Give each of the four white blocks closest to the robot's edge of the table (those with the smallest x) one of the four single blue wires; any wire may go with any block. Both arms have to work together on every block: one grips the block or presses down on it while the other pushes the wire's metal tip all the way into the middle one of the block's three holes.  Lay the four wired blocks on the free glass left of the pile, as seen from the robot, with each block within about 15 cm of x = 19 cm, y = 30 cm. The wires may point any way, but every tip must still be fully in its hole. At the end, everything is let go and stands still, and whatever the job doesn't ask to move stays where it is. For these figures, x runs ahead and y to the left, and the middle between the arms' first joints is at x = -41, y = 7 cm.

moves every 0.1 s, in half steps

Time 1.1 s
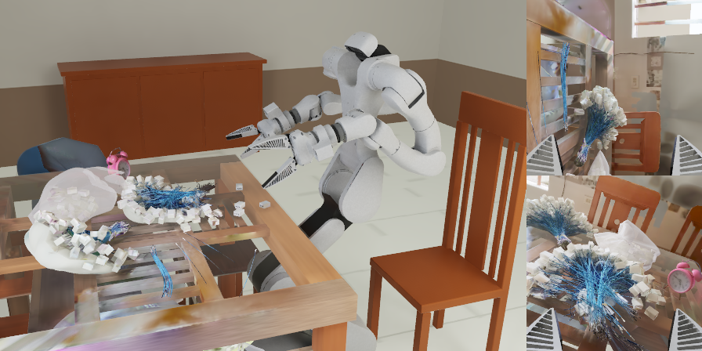C520 R472653755414537466454470583119e632616789 L496630631409528468475404489119e642645685

R502502501501498498500 L499504502496504501500
R501502503 L499506502492510499500
R504506506502494494500 L499518508481522499500e558468434
R505508508503490491500 L497524514472530501500e571454415
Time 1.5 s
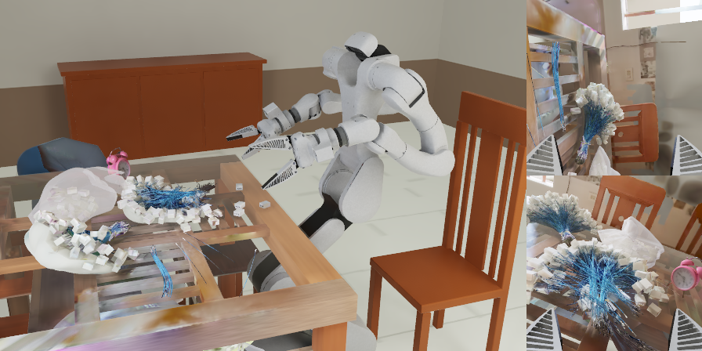C520 R473654755416541464450470581119e631618790 L495630630406523474476403501119e648641678

R507510509504490489500 L497538520467538497500
R508510507505488487500 L497540520465542498500
R508510507503488486500e463544531 L497540520463544497500
R506506506502488488500 L498542523463544497500
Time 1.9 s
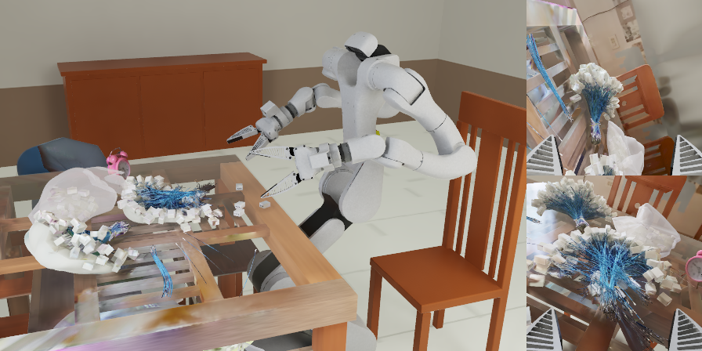C520 R475657757424550458441474576119e625625795 L495637633402520496480407531119e657632661

R506508506504488489500 L499538521462544499500
R506510506505488487500 L498538516462544499500
R506508506505486487500 L499536515462544499500
R506506506504486489500 L497534514462542499500
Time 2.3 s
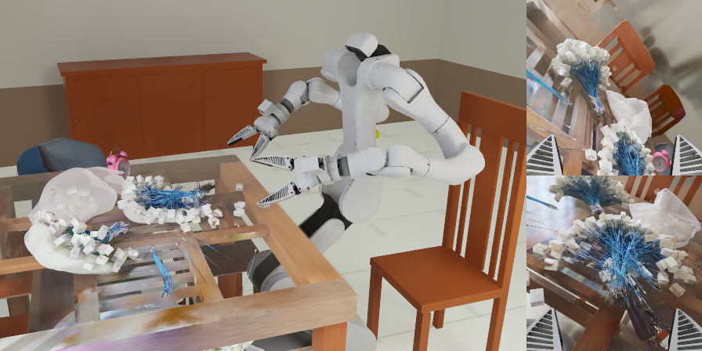C520 R477660759433558454432477570119e615634803 L494643636404522520494420559119e655626644

R505508508504488489500 L498534512462542499500
R507512509505488487500 L498532510462542499500
R507512509505486487500 L498530510462542499500
R505510508505486487500 L498530512461542501500
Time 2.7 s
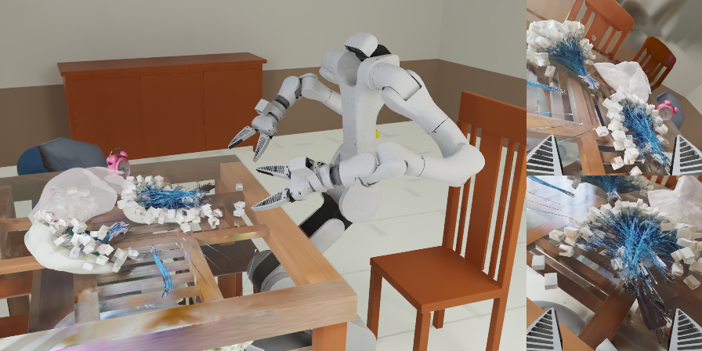C520 R479663761444566450424482562119e603639812 L494650638413530540515438577119e647619629

R505510510505488487500 L500532513461544501500
R507510511504488489500 L497528508461542501500
R507512511504488489500 L496526505461542501500
R507512511505488487500e449478564 L497526508461542501500
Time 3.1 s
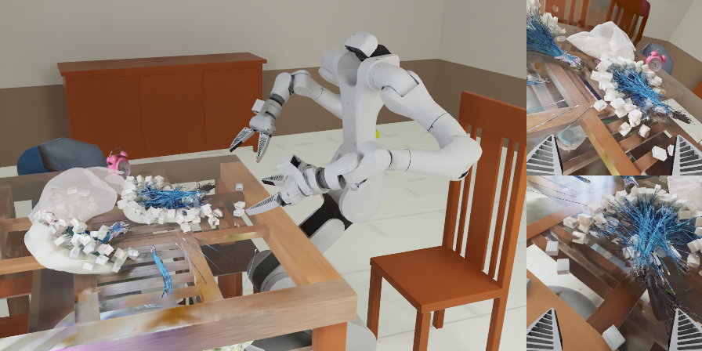C520 R481665762454571447417488555119e592639821 L494657641428542555539460583119e637608616

R507512511505488487500e447470570 L496526505461542501500
R506514517507488488500 L496526505461540501500
R509516516507488486500 L495524502461540503500
R510514514505488485500 L497524503461542503500
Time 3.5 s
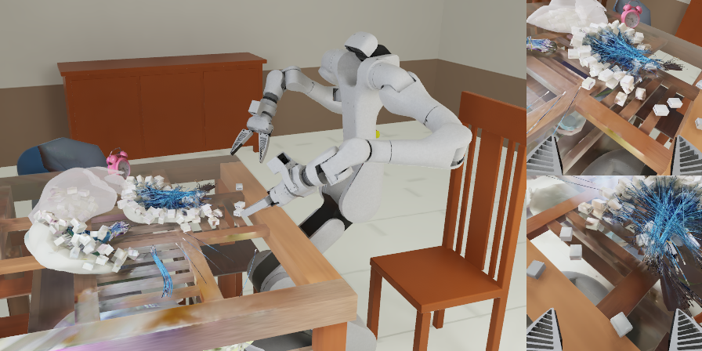C520 R483668765467577446412495547119e583634832 L495664643445558560563481575119e625596607

R506510513504488489500e461458550 L496520501463540502500
R505508510504490489500e467452550 L492516499465536502500e445476482
R504510512505492491500 L489504494475526506500e467508492
R503506510504494495500 L483486500486516508500
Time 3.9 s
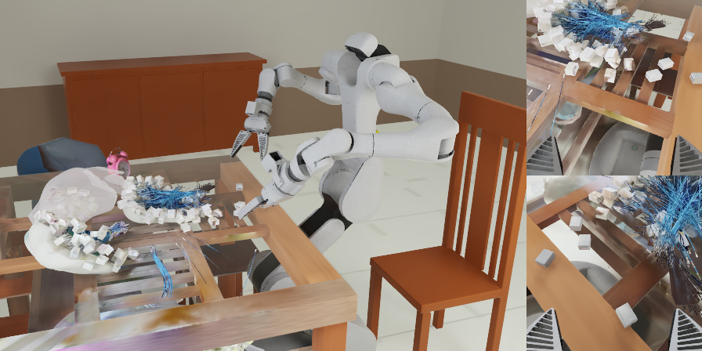C520 R484670766475581446409500542119e576628839 L495668644458569558578495562119e616590604

R503502503 L491494501492508504500
Re500486511 L496496499e496508499
Re503486510 Le500510500
R499500504
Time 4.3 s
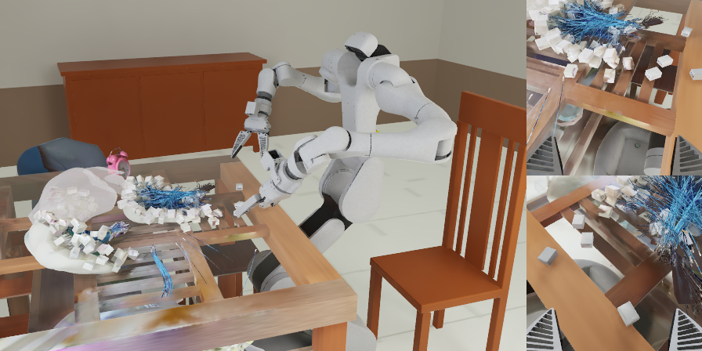C520 R484670766477581446409501541119e576626841 L494667644458570558580498560119e615591604

hold
hold
L498504489499496497500
L496508477498492495500
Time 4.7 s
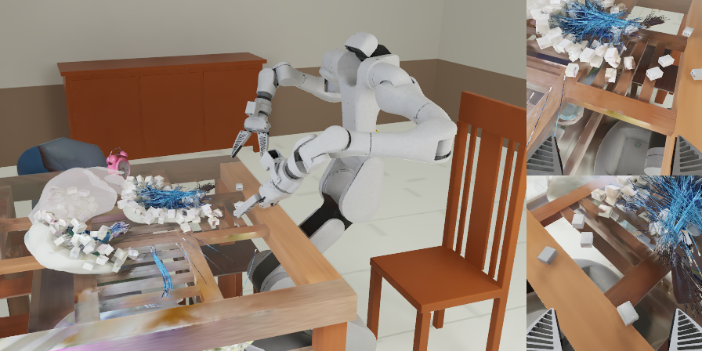C520 R484670767477581446409500541119e576626841 L494668643458571557579497561119e614591603

L489520443495480492479
L480530414491470488479e494522500
L478538396491462484470e485528499
L475536393491460484481
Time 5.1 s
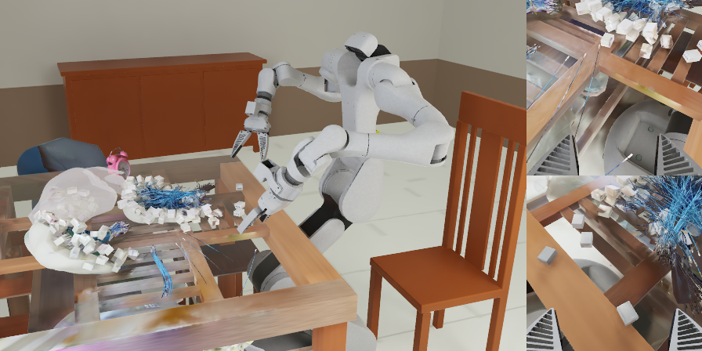C520 R484670767477581446409500541119e576625841 L491675626455578544564494577079e612594603

L470534383488460485470
L470532378487460484482
L467528380487460484472
L464522383488460487483e442524496
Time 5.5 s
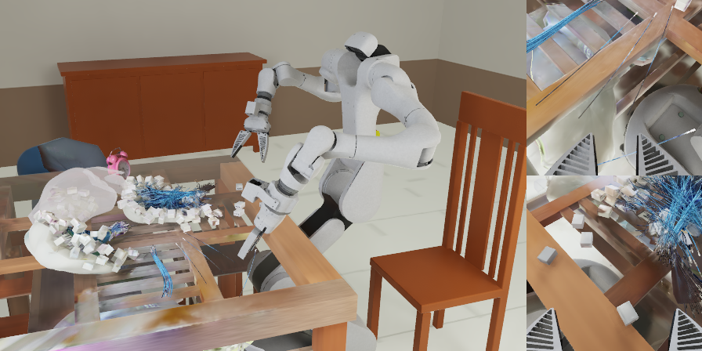C520 R484670767477581446409500541119e576625841 L487684603457587524540495592038e604596602

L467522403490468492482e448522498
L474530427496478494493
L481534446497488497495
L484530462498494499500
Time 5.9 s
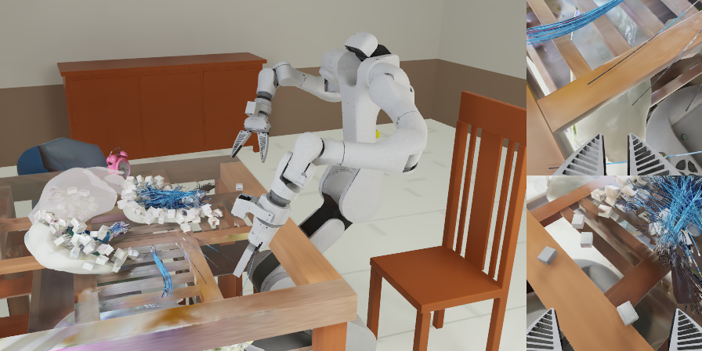C520 R484670767477581446409500541119e576625841 L483691589458590514527497596024e596599602

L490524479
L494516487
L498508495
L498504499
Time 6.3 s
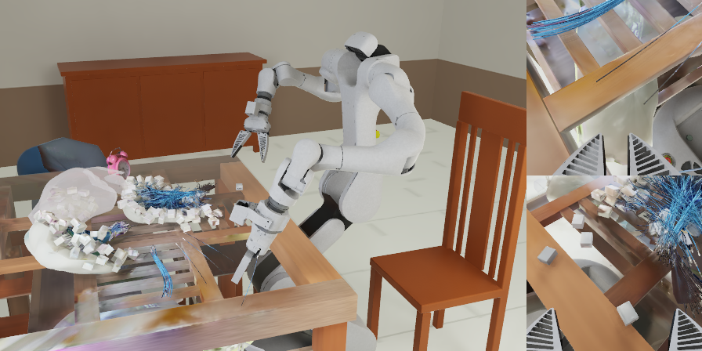C520 R484670767477581446409500541119e576625841 L482693587458590514526497596024e594600602

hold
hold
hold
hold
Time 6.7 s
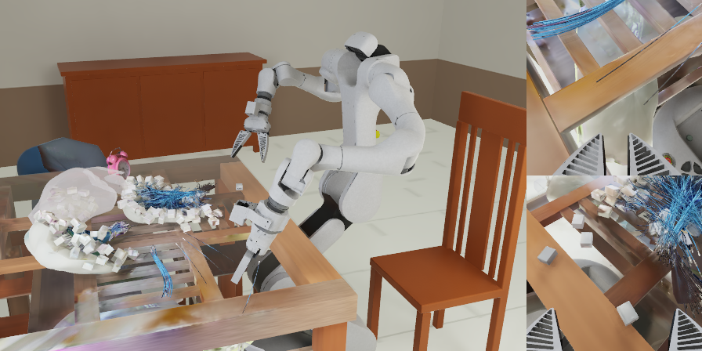C520 R484670767477581446409500541119e576625841 L482693587458590514526497596024e594600602

hold
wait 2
L506500477
L512500455
L514498437
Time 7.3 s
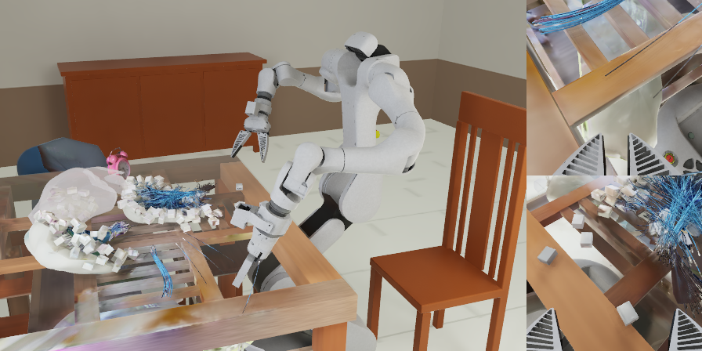C520 R484670767477581446409500541119e576625841 L484694582458590515527497596024e594599602

L512496438
L508496448
L507496458
L506496472
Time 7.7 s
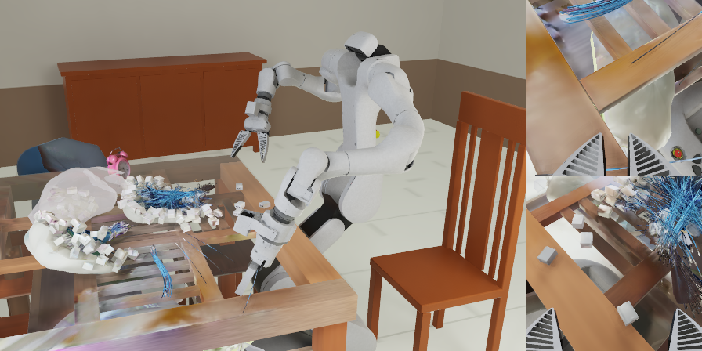C520 R484670767477581446409500541119e576625841 L486694573458590514527497596024e592597601

L504498478
L503500480
L503502480
L501500485
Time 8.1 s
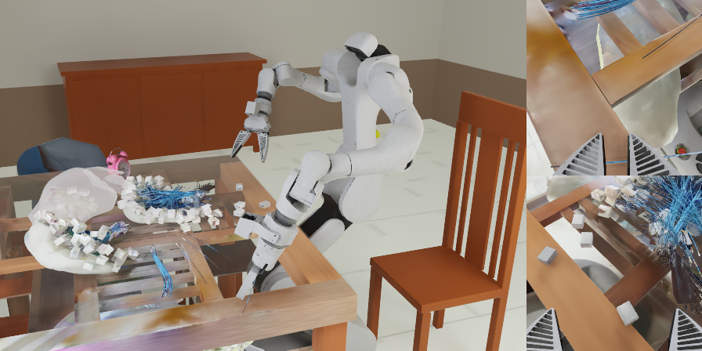C520 R484670767477581446409500541119e576625841 L487694569458590514526497596024e591596601

L502500488
L500504494
L501506498
L500508500
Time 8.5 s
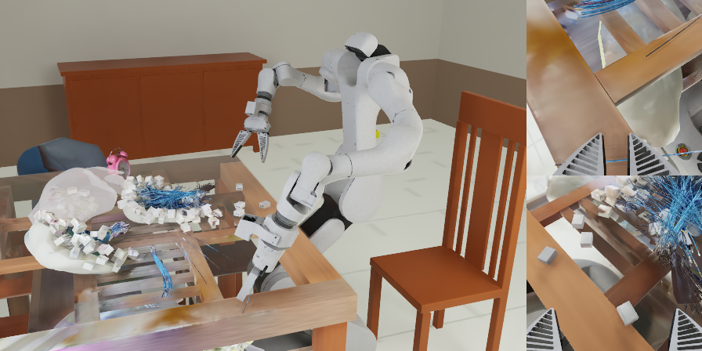C520 R484670767477581446409500541119e576625841 L487695568458590514527497596024e591596601

L500508500
L501508498
L501508498
L503508499
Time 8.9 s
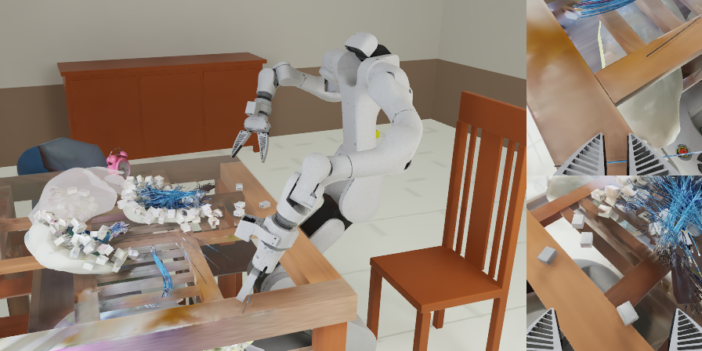C520 R484670767477581446409500541119e576625841 L486695568458589515527497596023e591597601

L503508499
L503508499
L503508499
L503506499
L503506499
L503508499
L503508499
L503508499
L503508499
L503506499
L503506499
L503508499
L509506499
L517504500
L539506499
L558506500
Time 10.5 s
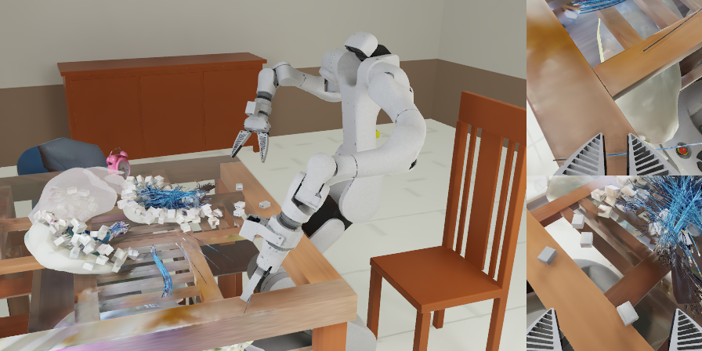C520 R484670767477581446409500541119e576625841 L490695568457589514527497596023e595596601

L570508502
L570510506
L572514511
L574514518
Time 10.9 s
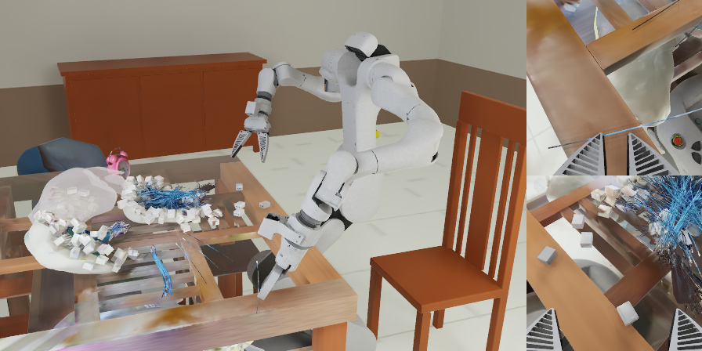C520 R484670767477581446409500541119e576625841 L501694569456589514526498597023e607591602

L575516523e562488512
L579522529e565502515
L585538548505500493500
L583540552505500491500
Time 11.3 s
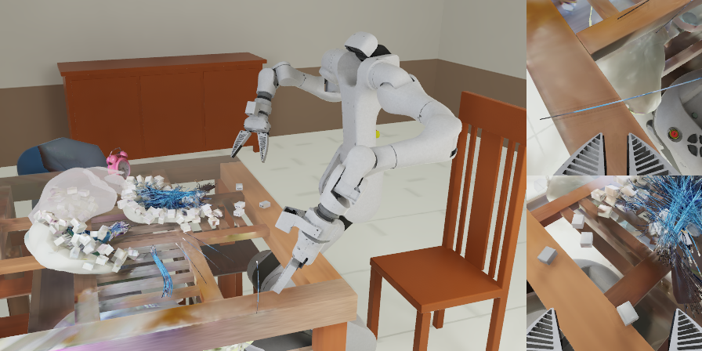C520 R484670767477581446409500541119e576625841 L512692573455588513527499596023e619590605

L578536556503500491500
L570528553502500494500e566536524
L560524552e561538524
L549518554
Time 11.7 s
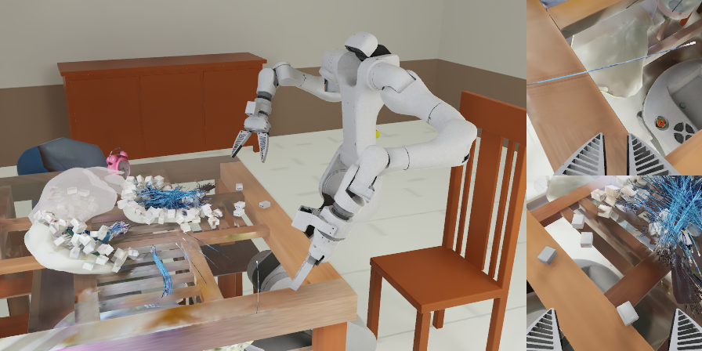C520 R484670767477581446409500541119e576625841 L522695582457589514527498596023e630594609

L535512538
L527510531
L522508527
L521508525
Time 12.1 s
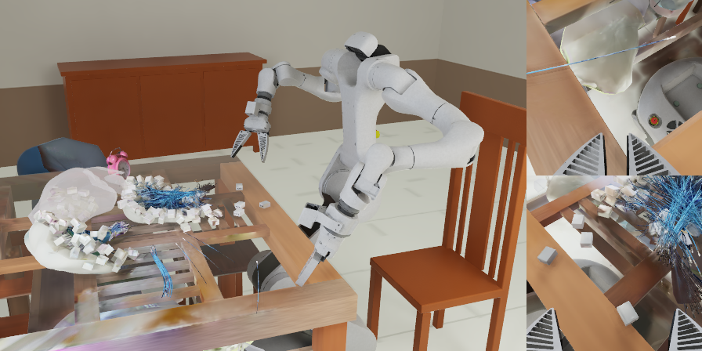C520 R484670767477581446409500541119e576625841 L526695587456589514527498596023e636596611

L520508522
L518508519
L517508517
L513506511
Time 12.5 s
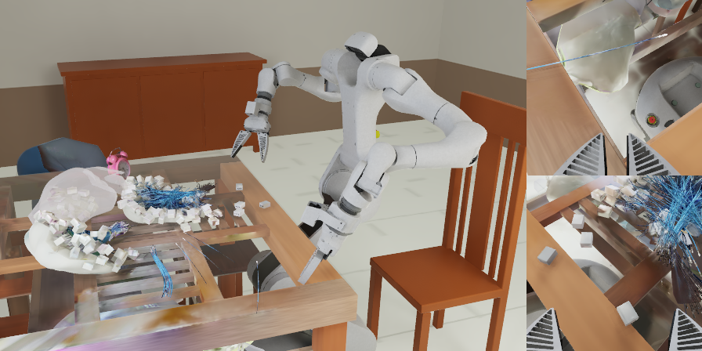C520 R484670767477581446409500541119e576625841 L528695589456589514527498596022e638597612

L513508511
L514508514
L515508516
L515508516
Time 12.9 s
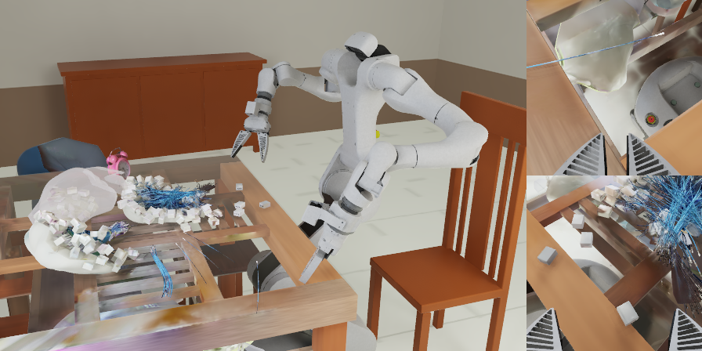C520 R484670767477581446409500541119e576625841 L528695590456589513527499596022e639597613

L512508513
L511508510
L509508510
L509508510
L509508510
L509508510
L509508510
L509508510
L509508510
L509508510
L509508510
L509508510
L509508510
R498504499500498500494 L509496510
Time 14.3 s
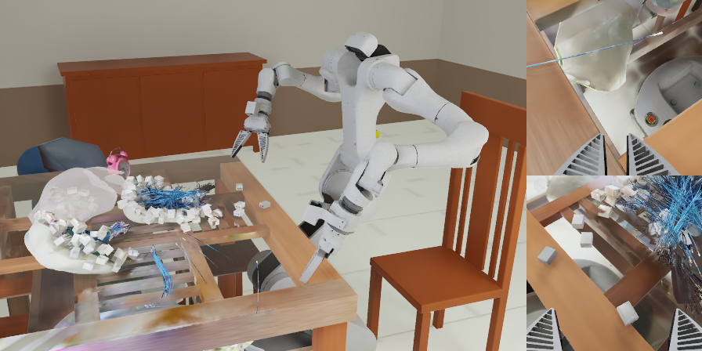C520 R484670767476581446409500540118e575625841 L529695591457589513527499596022e639597613

R497506501500496500494 L507484511
R496514501500490500477 L484468522504504501500
R494522500501484498480e487468523 L462460535505508504500
R492526499501480498467e479460529 L433466550507512511500
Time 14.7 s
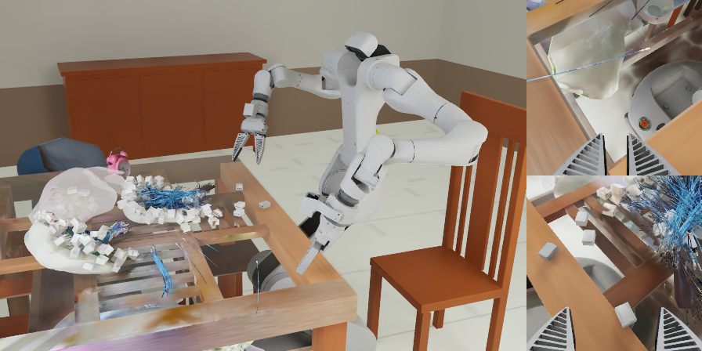C520 R482672767481581444406500533084e573622843 L525690596456588518530496595023e637596612

R490528503503478499477 L415476565508516514500
R489532500500474500469 L400478566506518517500
R489536500498470499481 L395476560506518517500
R480542503497464501484e441464517 L393476559508518518500
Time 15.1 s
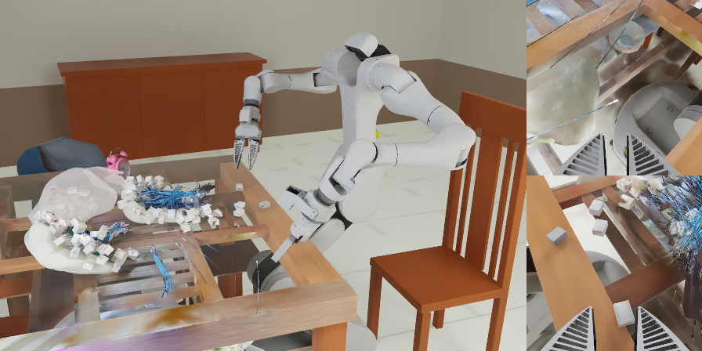C520 R480679767492580441401501515043e567617846 L508689612451582530543492590023e628598608

R471548502497458503494e420456516 L390472558508518520500
R482544504497464501500 L386470556505518521500
R484528503497472501500 L386466556505518521500
R488510498497486501500 L384462556507518522500
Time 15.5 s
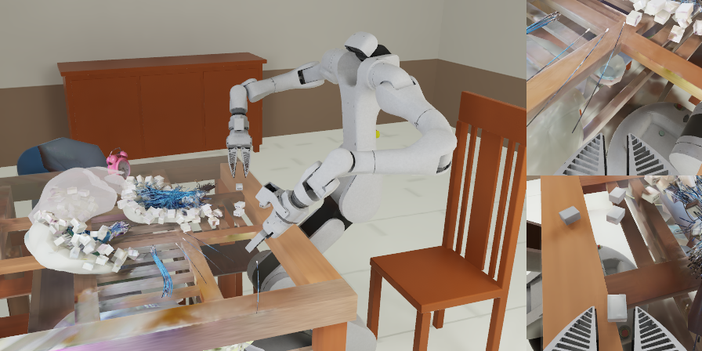C520 R477687767504579439400500493038e555612848 L489689626448575542556492583023e614601605

R492498499e482482504 L381460557509516522500
Re492480505 L381462557509516522500
R504504501 L383464564510518521500
L387468565510518521500
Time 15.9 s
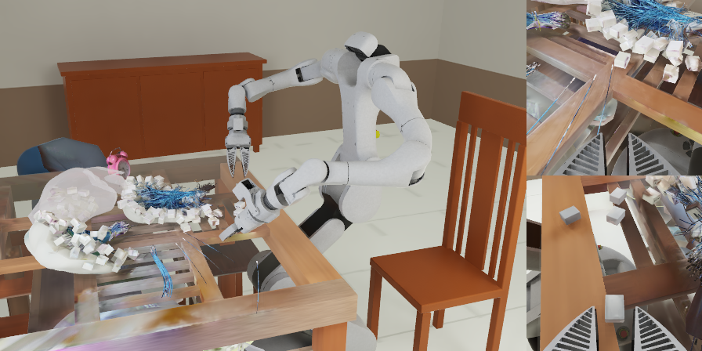C520 R476687767505579439400500492038e554609848 L469686639446565553566494575023e599610606

L387470565510516521500
L403488563507514515500
L417502557506510513500
L443508539505506508500
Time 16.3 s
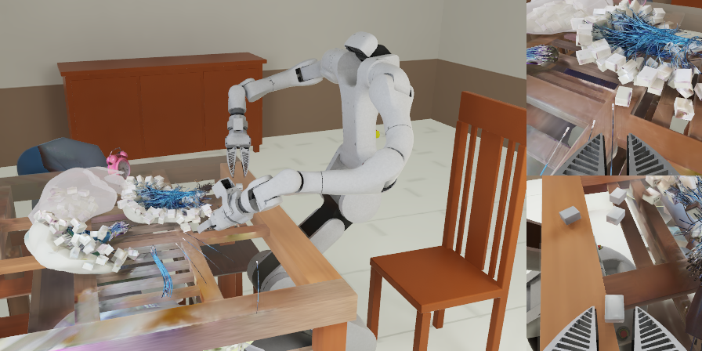C520 R476687767505579439400500492038e554609848 L452687650446558561573497568023e584617610

Re494488504 L468512524502502505500
Re495488502 L484506509
L493502502
L497500497
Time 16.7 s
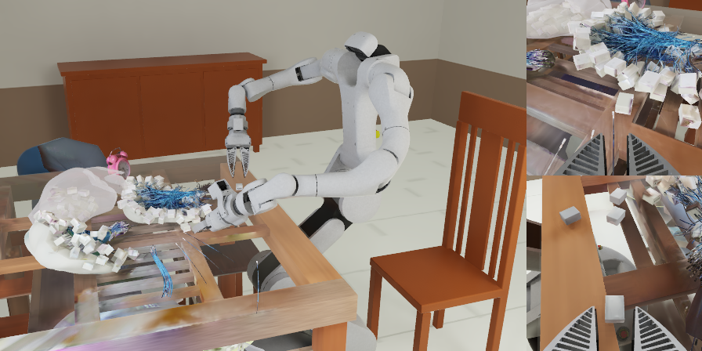C520 R476687767505579439400500492038e553608849 L450688652445557562574498568023e581619611

hold
hold
hold
hold
hold
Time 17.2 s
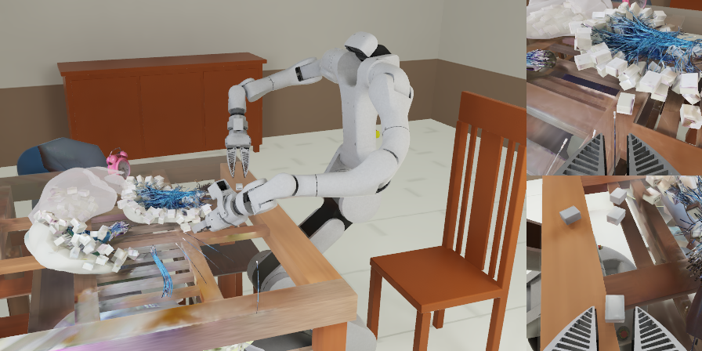C520 R476687767505579439400500492038e553608849 L449688652445557561574498568023e580619612

R498516487500498500510 L489502513500500500490
R501530475500498500510 L479504522500500500490
R503524480500498500506 L482502519501500498495
R499506491 L484512513
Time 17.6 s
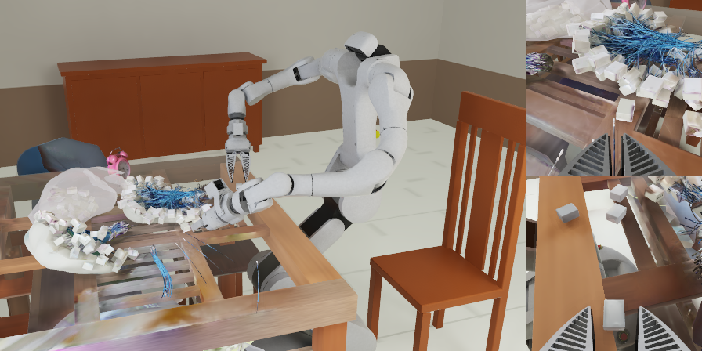C520 R476691764505579439400500491047e551607849 L447689655445557561574498568012e578620613

L487520512
L490514511
R503512497 L494510506
R503518497e499516496 L497512503
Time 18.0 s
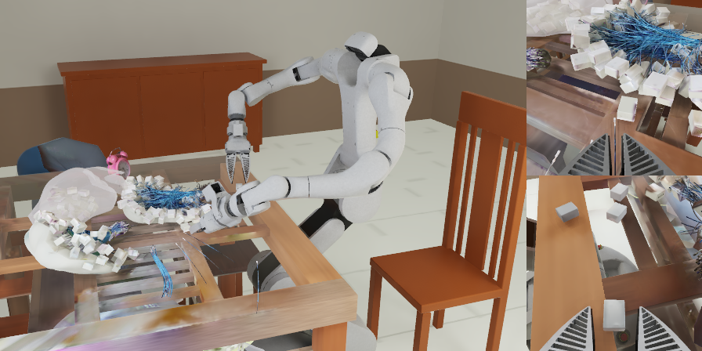C520 R477692763506579439400500491047e551608848 L445692657445557561573498568012e576621614

R501516498e500518494 L499514502
R496510499 L499512502
R498512499 L499510502
R500512500 L499510502
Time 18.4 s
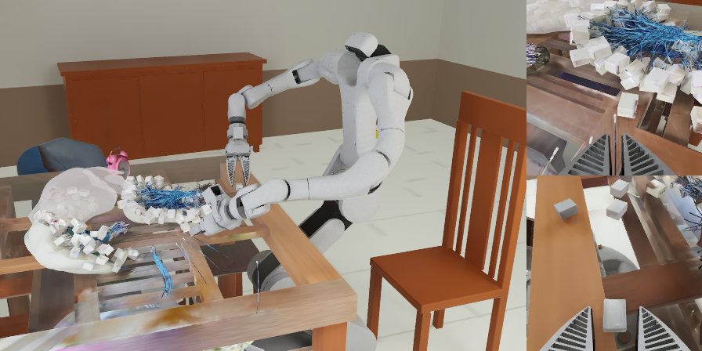C520 R477694763505578438400500491047e551609848 L445694657445557561573498568012e575622615

R500506500 L499510502
L499510502
Re502514494 L500508500
Re502514494 L500504500
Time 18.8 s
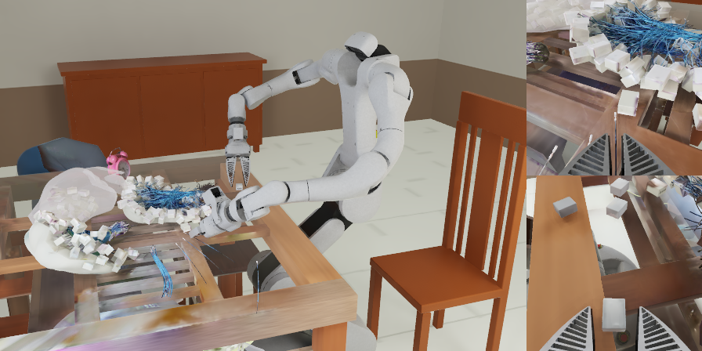C520 R476695763505579438400499491047e551610848 L445695657445557561574498568012e575622615

L502504501
R501504503 L502504501
R501504503 L502504501
L500504500
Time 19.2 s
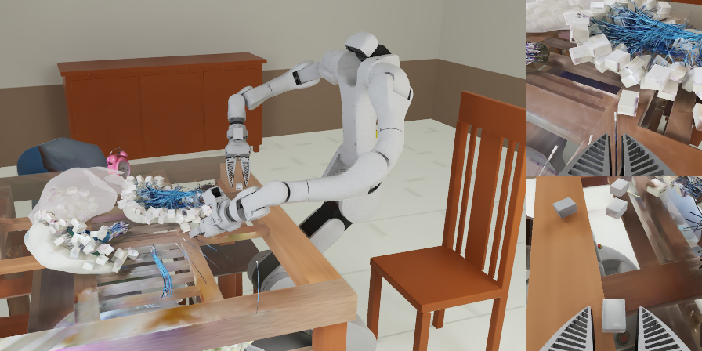C520 R476695763505579438400500491047e551611847 L445695657445557561574498568012e575622615

hold
L502504501
L502504501
hold
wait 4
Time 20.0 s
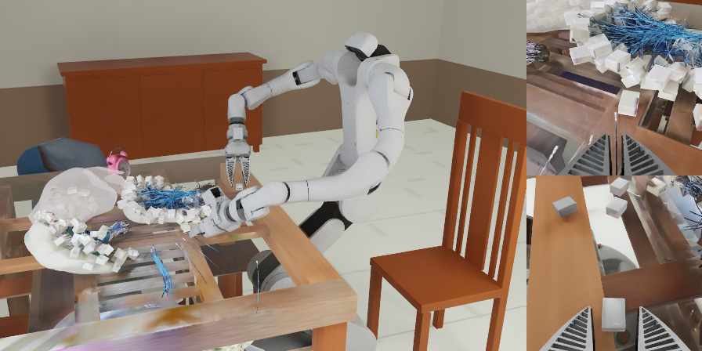C520 R476695763505579438400500491047e551611847 L444695657445557561574498568012e575622615

R500500500500500500460 L502504501500502500489
R500500500500500500460 L502502501500502500489
R500500500500500500472 L504504501
R502500501500500500477 L503502503
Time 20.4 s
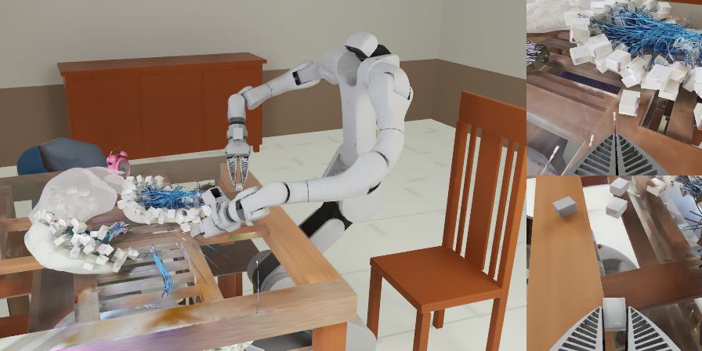C520 R476695763505579438400500491024e551611847 L444695657445557561574498568000e574622615

R500500500500500500477
R500500500500500500477
R500492500 L504496501
R500484500 L504490501
R498468489500498500490 L505472498
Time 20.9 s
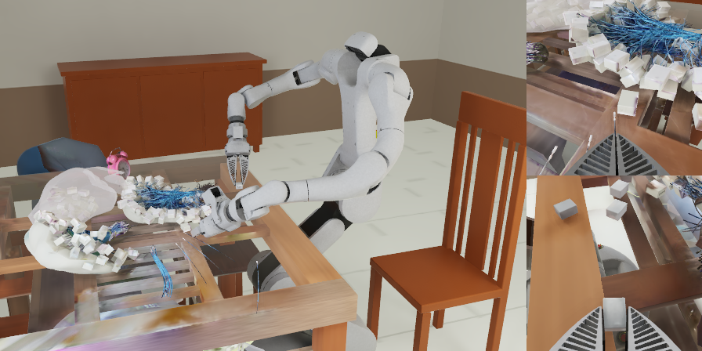C520 R476693763506579439400500491024e550611847 L445694657446557561574498567000e575622615

R500456477 L508458496
R498458442500492500490 L523452496502502501500
R498468412500486500490 L541456498502506501500
R488474387501482503490 L566468499502510501500
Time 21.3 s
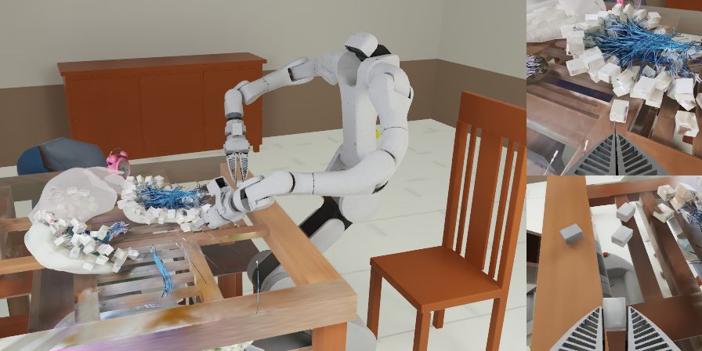C520 R478688750512578439401503485024e543607846 L450686656447557563576498565000e581619612

R479476375502480505490e383478464 L585478501500514500500
R467470373503476510490e401576432 L597484501501516498500
R458456340498476510490e399630397 L599482502500516500500e563460474
R459446296495470509490e378638362 L599484502500516500500e563452474
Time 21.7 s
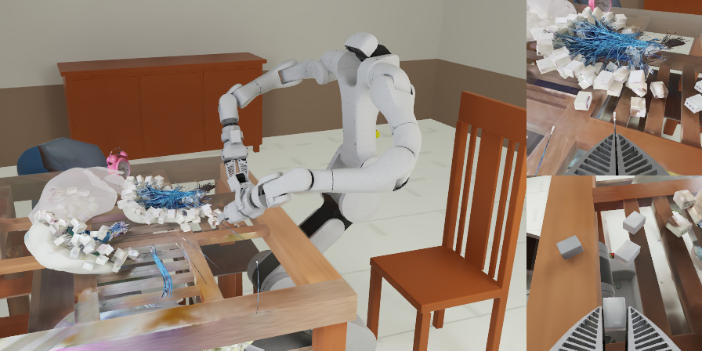C520 R479691739517581444403505477024e530611839 L469682657454557568582498557000e592614607

R460436264492466510490e358618334 L599486498500516500500
R461430250490462509490e350586316 L587486502500514500500
R464428255490462509490e354552311 L576490508500514500500
R466432277492466510490e374518320 L548492515500510500500
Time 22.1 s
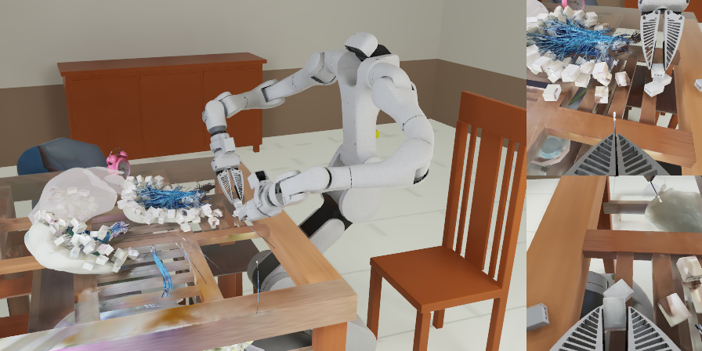C520 R476688704528580446409504459024e511626814 L484681657460558571587498550000e601607605

R470438314490474509490e405492346 L521492518e506478494
R482458368492484504490 L501490522e496484494
R494472400495488502490 L489490517
R504484436497492501490 L487488512
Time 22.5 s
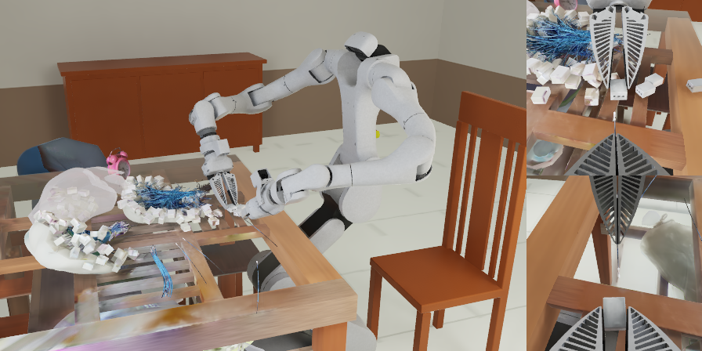C520 R474682680532579447414501449024e499625793 L485681660461558572587498549000e602605604

R507488462e479476486 L490490509
R505494485e485478505 L494492506
R487488495 L495492502
R493492495 L497494501
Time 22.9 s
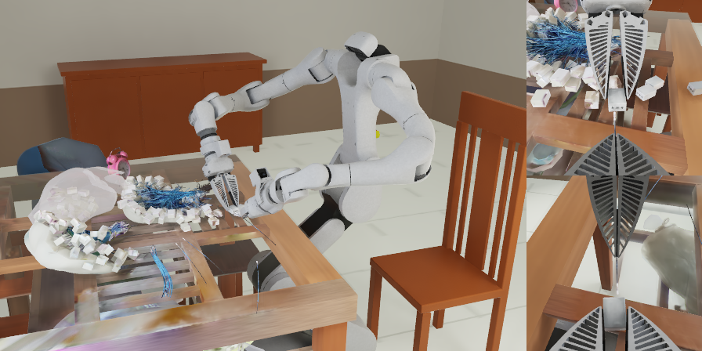C520 R475682677532579448415501448024e497623791 L484680661461558572587498549000e601606604

R498494495 L497494501
R499494496 L497494501
R499494496 L497494501
R499496497 L497494501
R499496497 L497496501
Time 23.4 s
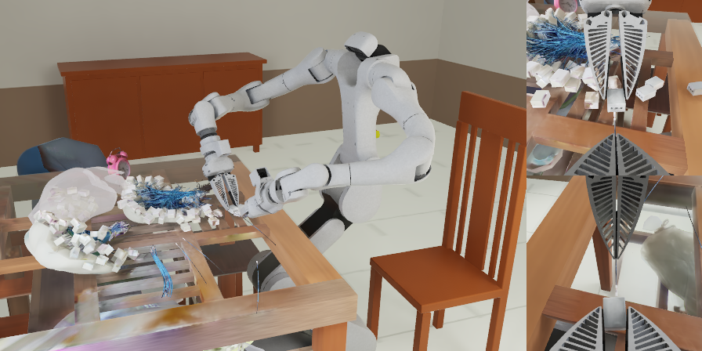C520 R475681677532579448415500448024e497622791 L484680661461558572587498549000e601606604

hold
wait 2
Re488476515
Re476452525
R490496505e469436527
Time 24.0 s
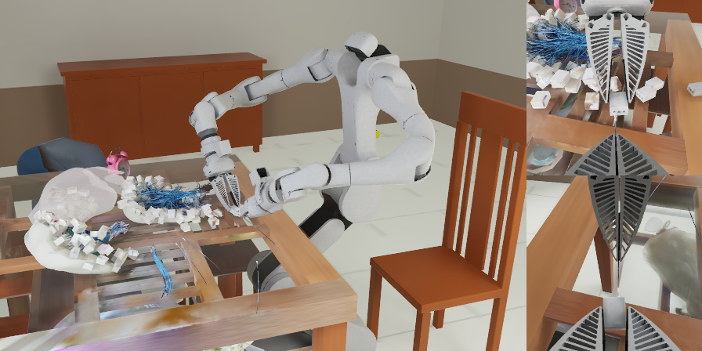C520 R476681676533578448415501447024e494617793 L484680661461557572587498549000e601606604

R489494502e470430525
R487494502e468422523
R483490500e474426520
R484492503
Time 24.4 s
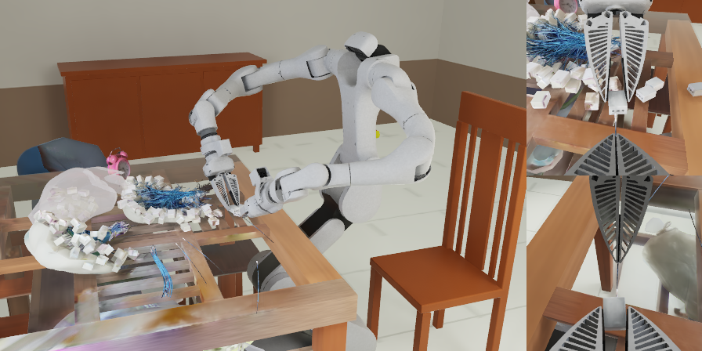C520 R475680676533579448416499446024e490608795 L484680661461557572587498549000e601606604

R492500505
R502508507
R501506504
R502506505
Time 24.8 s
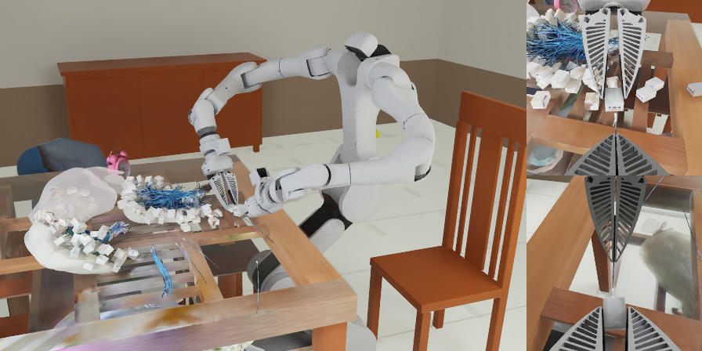C520 R474680676532578447415499448024e489605796 L484680661461557572587498549000e601606604

R502506505
R503506503
R504504501
R502504501
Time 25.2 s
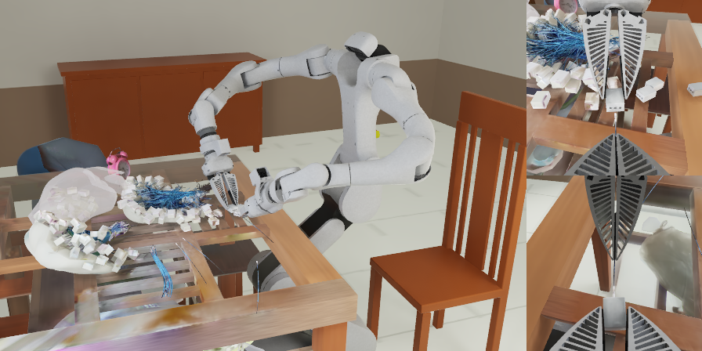C520 R474681677532579447415500448024e489604797 L484680661461557572587498549000e601606604

hold
hold
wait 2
R503500499 L502496501500496500500
L504494501500490500500
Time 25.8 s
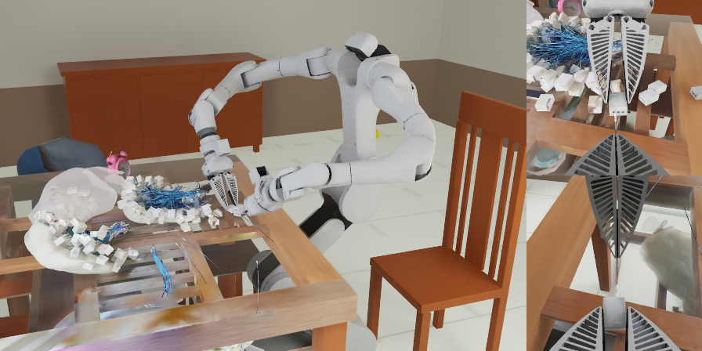C520 R474681677532579447415500448024e489604797 L483678661459556571586499551000e602605604

L511502504501492498500
R503500497 L516512504
R503500497 L508508501
L504504501
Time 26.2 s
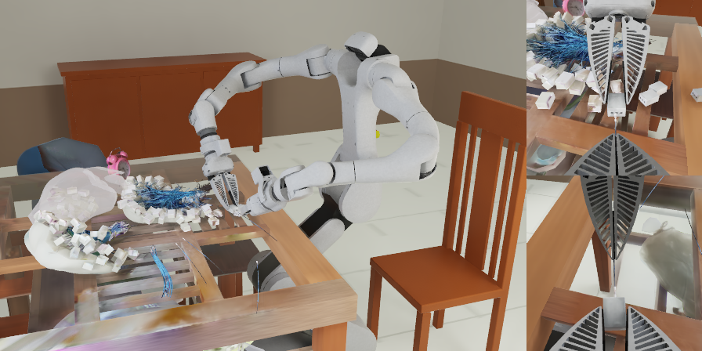C520 R475681676532578447415500448024e489604796 L484678662457556571585498553000e604604604

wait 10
R501498498
hold
hold
hold
R501500498
R501500496
R502500494
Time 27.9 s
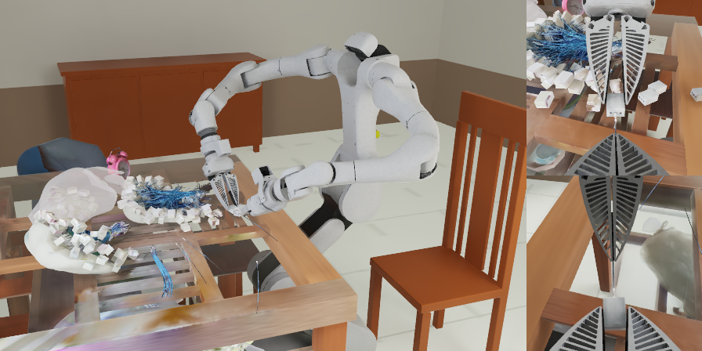C520 R475681676532579447415500448024e489604796 L485679662458557571585498553000e604604604

R501500496
hold
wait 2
R501498496
R502498494
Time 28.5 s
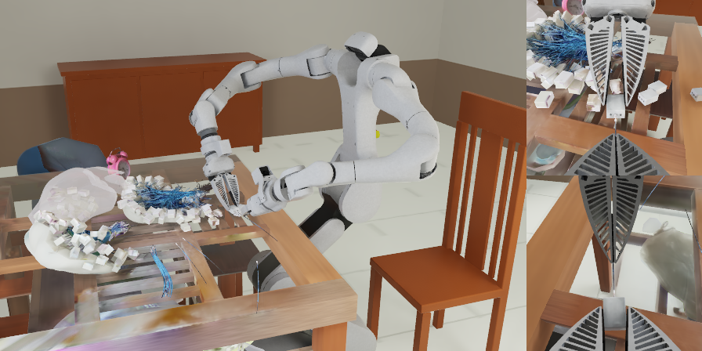C520 R476681675532579447415500448024e489604795 L485679662458557571585498553000e604604604

R505498491
R505498491
R505498493
R503498492
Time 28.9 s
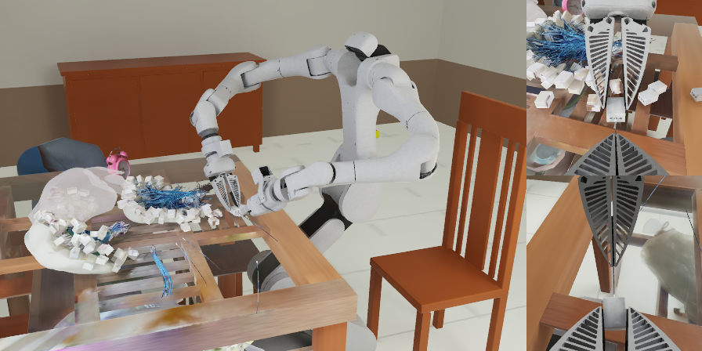C520 R476681674532579447415500448024e488604795 L485679662458557571585498553000e604604604

R505498493
R502498494 L497500501
R501498496 L497500503e499514504
L496500505e499514504
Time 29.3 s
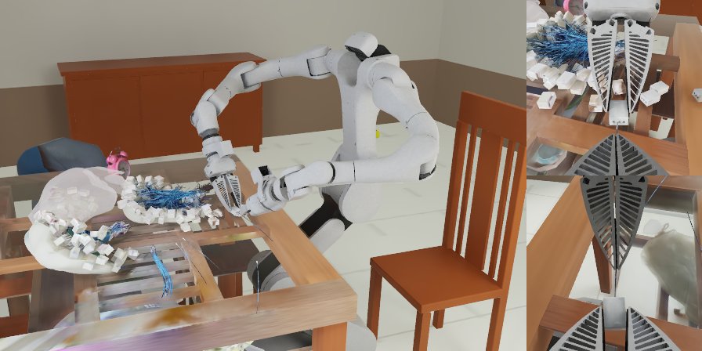C520 R477681673532579447415500448024e488605794 L484678662457557570585498553000e604605604

L500502511
L502504507
L501504503
hold
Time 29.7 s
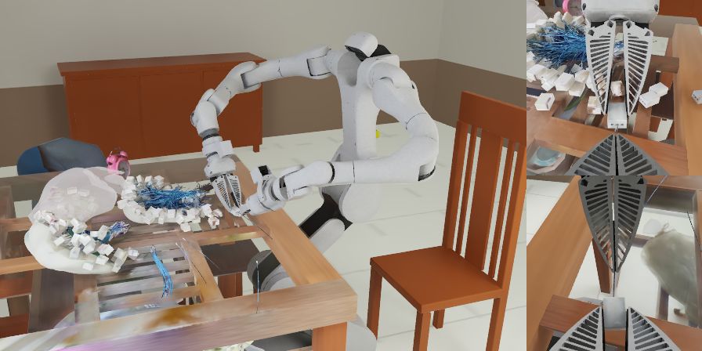C520 R477681673532579447415500448024e488605794 L484678663457557571585498553000e604606604

hold
hold
hold
hold
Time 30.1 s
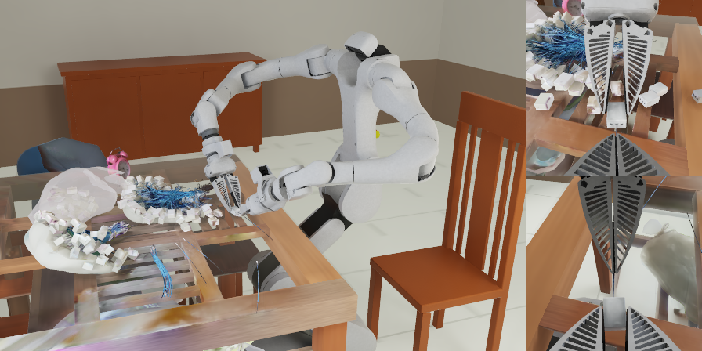C520 R477681673532579447415500448024e488605794 L484679663458557571585498553000e604606604

hold
hold
hold
hold
hold
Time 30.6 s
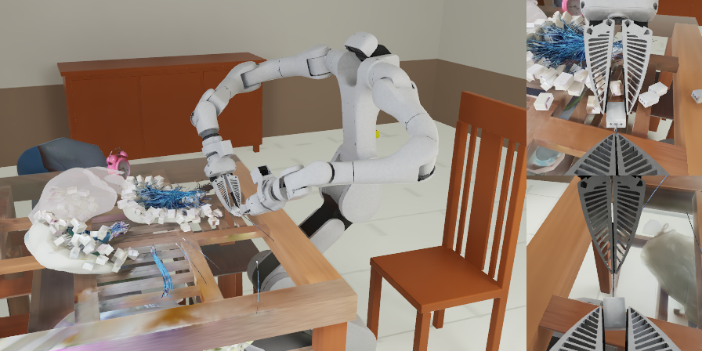C520 R477681673532579447415500448024e488605794 L484679663458557571585498553000e604606604

L500504500
L500504500
L500504500
L500498500500500500514
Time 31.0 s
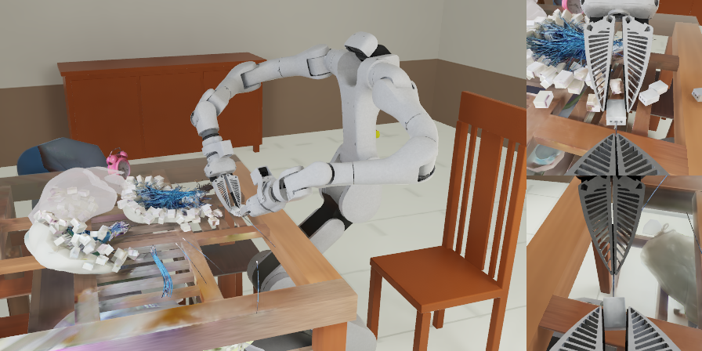C520 R477681673532579447415500448024e488605794 L484680663458557571585497553001e605605604

L501494498500500500508
L512478490498498499513
L525462479498496499506
L555466467497490497509
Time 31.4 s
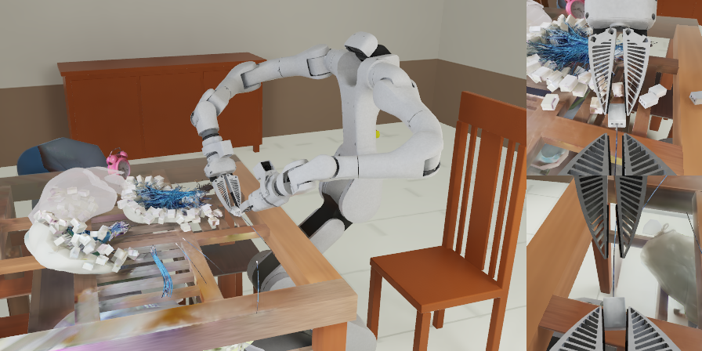C520 R477681673532579447415500448024e488605794 L486673659455557569583499556014e609601604

L579472458498484495506e596436511
R496500488500502500490 L610496461495480490506e631480533
R492500476499506502490 L634516466499474485500e657516553
R481502442501512503490 L642522467499472485505e661522565
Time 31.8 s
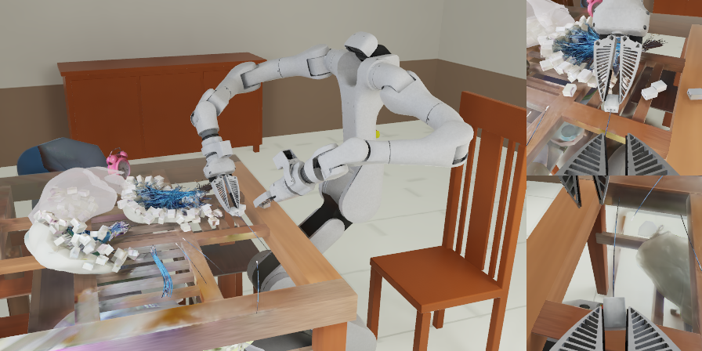C520 R475680669530579446413499451024e488605791 L500665648446560559575502566021e630595609

R475504416504516501490 L636520464499472485500e650516574
R473504392504520501490 L599522485502480488500
R470502383501522503490 L558510493503488492500
R476508389501518503490 L527502497501494496500
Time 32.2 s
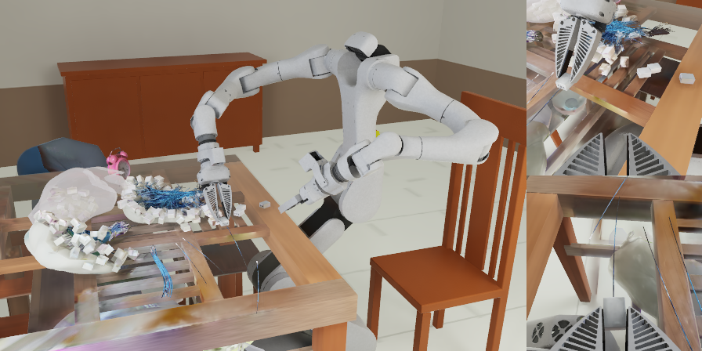C520 R468680648521580443407498464024e487606773 L516667644443564552566498575023e649597619

R481518400504516501490 L510502502
R492532427502512501490
R501542449500508500490
R504552472
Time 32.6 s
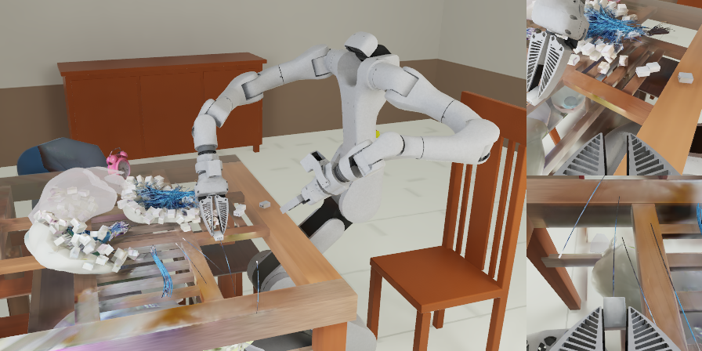C520 R466686635516580442404498471024e491609759 L517667644443564552565497576023e649597619

R507552481
R509546488
R507538492
R504526495
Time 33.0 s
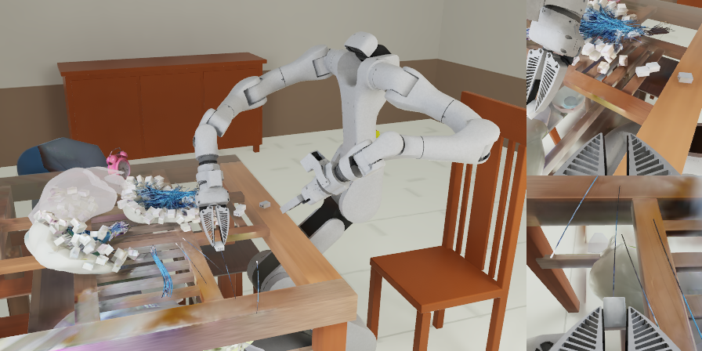C520 R466692631516580442404498472024e494612755 L517667644443564552565497576023e649597619

R503520499
R504516499
R505514498
R502514501
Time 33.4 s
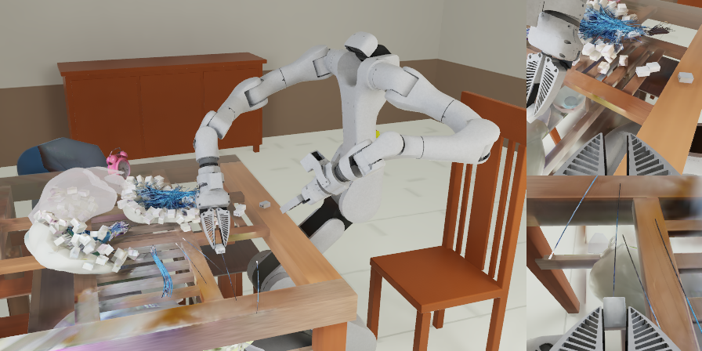C520 R467693630516580442404498472024e495612753 L517667644443564552565497576023e649597619

R501512503
R501510504
R501510504
R500510506
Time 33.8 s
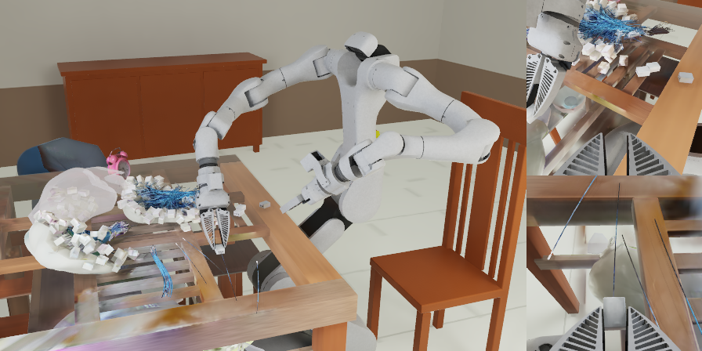C520 R467694630516580442404498472024e495612753 L517667644443564552565497576023e649597619

R502510507
R501506504
R499504502
hold
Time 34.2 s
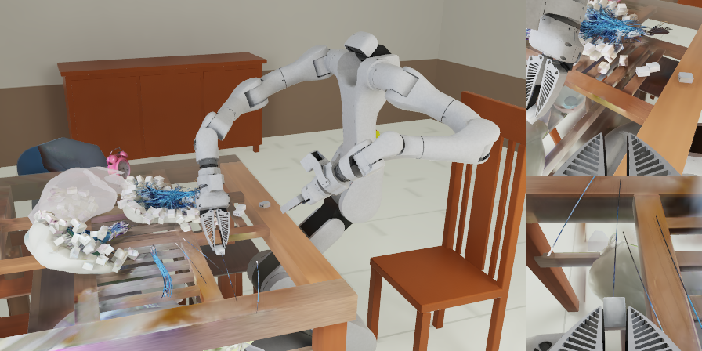C520 R467695631516580442404498471024e495613753 L517667644443564552565497576023e649597619

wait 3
R503500499
R503500497
R502500494
R502500494
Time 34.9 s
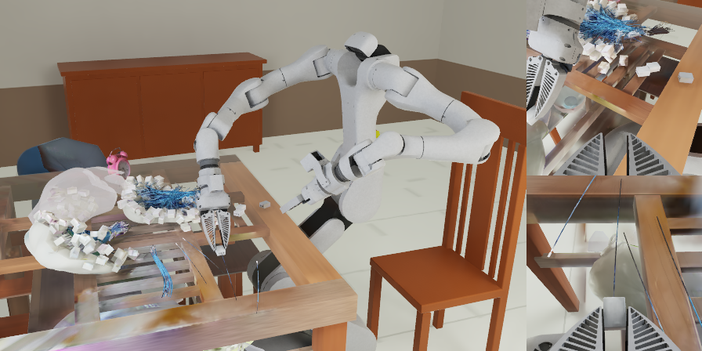C520 R467695630516580442404498471024e496613752 L517667644443564552565497576023e649597619

R502500494
R503500492
R501500492
R503500492
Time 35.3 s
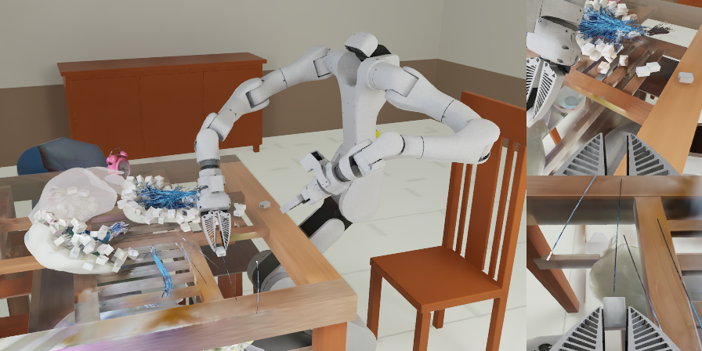C520 R468695629516580442404498471024e496613751 L517667644443564552565497576023e649597619

R502500494
R502500494
R502500494
R502500494
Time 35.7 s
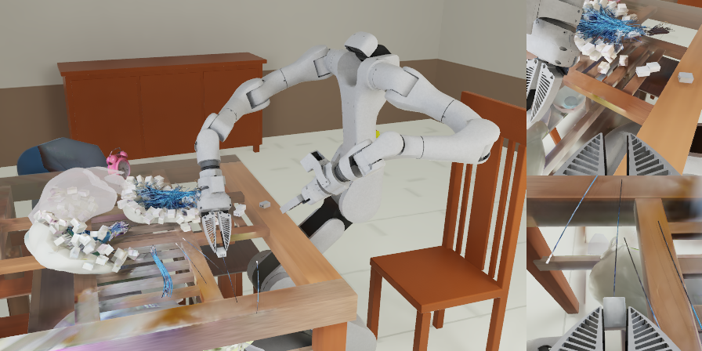C520 R468695627516580442404498471024e497612750 L517667644443564552565497576023e649597619

R502498494502498501514
R502498494502498501514
R500498494500500500514
R498494493
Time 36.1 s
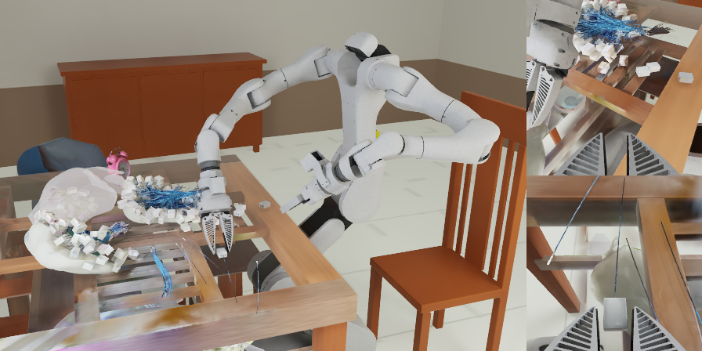C520 R469695627516581443404498470036e497612748 L517667644443564552565497576023e649597619

R497484497 L490502498
R496474499 L478506496502502501500
R498452516502506501500 L449510494501504503500
R501434532503510499500 L424510492502506505500
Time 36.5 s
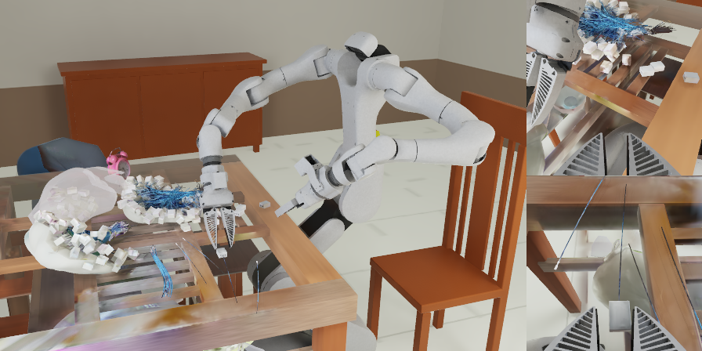C520 R471690628516581444404499472037e495611752 L512670644444563553566496575023e642597615

R511440570505522498500 L405508487502506505500
R521456601510532497500 L392506480500506506500
R538486631514538497500 L386502475497506508500
R544502642516542497500 L381496471497506508500
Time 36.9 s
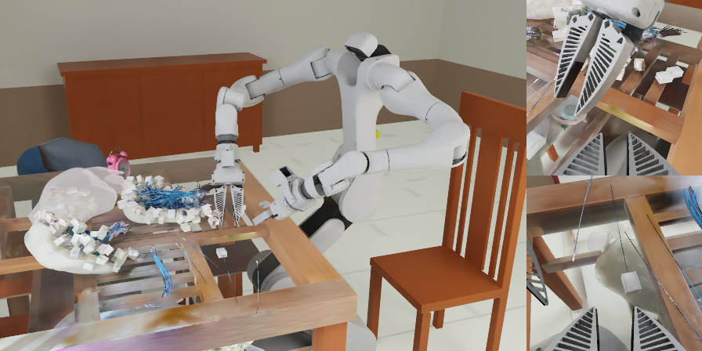C520 R475679646504583445400501495037e492614768 L495678644447562558570493571023e622596606

R554516650516542497500 L376488466498506510500e391534477
R564522653515542495500e535560585 L363478461497506514500e399570491
R556506661511548498500e524534621 L358478476502506513500e390576498
R556498684513558500500e511492668 L359476483504506512500
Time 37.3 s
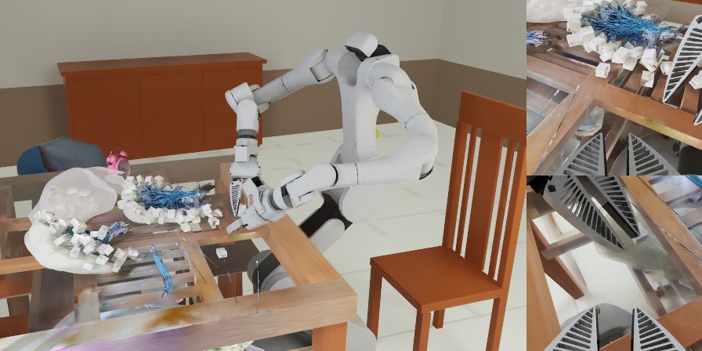C520 R484681664495586449401503515037e496621780 L474682639448561560573496568023e601605604

R561494707510566502500e491416712 L371484485505506510500
R566502733513572500500e477332726 L380492490503506510500
R547490732510576502500e478268696 L399504502504504508500
R535474715503578503500e482222636 L417514512504504508500
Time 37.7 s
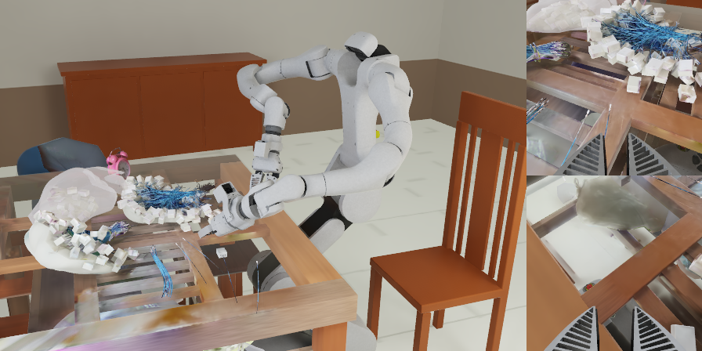C520 R497686690483588456408501539037e492606804 L454685637447558562575497566023e581612608

R534478700497578503500e472206558 L450518516
R531486703494582504500e450186444 L470512517e463494508
R511490691495578507500e448214373 L488506509e481486499
R485498693499574508500e453248313 L491492495
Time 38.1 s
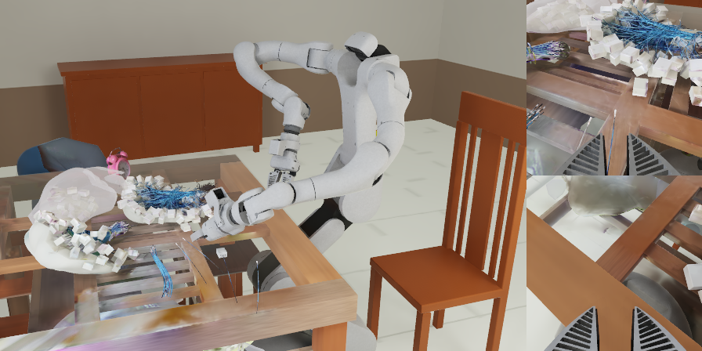C520 R511688699479588457416506554037e486582802 L449689640448557563576497565023e574612610

R449496681504564512500e470290336 L494490494
R424490662507552515500e486332369 L498496499
R414480626506540517500e498376406 L498496499
R430474570503522516500e503422444
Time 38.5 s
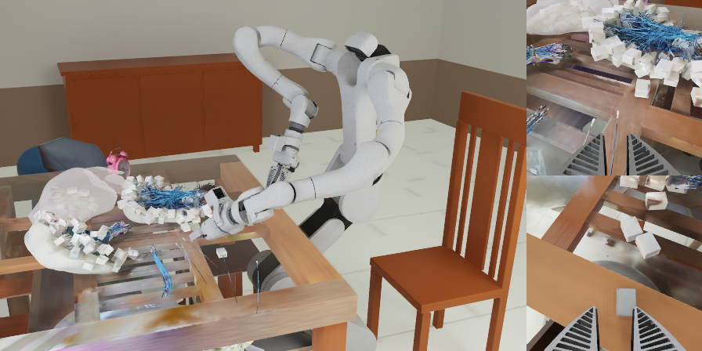C520 R505688720466588466432501573037e483562786 L449688639447557563576498565023e573612609

R471480511499504508500
R494494498
hold
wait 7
R494518494500500500511 L489502513500500500490
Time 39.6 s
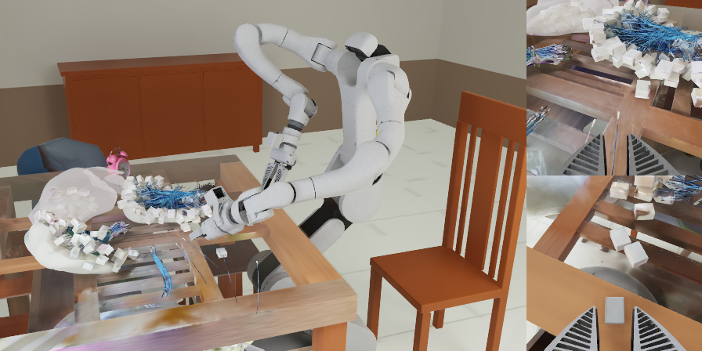C520 R502687721463587466432500574039e483559784 L448688640447556563576498565021e573612610

R487536489500498500511 L480506525500500500490
R494528487498496499507 L484506522501500498495
R503512492e499494468 L486516514
R506504496e502486460 L487522512
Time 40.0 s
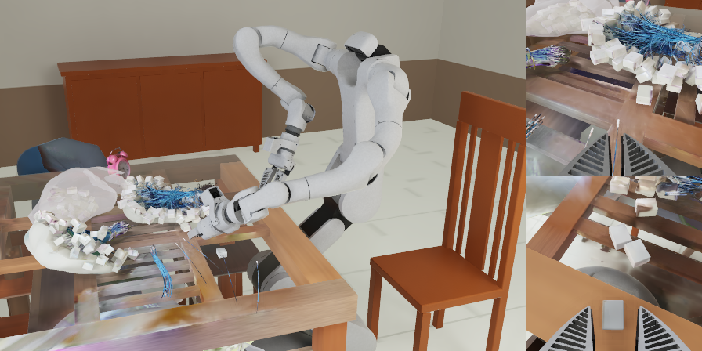C520 R501691720464587466432500573047e483561781 L445689643448556564576497565012e570613611

R501500496 L490518511
R501508496 L494514506
R499516497e501504468 L497516501
R501518498e501502458 L497516501e494494500
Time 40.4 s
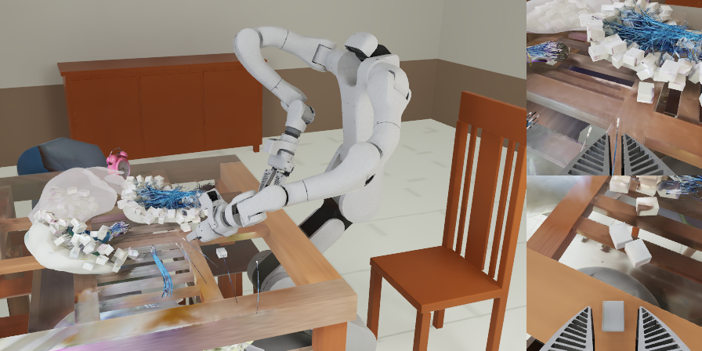C520 R501693719463586465432500573047e483561776 L445693645448556564576497565012e568613612

R501516496 L498514499e494492500
R501514498 L496504494
R501512498 L497504497
R501508498e504496465 L497504501
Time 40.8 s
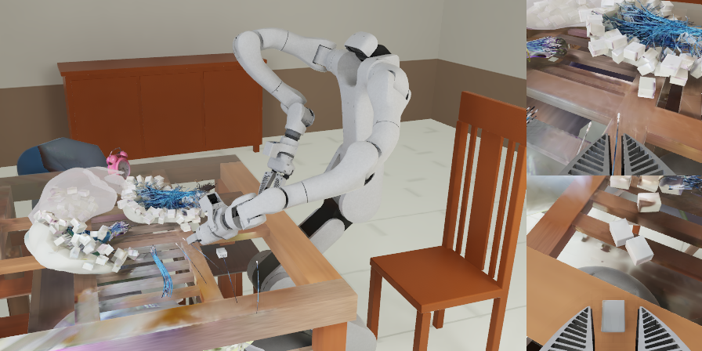C520 R501695719464587466431500573047e483562773 L444694644448557564576497565012e567613612

R503504499e506490460 L497506501
L497508501
L499508502
L499506502
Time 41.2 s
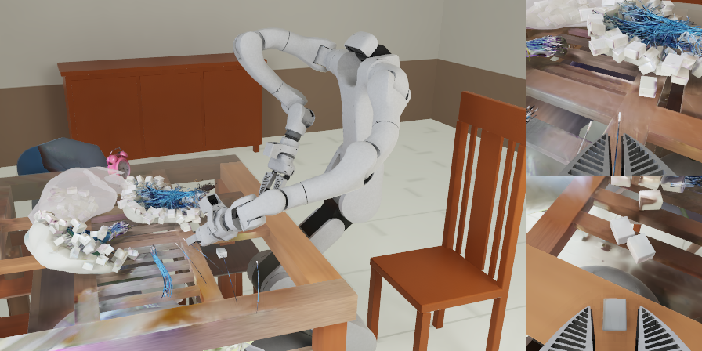C520 R501695719464587465431500573047e483562769 L444695644447556564576497565012e567613613

L499506502
L501504503
L502504501
L502504501
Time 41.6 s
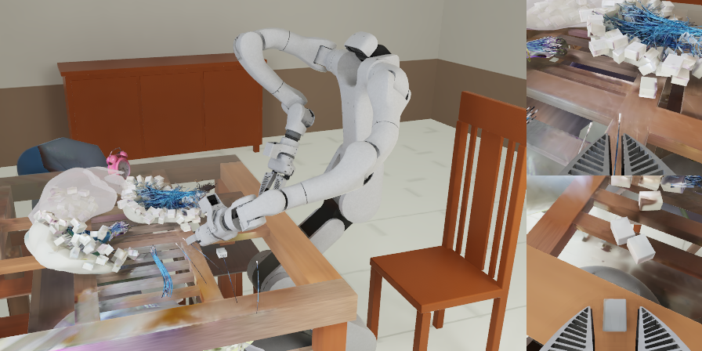C520 R501695719464586465431500573047e483562768 L444695644447556564576497565012e566613613

L502506501
L502504501
hold
L500504500
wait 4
R500500500500500500460 L502504501498500499489
R500500500500500500460 L502504501498500499489
R500500500500500500472 L504502501
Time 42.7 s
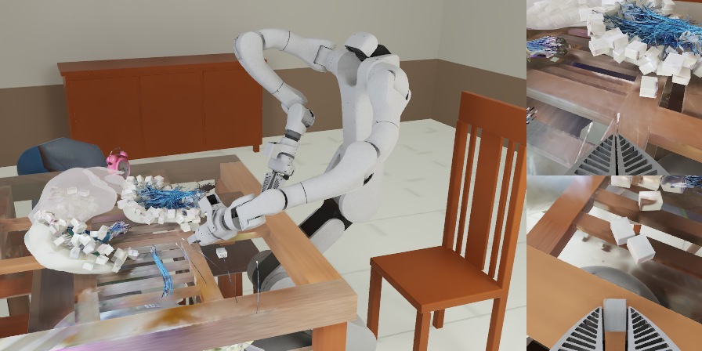C520 R501695719464586465431500573024e483561768 L444695645447557563576498565000e566613613

R500500500500500500477
R500500500500500500477
R500500500500500500477
R500492500 L503496499
R500484500 L503488497
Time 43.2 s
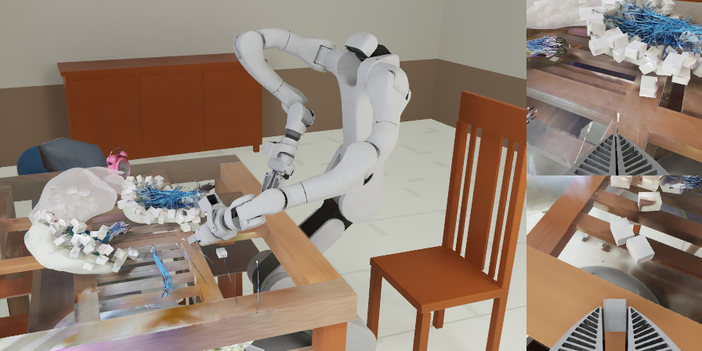C520 R501694719464586465431500573024e484559769 L444695644447557563576498565000e567613612

R495468492503494499490 L508470496
R489458483503486499490 L511454498
R470454459503468497490e538378548 L532450501502504501500
R454462445508452496490e554368545 L553456507502508501500
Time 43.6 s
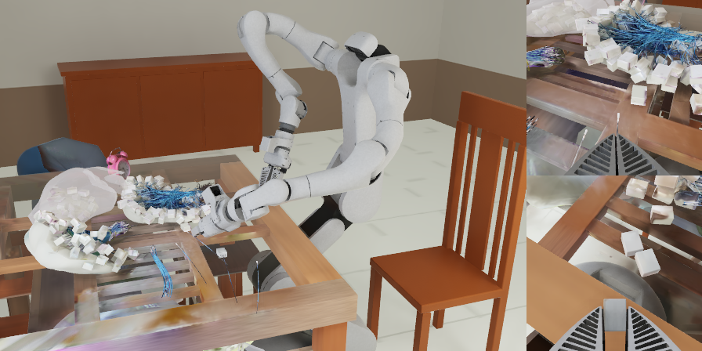C520 R499689715473589463421501561024e488544775 L448687645449557564577498563000e573610609

R432466430507438498490 L580468514500510500500
R422474427507430498490 L599476521500512500500
R420478428504426501490 L611486523500514500500
R421482431501426503490e493510502 L610486525500516500500e572456477
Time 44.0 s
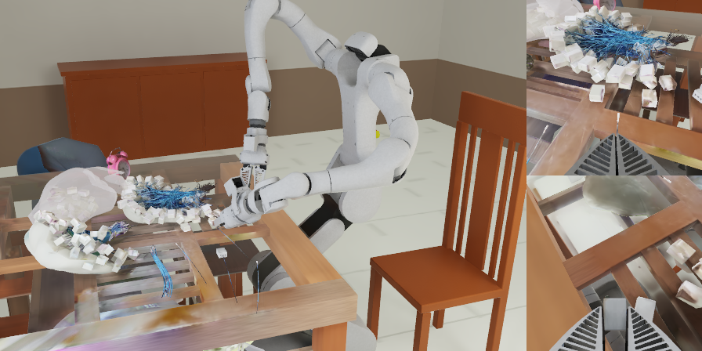C520 R487684699495590457401502514024e495531775 L467682650455556569583497556000e587606604

R423488436497428501490e471546515 L603486527500516500500e563452480
R425490430492432499490 L595482520498512499500
R442494432490442498490 L568484525500510500500
R459494432488450498490e461584496 L544492526500508500500
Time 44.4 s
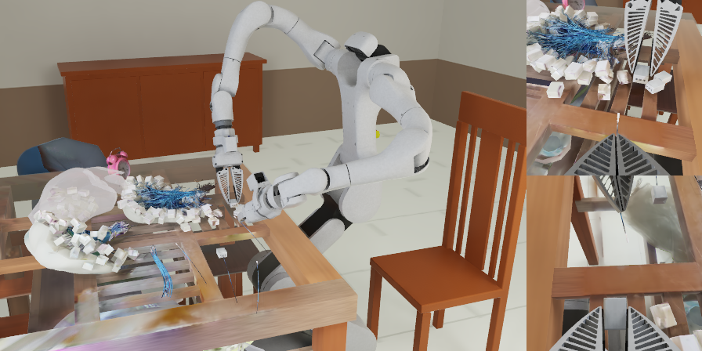C520 R475681686516588455405501468024e489540775 L483680654461557572587497549000e597599602

R486498440492466499490e470572502 L514490526
R495506456496486499490 L496490524
R510508472 L491492520
R512506479 L493494514e503514503
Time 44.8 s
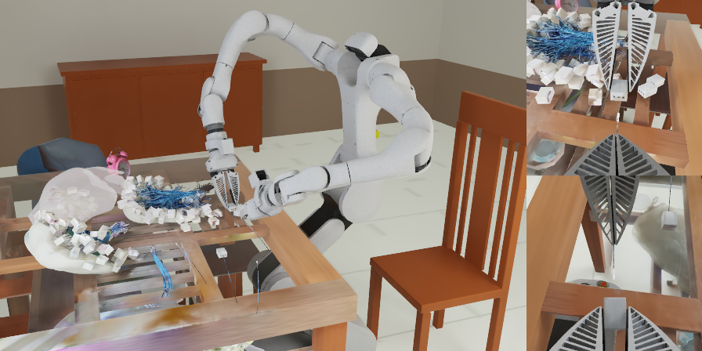C520 R474681678522586455410501457024e486549774 L484680658462557573588497548000e597599602

R509502488 L493494508e505512504
R501502492e497510508 L501500509
R498502495e496510511 L502498505
R496502501 L501498503
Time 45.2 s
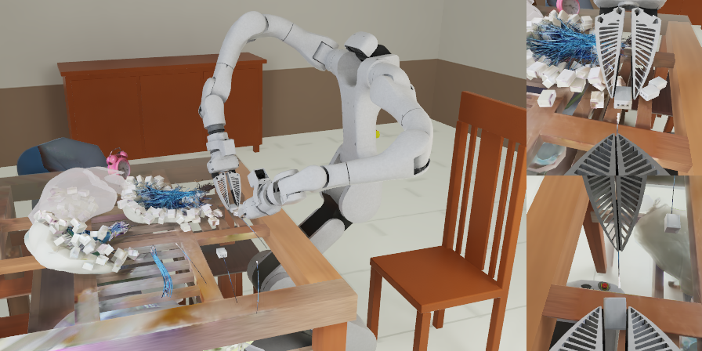C520 R475681677523587455410501457024e486550774 L483679659462556573588497548000e598600602

hold
hold
hold
hold
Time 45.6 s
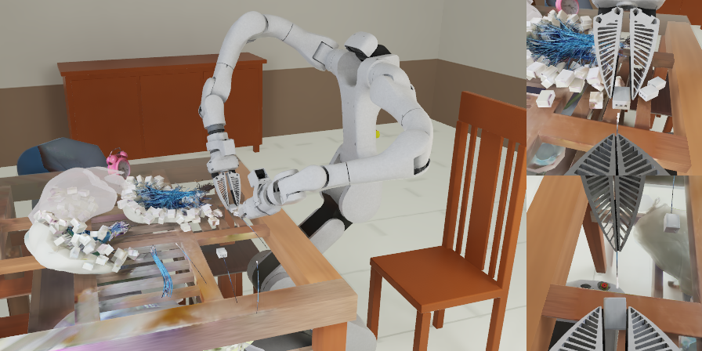C520 R475681677522587455410501457024e485550774 L483679659462556573588497548000e598600602

hold
hold
R501500496 L502498501
R503500491 L504498501
R505500491
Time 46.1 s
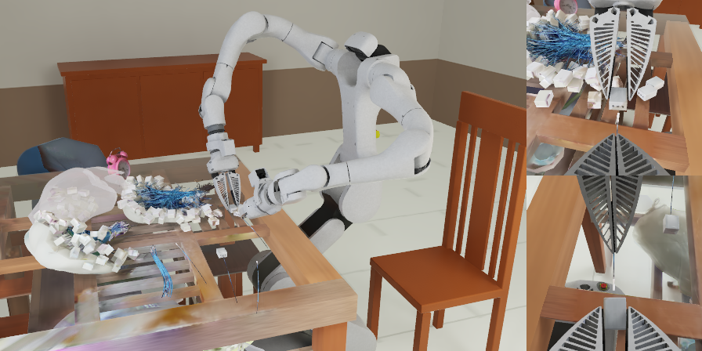C520 R475681676522587455410501457024e485550774 L484679659462557573588497548000e598600602

R505500491
R505500491
R505500493e498508506
R503500497e497508508
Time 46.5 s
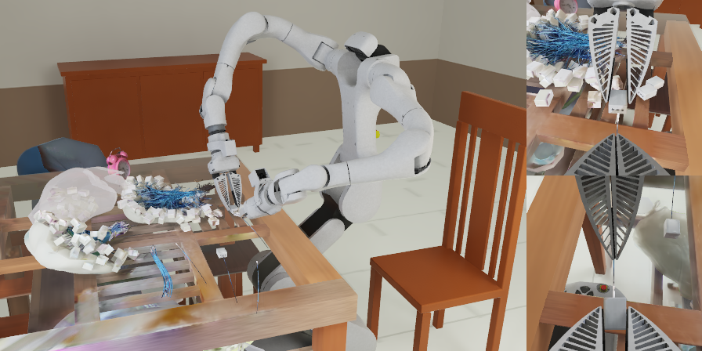C520 R476681674522587455410501457024e485551773 L484679659462557573588497548000e598600602

hold
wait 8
R501502498
hold
hold
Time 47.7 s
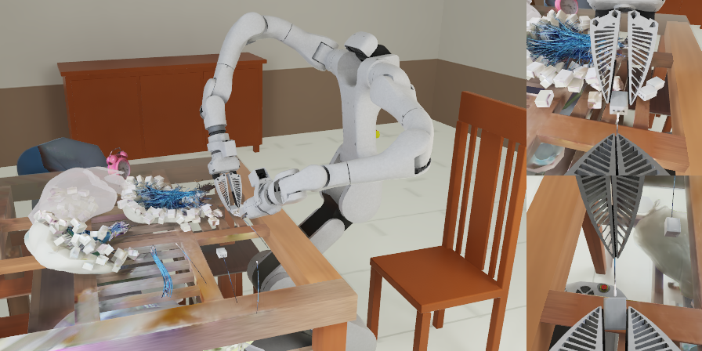C520 R476681674522587455410501457024e485552774 L484679659462557573588497548000e598600602

R501500496
R501500496
R501500496
R502500494
R503500492
R502500494
hold
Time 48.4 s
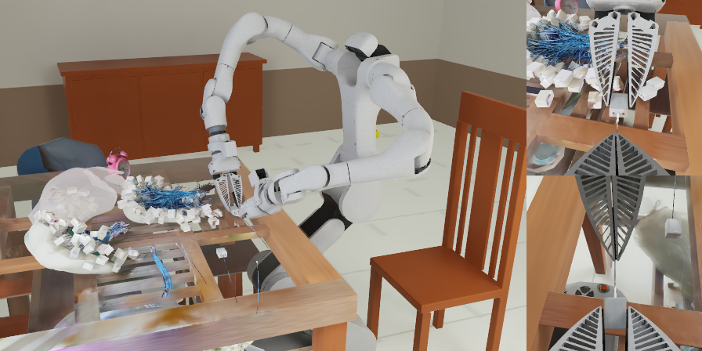C520 R477681673522587455410501457024e485552773 L484679659462557573588497548000e598600602

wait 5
R501498498
R502498494
R503500491
R503500491
R504500495
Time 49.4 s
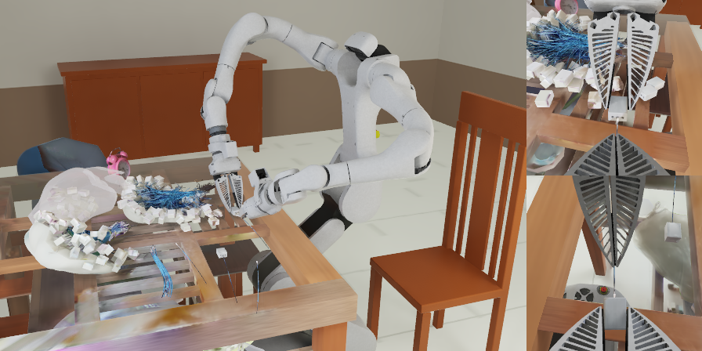C520 R477681672522587455410501457024e485552772 L484679659462557573588497548000e598600602

R504500495
R504500495
R503500497 L499500504
L498500506e505512504
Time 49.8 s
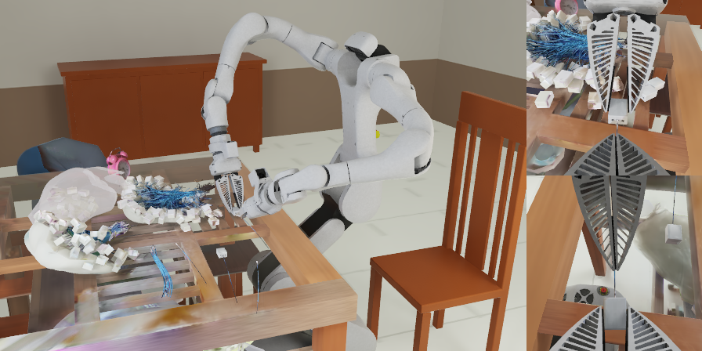C520 R478681671522587455410501457024e485552772 L483679659461556573588498548000e598600602

L498500506e505514504
L505508510
L504508506
L502504501
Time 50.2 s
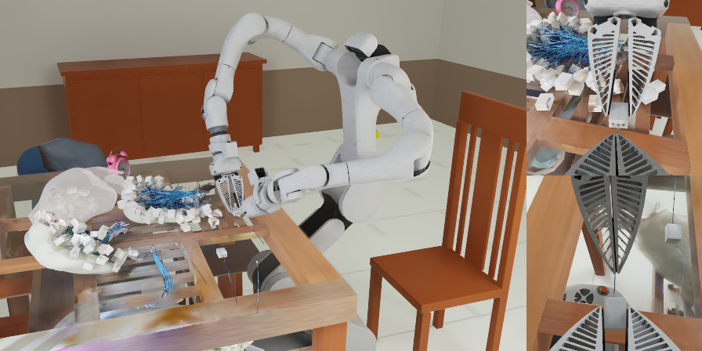C520 R478681671522587455410501457024e485552772 L483679660461556573588497548000e599601603

L502504501
L503504499
L503504499
hold
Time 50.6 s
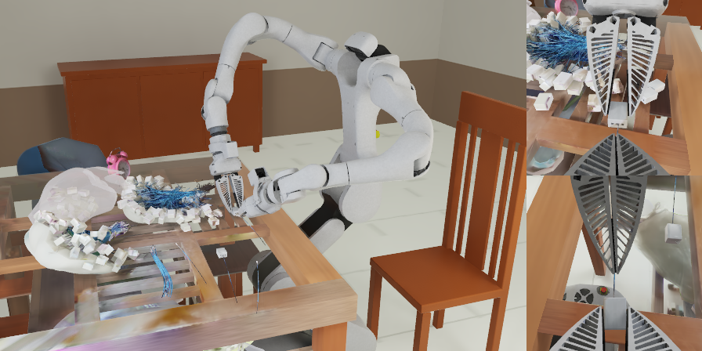C520 R478681671522587455410501457024e485552772 L483679660462556573588497548000e598602603

hold
hold
hold
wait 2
L500502500
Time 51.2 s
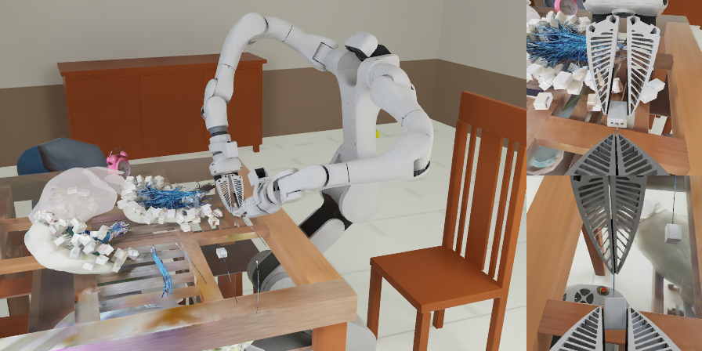C520 R478681671522587455410501457024e485552772 L483679660462556573588497548000e598602603

L500504500
L500504500
L500504500
L502500501500500500514
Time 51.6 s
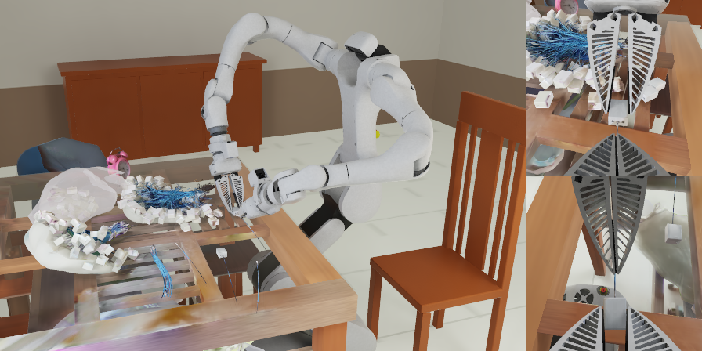C520 R478681671522587455410501457024e485552772 L483680660462557573588497548001e599601603

L502496501500500500508
L512480490500498500513
L524466481500494500506
L552464468496486499508
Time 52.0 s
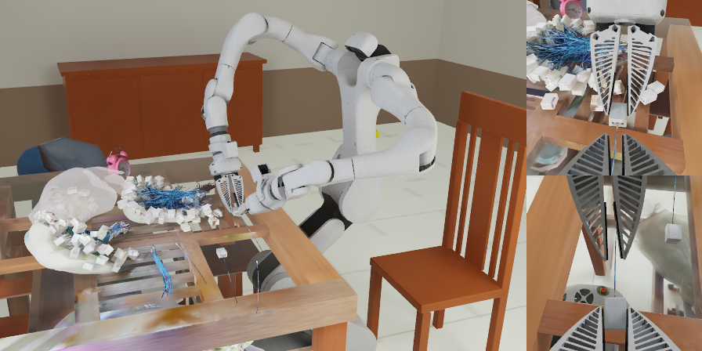C520 R478681671522587455410501457024e485552771 L485674657458556571586498552014e603596602

L579470463495480496506e576374508
R490500492500502500490 L610490461493476491506e636450530
R480500484500504500490 L639506470495470485500e687530553
R455504467502508501490 L662512463496462482505e722556574
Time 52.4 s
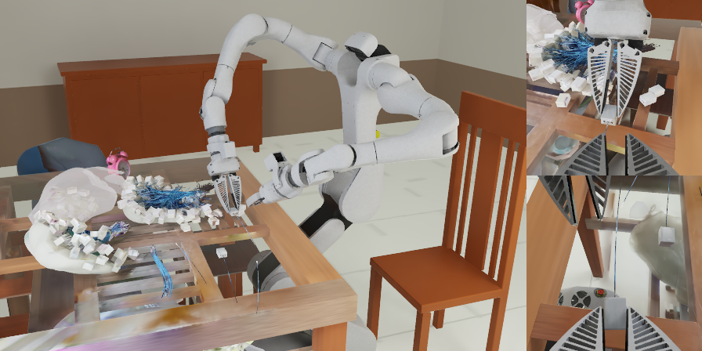C520 R474681668521586454409501459024e485554769 L493666653451557566581502559020e619588605

R436506453502512501490 L680510438494452481500e742550595
R419508441502516501490 L667516427494454481500e713528592
R414510437504516499490 L646524432494462481500e667508584
R426518441504514499490 L594530470499478485500e590496552
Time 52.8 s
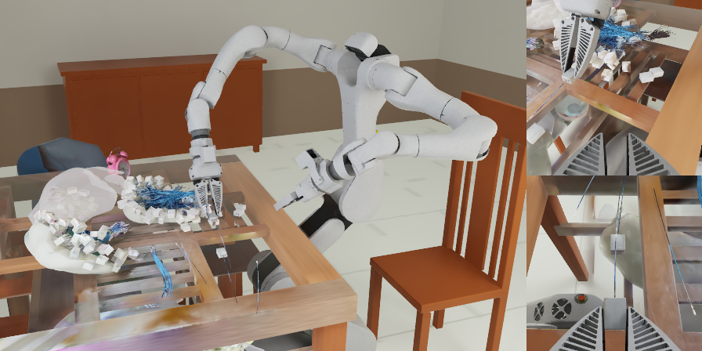C520 R458681655516587453405501468024e485564760 L515666644443563552567499575022e646594616

R440528448504512501490 L537518503503494492500
R468542465502508501490 L507504505
R490552475
R503552486e509566480
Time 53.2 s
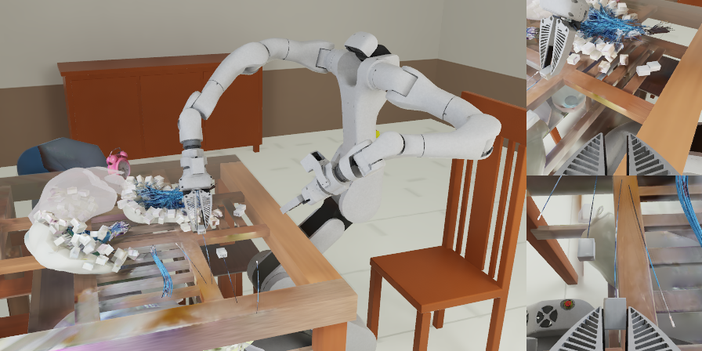C520 R452687647513587452404500472024e486576752 L517667644443564551565498576022e649593618

R506550489
R503542497
R503532497
R503520499
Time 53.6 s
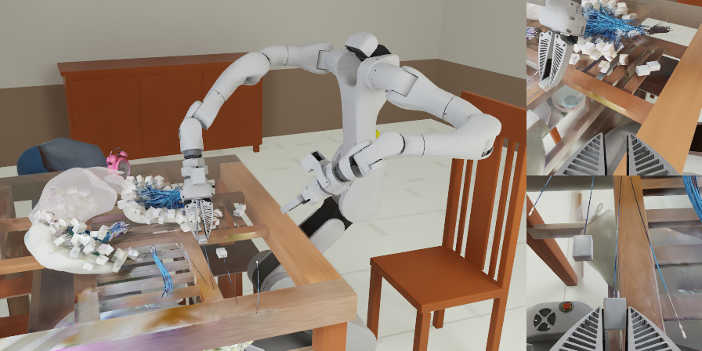C520 R453694645514587452404500473024e488585750 L518667644443564552566497575022e649593618

R501514503
R499510502
R498510499
R499508502
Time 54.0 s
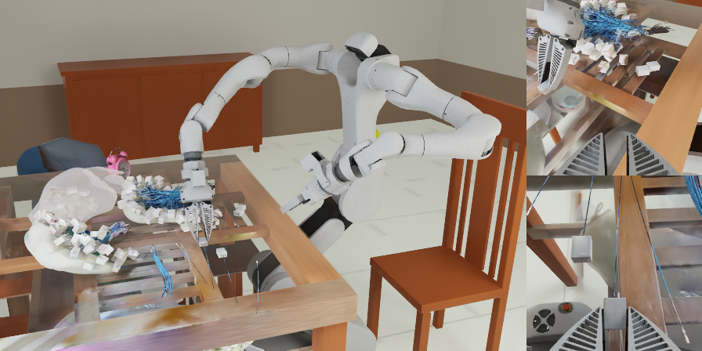C520 R453695644514587452404500473024e489587749 L518667644443564552566497575022e649593618

R500506506
R497504508
R495502507
R495502507
R495502507
R496502505
R496502505
R496502505
R499502504
R499502504
R499502504
R499502504
hold
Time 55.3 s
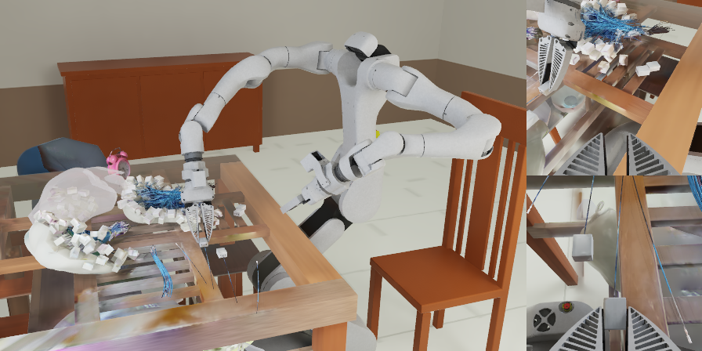C520 R453696644514587453404501473024e489587748 L518667644443564552566497575022e649593618

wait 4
R500500500
R499500497
R499500496
R505500493
R508502490
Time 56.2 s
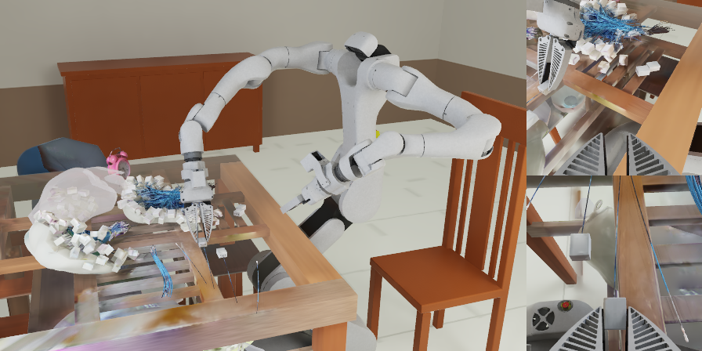C520 R453696644513587453404500473024e489587748 L518667644443564552566497575022e649593618

R506500489
R508500490
R508500490
R508500490501500498514
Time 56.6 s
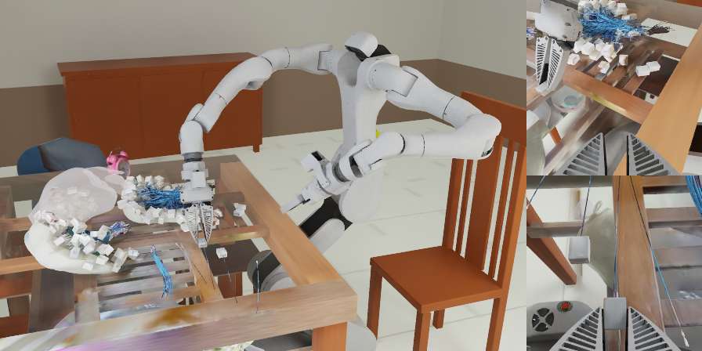C520 R453696643513588454404500473024e490588747 L518667644443564552566497575022e649593618

R509500488501500498514
R509498488498500499513
R509498488
R503486492e500502500 L486502497
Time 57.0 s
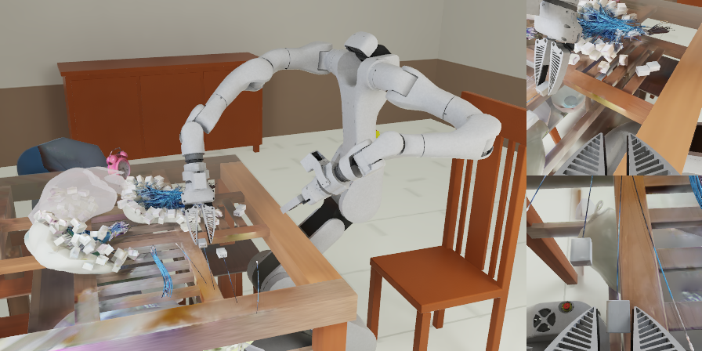C520 R454695641514588454404501473036e490588746 L517667644443564552566497575022e648593617

R500476494e497494503 L472506494501502503500
R498460516501504498500 L438514482
R502436529500506500500 L408514473501504503500
R514430556499514502500 L381512463501506504500
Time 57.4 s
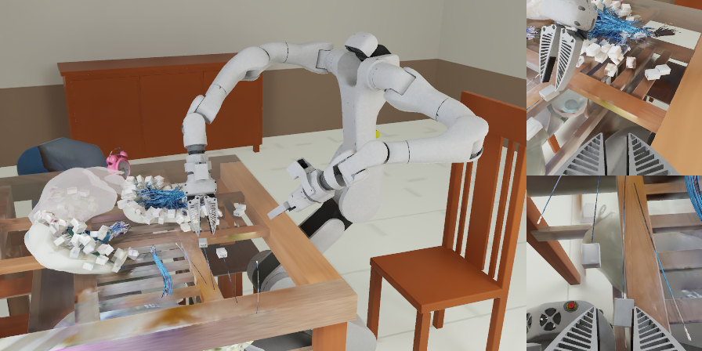C520 R456688646513588454403501476036e487578753 L505672643445562555567494574022e635592611

R522440585499522502500 L365510455499508508500
R535456609500528500500 L357504448495508509500
R540466619500532500500 L347494436492506510500e377568476
R543476628500532500500 L321486431495506513500e372622490
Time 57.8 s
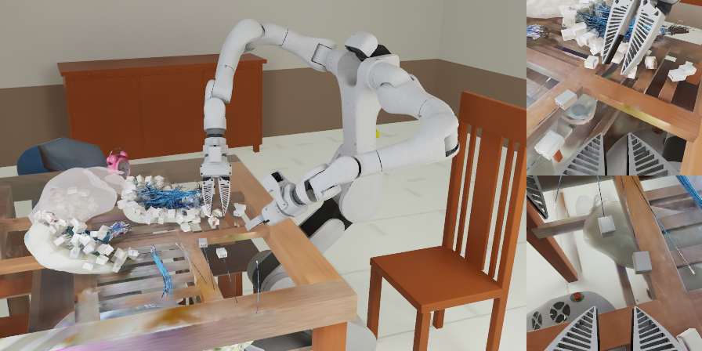C520 R464682668503589454400501495036e484559775 L489679637447562557570494571022e612591604

R543478628500532500500 L297492443502508513500e336634500
R542480624497534501500 L279494464504512512500e296610511
R540482619496534501500e533492638 L272492477504514512500e265570525
R540490617494532500500e544512642 L295496496502514511500e274532537
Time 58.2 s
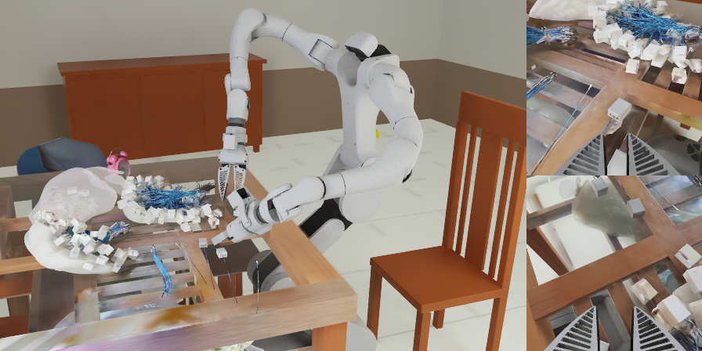C520 R472681695492589455401499517036e489554801 L462686627447559560572495569022e588607605

R540500623494534500500 L327498507502512511500e291500549
R534510604494532500500 L388496517501506509500e363486542
R529516585491528501500 L440504519
R518518556493522502500e560564588 L476504508
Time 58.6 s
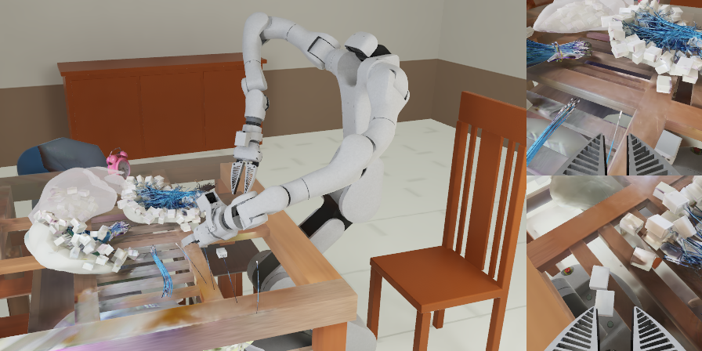C520 R479685717482588455407499536036e500560823 L444687629446557563575497566022e563607612

R509512527494516500500e548566562 L492502504
R507512515496508499500
R506506506
R503504503
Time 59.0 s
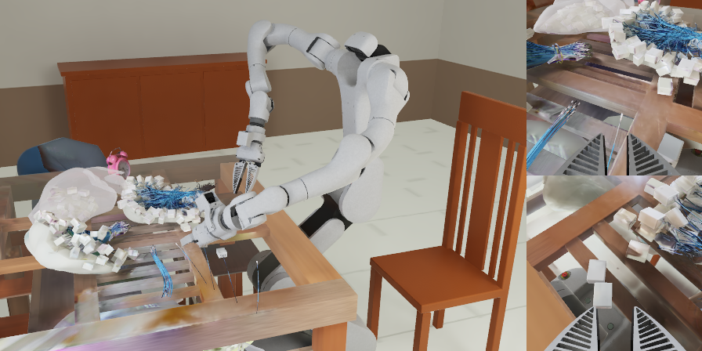C520 R480686719480586454408500540036e505567830 L443687630446556563575497566022e562607612

R501504503
R501504503
R501502503
hold
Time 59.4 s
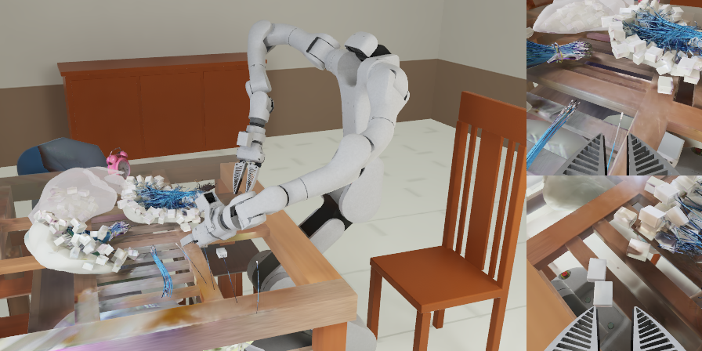C520 R480686720480586454408500540036e505567830 L443688630446557563575498566022e562607612

hold
Le484472496
Le470446494
L493482478e464434493
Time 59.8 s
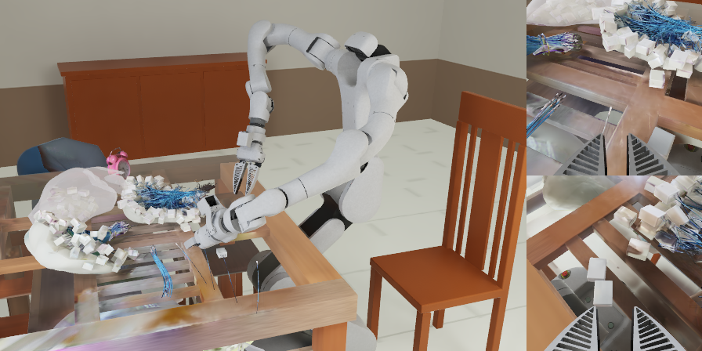C520 R480686720480587454408500540036e505567830 L446693634450558564577494564022e559603612

L482468472498496506500e459436502
L468452459498494510500
L460444451497492514500
L460446458498490512500
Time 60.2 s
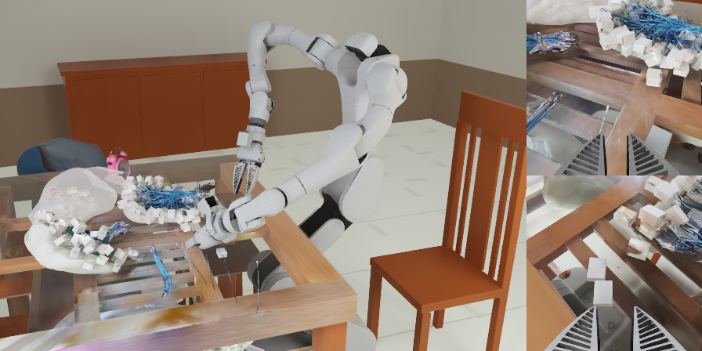C520 R480687720480587454408500540036e505567830 L446691633450558564577495564023e555598613

L476466468499492508500
L485476482501496504500
L497494490
L499498496
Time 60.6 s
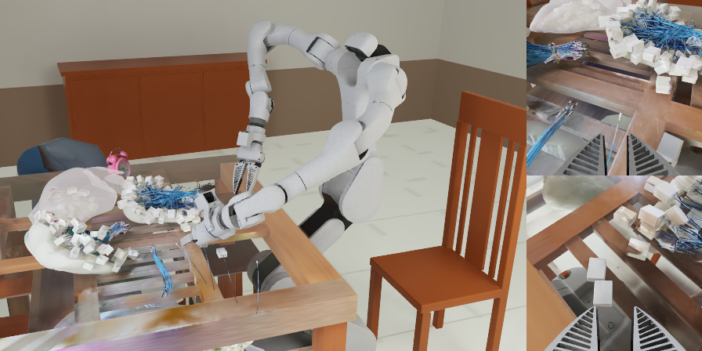C520 R480686720480587454408500540036e505567830 L443687630447557563576498565023e555596612

L499502496
hold
hold
hold
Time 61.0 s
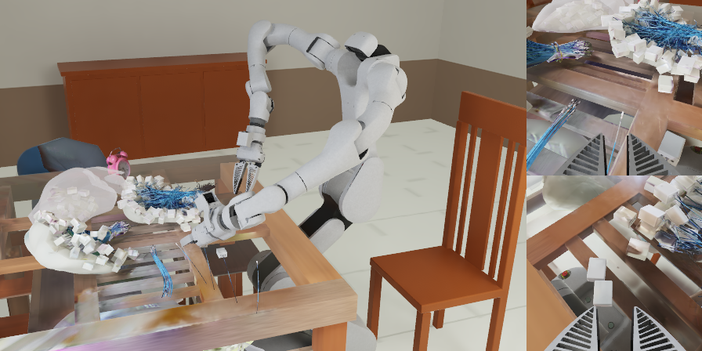C520 R480686720480587454408500540036e505567830 L443688629447557563575498566023e554596612

hold
R502500494
R502500488
R505500474
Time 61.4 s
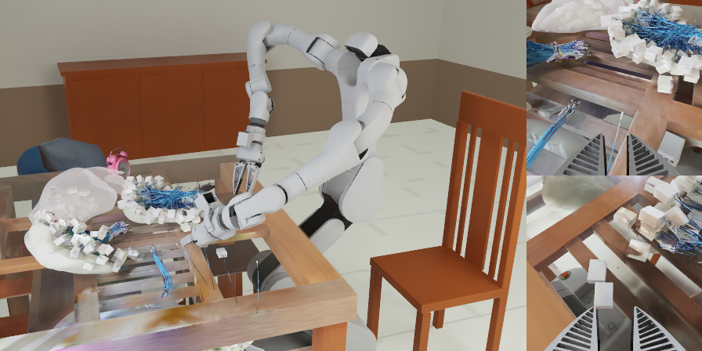C520 R480686718479586454409500541036e504567829 L443688630447557563575498566023e554596612

R508502467e476520478
R510504474e481522482
R517512489
R509506493
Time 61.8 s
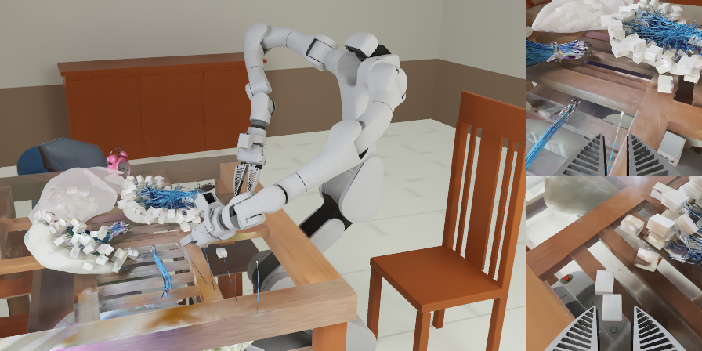C520 R481687714480587454409500541036e501570826 L443688630447557563575498566023e554596612

R504500495
R501498496
R499498496
R499498496
R499498496
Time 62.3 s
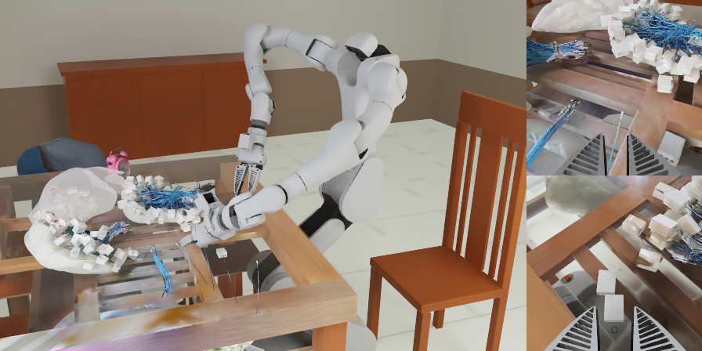C520 R481687714480587454409500541036e500570825 L443688630447557563575498566023e554596612

hold
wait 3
R497506497 L494504506500500500490
R496512492 L486508514500500500490
R498522489 L481516523500500500495
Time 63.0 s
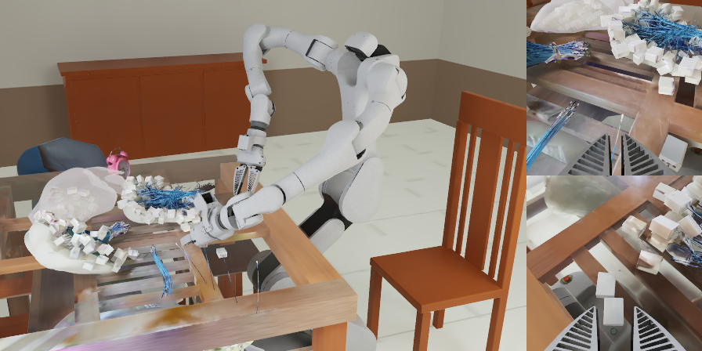C520 R480688712479586454409500540036e499570824 L441688631447557563575498566012e552596614

R498532489 L478524524
R499534491 L484528520
R498532493 L490528516
R499524496 L497524509
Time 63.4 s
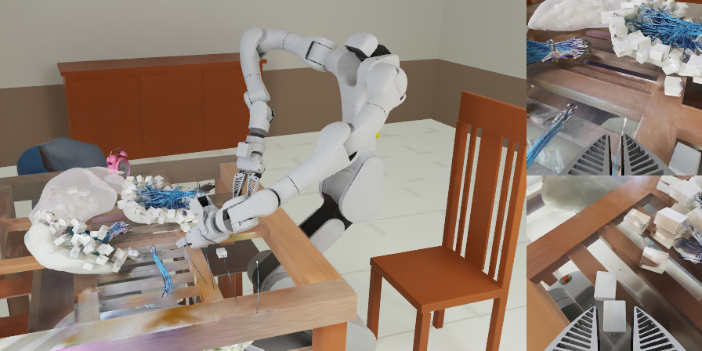C520 R480694711480587454409500541036e496573821 L438693634447557563575498566012e548599618

R500516500 L500518506
R500508500 L501512503
L502508501
L502508501
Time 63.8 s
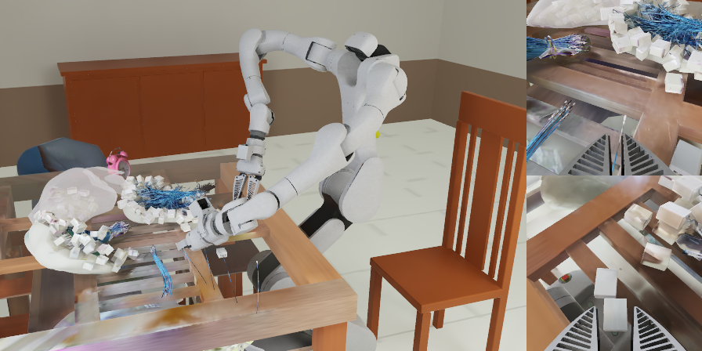C520 R480696711480587454409500541036e495574820 L438694635447557563575498566012e546601621

L502508501
L501508503
L501508503
L502506501
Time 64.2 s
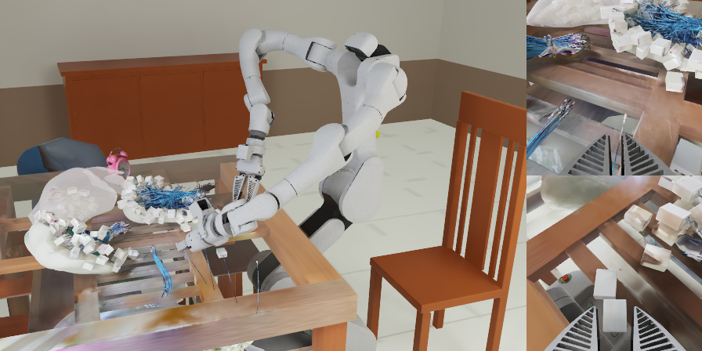C520 R480696711480587454409500541036e495574820 L438695635447557563575498566012e545601622

L502506501
L502506501
L502504501
L502504501
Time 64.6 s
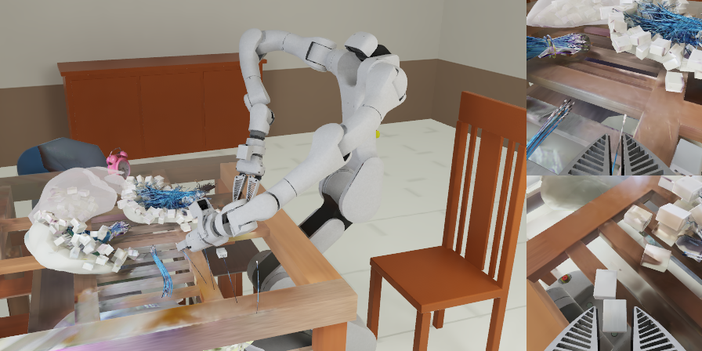C520 R480696710480587454409500540036e495574820 L438695635447557563575498566012e544601622

L502506501
L503506499
L503504499
L503504499
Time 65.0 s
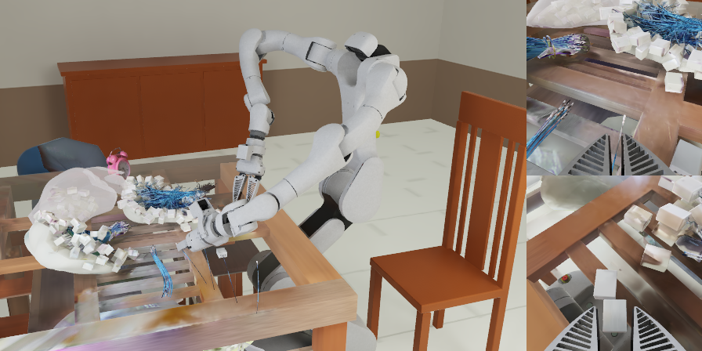C520 R480696710480587454409500540036e495574820 L438695635447557563575498566012e545601622

L503504499
L501504498
hold
hold
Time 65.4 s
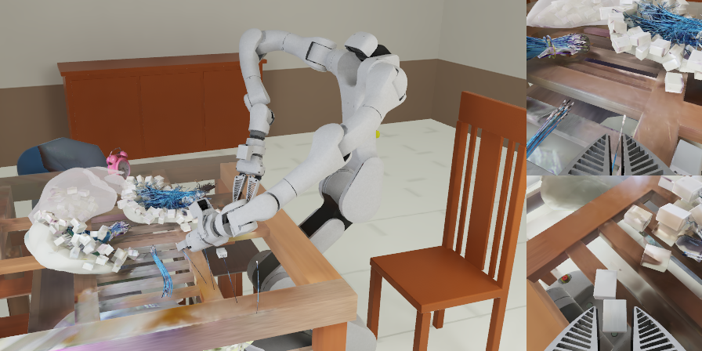C520 R480696710480587454409500540036e495574820 L438695635447557563575498566011e544602622

hold
hold
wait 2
R500500500500500500464 L503502499500500500489
R500500500500500500464 L503502499500500500489
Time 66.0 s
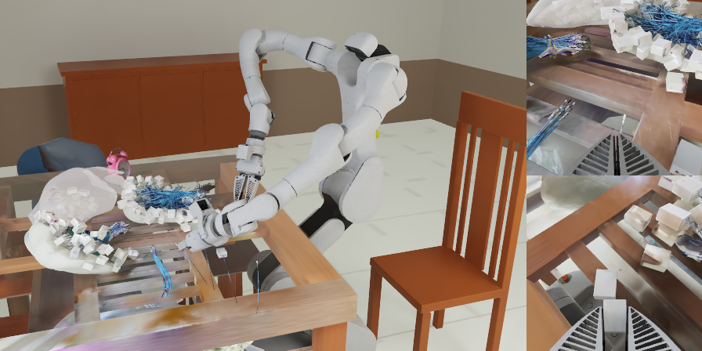C520 R480696710480587454409500540024e495574820 L438695635447557563575498566001e544602622

R500500500500500500477
R500500500500500500477
R500500500500500500477
hold
R500494500 L504494499
R500488500 L504488499
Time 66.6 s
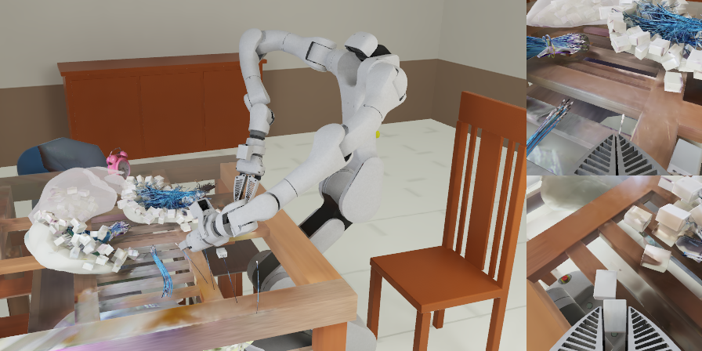C520 R480695710480586454409500540024e495573820 L439695635447557563575497566000e546601621

R501472498 L508468496
R501460498501498498490 L510450495
R494458481503486499490 L535448502499504502500
R488460462503474499490 L557452512499508502500
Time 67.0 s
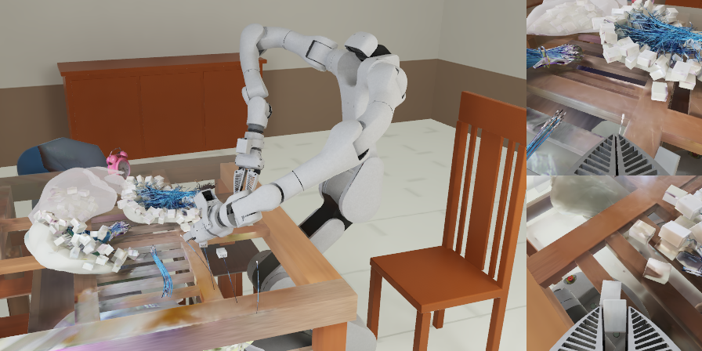C520 R480688707484587453406501534024e495569818 L444688637449557564577497564000e557595611

R483470443504460501490 L582464526500510500500
R478478430504450501490 L598472534500512500500
R479484424504446501490 L607478539500514500500
R481488425502446501490 L607480539500514500500
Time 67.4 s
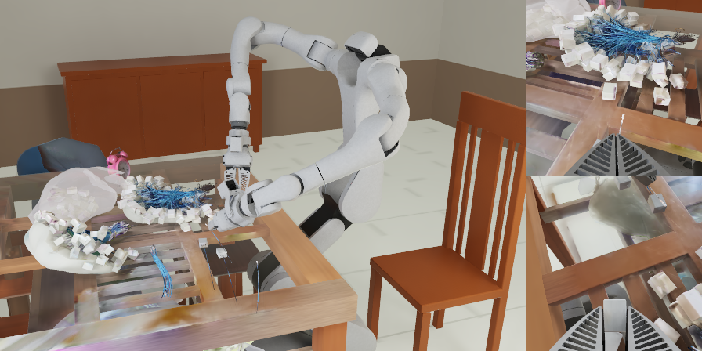C520 R476683692500587451400500500024e488563805 L463683645455557569583497556000e573589602

R485490429500450500490 L604482542500514500500
R488490428498456499490 L598482542500512500500
R497492439498468499490 L573484539499510502500
R503496450498478499490 L550486537501508503500
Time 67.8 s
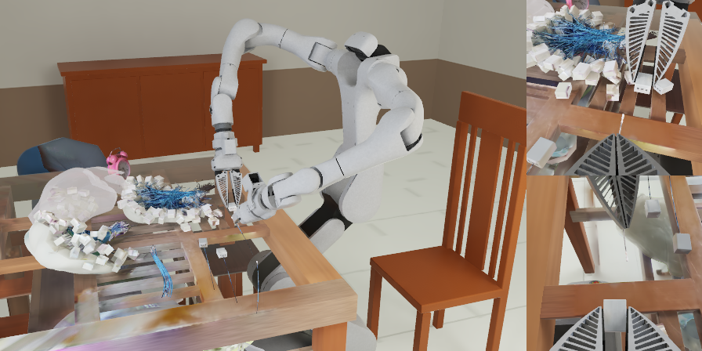C520 R474682680514587452404500473024e484563792 L480680653461557572587497549000e585584599

R509498469498490499490e494514476 L520490533
R509500482e497512490 L502494529
R506502496 L496496522
L498498516
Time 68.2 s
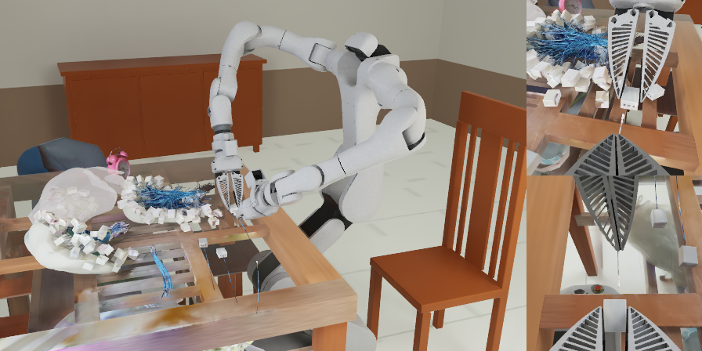C520 R476681676516586452405500470024e483565789 L481680658461557573588498548000e587584599

L499498508
L499498504
L499498504
L499498504
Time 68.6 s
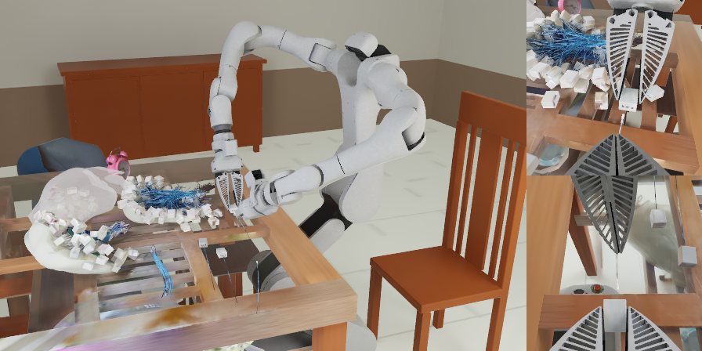C520 R475681676515586452405500470024e483565789 L481680658462557573588498548000e587584599

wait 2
Le516520502
Le532544505
L526526511503500492500e539564510
L538542514502500488500e540574512
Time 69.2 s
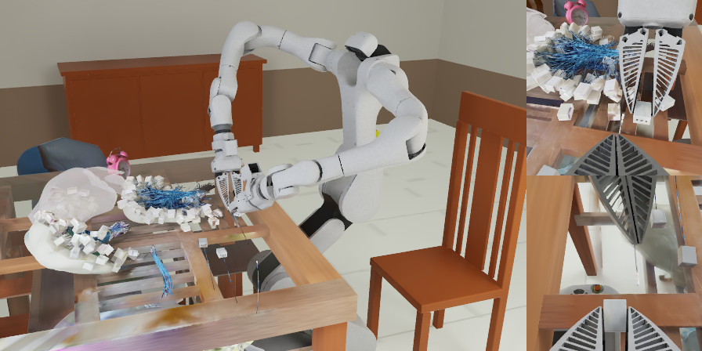C520 R475681676515586452405500470024e483565789 L476674657458555572587503549000e591590600

L540544512502500488500e539580516
L539546510502500488500e531566515
L538544505502500488500
L529534498502498490500
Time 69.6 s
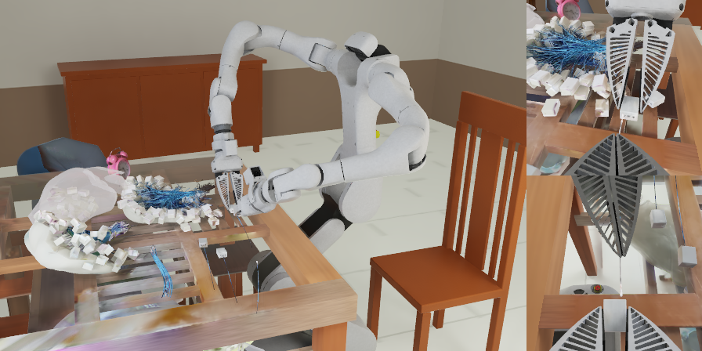C520 R476681676515586452405500470024e483565789 L480678660461556573588499547000e594597601

L513514488
L505506491
L499498491
L493490491
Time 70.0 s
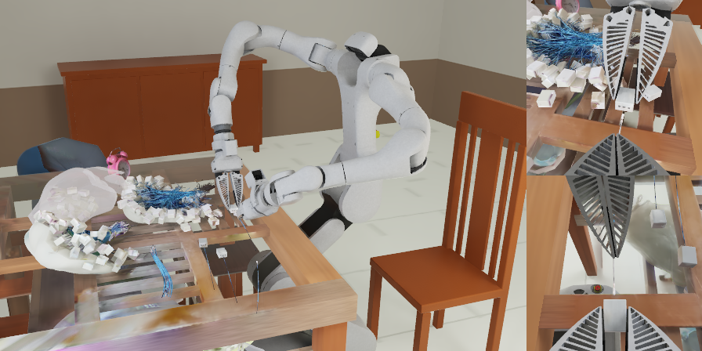C520 R476681676515586452405500470024e483565789 L481680659462557573588497548000e595599602

L494492494
L495494496
L497496497
L499496497
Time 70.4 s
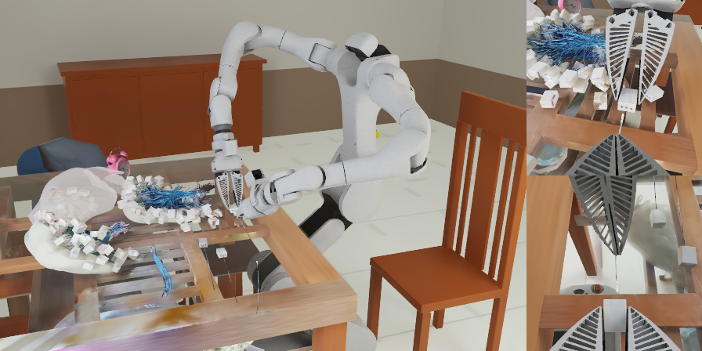C520 R476681676515586452405500470024e483565789 L481680659462557573587497548000e595599602

hold
hold
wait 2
R501500496 L502498501500504500500
R503500492 L504498501500508500500
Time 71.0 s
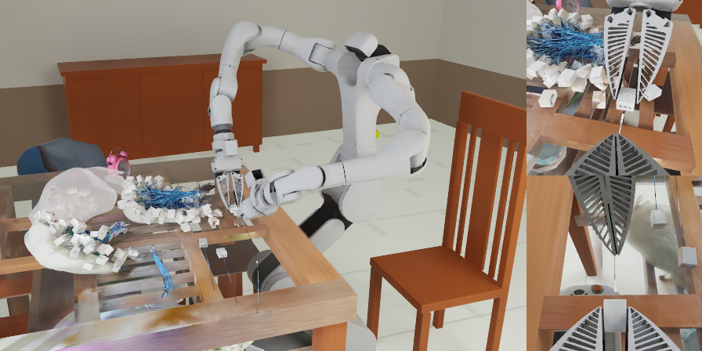C520 R476681676515586452405500470024e483565789 L482680658463557573588497547000e595599602

R502502494 L497496501
R499502496 L497496501
R498500493
R499500496
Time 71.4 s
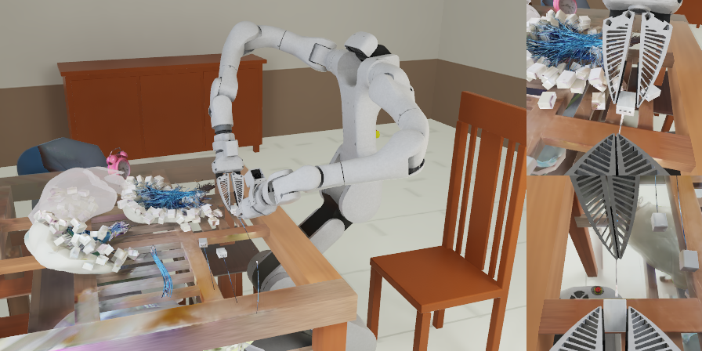C520 R476681674515586452405500470024e483565788 L481679658464557574589497546000e594600602

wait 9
R498500499
R499500497
hold
R501500496
R499498496
R500498494
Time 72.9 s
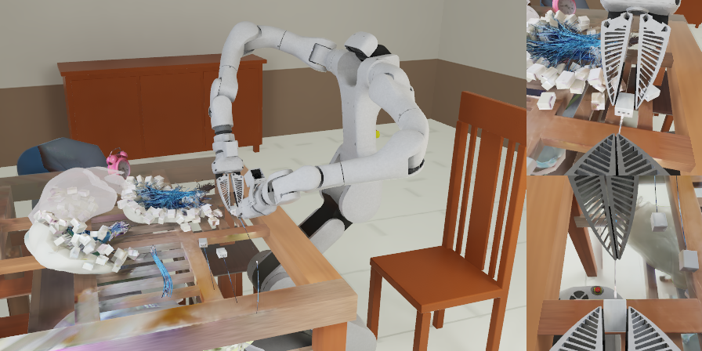C520 R476681674515586452405500470024e483565787 L481679659464557574589497545000e594600602

R500498494
R503498492
R500498494
hold
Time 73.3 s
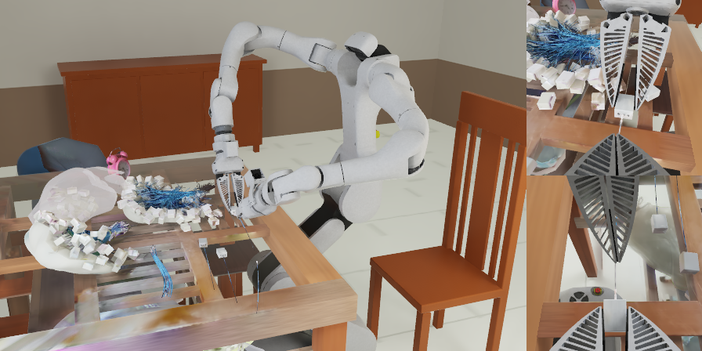C520 R476681673515586452405500470024e482565786 L481679659464557574589497545000e594600602

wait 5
R501500496
R502500494
R505500493
R503500491
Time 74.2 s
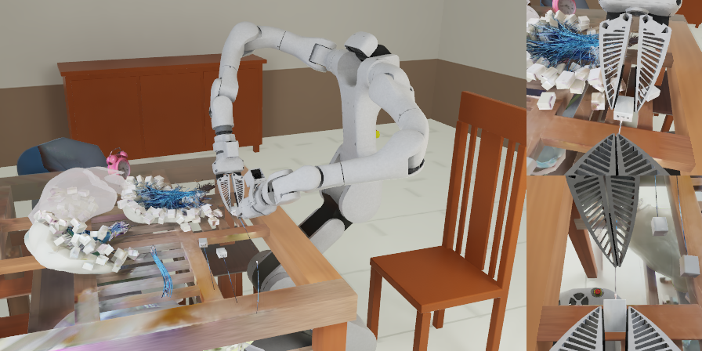C520 R477681672515586452405500470024e482565785 L481679659464557574589497545000e594600602

R500500494
R499500496 L499500502
R502500494
R502500494 L499500504
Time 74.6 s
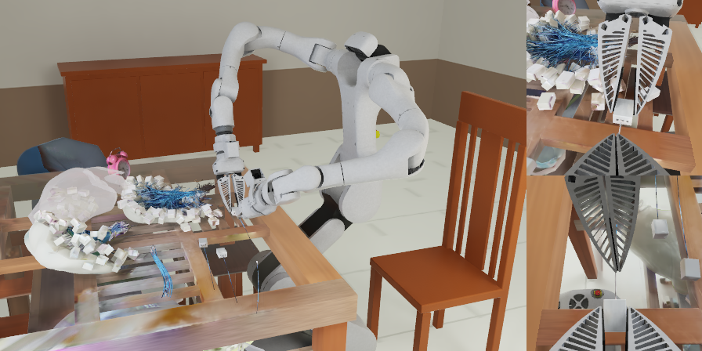C520 R477681670515586452405500470024e482565784 L481679659464557574589497545000e594600602

L498500506
L498500506
L498502506
L499502504
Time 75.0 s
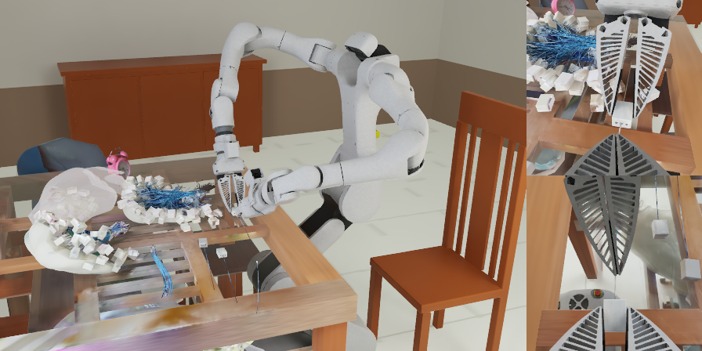C520 R477681670515586452405500470024e482565784 L481679660464557574589497545000e594600602

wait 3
L500504500
L500504500
L500506500
L500506500
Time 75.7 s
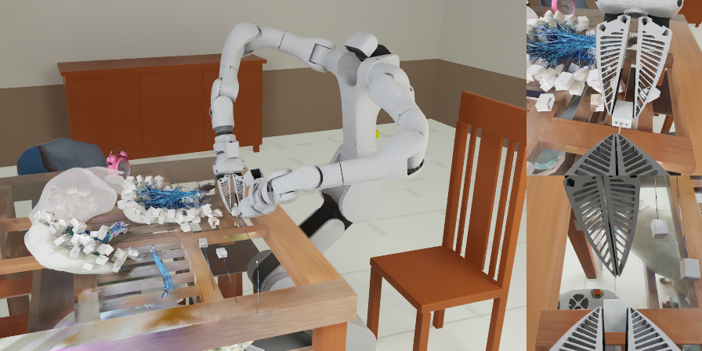C520 R477681670515586452405500470024e482565784 L481680660464557574589497545000e594600602

L500502500500500500514
L501498498500500500508
L510484489500498500513
L518468479500496500506
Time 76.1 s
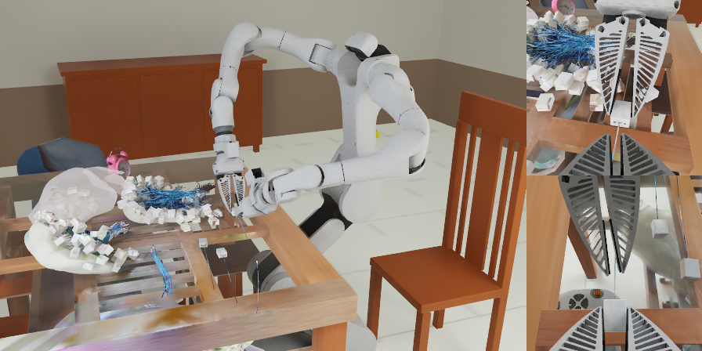C520 R477681670515586452405500470024e482565784 L482678659464557574589498546011e596597602

L546462468498488499508
L572466460497482497505
R494500487 L604484459494480494505
R489502477 L619496460492478493500
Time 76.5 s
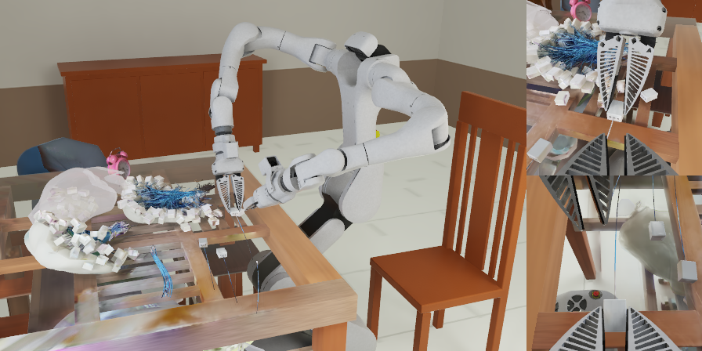C520 R476681669515586452405500470024e482566782 L489668652455558568584501554018e608584602

R481504448502498501490 L651510470498472489500e712564562
R470506423504498499490 L688516456497462484500e754580586
R471516417504496499490 L710512427496452482505e779566610
R475526423 L724512392492444480505e786538632
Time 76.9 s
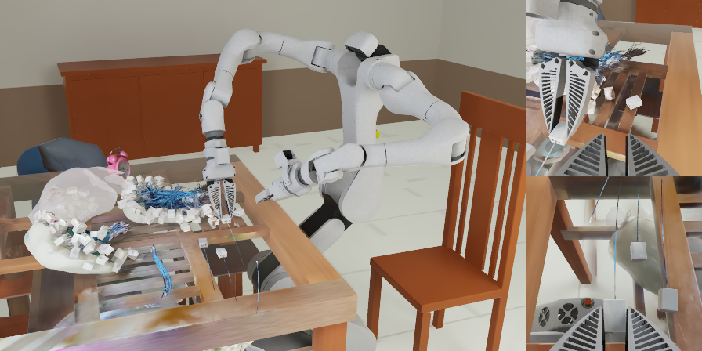C520 R470682653515587453405500469024e482571768 L501664656450556566581502559021e627593608

R488540447 L708520384489446477500e746506626
R498552465 L681528400489456477500e691482612
R505554481 L621532448496474482500e606474571
R507548486 L548524496503492491500
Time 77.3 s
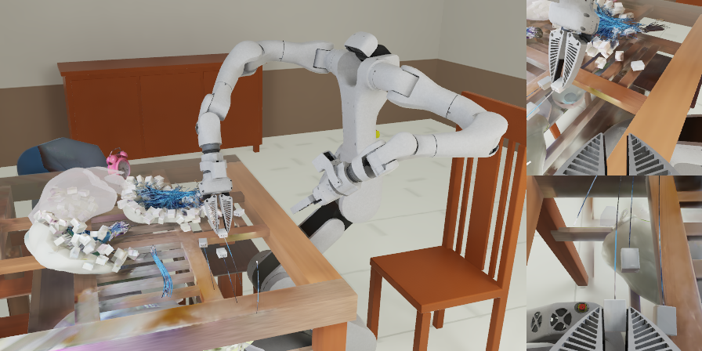C520 R468690646515587453405500469024e484580759 L525667642443564551566498575022e656593623

R508538490 L509506503
R507530492
R506518496
R503512499
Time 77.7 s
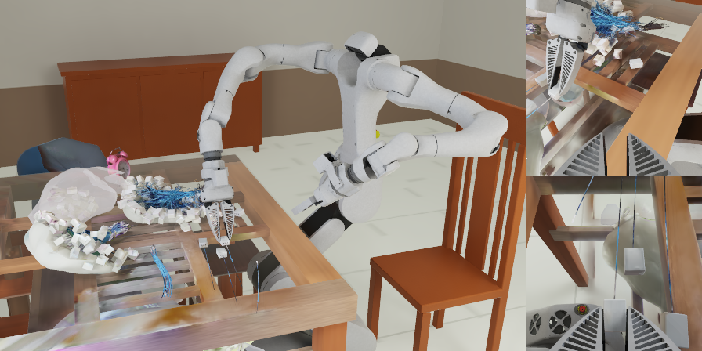C520 R470695644516587453405501469024e485584756 L526667642443564552566498575022e656593623

R500508500
R501508498
R502506501
R501506503 Le499490497
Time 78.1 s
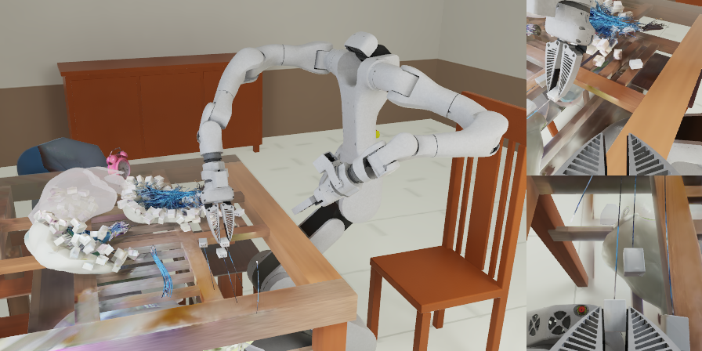C520 R470695643516587453405501469024e486585755 L526667642443564552566497575022e656593623

R501504503 Le499490497
R501504504
R501504504
R499504504
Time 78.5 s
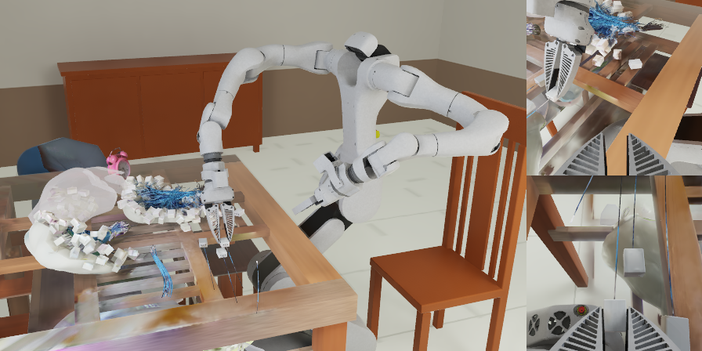C520 R470696643516587453405500469024e486585755 L526667642443564552566497575022e656592623

R501502504
R501502504
hold
hold
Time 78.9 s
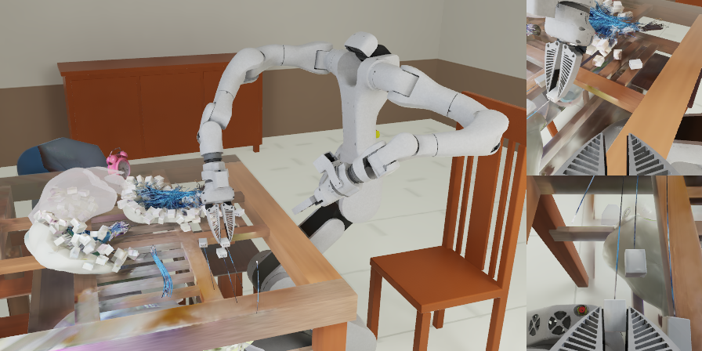C520 R470696643516587453405500468024e486585755 L526667642443564552566497575022e656592623

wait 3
R498502499
R499500497
R499500496
R501502496
R502502494
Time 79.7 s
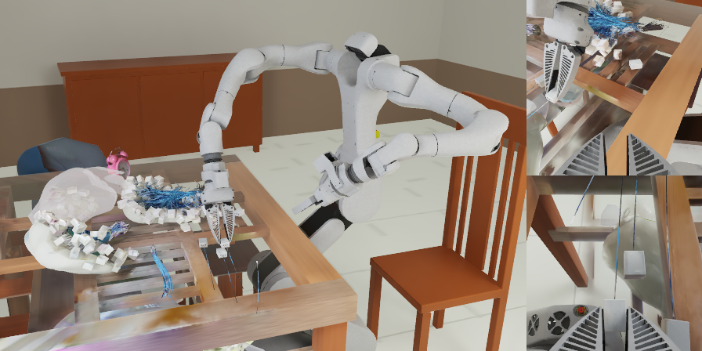C520 R470696642516587453405500468024e486585754 L526667642443564552566497575022e656592623

R504502495
R504502495502500501514
R504500495502500501514
R504500495502500501514
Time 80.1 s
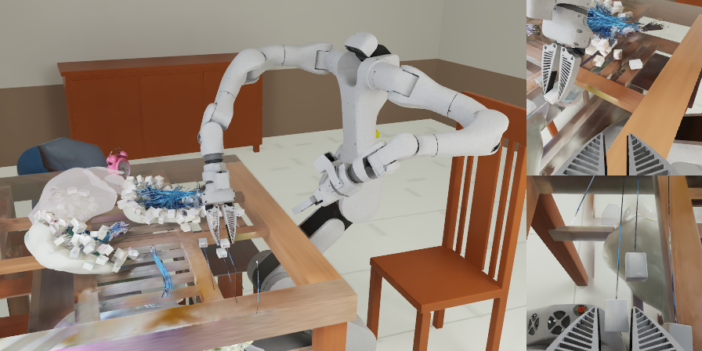C520 R471696642515588454405500468035e486585753 L526667642443564552566497575022e656592623

R503496492
R502488494
R502480494
R505456493496502499500
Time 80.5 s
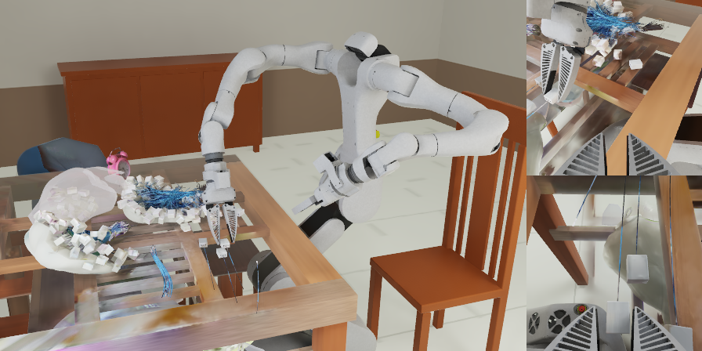C520 R472694641516588455405500467037e486584753 L526667642443564552566497575022e656592623

R505436493494504498500
R517440472486510497500
R531450450478514496500
R553472430470518495494
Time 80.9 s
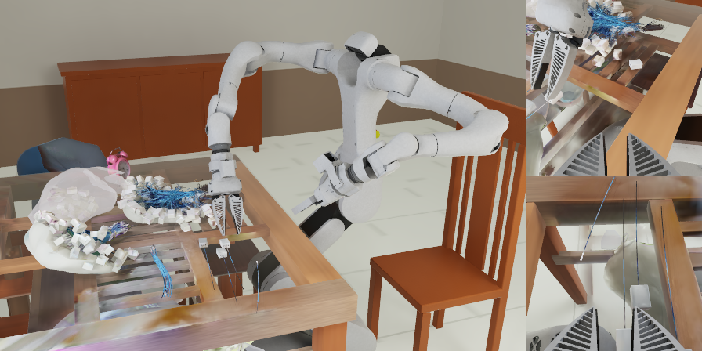C520 R477684634513582444403498474036e485581758 L526667642443564552566497575022e656592623

R568488414464522493494
R579502412463522491492
R579504412463520491500
R568514418469516491500e524596494
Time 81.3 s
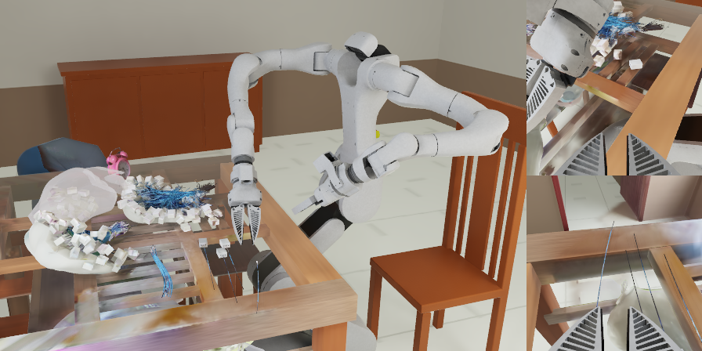C520 R490683616507564424401497489027e486593761 L526667642443564552566497575022e656592623

R555524426477514492500e533594480
R533528450488508493500
R521524467494504498500
R505508481
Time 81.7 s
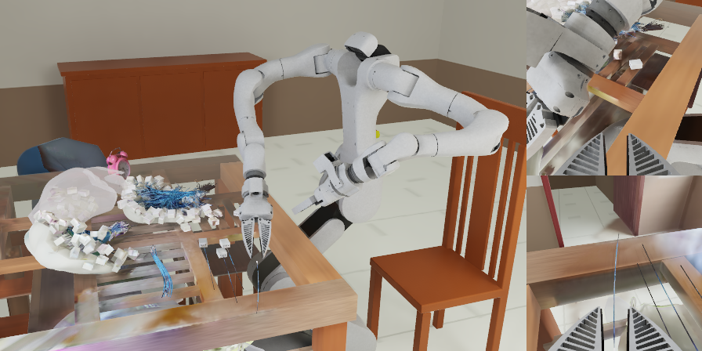C520 R496689608504558419400499494027e490605757 L526667642443564552566497575022e656592623

R502498490
R496494494
R496494494
R496494494
R498494495
R497494497
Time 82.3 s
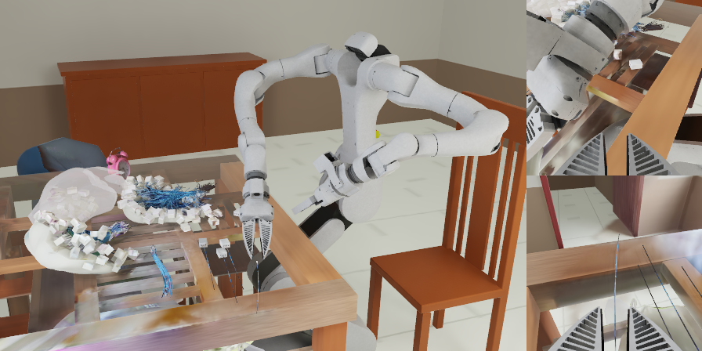C520 R496689607504558419400499495027e491606756 L526667642443564552566497575022e656592623

hold
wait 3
R500504489500498500486
R501508481500498500486
R504518472501498498494
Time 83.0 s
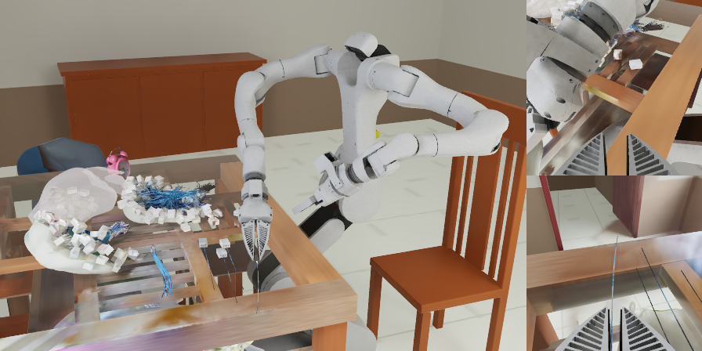C520 R495689604504558418400499494011e492607754 L526667642443564552566497575022e656592623

R507524469
R508526477
R510526484
R507520492
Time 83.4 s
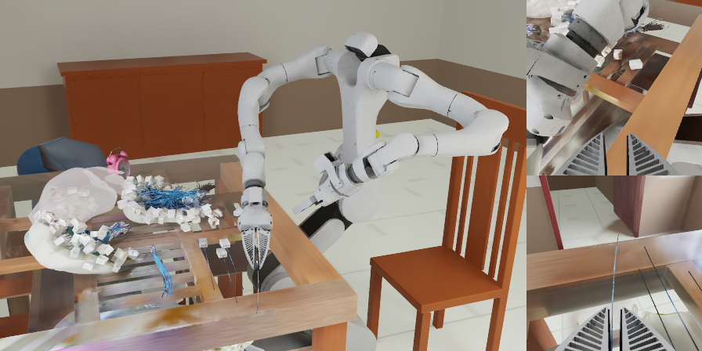C520 R495693600505558418400499494011e496610750 L526667642443564552566497575022e656592623

R505516498
R504512501
R503510503
R505510504
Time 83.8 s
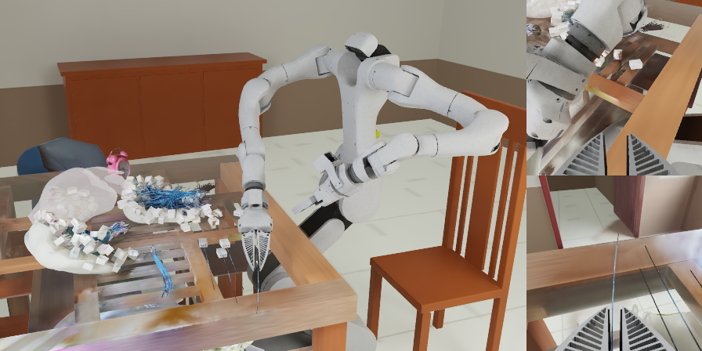C520 R495694599505557418400500494011e497611749 L526667642443564552566497575022e656592623

R505510504
R505512504
R503512503
R504512506
R504510506
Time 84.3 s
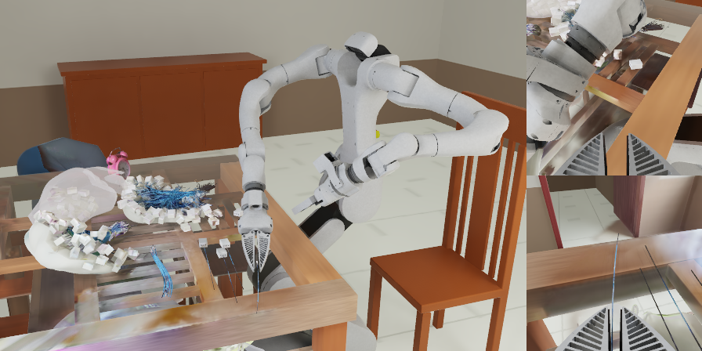C520 R495694599505557418400500494011e497612749 L526667642443564552566497575022e656592623

R504510506
R504510506
R504510506
R503506503
R501504503
R501504503
R501504503
R501504503
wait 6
R501504503
R501504503
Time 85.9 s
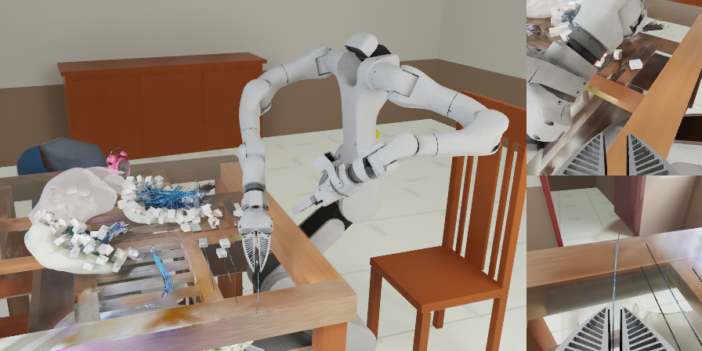C520 R496695599505557418400500494011e497612749 L526667642443564552566497575022e656592623

R501504503500500500489
R501504503500500500489
R497504501
R496504501
R495504502
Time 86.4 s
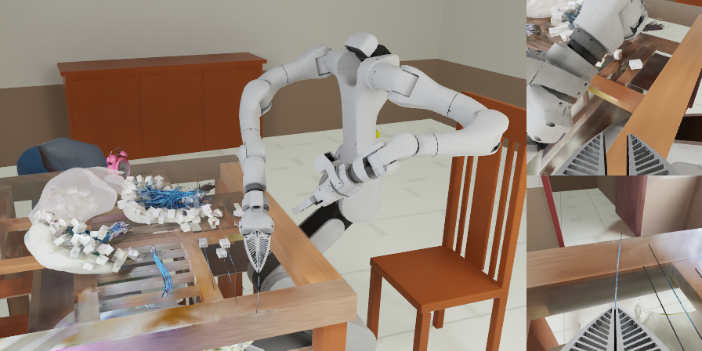C520 R497695599506557418400500493000e497612749 L526667642443564552566497575022e656592623

R500500500
R500500500
hold
hold
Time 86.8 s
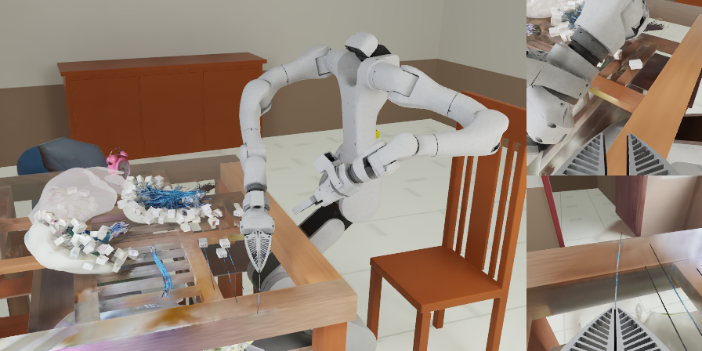C520 R497695600506557418400500493000e497612749 L526667642443564552566497575022e656592623

R497500501
R494500500
R494500500
R490500498
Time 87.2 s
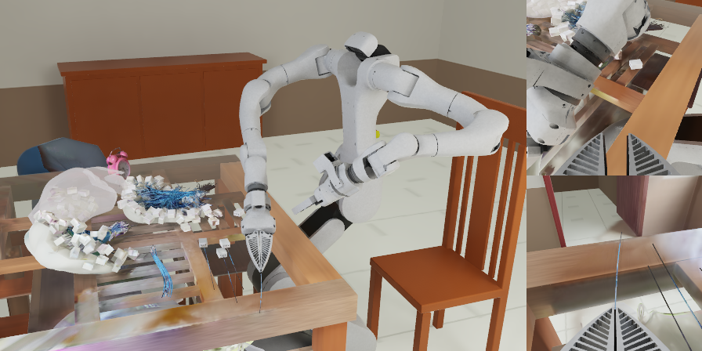C520 R498695600506557418400500493000e497612749 L526667642443564552566497575022e656592623

R490500498
R486500497
R479500494
R486500497
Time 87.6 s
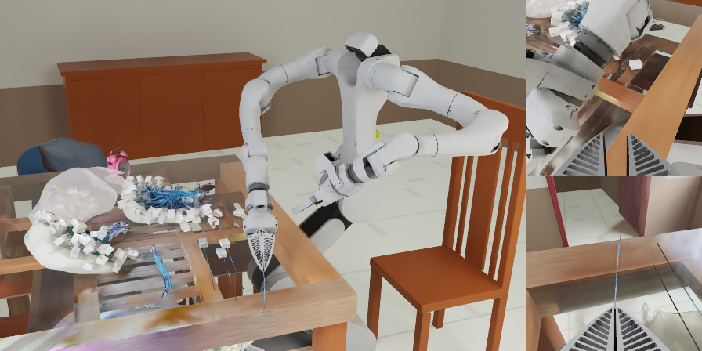C520 R499695600507557418400501492000e497612750 L526667642443564552566497575022e656592623

R475500493e505500493
R482500496
R490500498
R490500498
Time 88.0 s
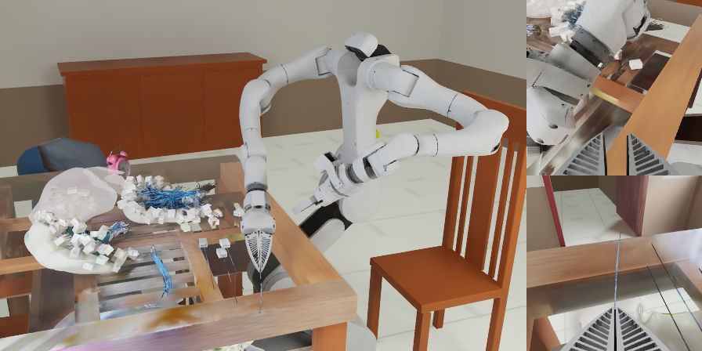C520 R498695600506557418400500493000e497612749 L526667642443564552566497575022e656592623

R492500499
R490500498
R492500499
R490500498
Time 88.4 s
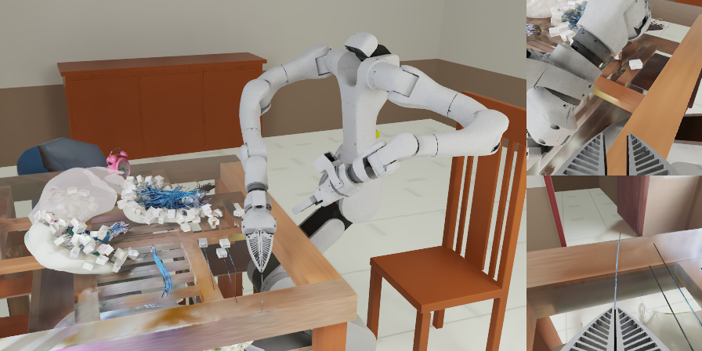C520 R498695600506557418400500492000e497612749 L526667642443564552566497575022e656592623

R486500497
R488500498
R494500500
R488500498
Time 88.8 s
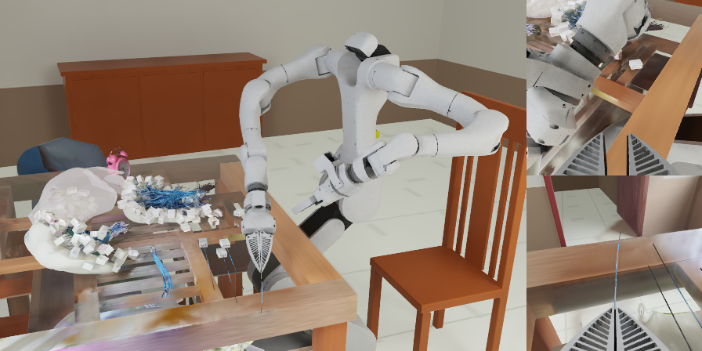C520 R498695600506557418400500492000e497612749 L526667642443564552566497575022e656592623

R490500498
R486500497
R488500498
R494500500
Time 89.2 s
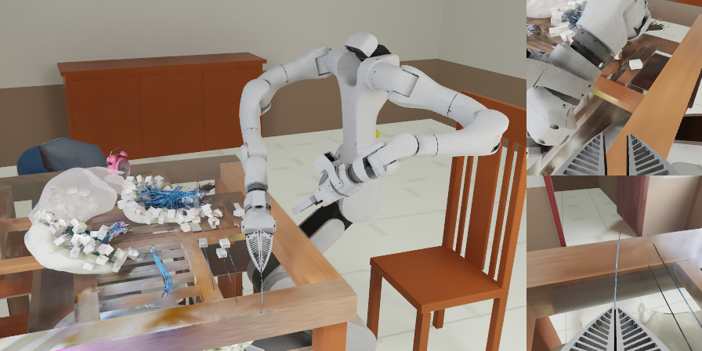C520 R498695600506557418400500492000e497612749 L526667642443564552566497575022e656592623

R488500498
R490500498
R494500500
R488500498
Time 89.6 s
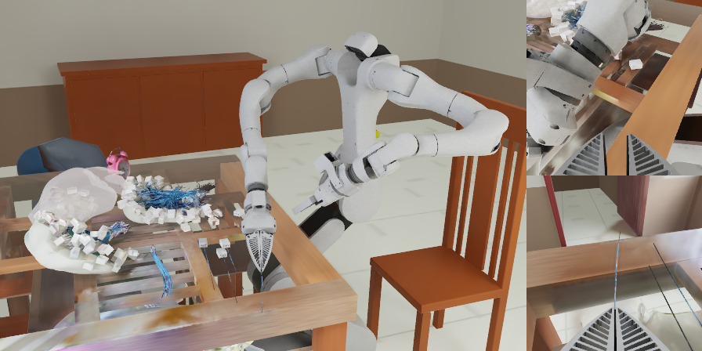C520 R498695600506557418400500492000e497612749 L526667642443564552566497575022e656592623

R488500498
R490500498
R484500496
R488500498
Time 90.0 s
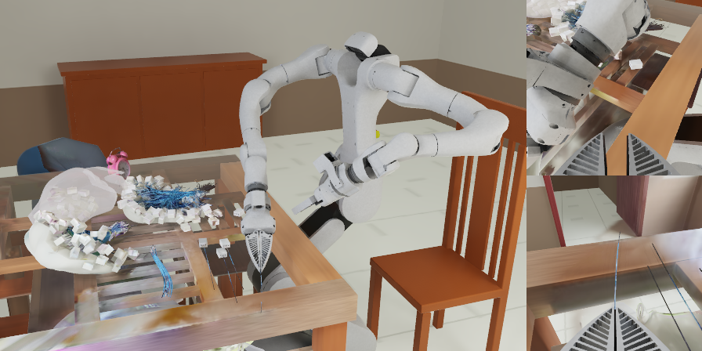C520 R498695600506557418400500492000e497612749 L526667642443564552566497575022e656592623

R492500499
R490500498
R484500496
R486500497
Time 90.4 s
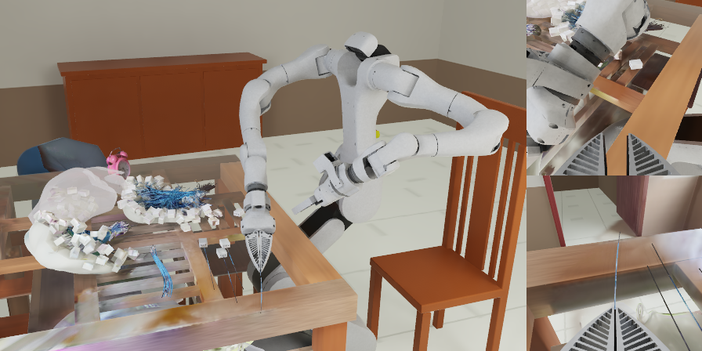C520 R498695600506557418400500493000e497612749 L526667642443564552566497575022e656592623

R492500499
R492500499
R486500497
R484500496e503502497
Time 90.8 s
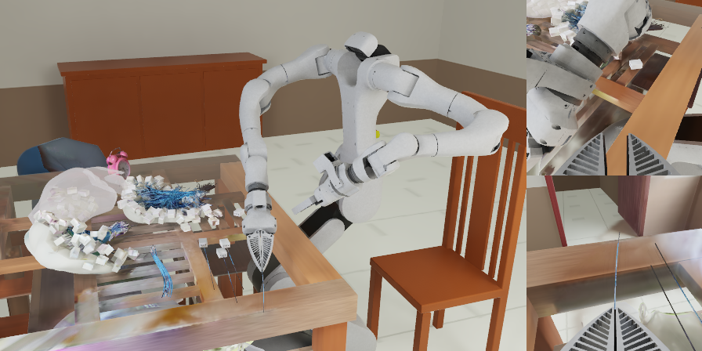C520 R499695600507557418400500492000e497612749 L526667642443564552566497575022e656592623

R481500495e503502497
R475500493e505504493
R477500494
R488500498
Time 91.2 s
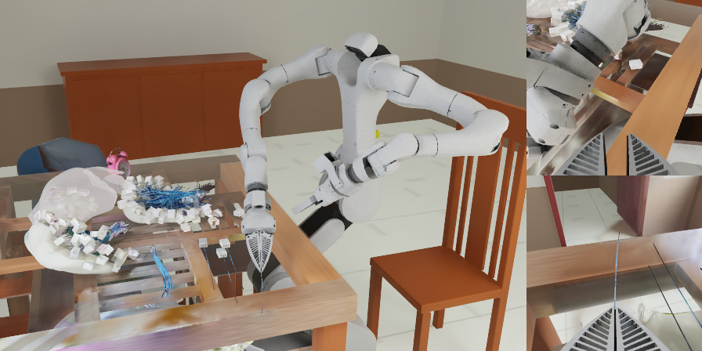C520 R498695600506557418400500492000e497612749 L526667642443564552566497575022e656592623

R488500498
R494500500
R494500500
R494496500
R493492502
R495484509
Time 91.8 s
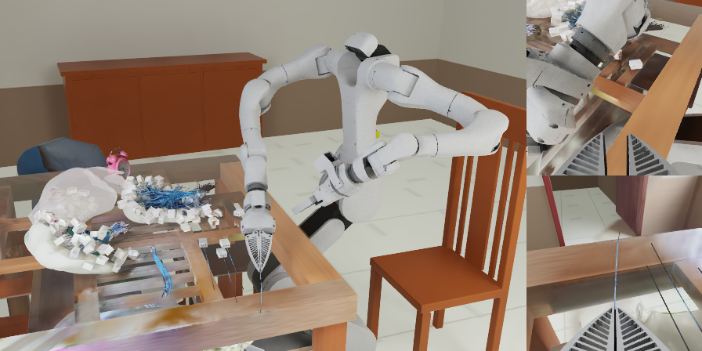C520 R498695600506558418400500493000e496611750 L526667642443564552566497575022e656592623

R493478512
R490478516
R489482517
R491488512
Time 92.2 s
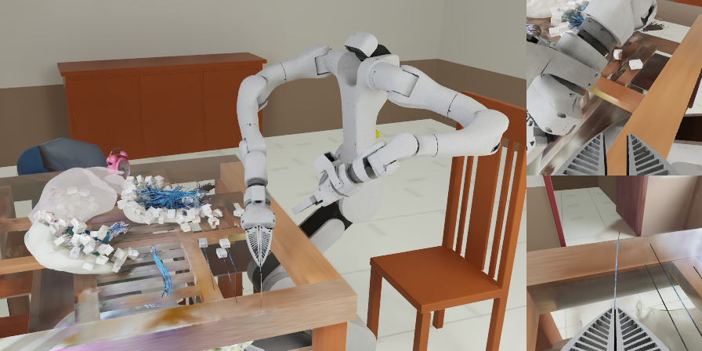C520 R498693604506558419400500493000e494609753 L526667642443564552566497575022e656592623

R492492504
R494494498
R494494498
R494494498
R494494498
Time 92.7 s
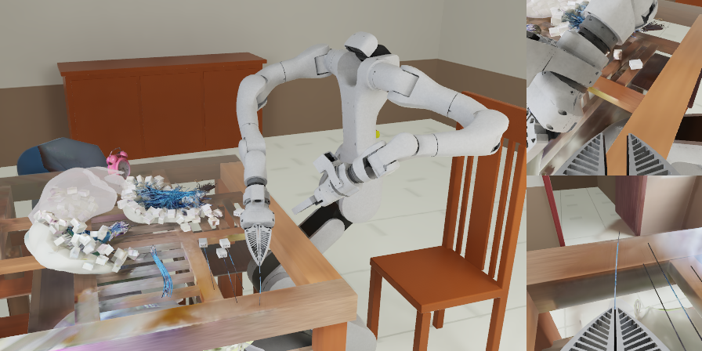C520 R497692604505558419400500493000e493609753 L526667642443564552566497575022e656592623

R496496499
hold
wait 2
R500498511498494499500
R499498521498490499500
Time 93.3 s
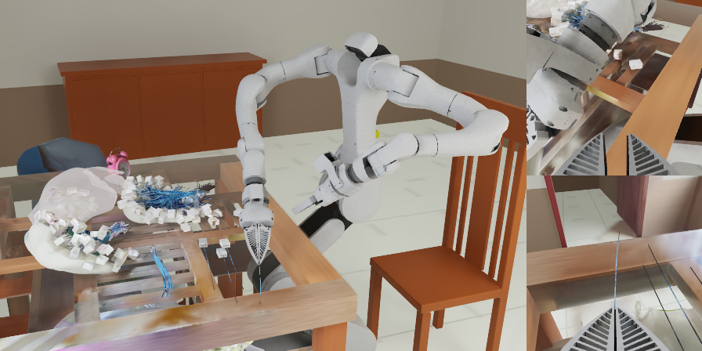C520 R497692605507557418400500491000e492608755 L526667642443564552566497575022e656592623

R495500554500480500500
R495500577500470500500
R488498598499464502500
R485496605499462502500
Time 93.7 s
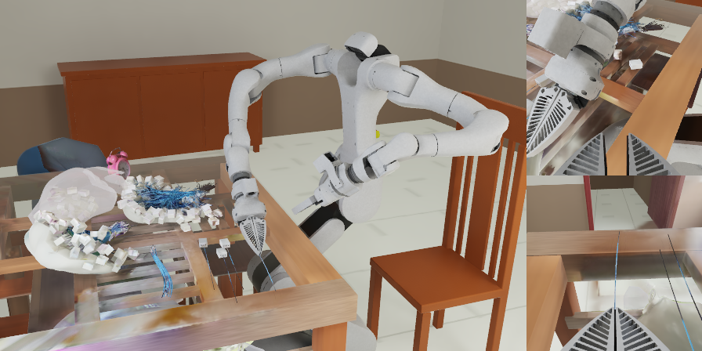C520 R498692621526557422405501469000e488605764 L526667642443564552566497575022e656592623

R484496609500460500500
R482498608499460502500
R483502600499464502500
R487504593499466502500
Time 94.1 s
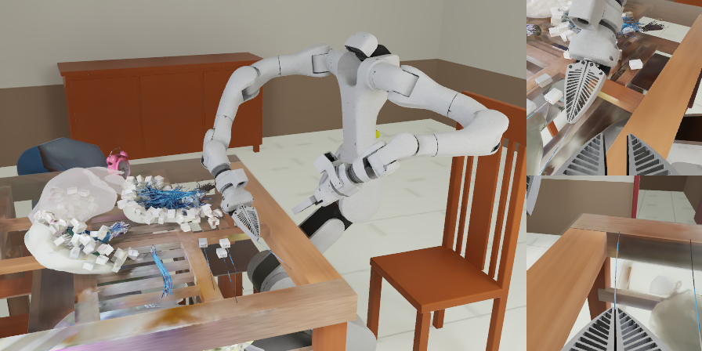C520 R496691642546556431417500444000e487603771 L526667642443564552566497575022e656592623

R492512567500476500500
R497520544502486501500
R503520522502494501500
R507516509e508518501
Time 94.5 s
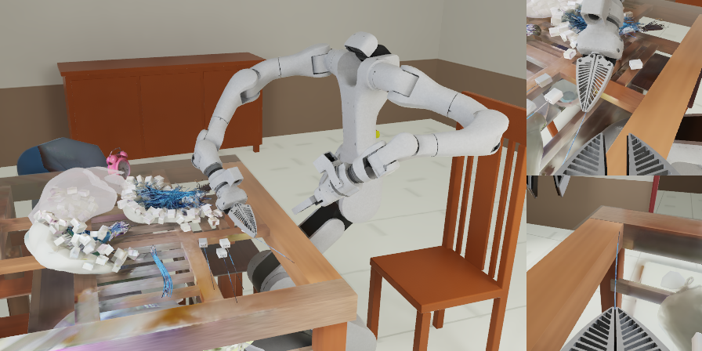C520 R494693649551557436422499437000e487606772 L526667642443564552566497575022e656592623

R509516505e507518498
R503516503
R502512505503498499516
R506506502500498500516
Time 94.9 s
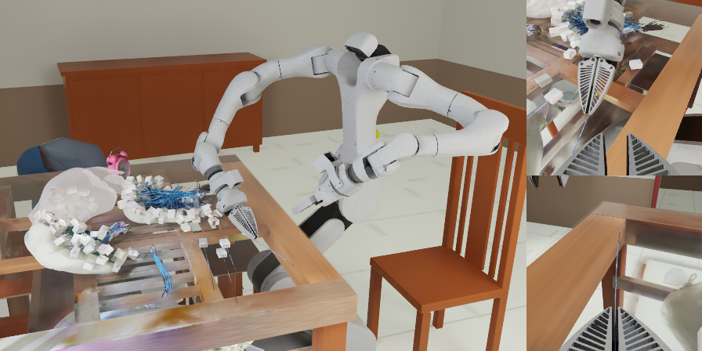C520 R494695650552557436422500437008e488608772 L526667642443564552566497575022e656592623

R506502500500500500513
R504502499
hold
hold
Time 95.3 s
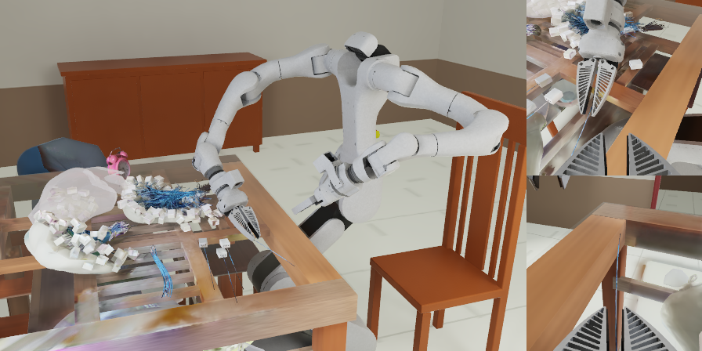C520 R495695649552557436422500437015e488608772 L526667642443564552566497575022e656592623

hold
hold
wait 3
R502490501 L491506501
R499480502 L484510503502504501500
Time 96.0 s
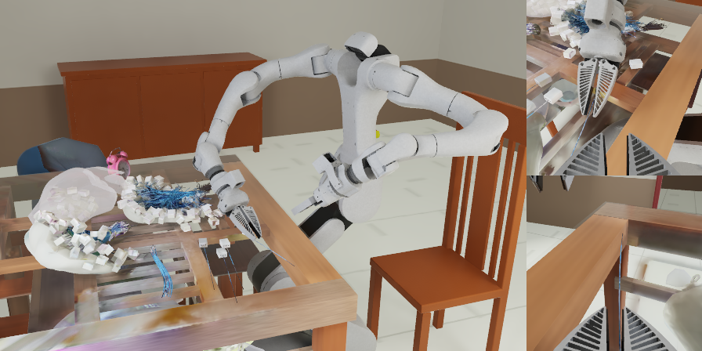C520 R496694650552557437423501437015e488606774 L525668642443564552566497575022e654592622

R486458521506506502506 L460520505503508503500
R476440538510514502506 L440524506502512505500
R467444573525534503516 L422528504502516507500
R459454600537550505514 L412530502504518508500
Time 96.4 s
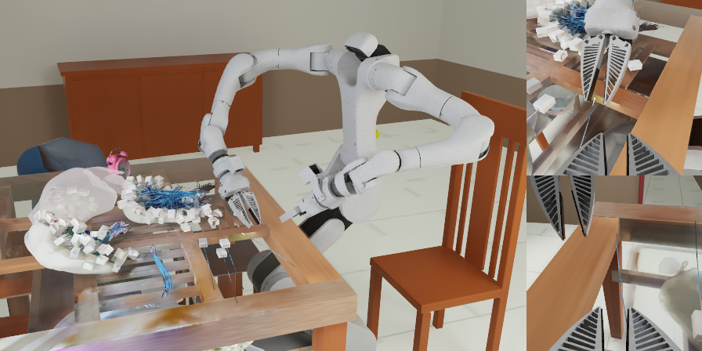C520 R493686659542565437413507450029e484591786 L515676645448560560573495569022e640593613

R459464624541562504513 L407528498501516509500
R457470629540570508507 L407524494498516510500
R462482635535574509500 L416522497498512510500e409534475
R466484634528576510500e544478601 L416516491496508511500e441568493
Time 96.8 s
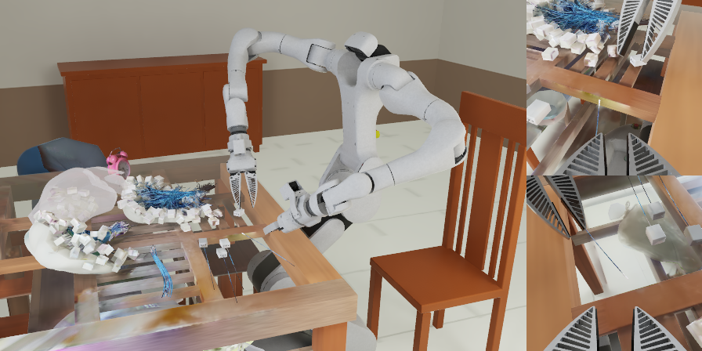C520 R485682684508582444401510501037e488574806 L503687648453558566579495561022e620595606

R470502619519572511500e546512589 L431500503500504511500
R476516606513568511500 L454496503499500508500
R488524574508550507500 L480502501
R498524542503532503500 L494502500e502520505
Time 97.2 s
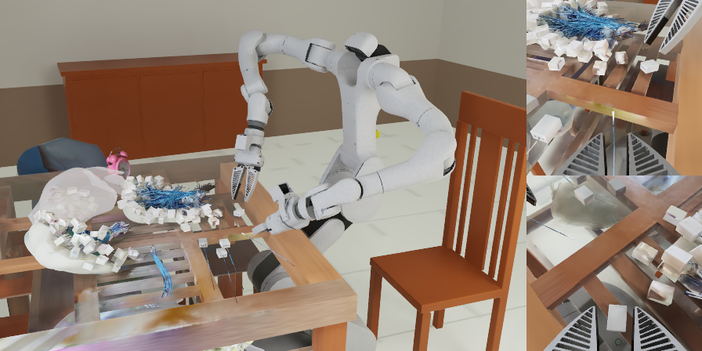C520 R479685702480586454409500541037e494577819 L496687648451556567580498560022e616603606

R501516520500516500500 Le504516506
R507508509501506498500
R502504505 L503506503
R503504503 L504504501
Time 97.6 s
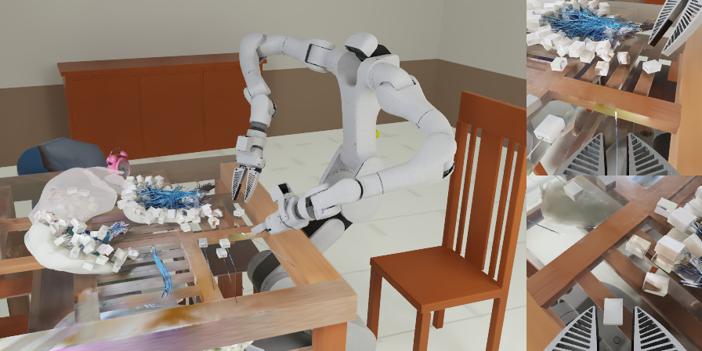C520 R479686704477586455411500545037e495578819 L496687648451556566580498560022e617604606

R503504503
R501504503
R503504503
hold
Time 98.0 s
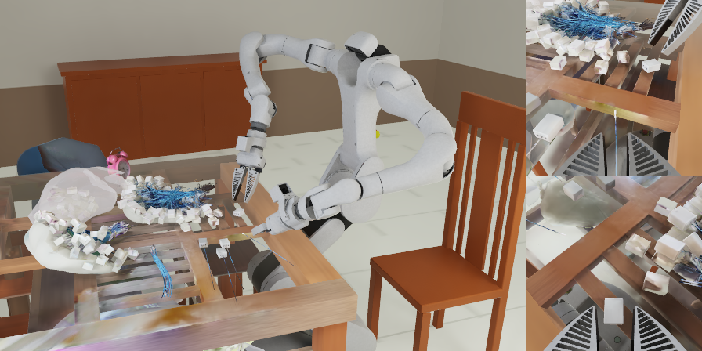C520 R480686704478586455411500545037e495579819 L496688648451557566580498560022e616605607

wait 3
R499506497 L494504511500500500490
R496512492 L488508517500500500490
R493524489 L479516522500500500495
R493530485 L475518523
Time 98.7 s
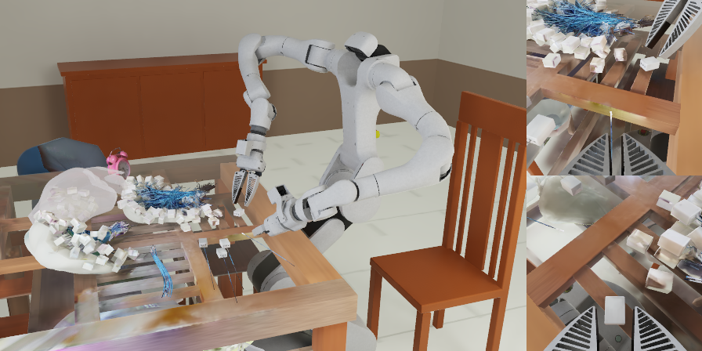C520 R480690703478587455411501546037e494580818 L495691652452557567580497560011e615607607

R494530487 L477516517
R495526490 L481514512
R497518490 L488512504
R498512493 L491508497
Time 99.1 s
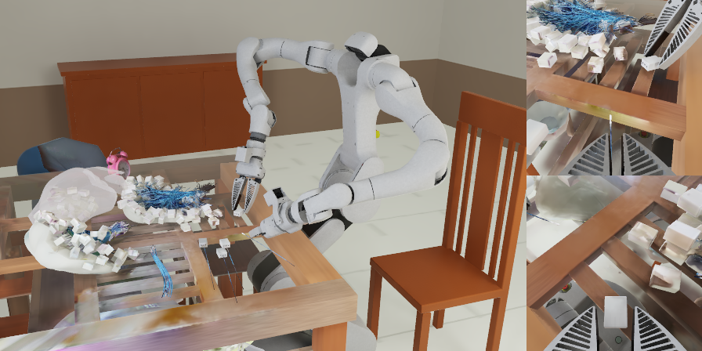C520 R479695702478587456411501546037e492582815 L492694655452557567580497560011e613611608

R496504494 L493506495
R496500494 L495504496
R496496494 L495504496
R498496495 L496504499
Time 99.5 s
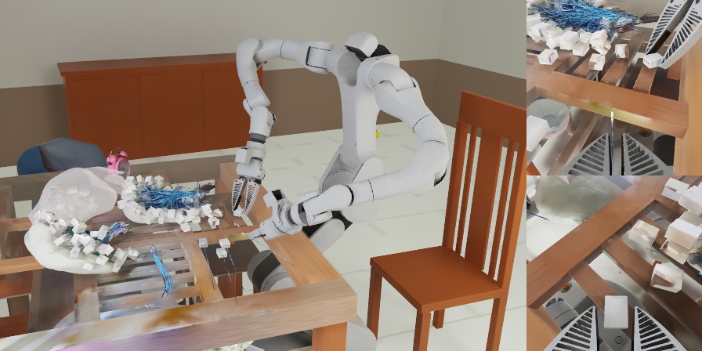C520 R479696702478587456411501546037e492583815 L492695655452557567580497560011e613611608

R495496496 L496504499
R495496496 L496504499
R497496497 L497504497
R497496497 L497504497
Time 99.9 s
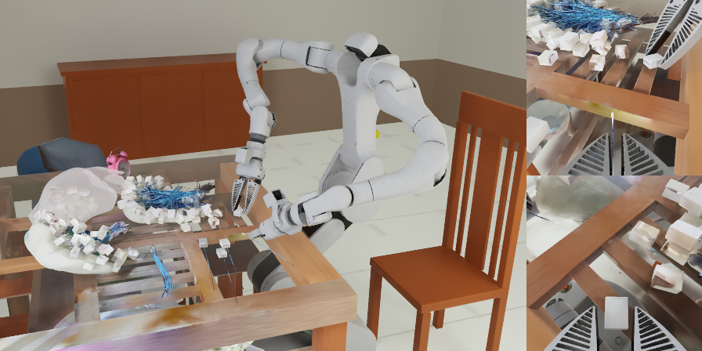C520 R479696702478587455411501545037e492583815 L492695655452557567580497560011e613611608

R497498497 L497504497
L499504497
L499504497
L499504497
L499504497
L499504497
L499504497
L499504497
L499504497
L499504497
L499504497
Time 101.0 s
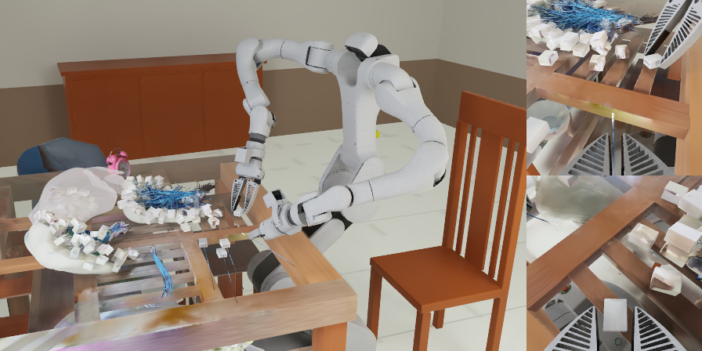C520 R479696702478587455411501545037e492583815 L492695655452557567580498560011e612612608

R502500501500502500463 L499504497500500500489
R500500500500502500463 L499504497500500500489
R501500503500500500477
R501500503500500500477
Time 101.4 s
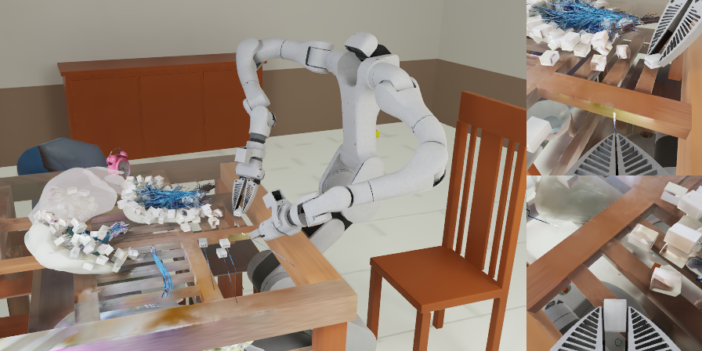C520 R479695701477586455411501546024e492583815 L491695654452556567580498560000e612612608

R501500503500500500477
hold
R499492502 L503496499
R499482502 L503492499
R497466497503492499490 L503476497
R493454489503484499490 L503460497
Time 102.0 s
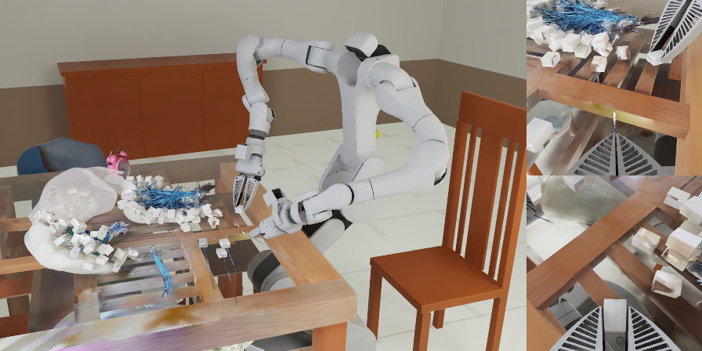C520 R479691701480587455409501542024e492580814 L492692654452557567580498560000e612610607

R483454470504462499490 L497450503500506500500
R481464459509442499490 L490446509500512500500
R471472451508428501490 L474442518502516501500
R474480448504428501490 L463446525502518501500
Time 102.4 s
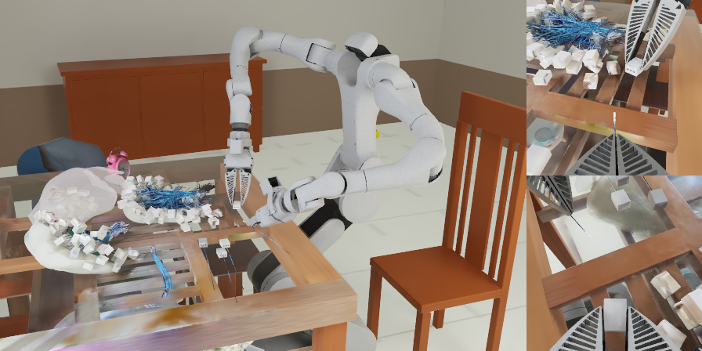C520 R477685692501588453400502502024e487572806 L491684657459557571585496552000e609608606

R482490468504452501490 L467462509501510503500
R484488462498450499490 L470472506501504504500
R483482447492432497490 L481486517499504502500e475488493
R489486443492440497490 L484488520e477486492
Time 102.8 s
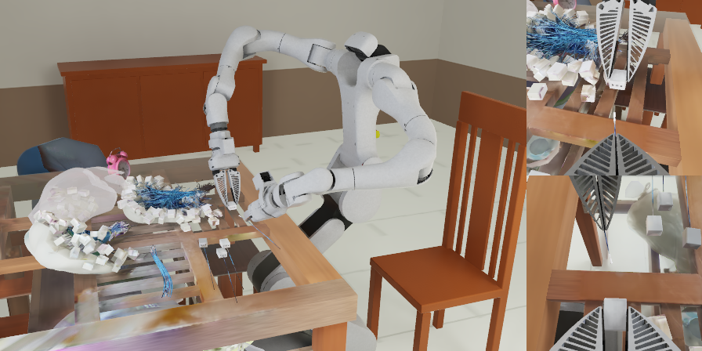C520 R473682683520588456408501461024e484571795 L487682660462557573587497549000e603608605

R500492447492454497490 L479482511
R508498460494474498490 L485488512
R510500474498490499490 L490492509
R509500488 L494494506
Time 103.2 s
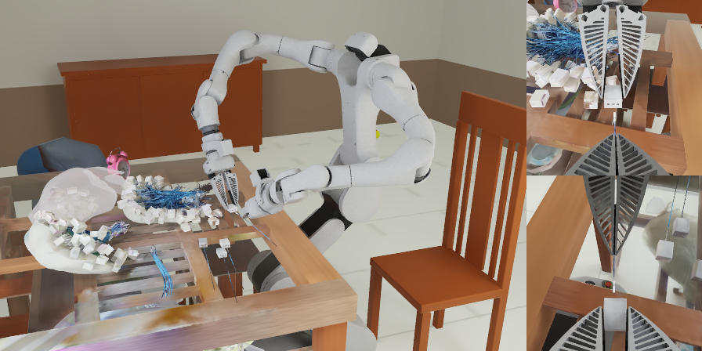C520 R474681677528586458415501447024e482574787 L485680662461557573587497548000e602607605

R504500495e499510497 L495494502e495492496
L497494501e495490496
R501504503 L496490499
R501502503 L495490502
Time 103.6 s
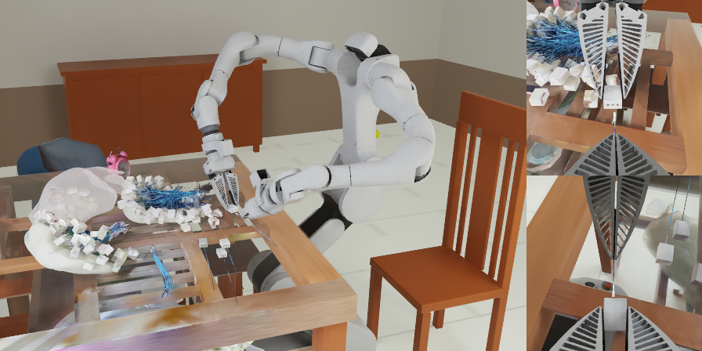C520 R475681676528586458416501446024e482575786 L485681661462557572587497549000e601606604

L497492503
L497494501
hold
hold
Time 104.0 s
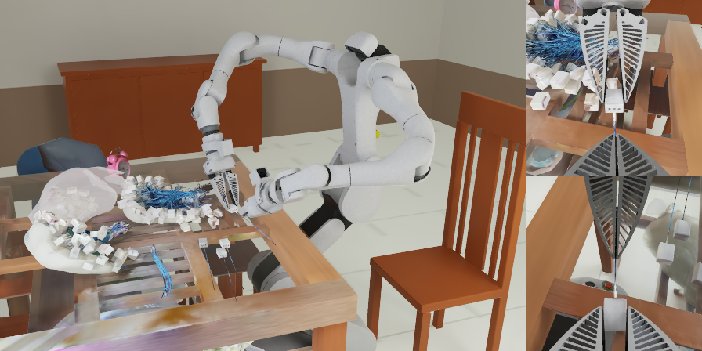C520 R475681676528586458416501446024e482575786 L484680662461557573587498548000e601606604

hold
hold
hold
L500498500
L500496500
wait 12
R502502501
R503502499
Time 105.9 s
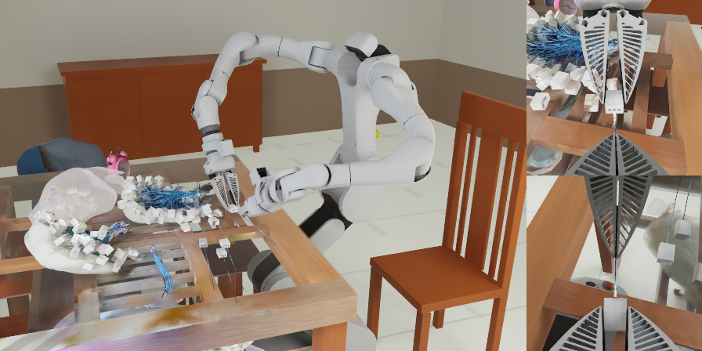C520 R475681676528586458416501446024e482575786 L484679662461557573587498548000e601606604

hold
R501500496
R501500496
R502500494
R503500492
R503500492
R502500494
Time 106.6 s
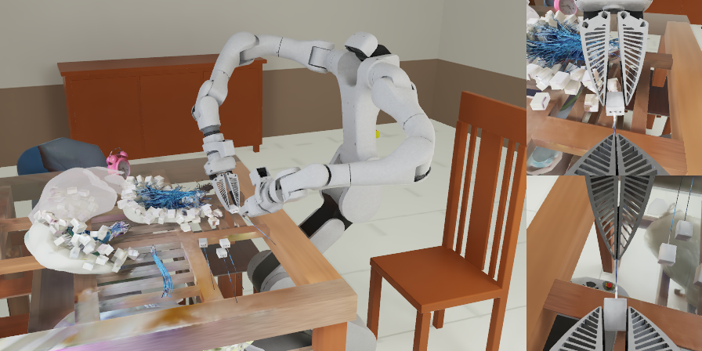C520 R475681676528586458416501446024e482575786 L484679662461557573587498548000e601606604

R501500496
R501498496
hold
hold
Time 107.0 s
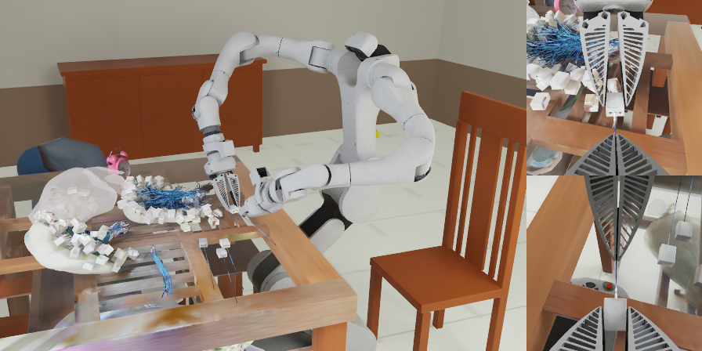C520 R476681675528586458416501446024e482575786 L484679662461557573587498548000e601606604

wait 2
R499500496
R503500492
R503500491
R505502491
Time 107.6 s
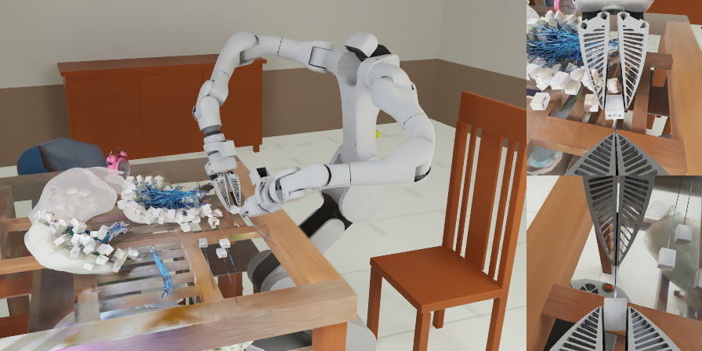C520 R476681674528586458416501446024e482575785 L484679662461557573587498548000e601606604

R502502494
R501502496
R502500494 L499500502
R501500496 L499500504e493490495
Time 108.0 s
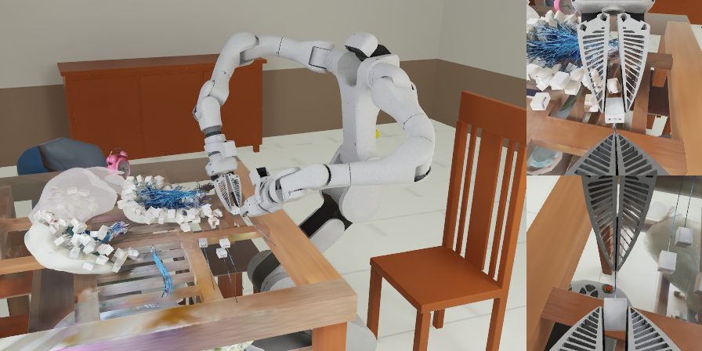C520 R477681673528586458416501446024e482575784 L484679662461557573587497549000e601606604

L498500506e492490497
L497498503
L496498505
L498502506
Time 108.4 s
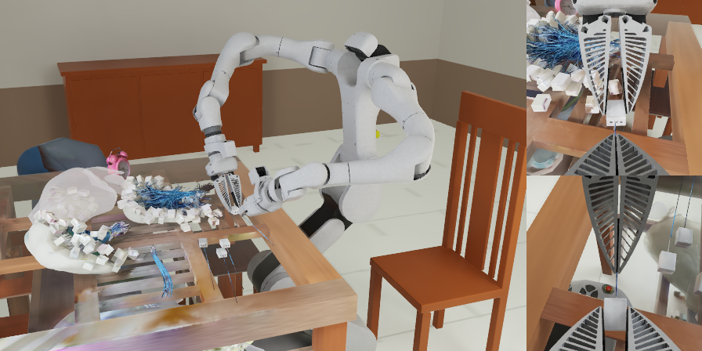C520 R477681672528586458416501446024e482575784 L483679662461557572587498549000e601605604

L501502504
hold
L501502503
L501502503
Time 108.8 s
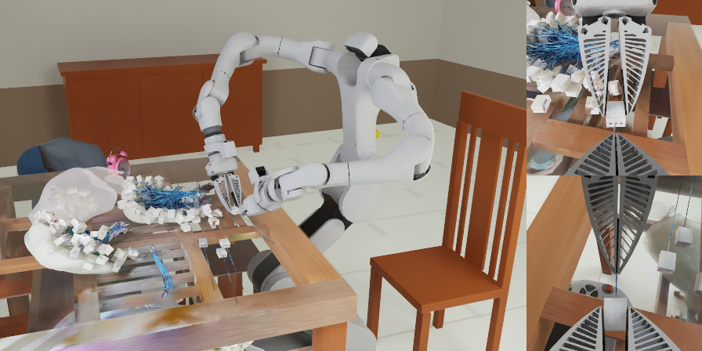C520 R477681673528586458416501446024e482575784 L483679663461557573587498549000e600605604

hold
hold
hold
hold
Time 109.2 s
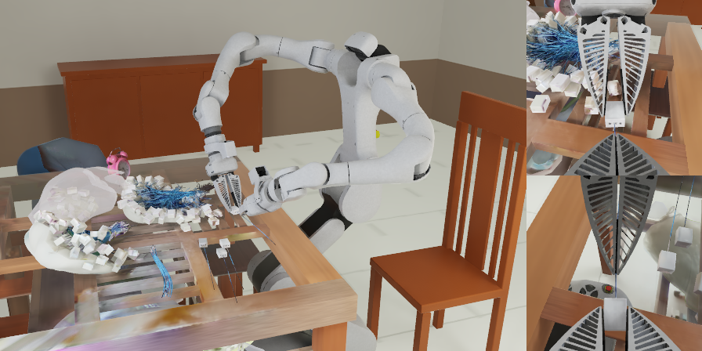C520 R477681673528586458416501446024e482575784 L483679663461557573587498549000e600605604

hold
hold
L500504500
L500506500
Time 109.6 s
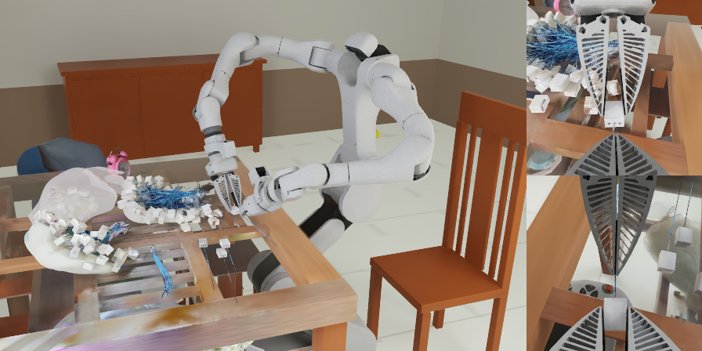C520 R477681673528586458416501446024e482575784 L484679663461557573587498548000e600605604

L501504498
L499504497
L499500496500500500514
L500496494500500500508
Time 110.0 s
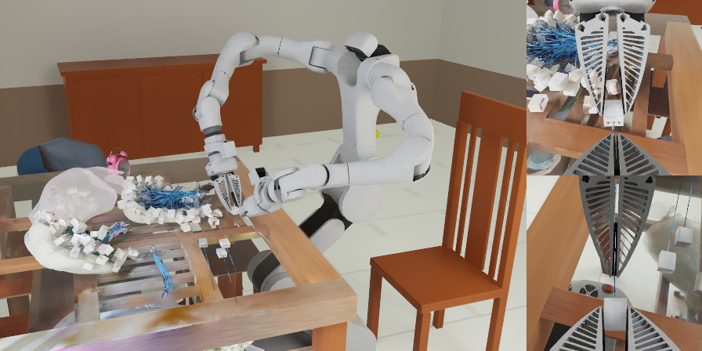C520 R477681673528586458416501446024e482575784 L484680663461557573587497548005e601604604

L512480485500498500513
L526466475498496499506
L556466463497488497509
L581472453496480494506
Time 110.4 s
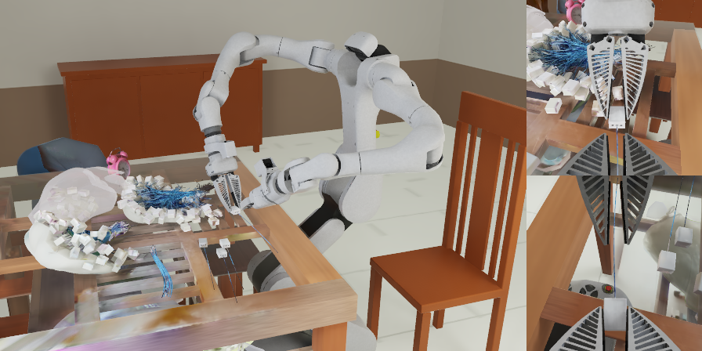C520 R477681673528586458416501446024e482575784 L487670657455556569584500555016e609596603

L613496454493476489506
L636510460492472486500e675514551
R502500488500502500490 L654512458495464483505e710558572
R505502474500506500490 L671514434496456482500e726556593
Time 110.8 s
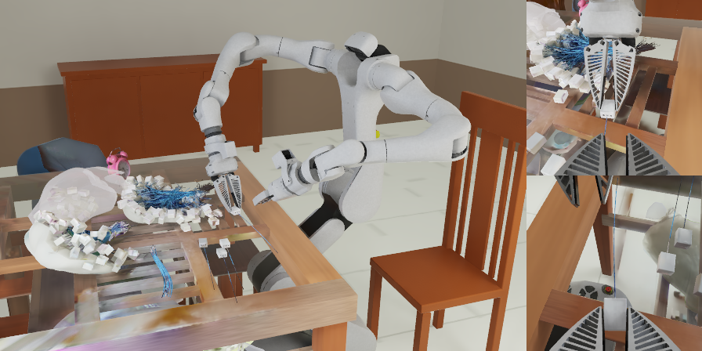C520 R477681671528586457415501447024e482575782 L499665652448559562577502563022e627591608

R512502443502514501490 L652518428496458482500e689532588
R517504417501520503490 L620524446498468482500e632510571
R524506398503522503490 L564524487504488489500
R526510393504524501490 L520510503
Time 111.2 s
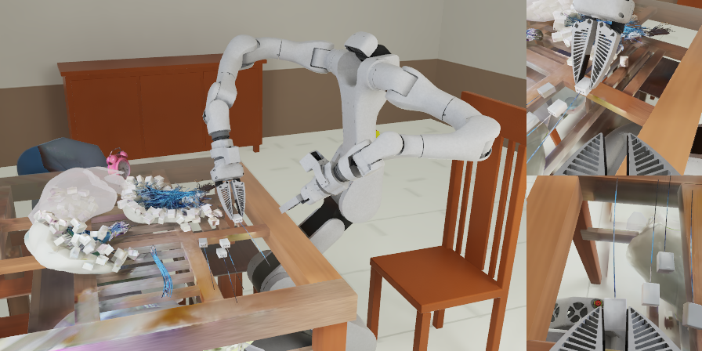C520 R480681653520586454408500461024e482577770 L517667644443564552566497575023e649594618

R526516399503522503490 L504502499
R525522409503520503490
R521536435502514501490
R518548457502506501490
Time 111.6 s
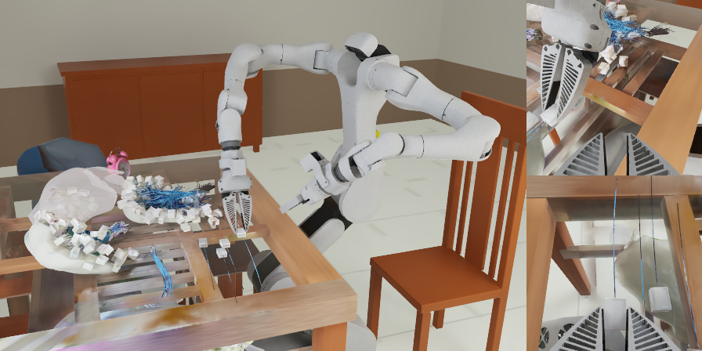C520 R483685636513587452404499473024e485583755 L517667644443564552566497575023e649594618

R511552476
R508548484
R504540489
R505532491e511530487
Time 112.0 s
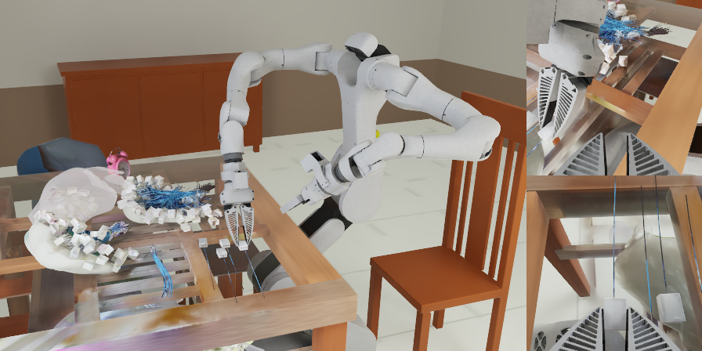C520 R484693632512587453404499473024e488589751 L517667644443564552566497575023e649594618

R505520493
R506510496
R501506496
R501506496
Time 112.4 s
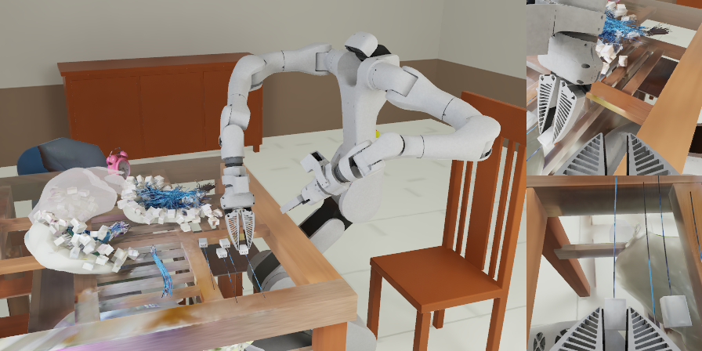C520 R485695631512587453404499473024e489592749 L517667644443564552566497575023e649594618

R501504496
hold
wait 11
R502502501
R503500499
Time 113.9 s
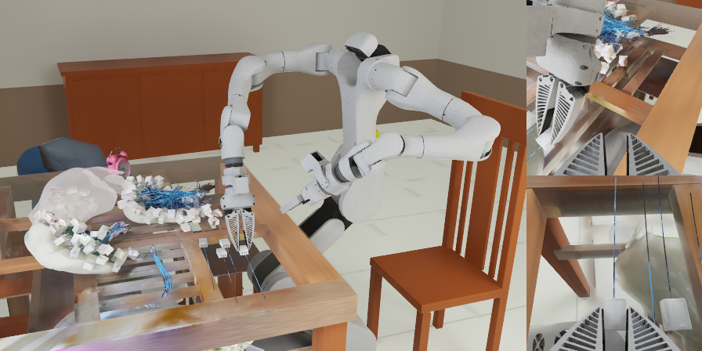C520 R485696631512587453404499473024e490592749 L517667644443564552566497575023e649594618

R501500496
R502500494
R502502494
R502502494
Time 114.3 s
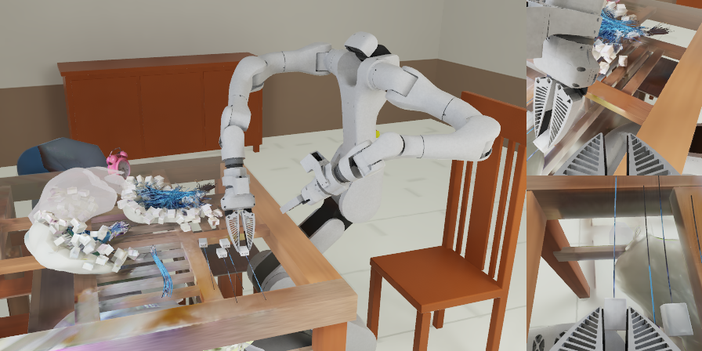C520 R485696629512587453404499473024e490592747 L517667644443564552566497575023e649594618

R501500496
R503500497
R503500497500500500514
R502500494500500500514
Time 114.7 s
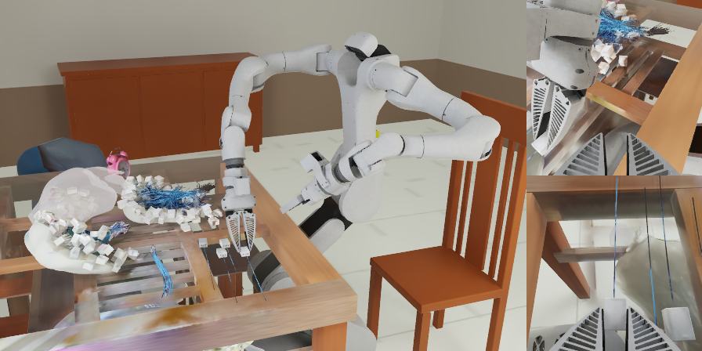C520 R486696628512587453404499473029e491593747 L517667644443564552566497575023e649594618

R500500494500500500514
R500498494
R501488498
R500478500
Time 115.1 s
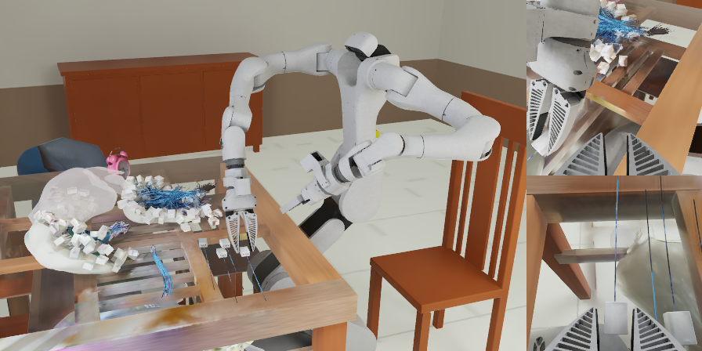C520 R486695628513587453404499473037e491592747 L517667644443564552566497575023e649594618

R495454513
R490432526
R483424558500500500509
R479426582497498501509
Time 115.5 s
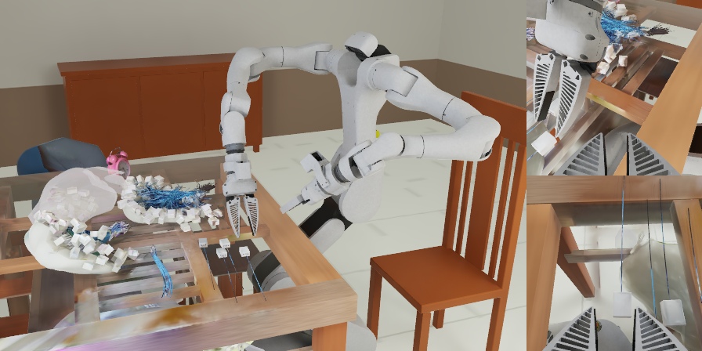C520 R487684636514587453404500472042e486584755 L517667644443564552566497575023e649594618

R474434606497496501515
R475442616498496499511
R475450623498496499515
R475450623496496501511e498470633
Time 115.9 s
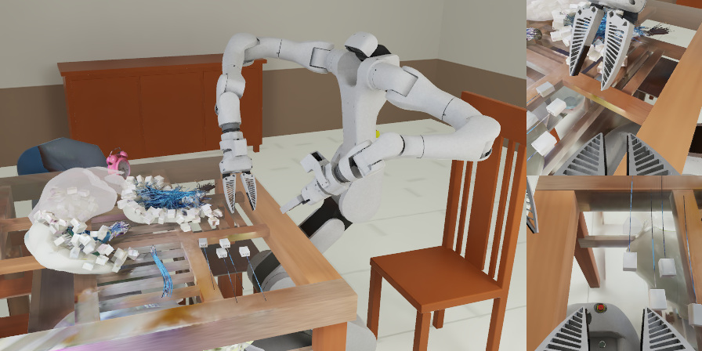C520 R484673658517586452405501468060e482575778 L517667644443564552566497575023e649594618

R477448621496496501515e511474634
R479448622496498499511
R478452613496498499514
R479452603496498499510
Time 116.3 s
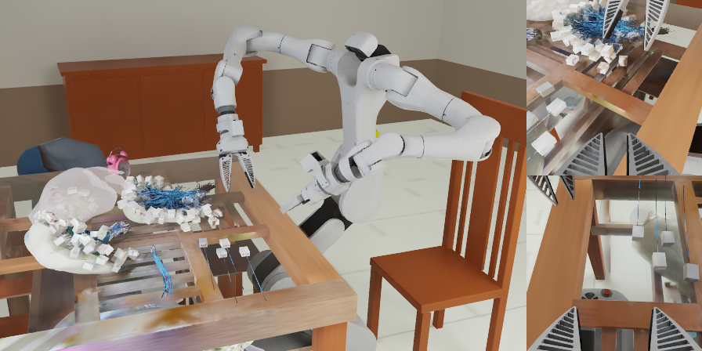C520 R481665682519585452406501465078e485571801 L517667644443564552566497575023e649594618

R484464573496498499508
R488474545
R494488521
R497494508
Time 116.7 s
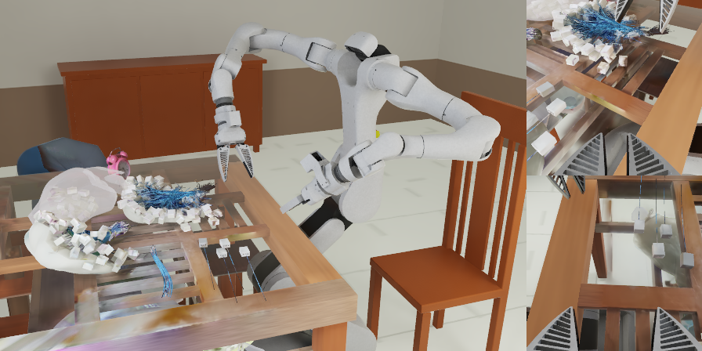C520 R480661690520584450407501464083e489569810 L517667644443564552566497575023e649594618

hold
hold
hold
hold
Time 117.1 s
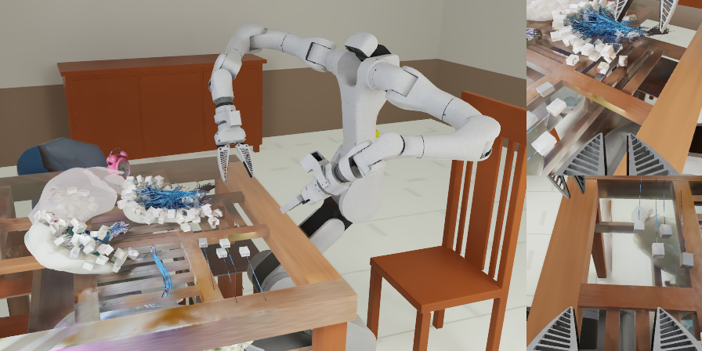C520 R480661690520584450407501464083e489569810 L517667644443564552566497575023e649594618

hold
hold
hold
hold
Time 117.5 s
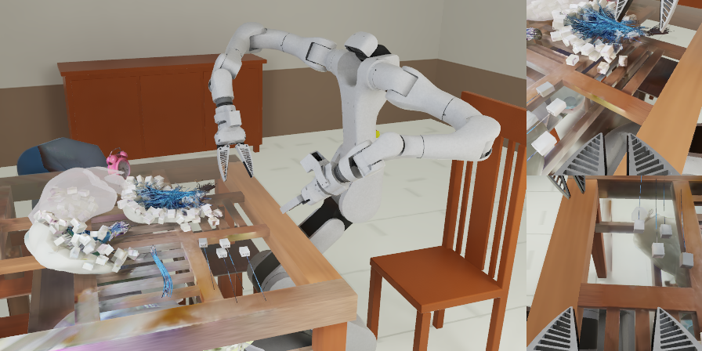C520 R480661690520585450407501464083e489569810 L517667644443564552566497575023e649594618

hold
hold
hold
hold
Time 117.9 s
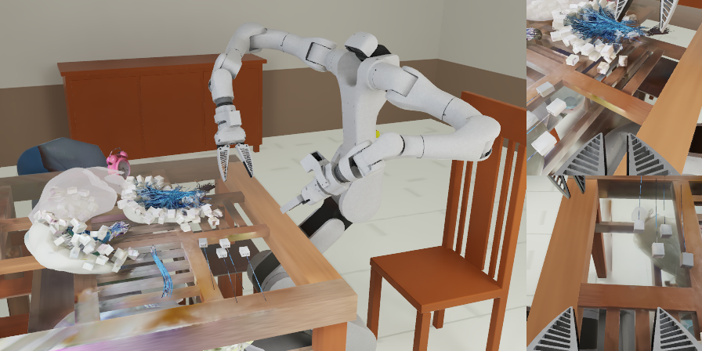C520 R480661690520585450407501464083e489569810 L517667644443564552566497575023e649594618

done
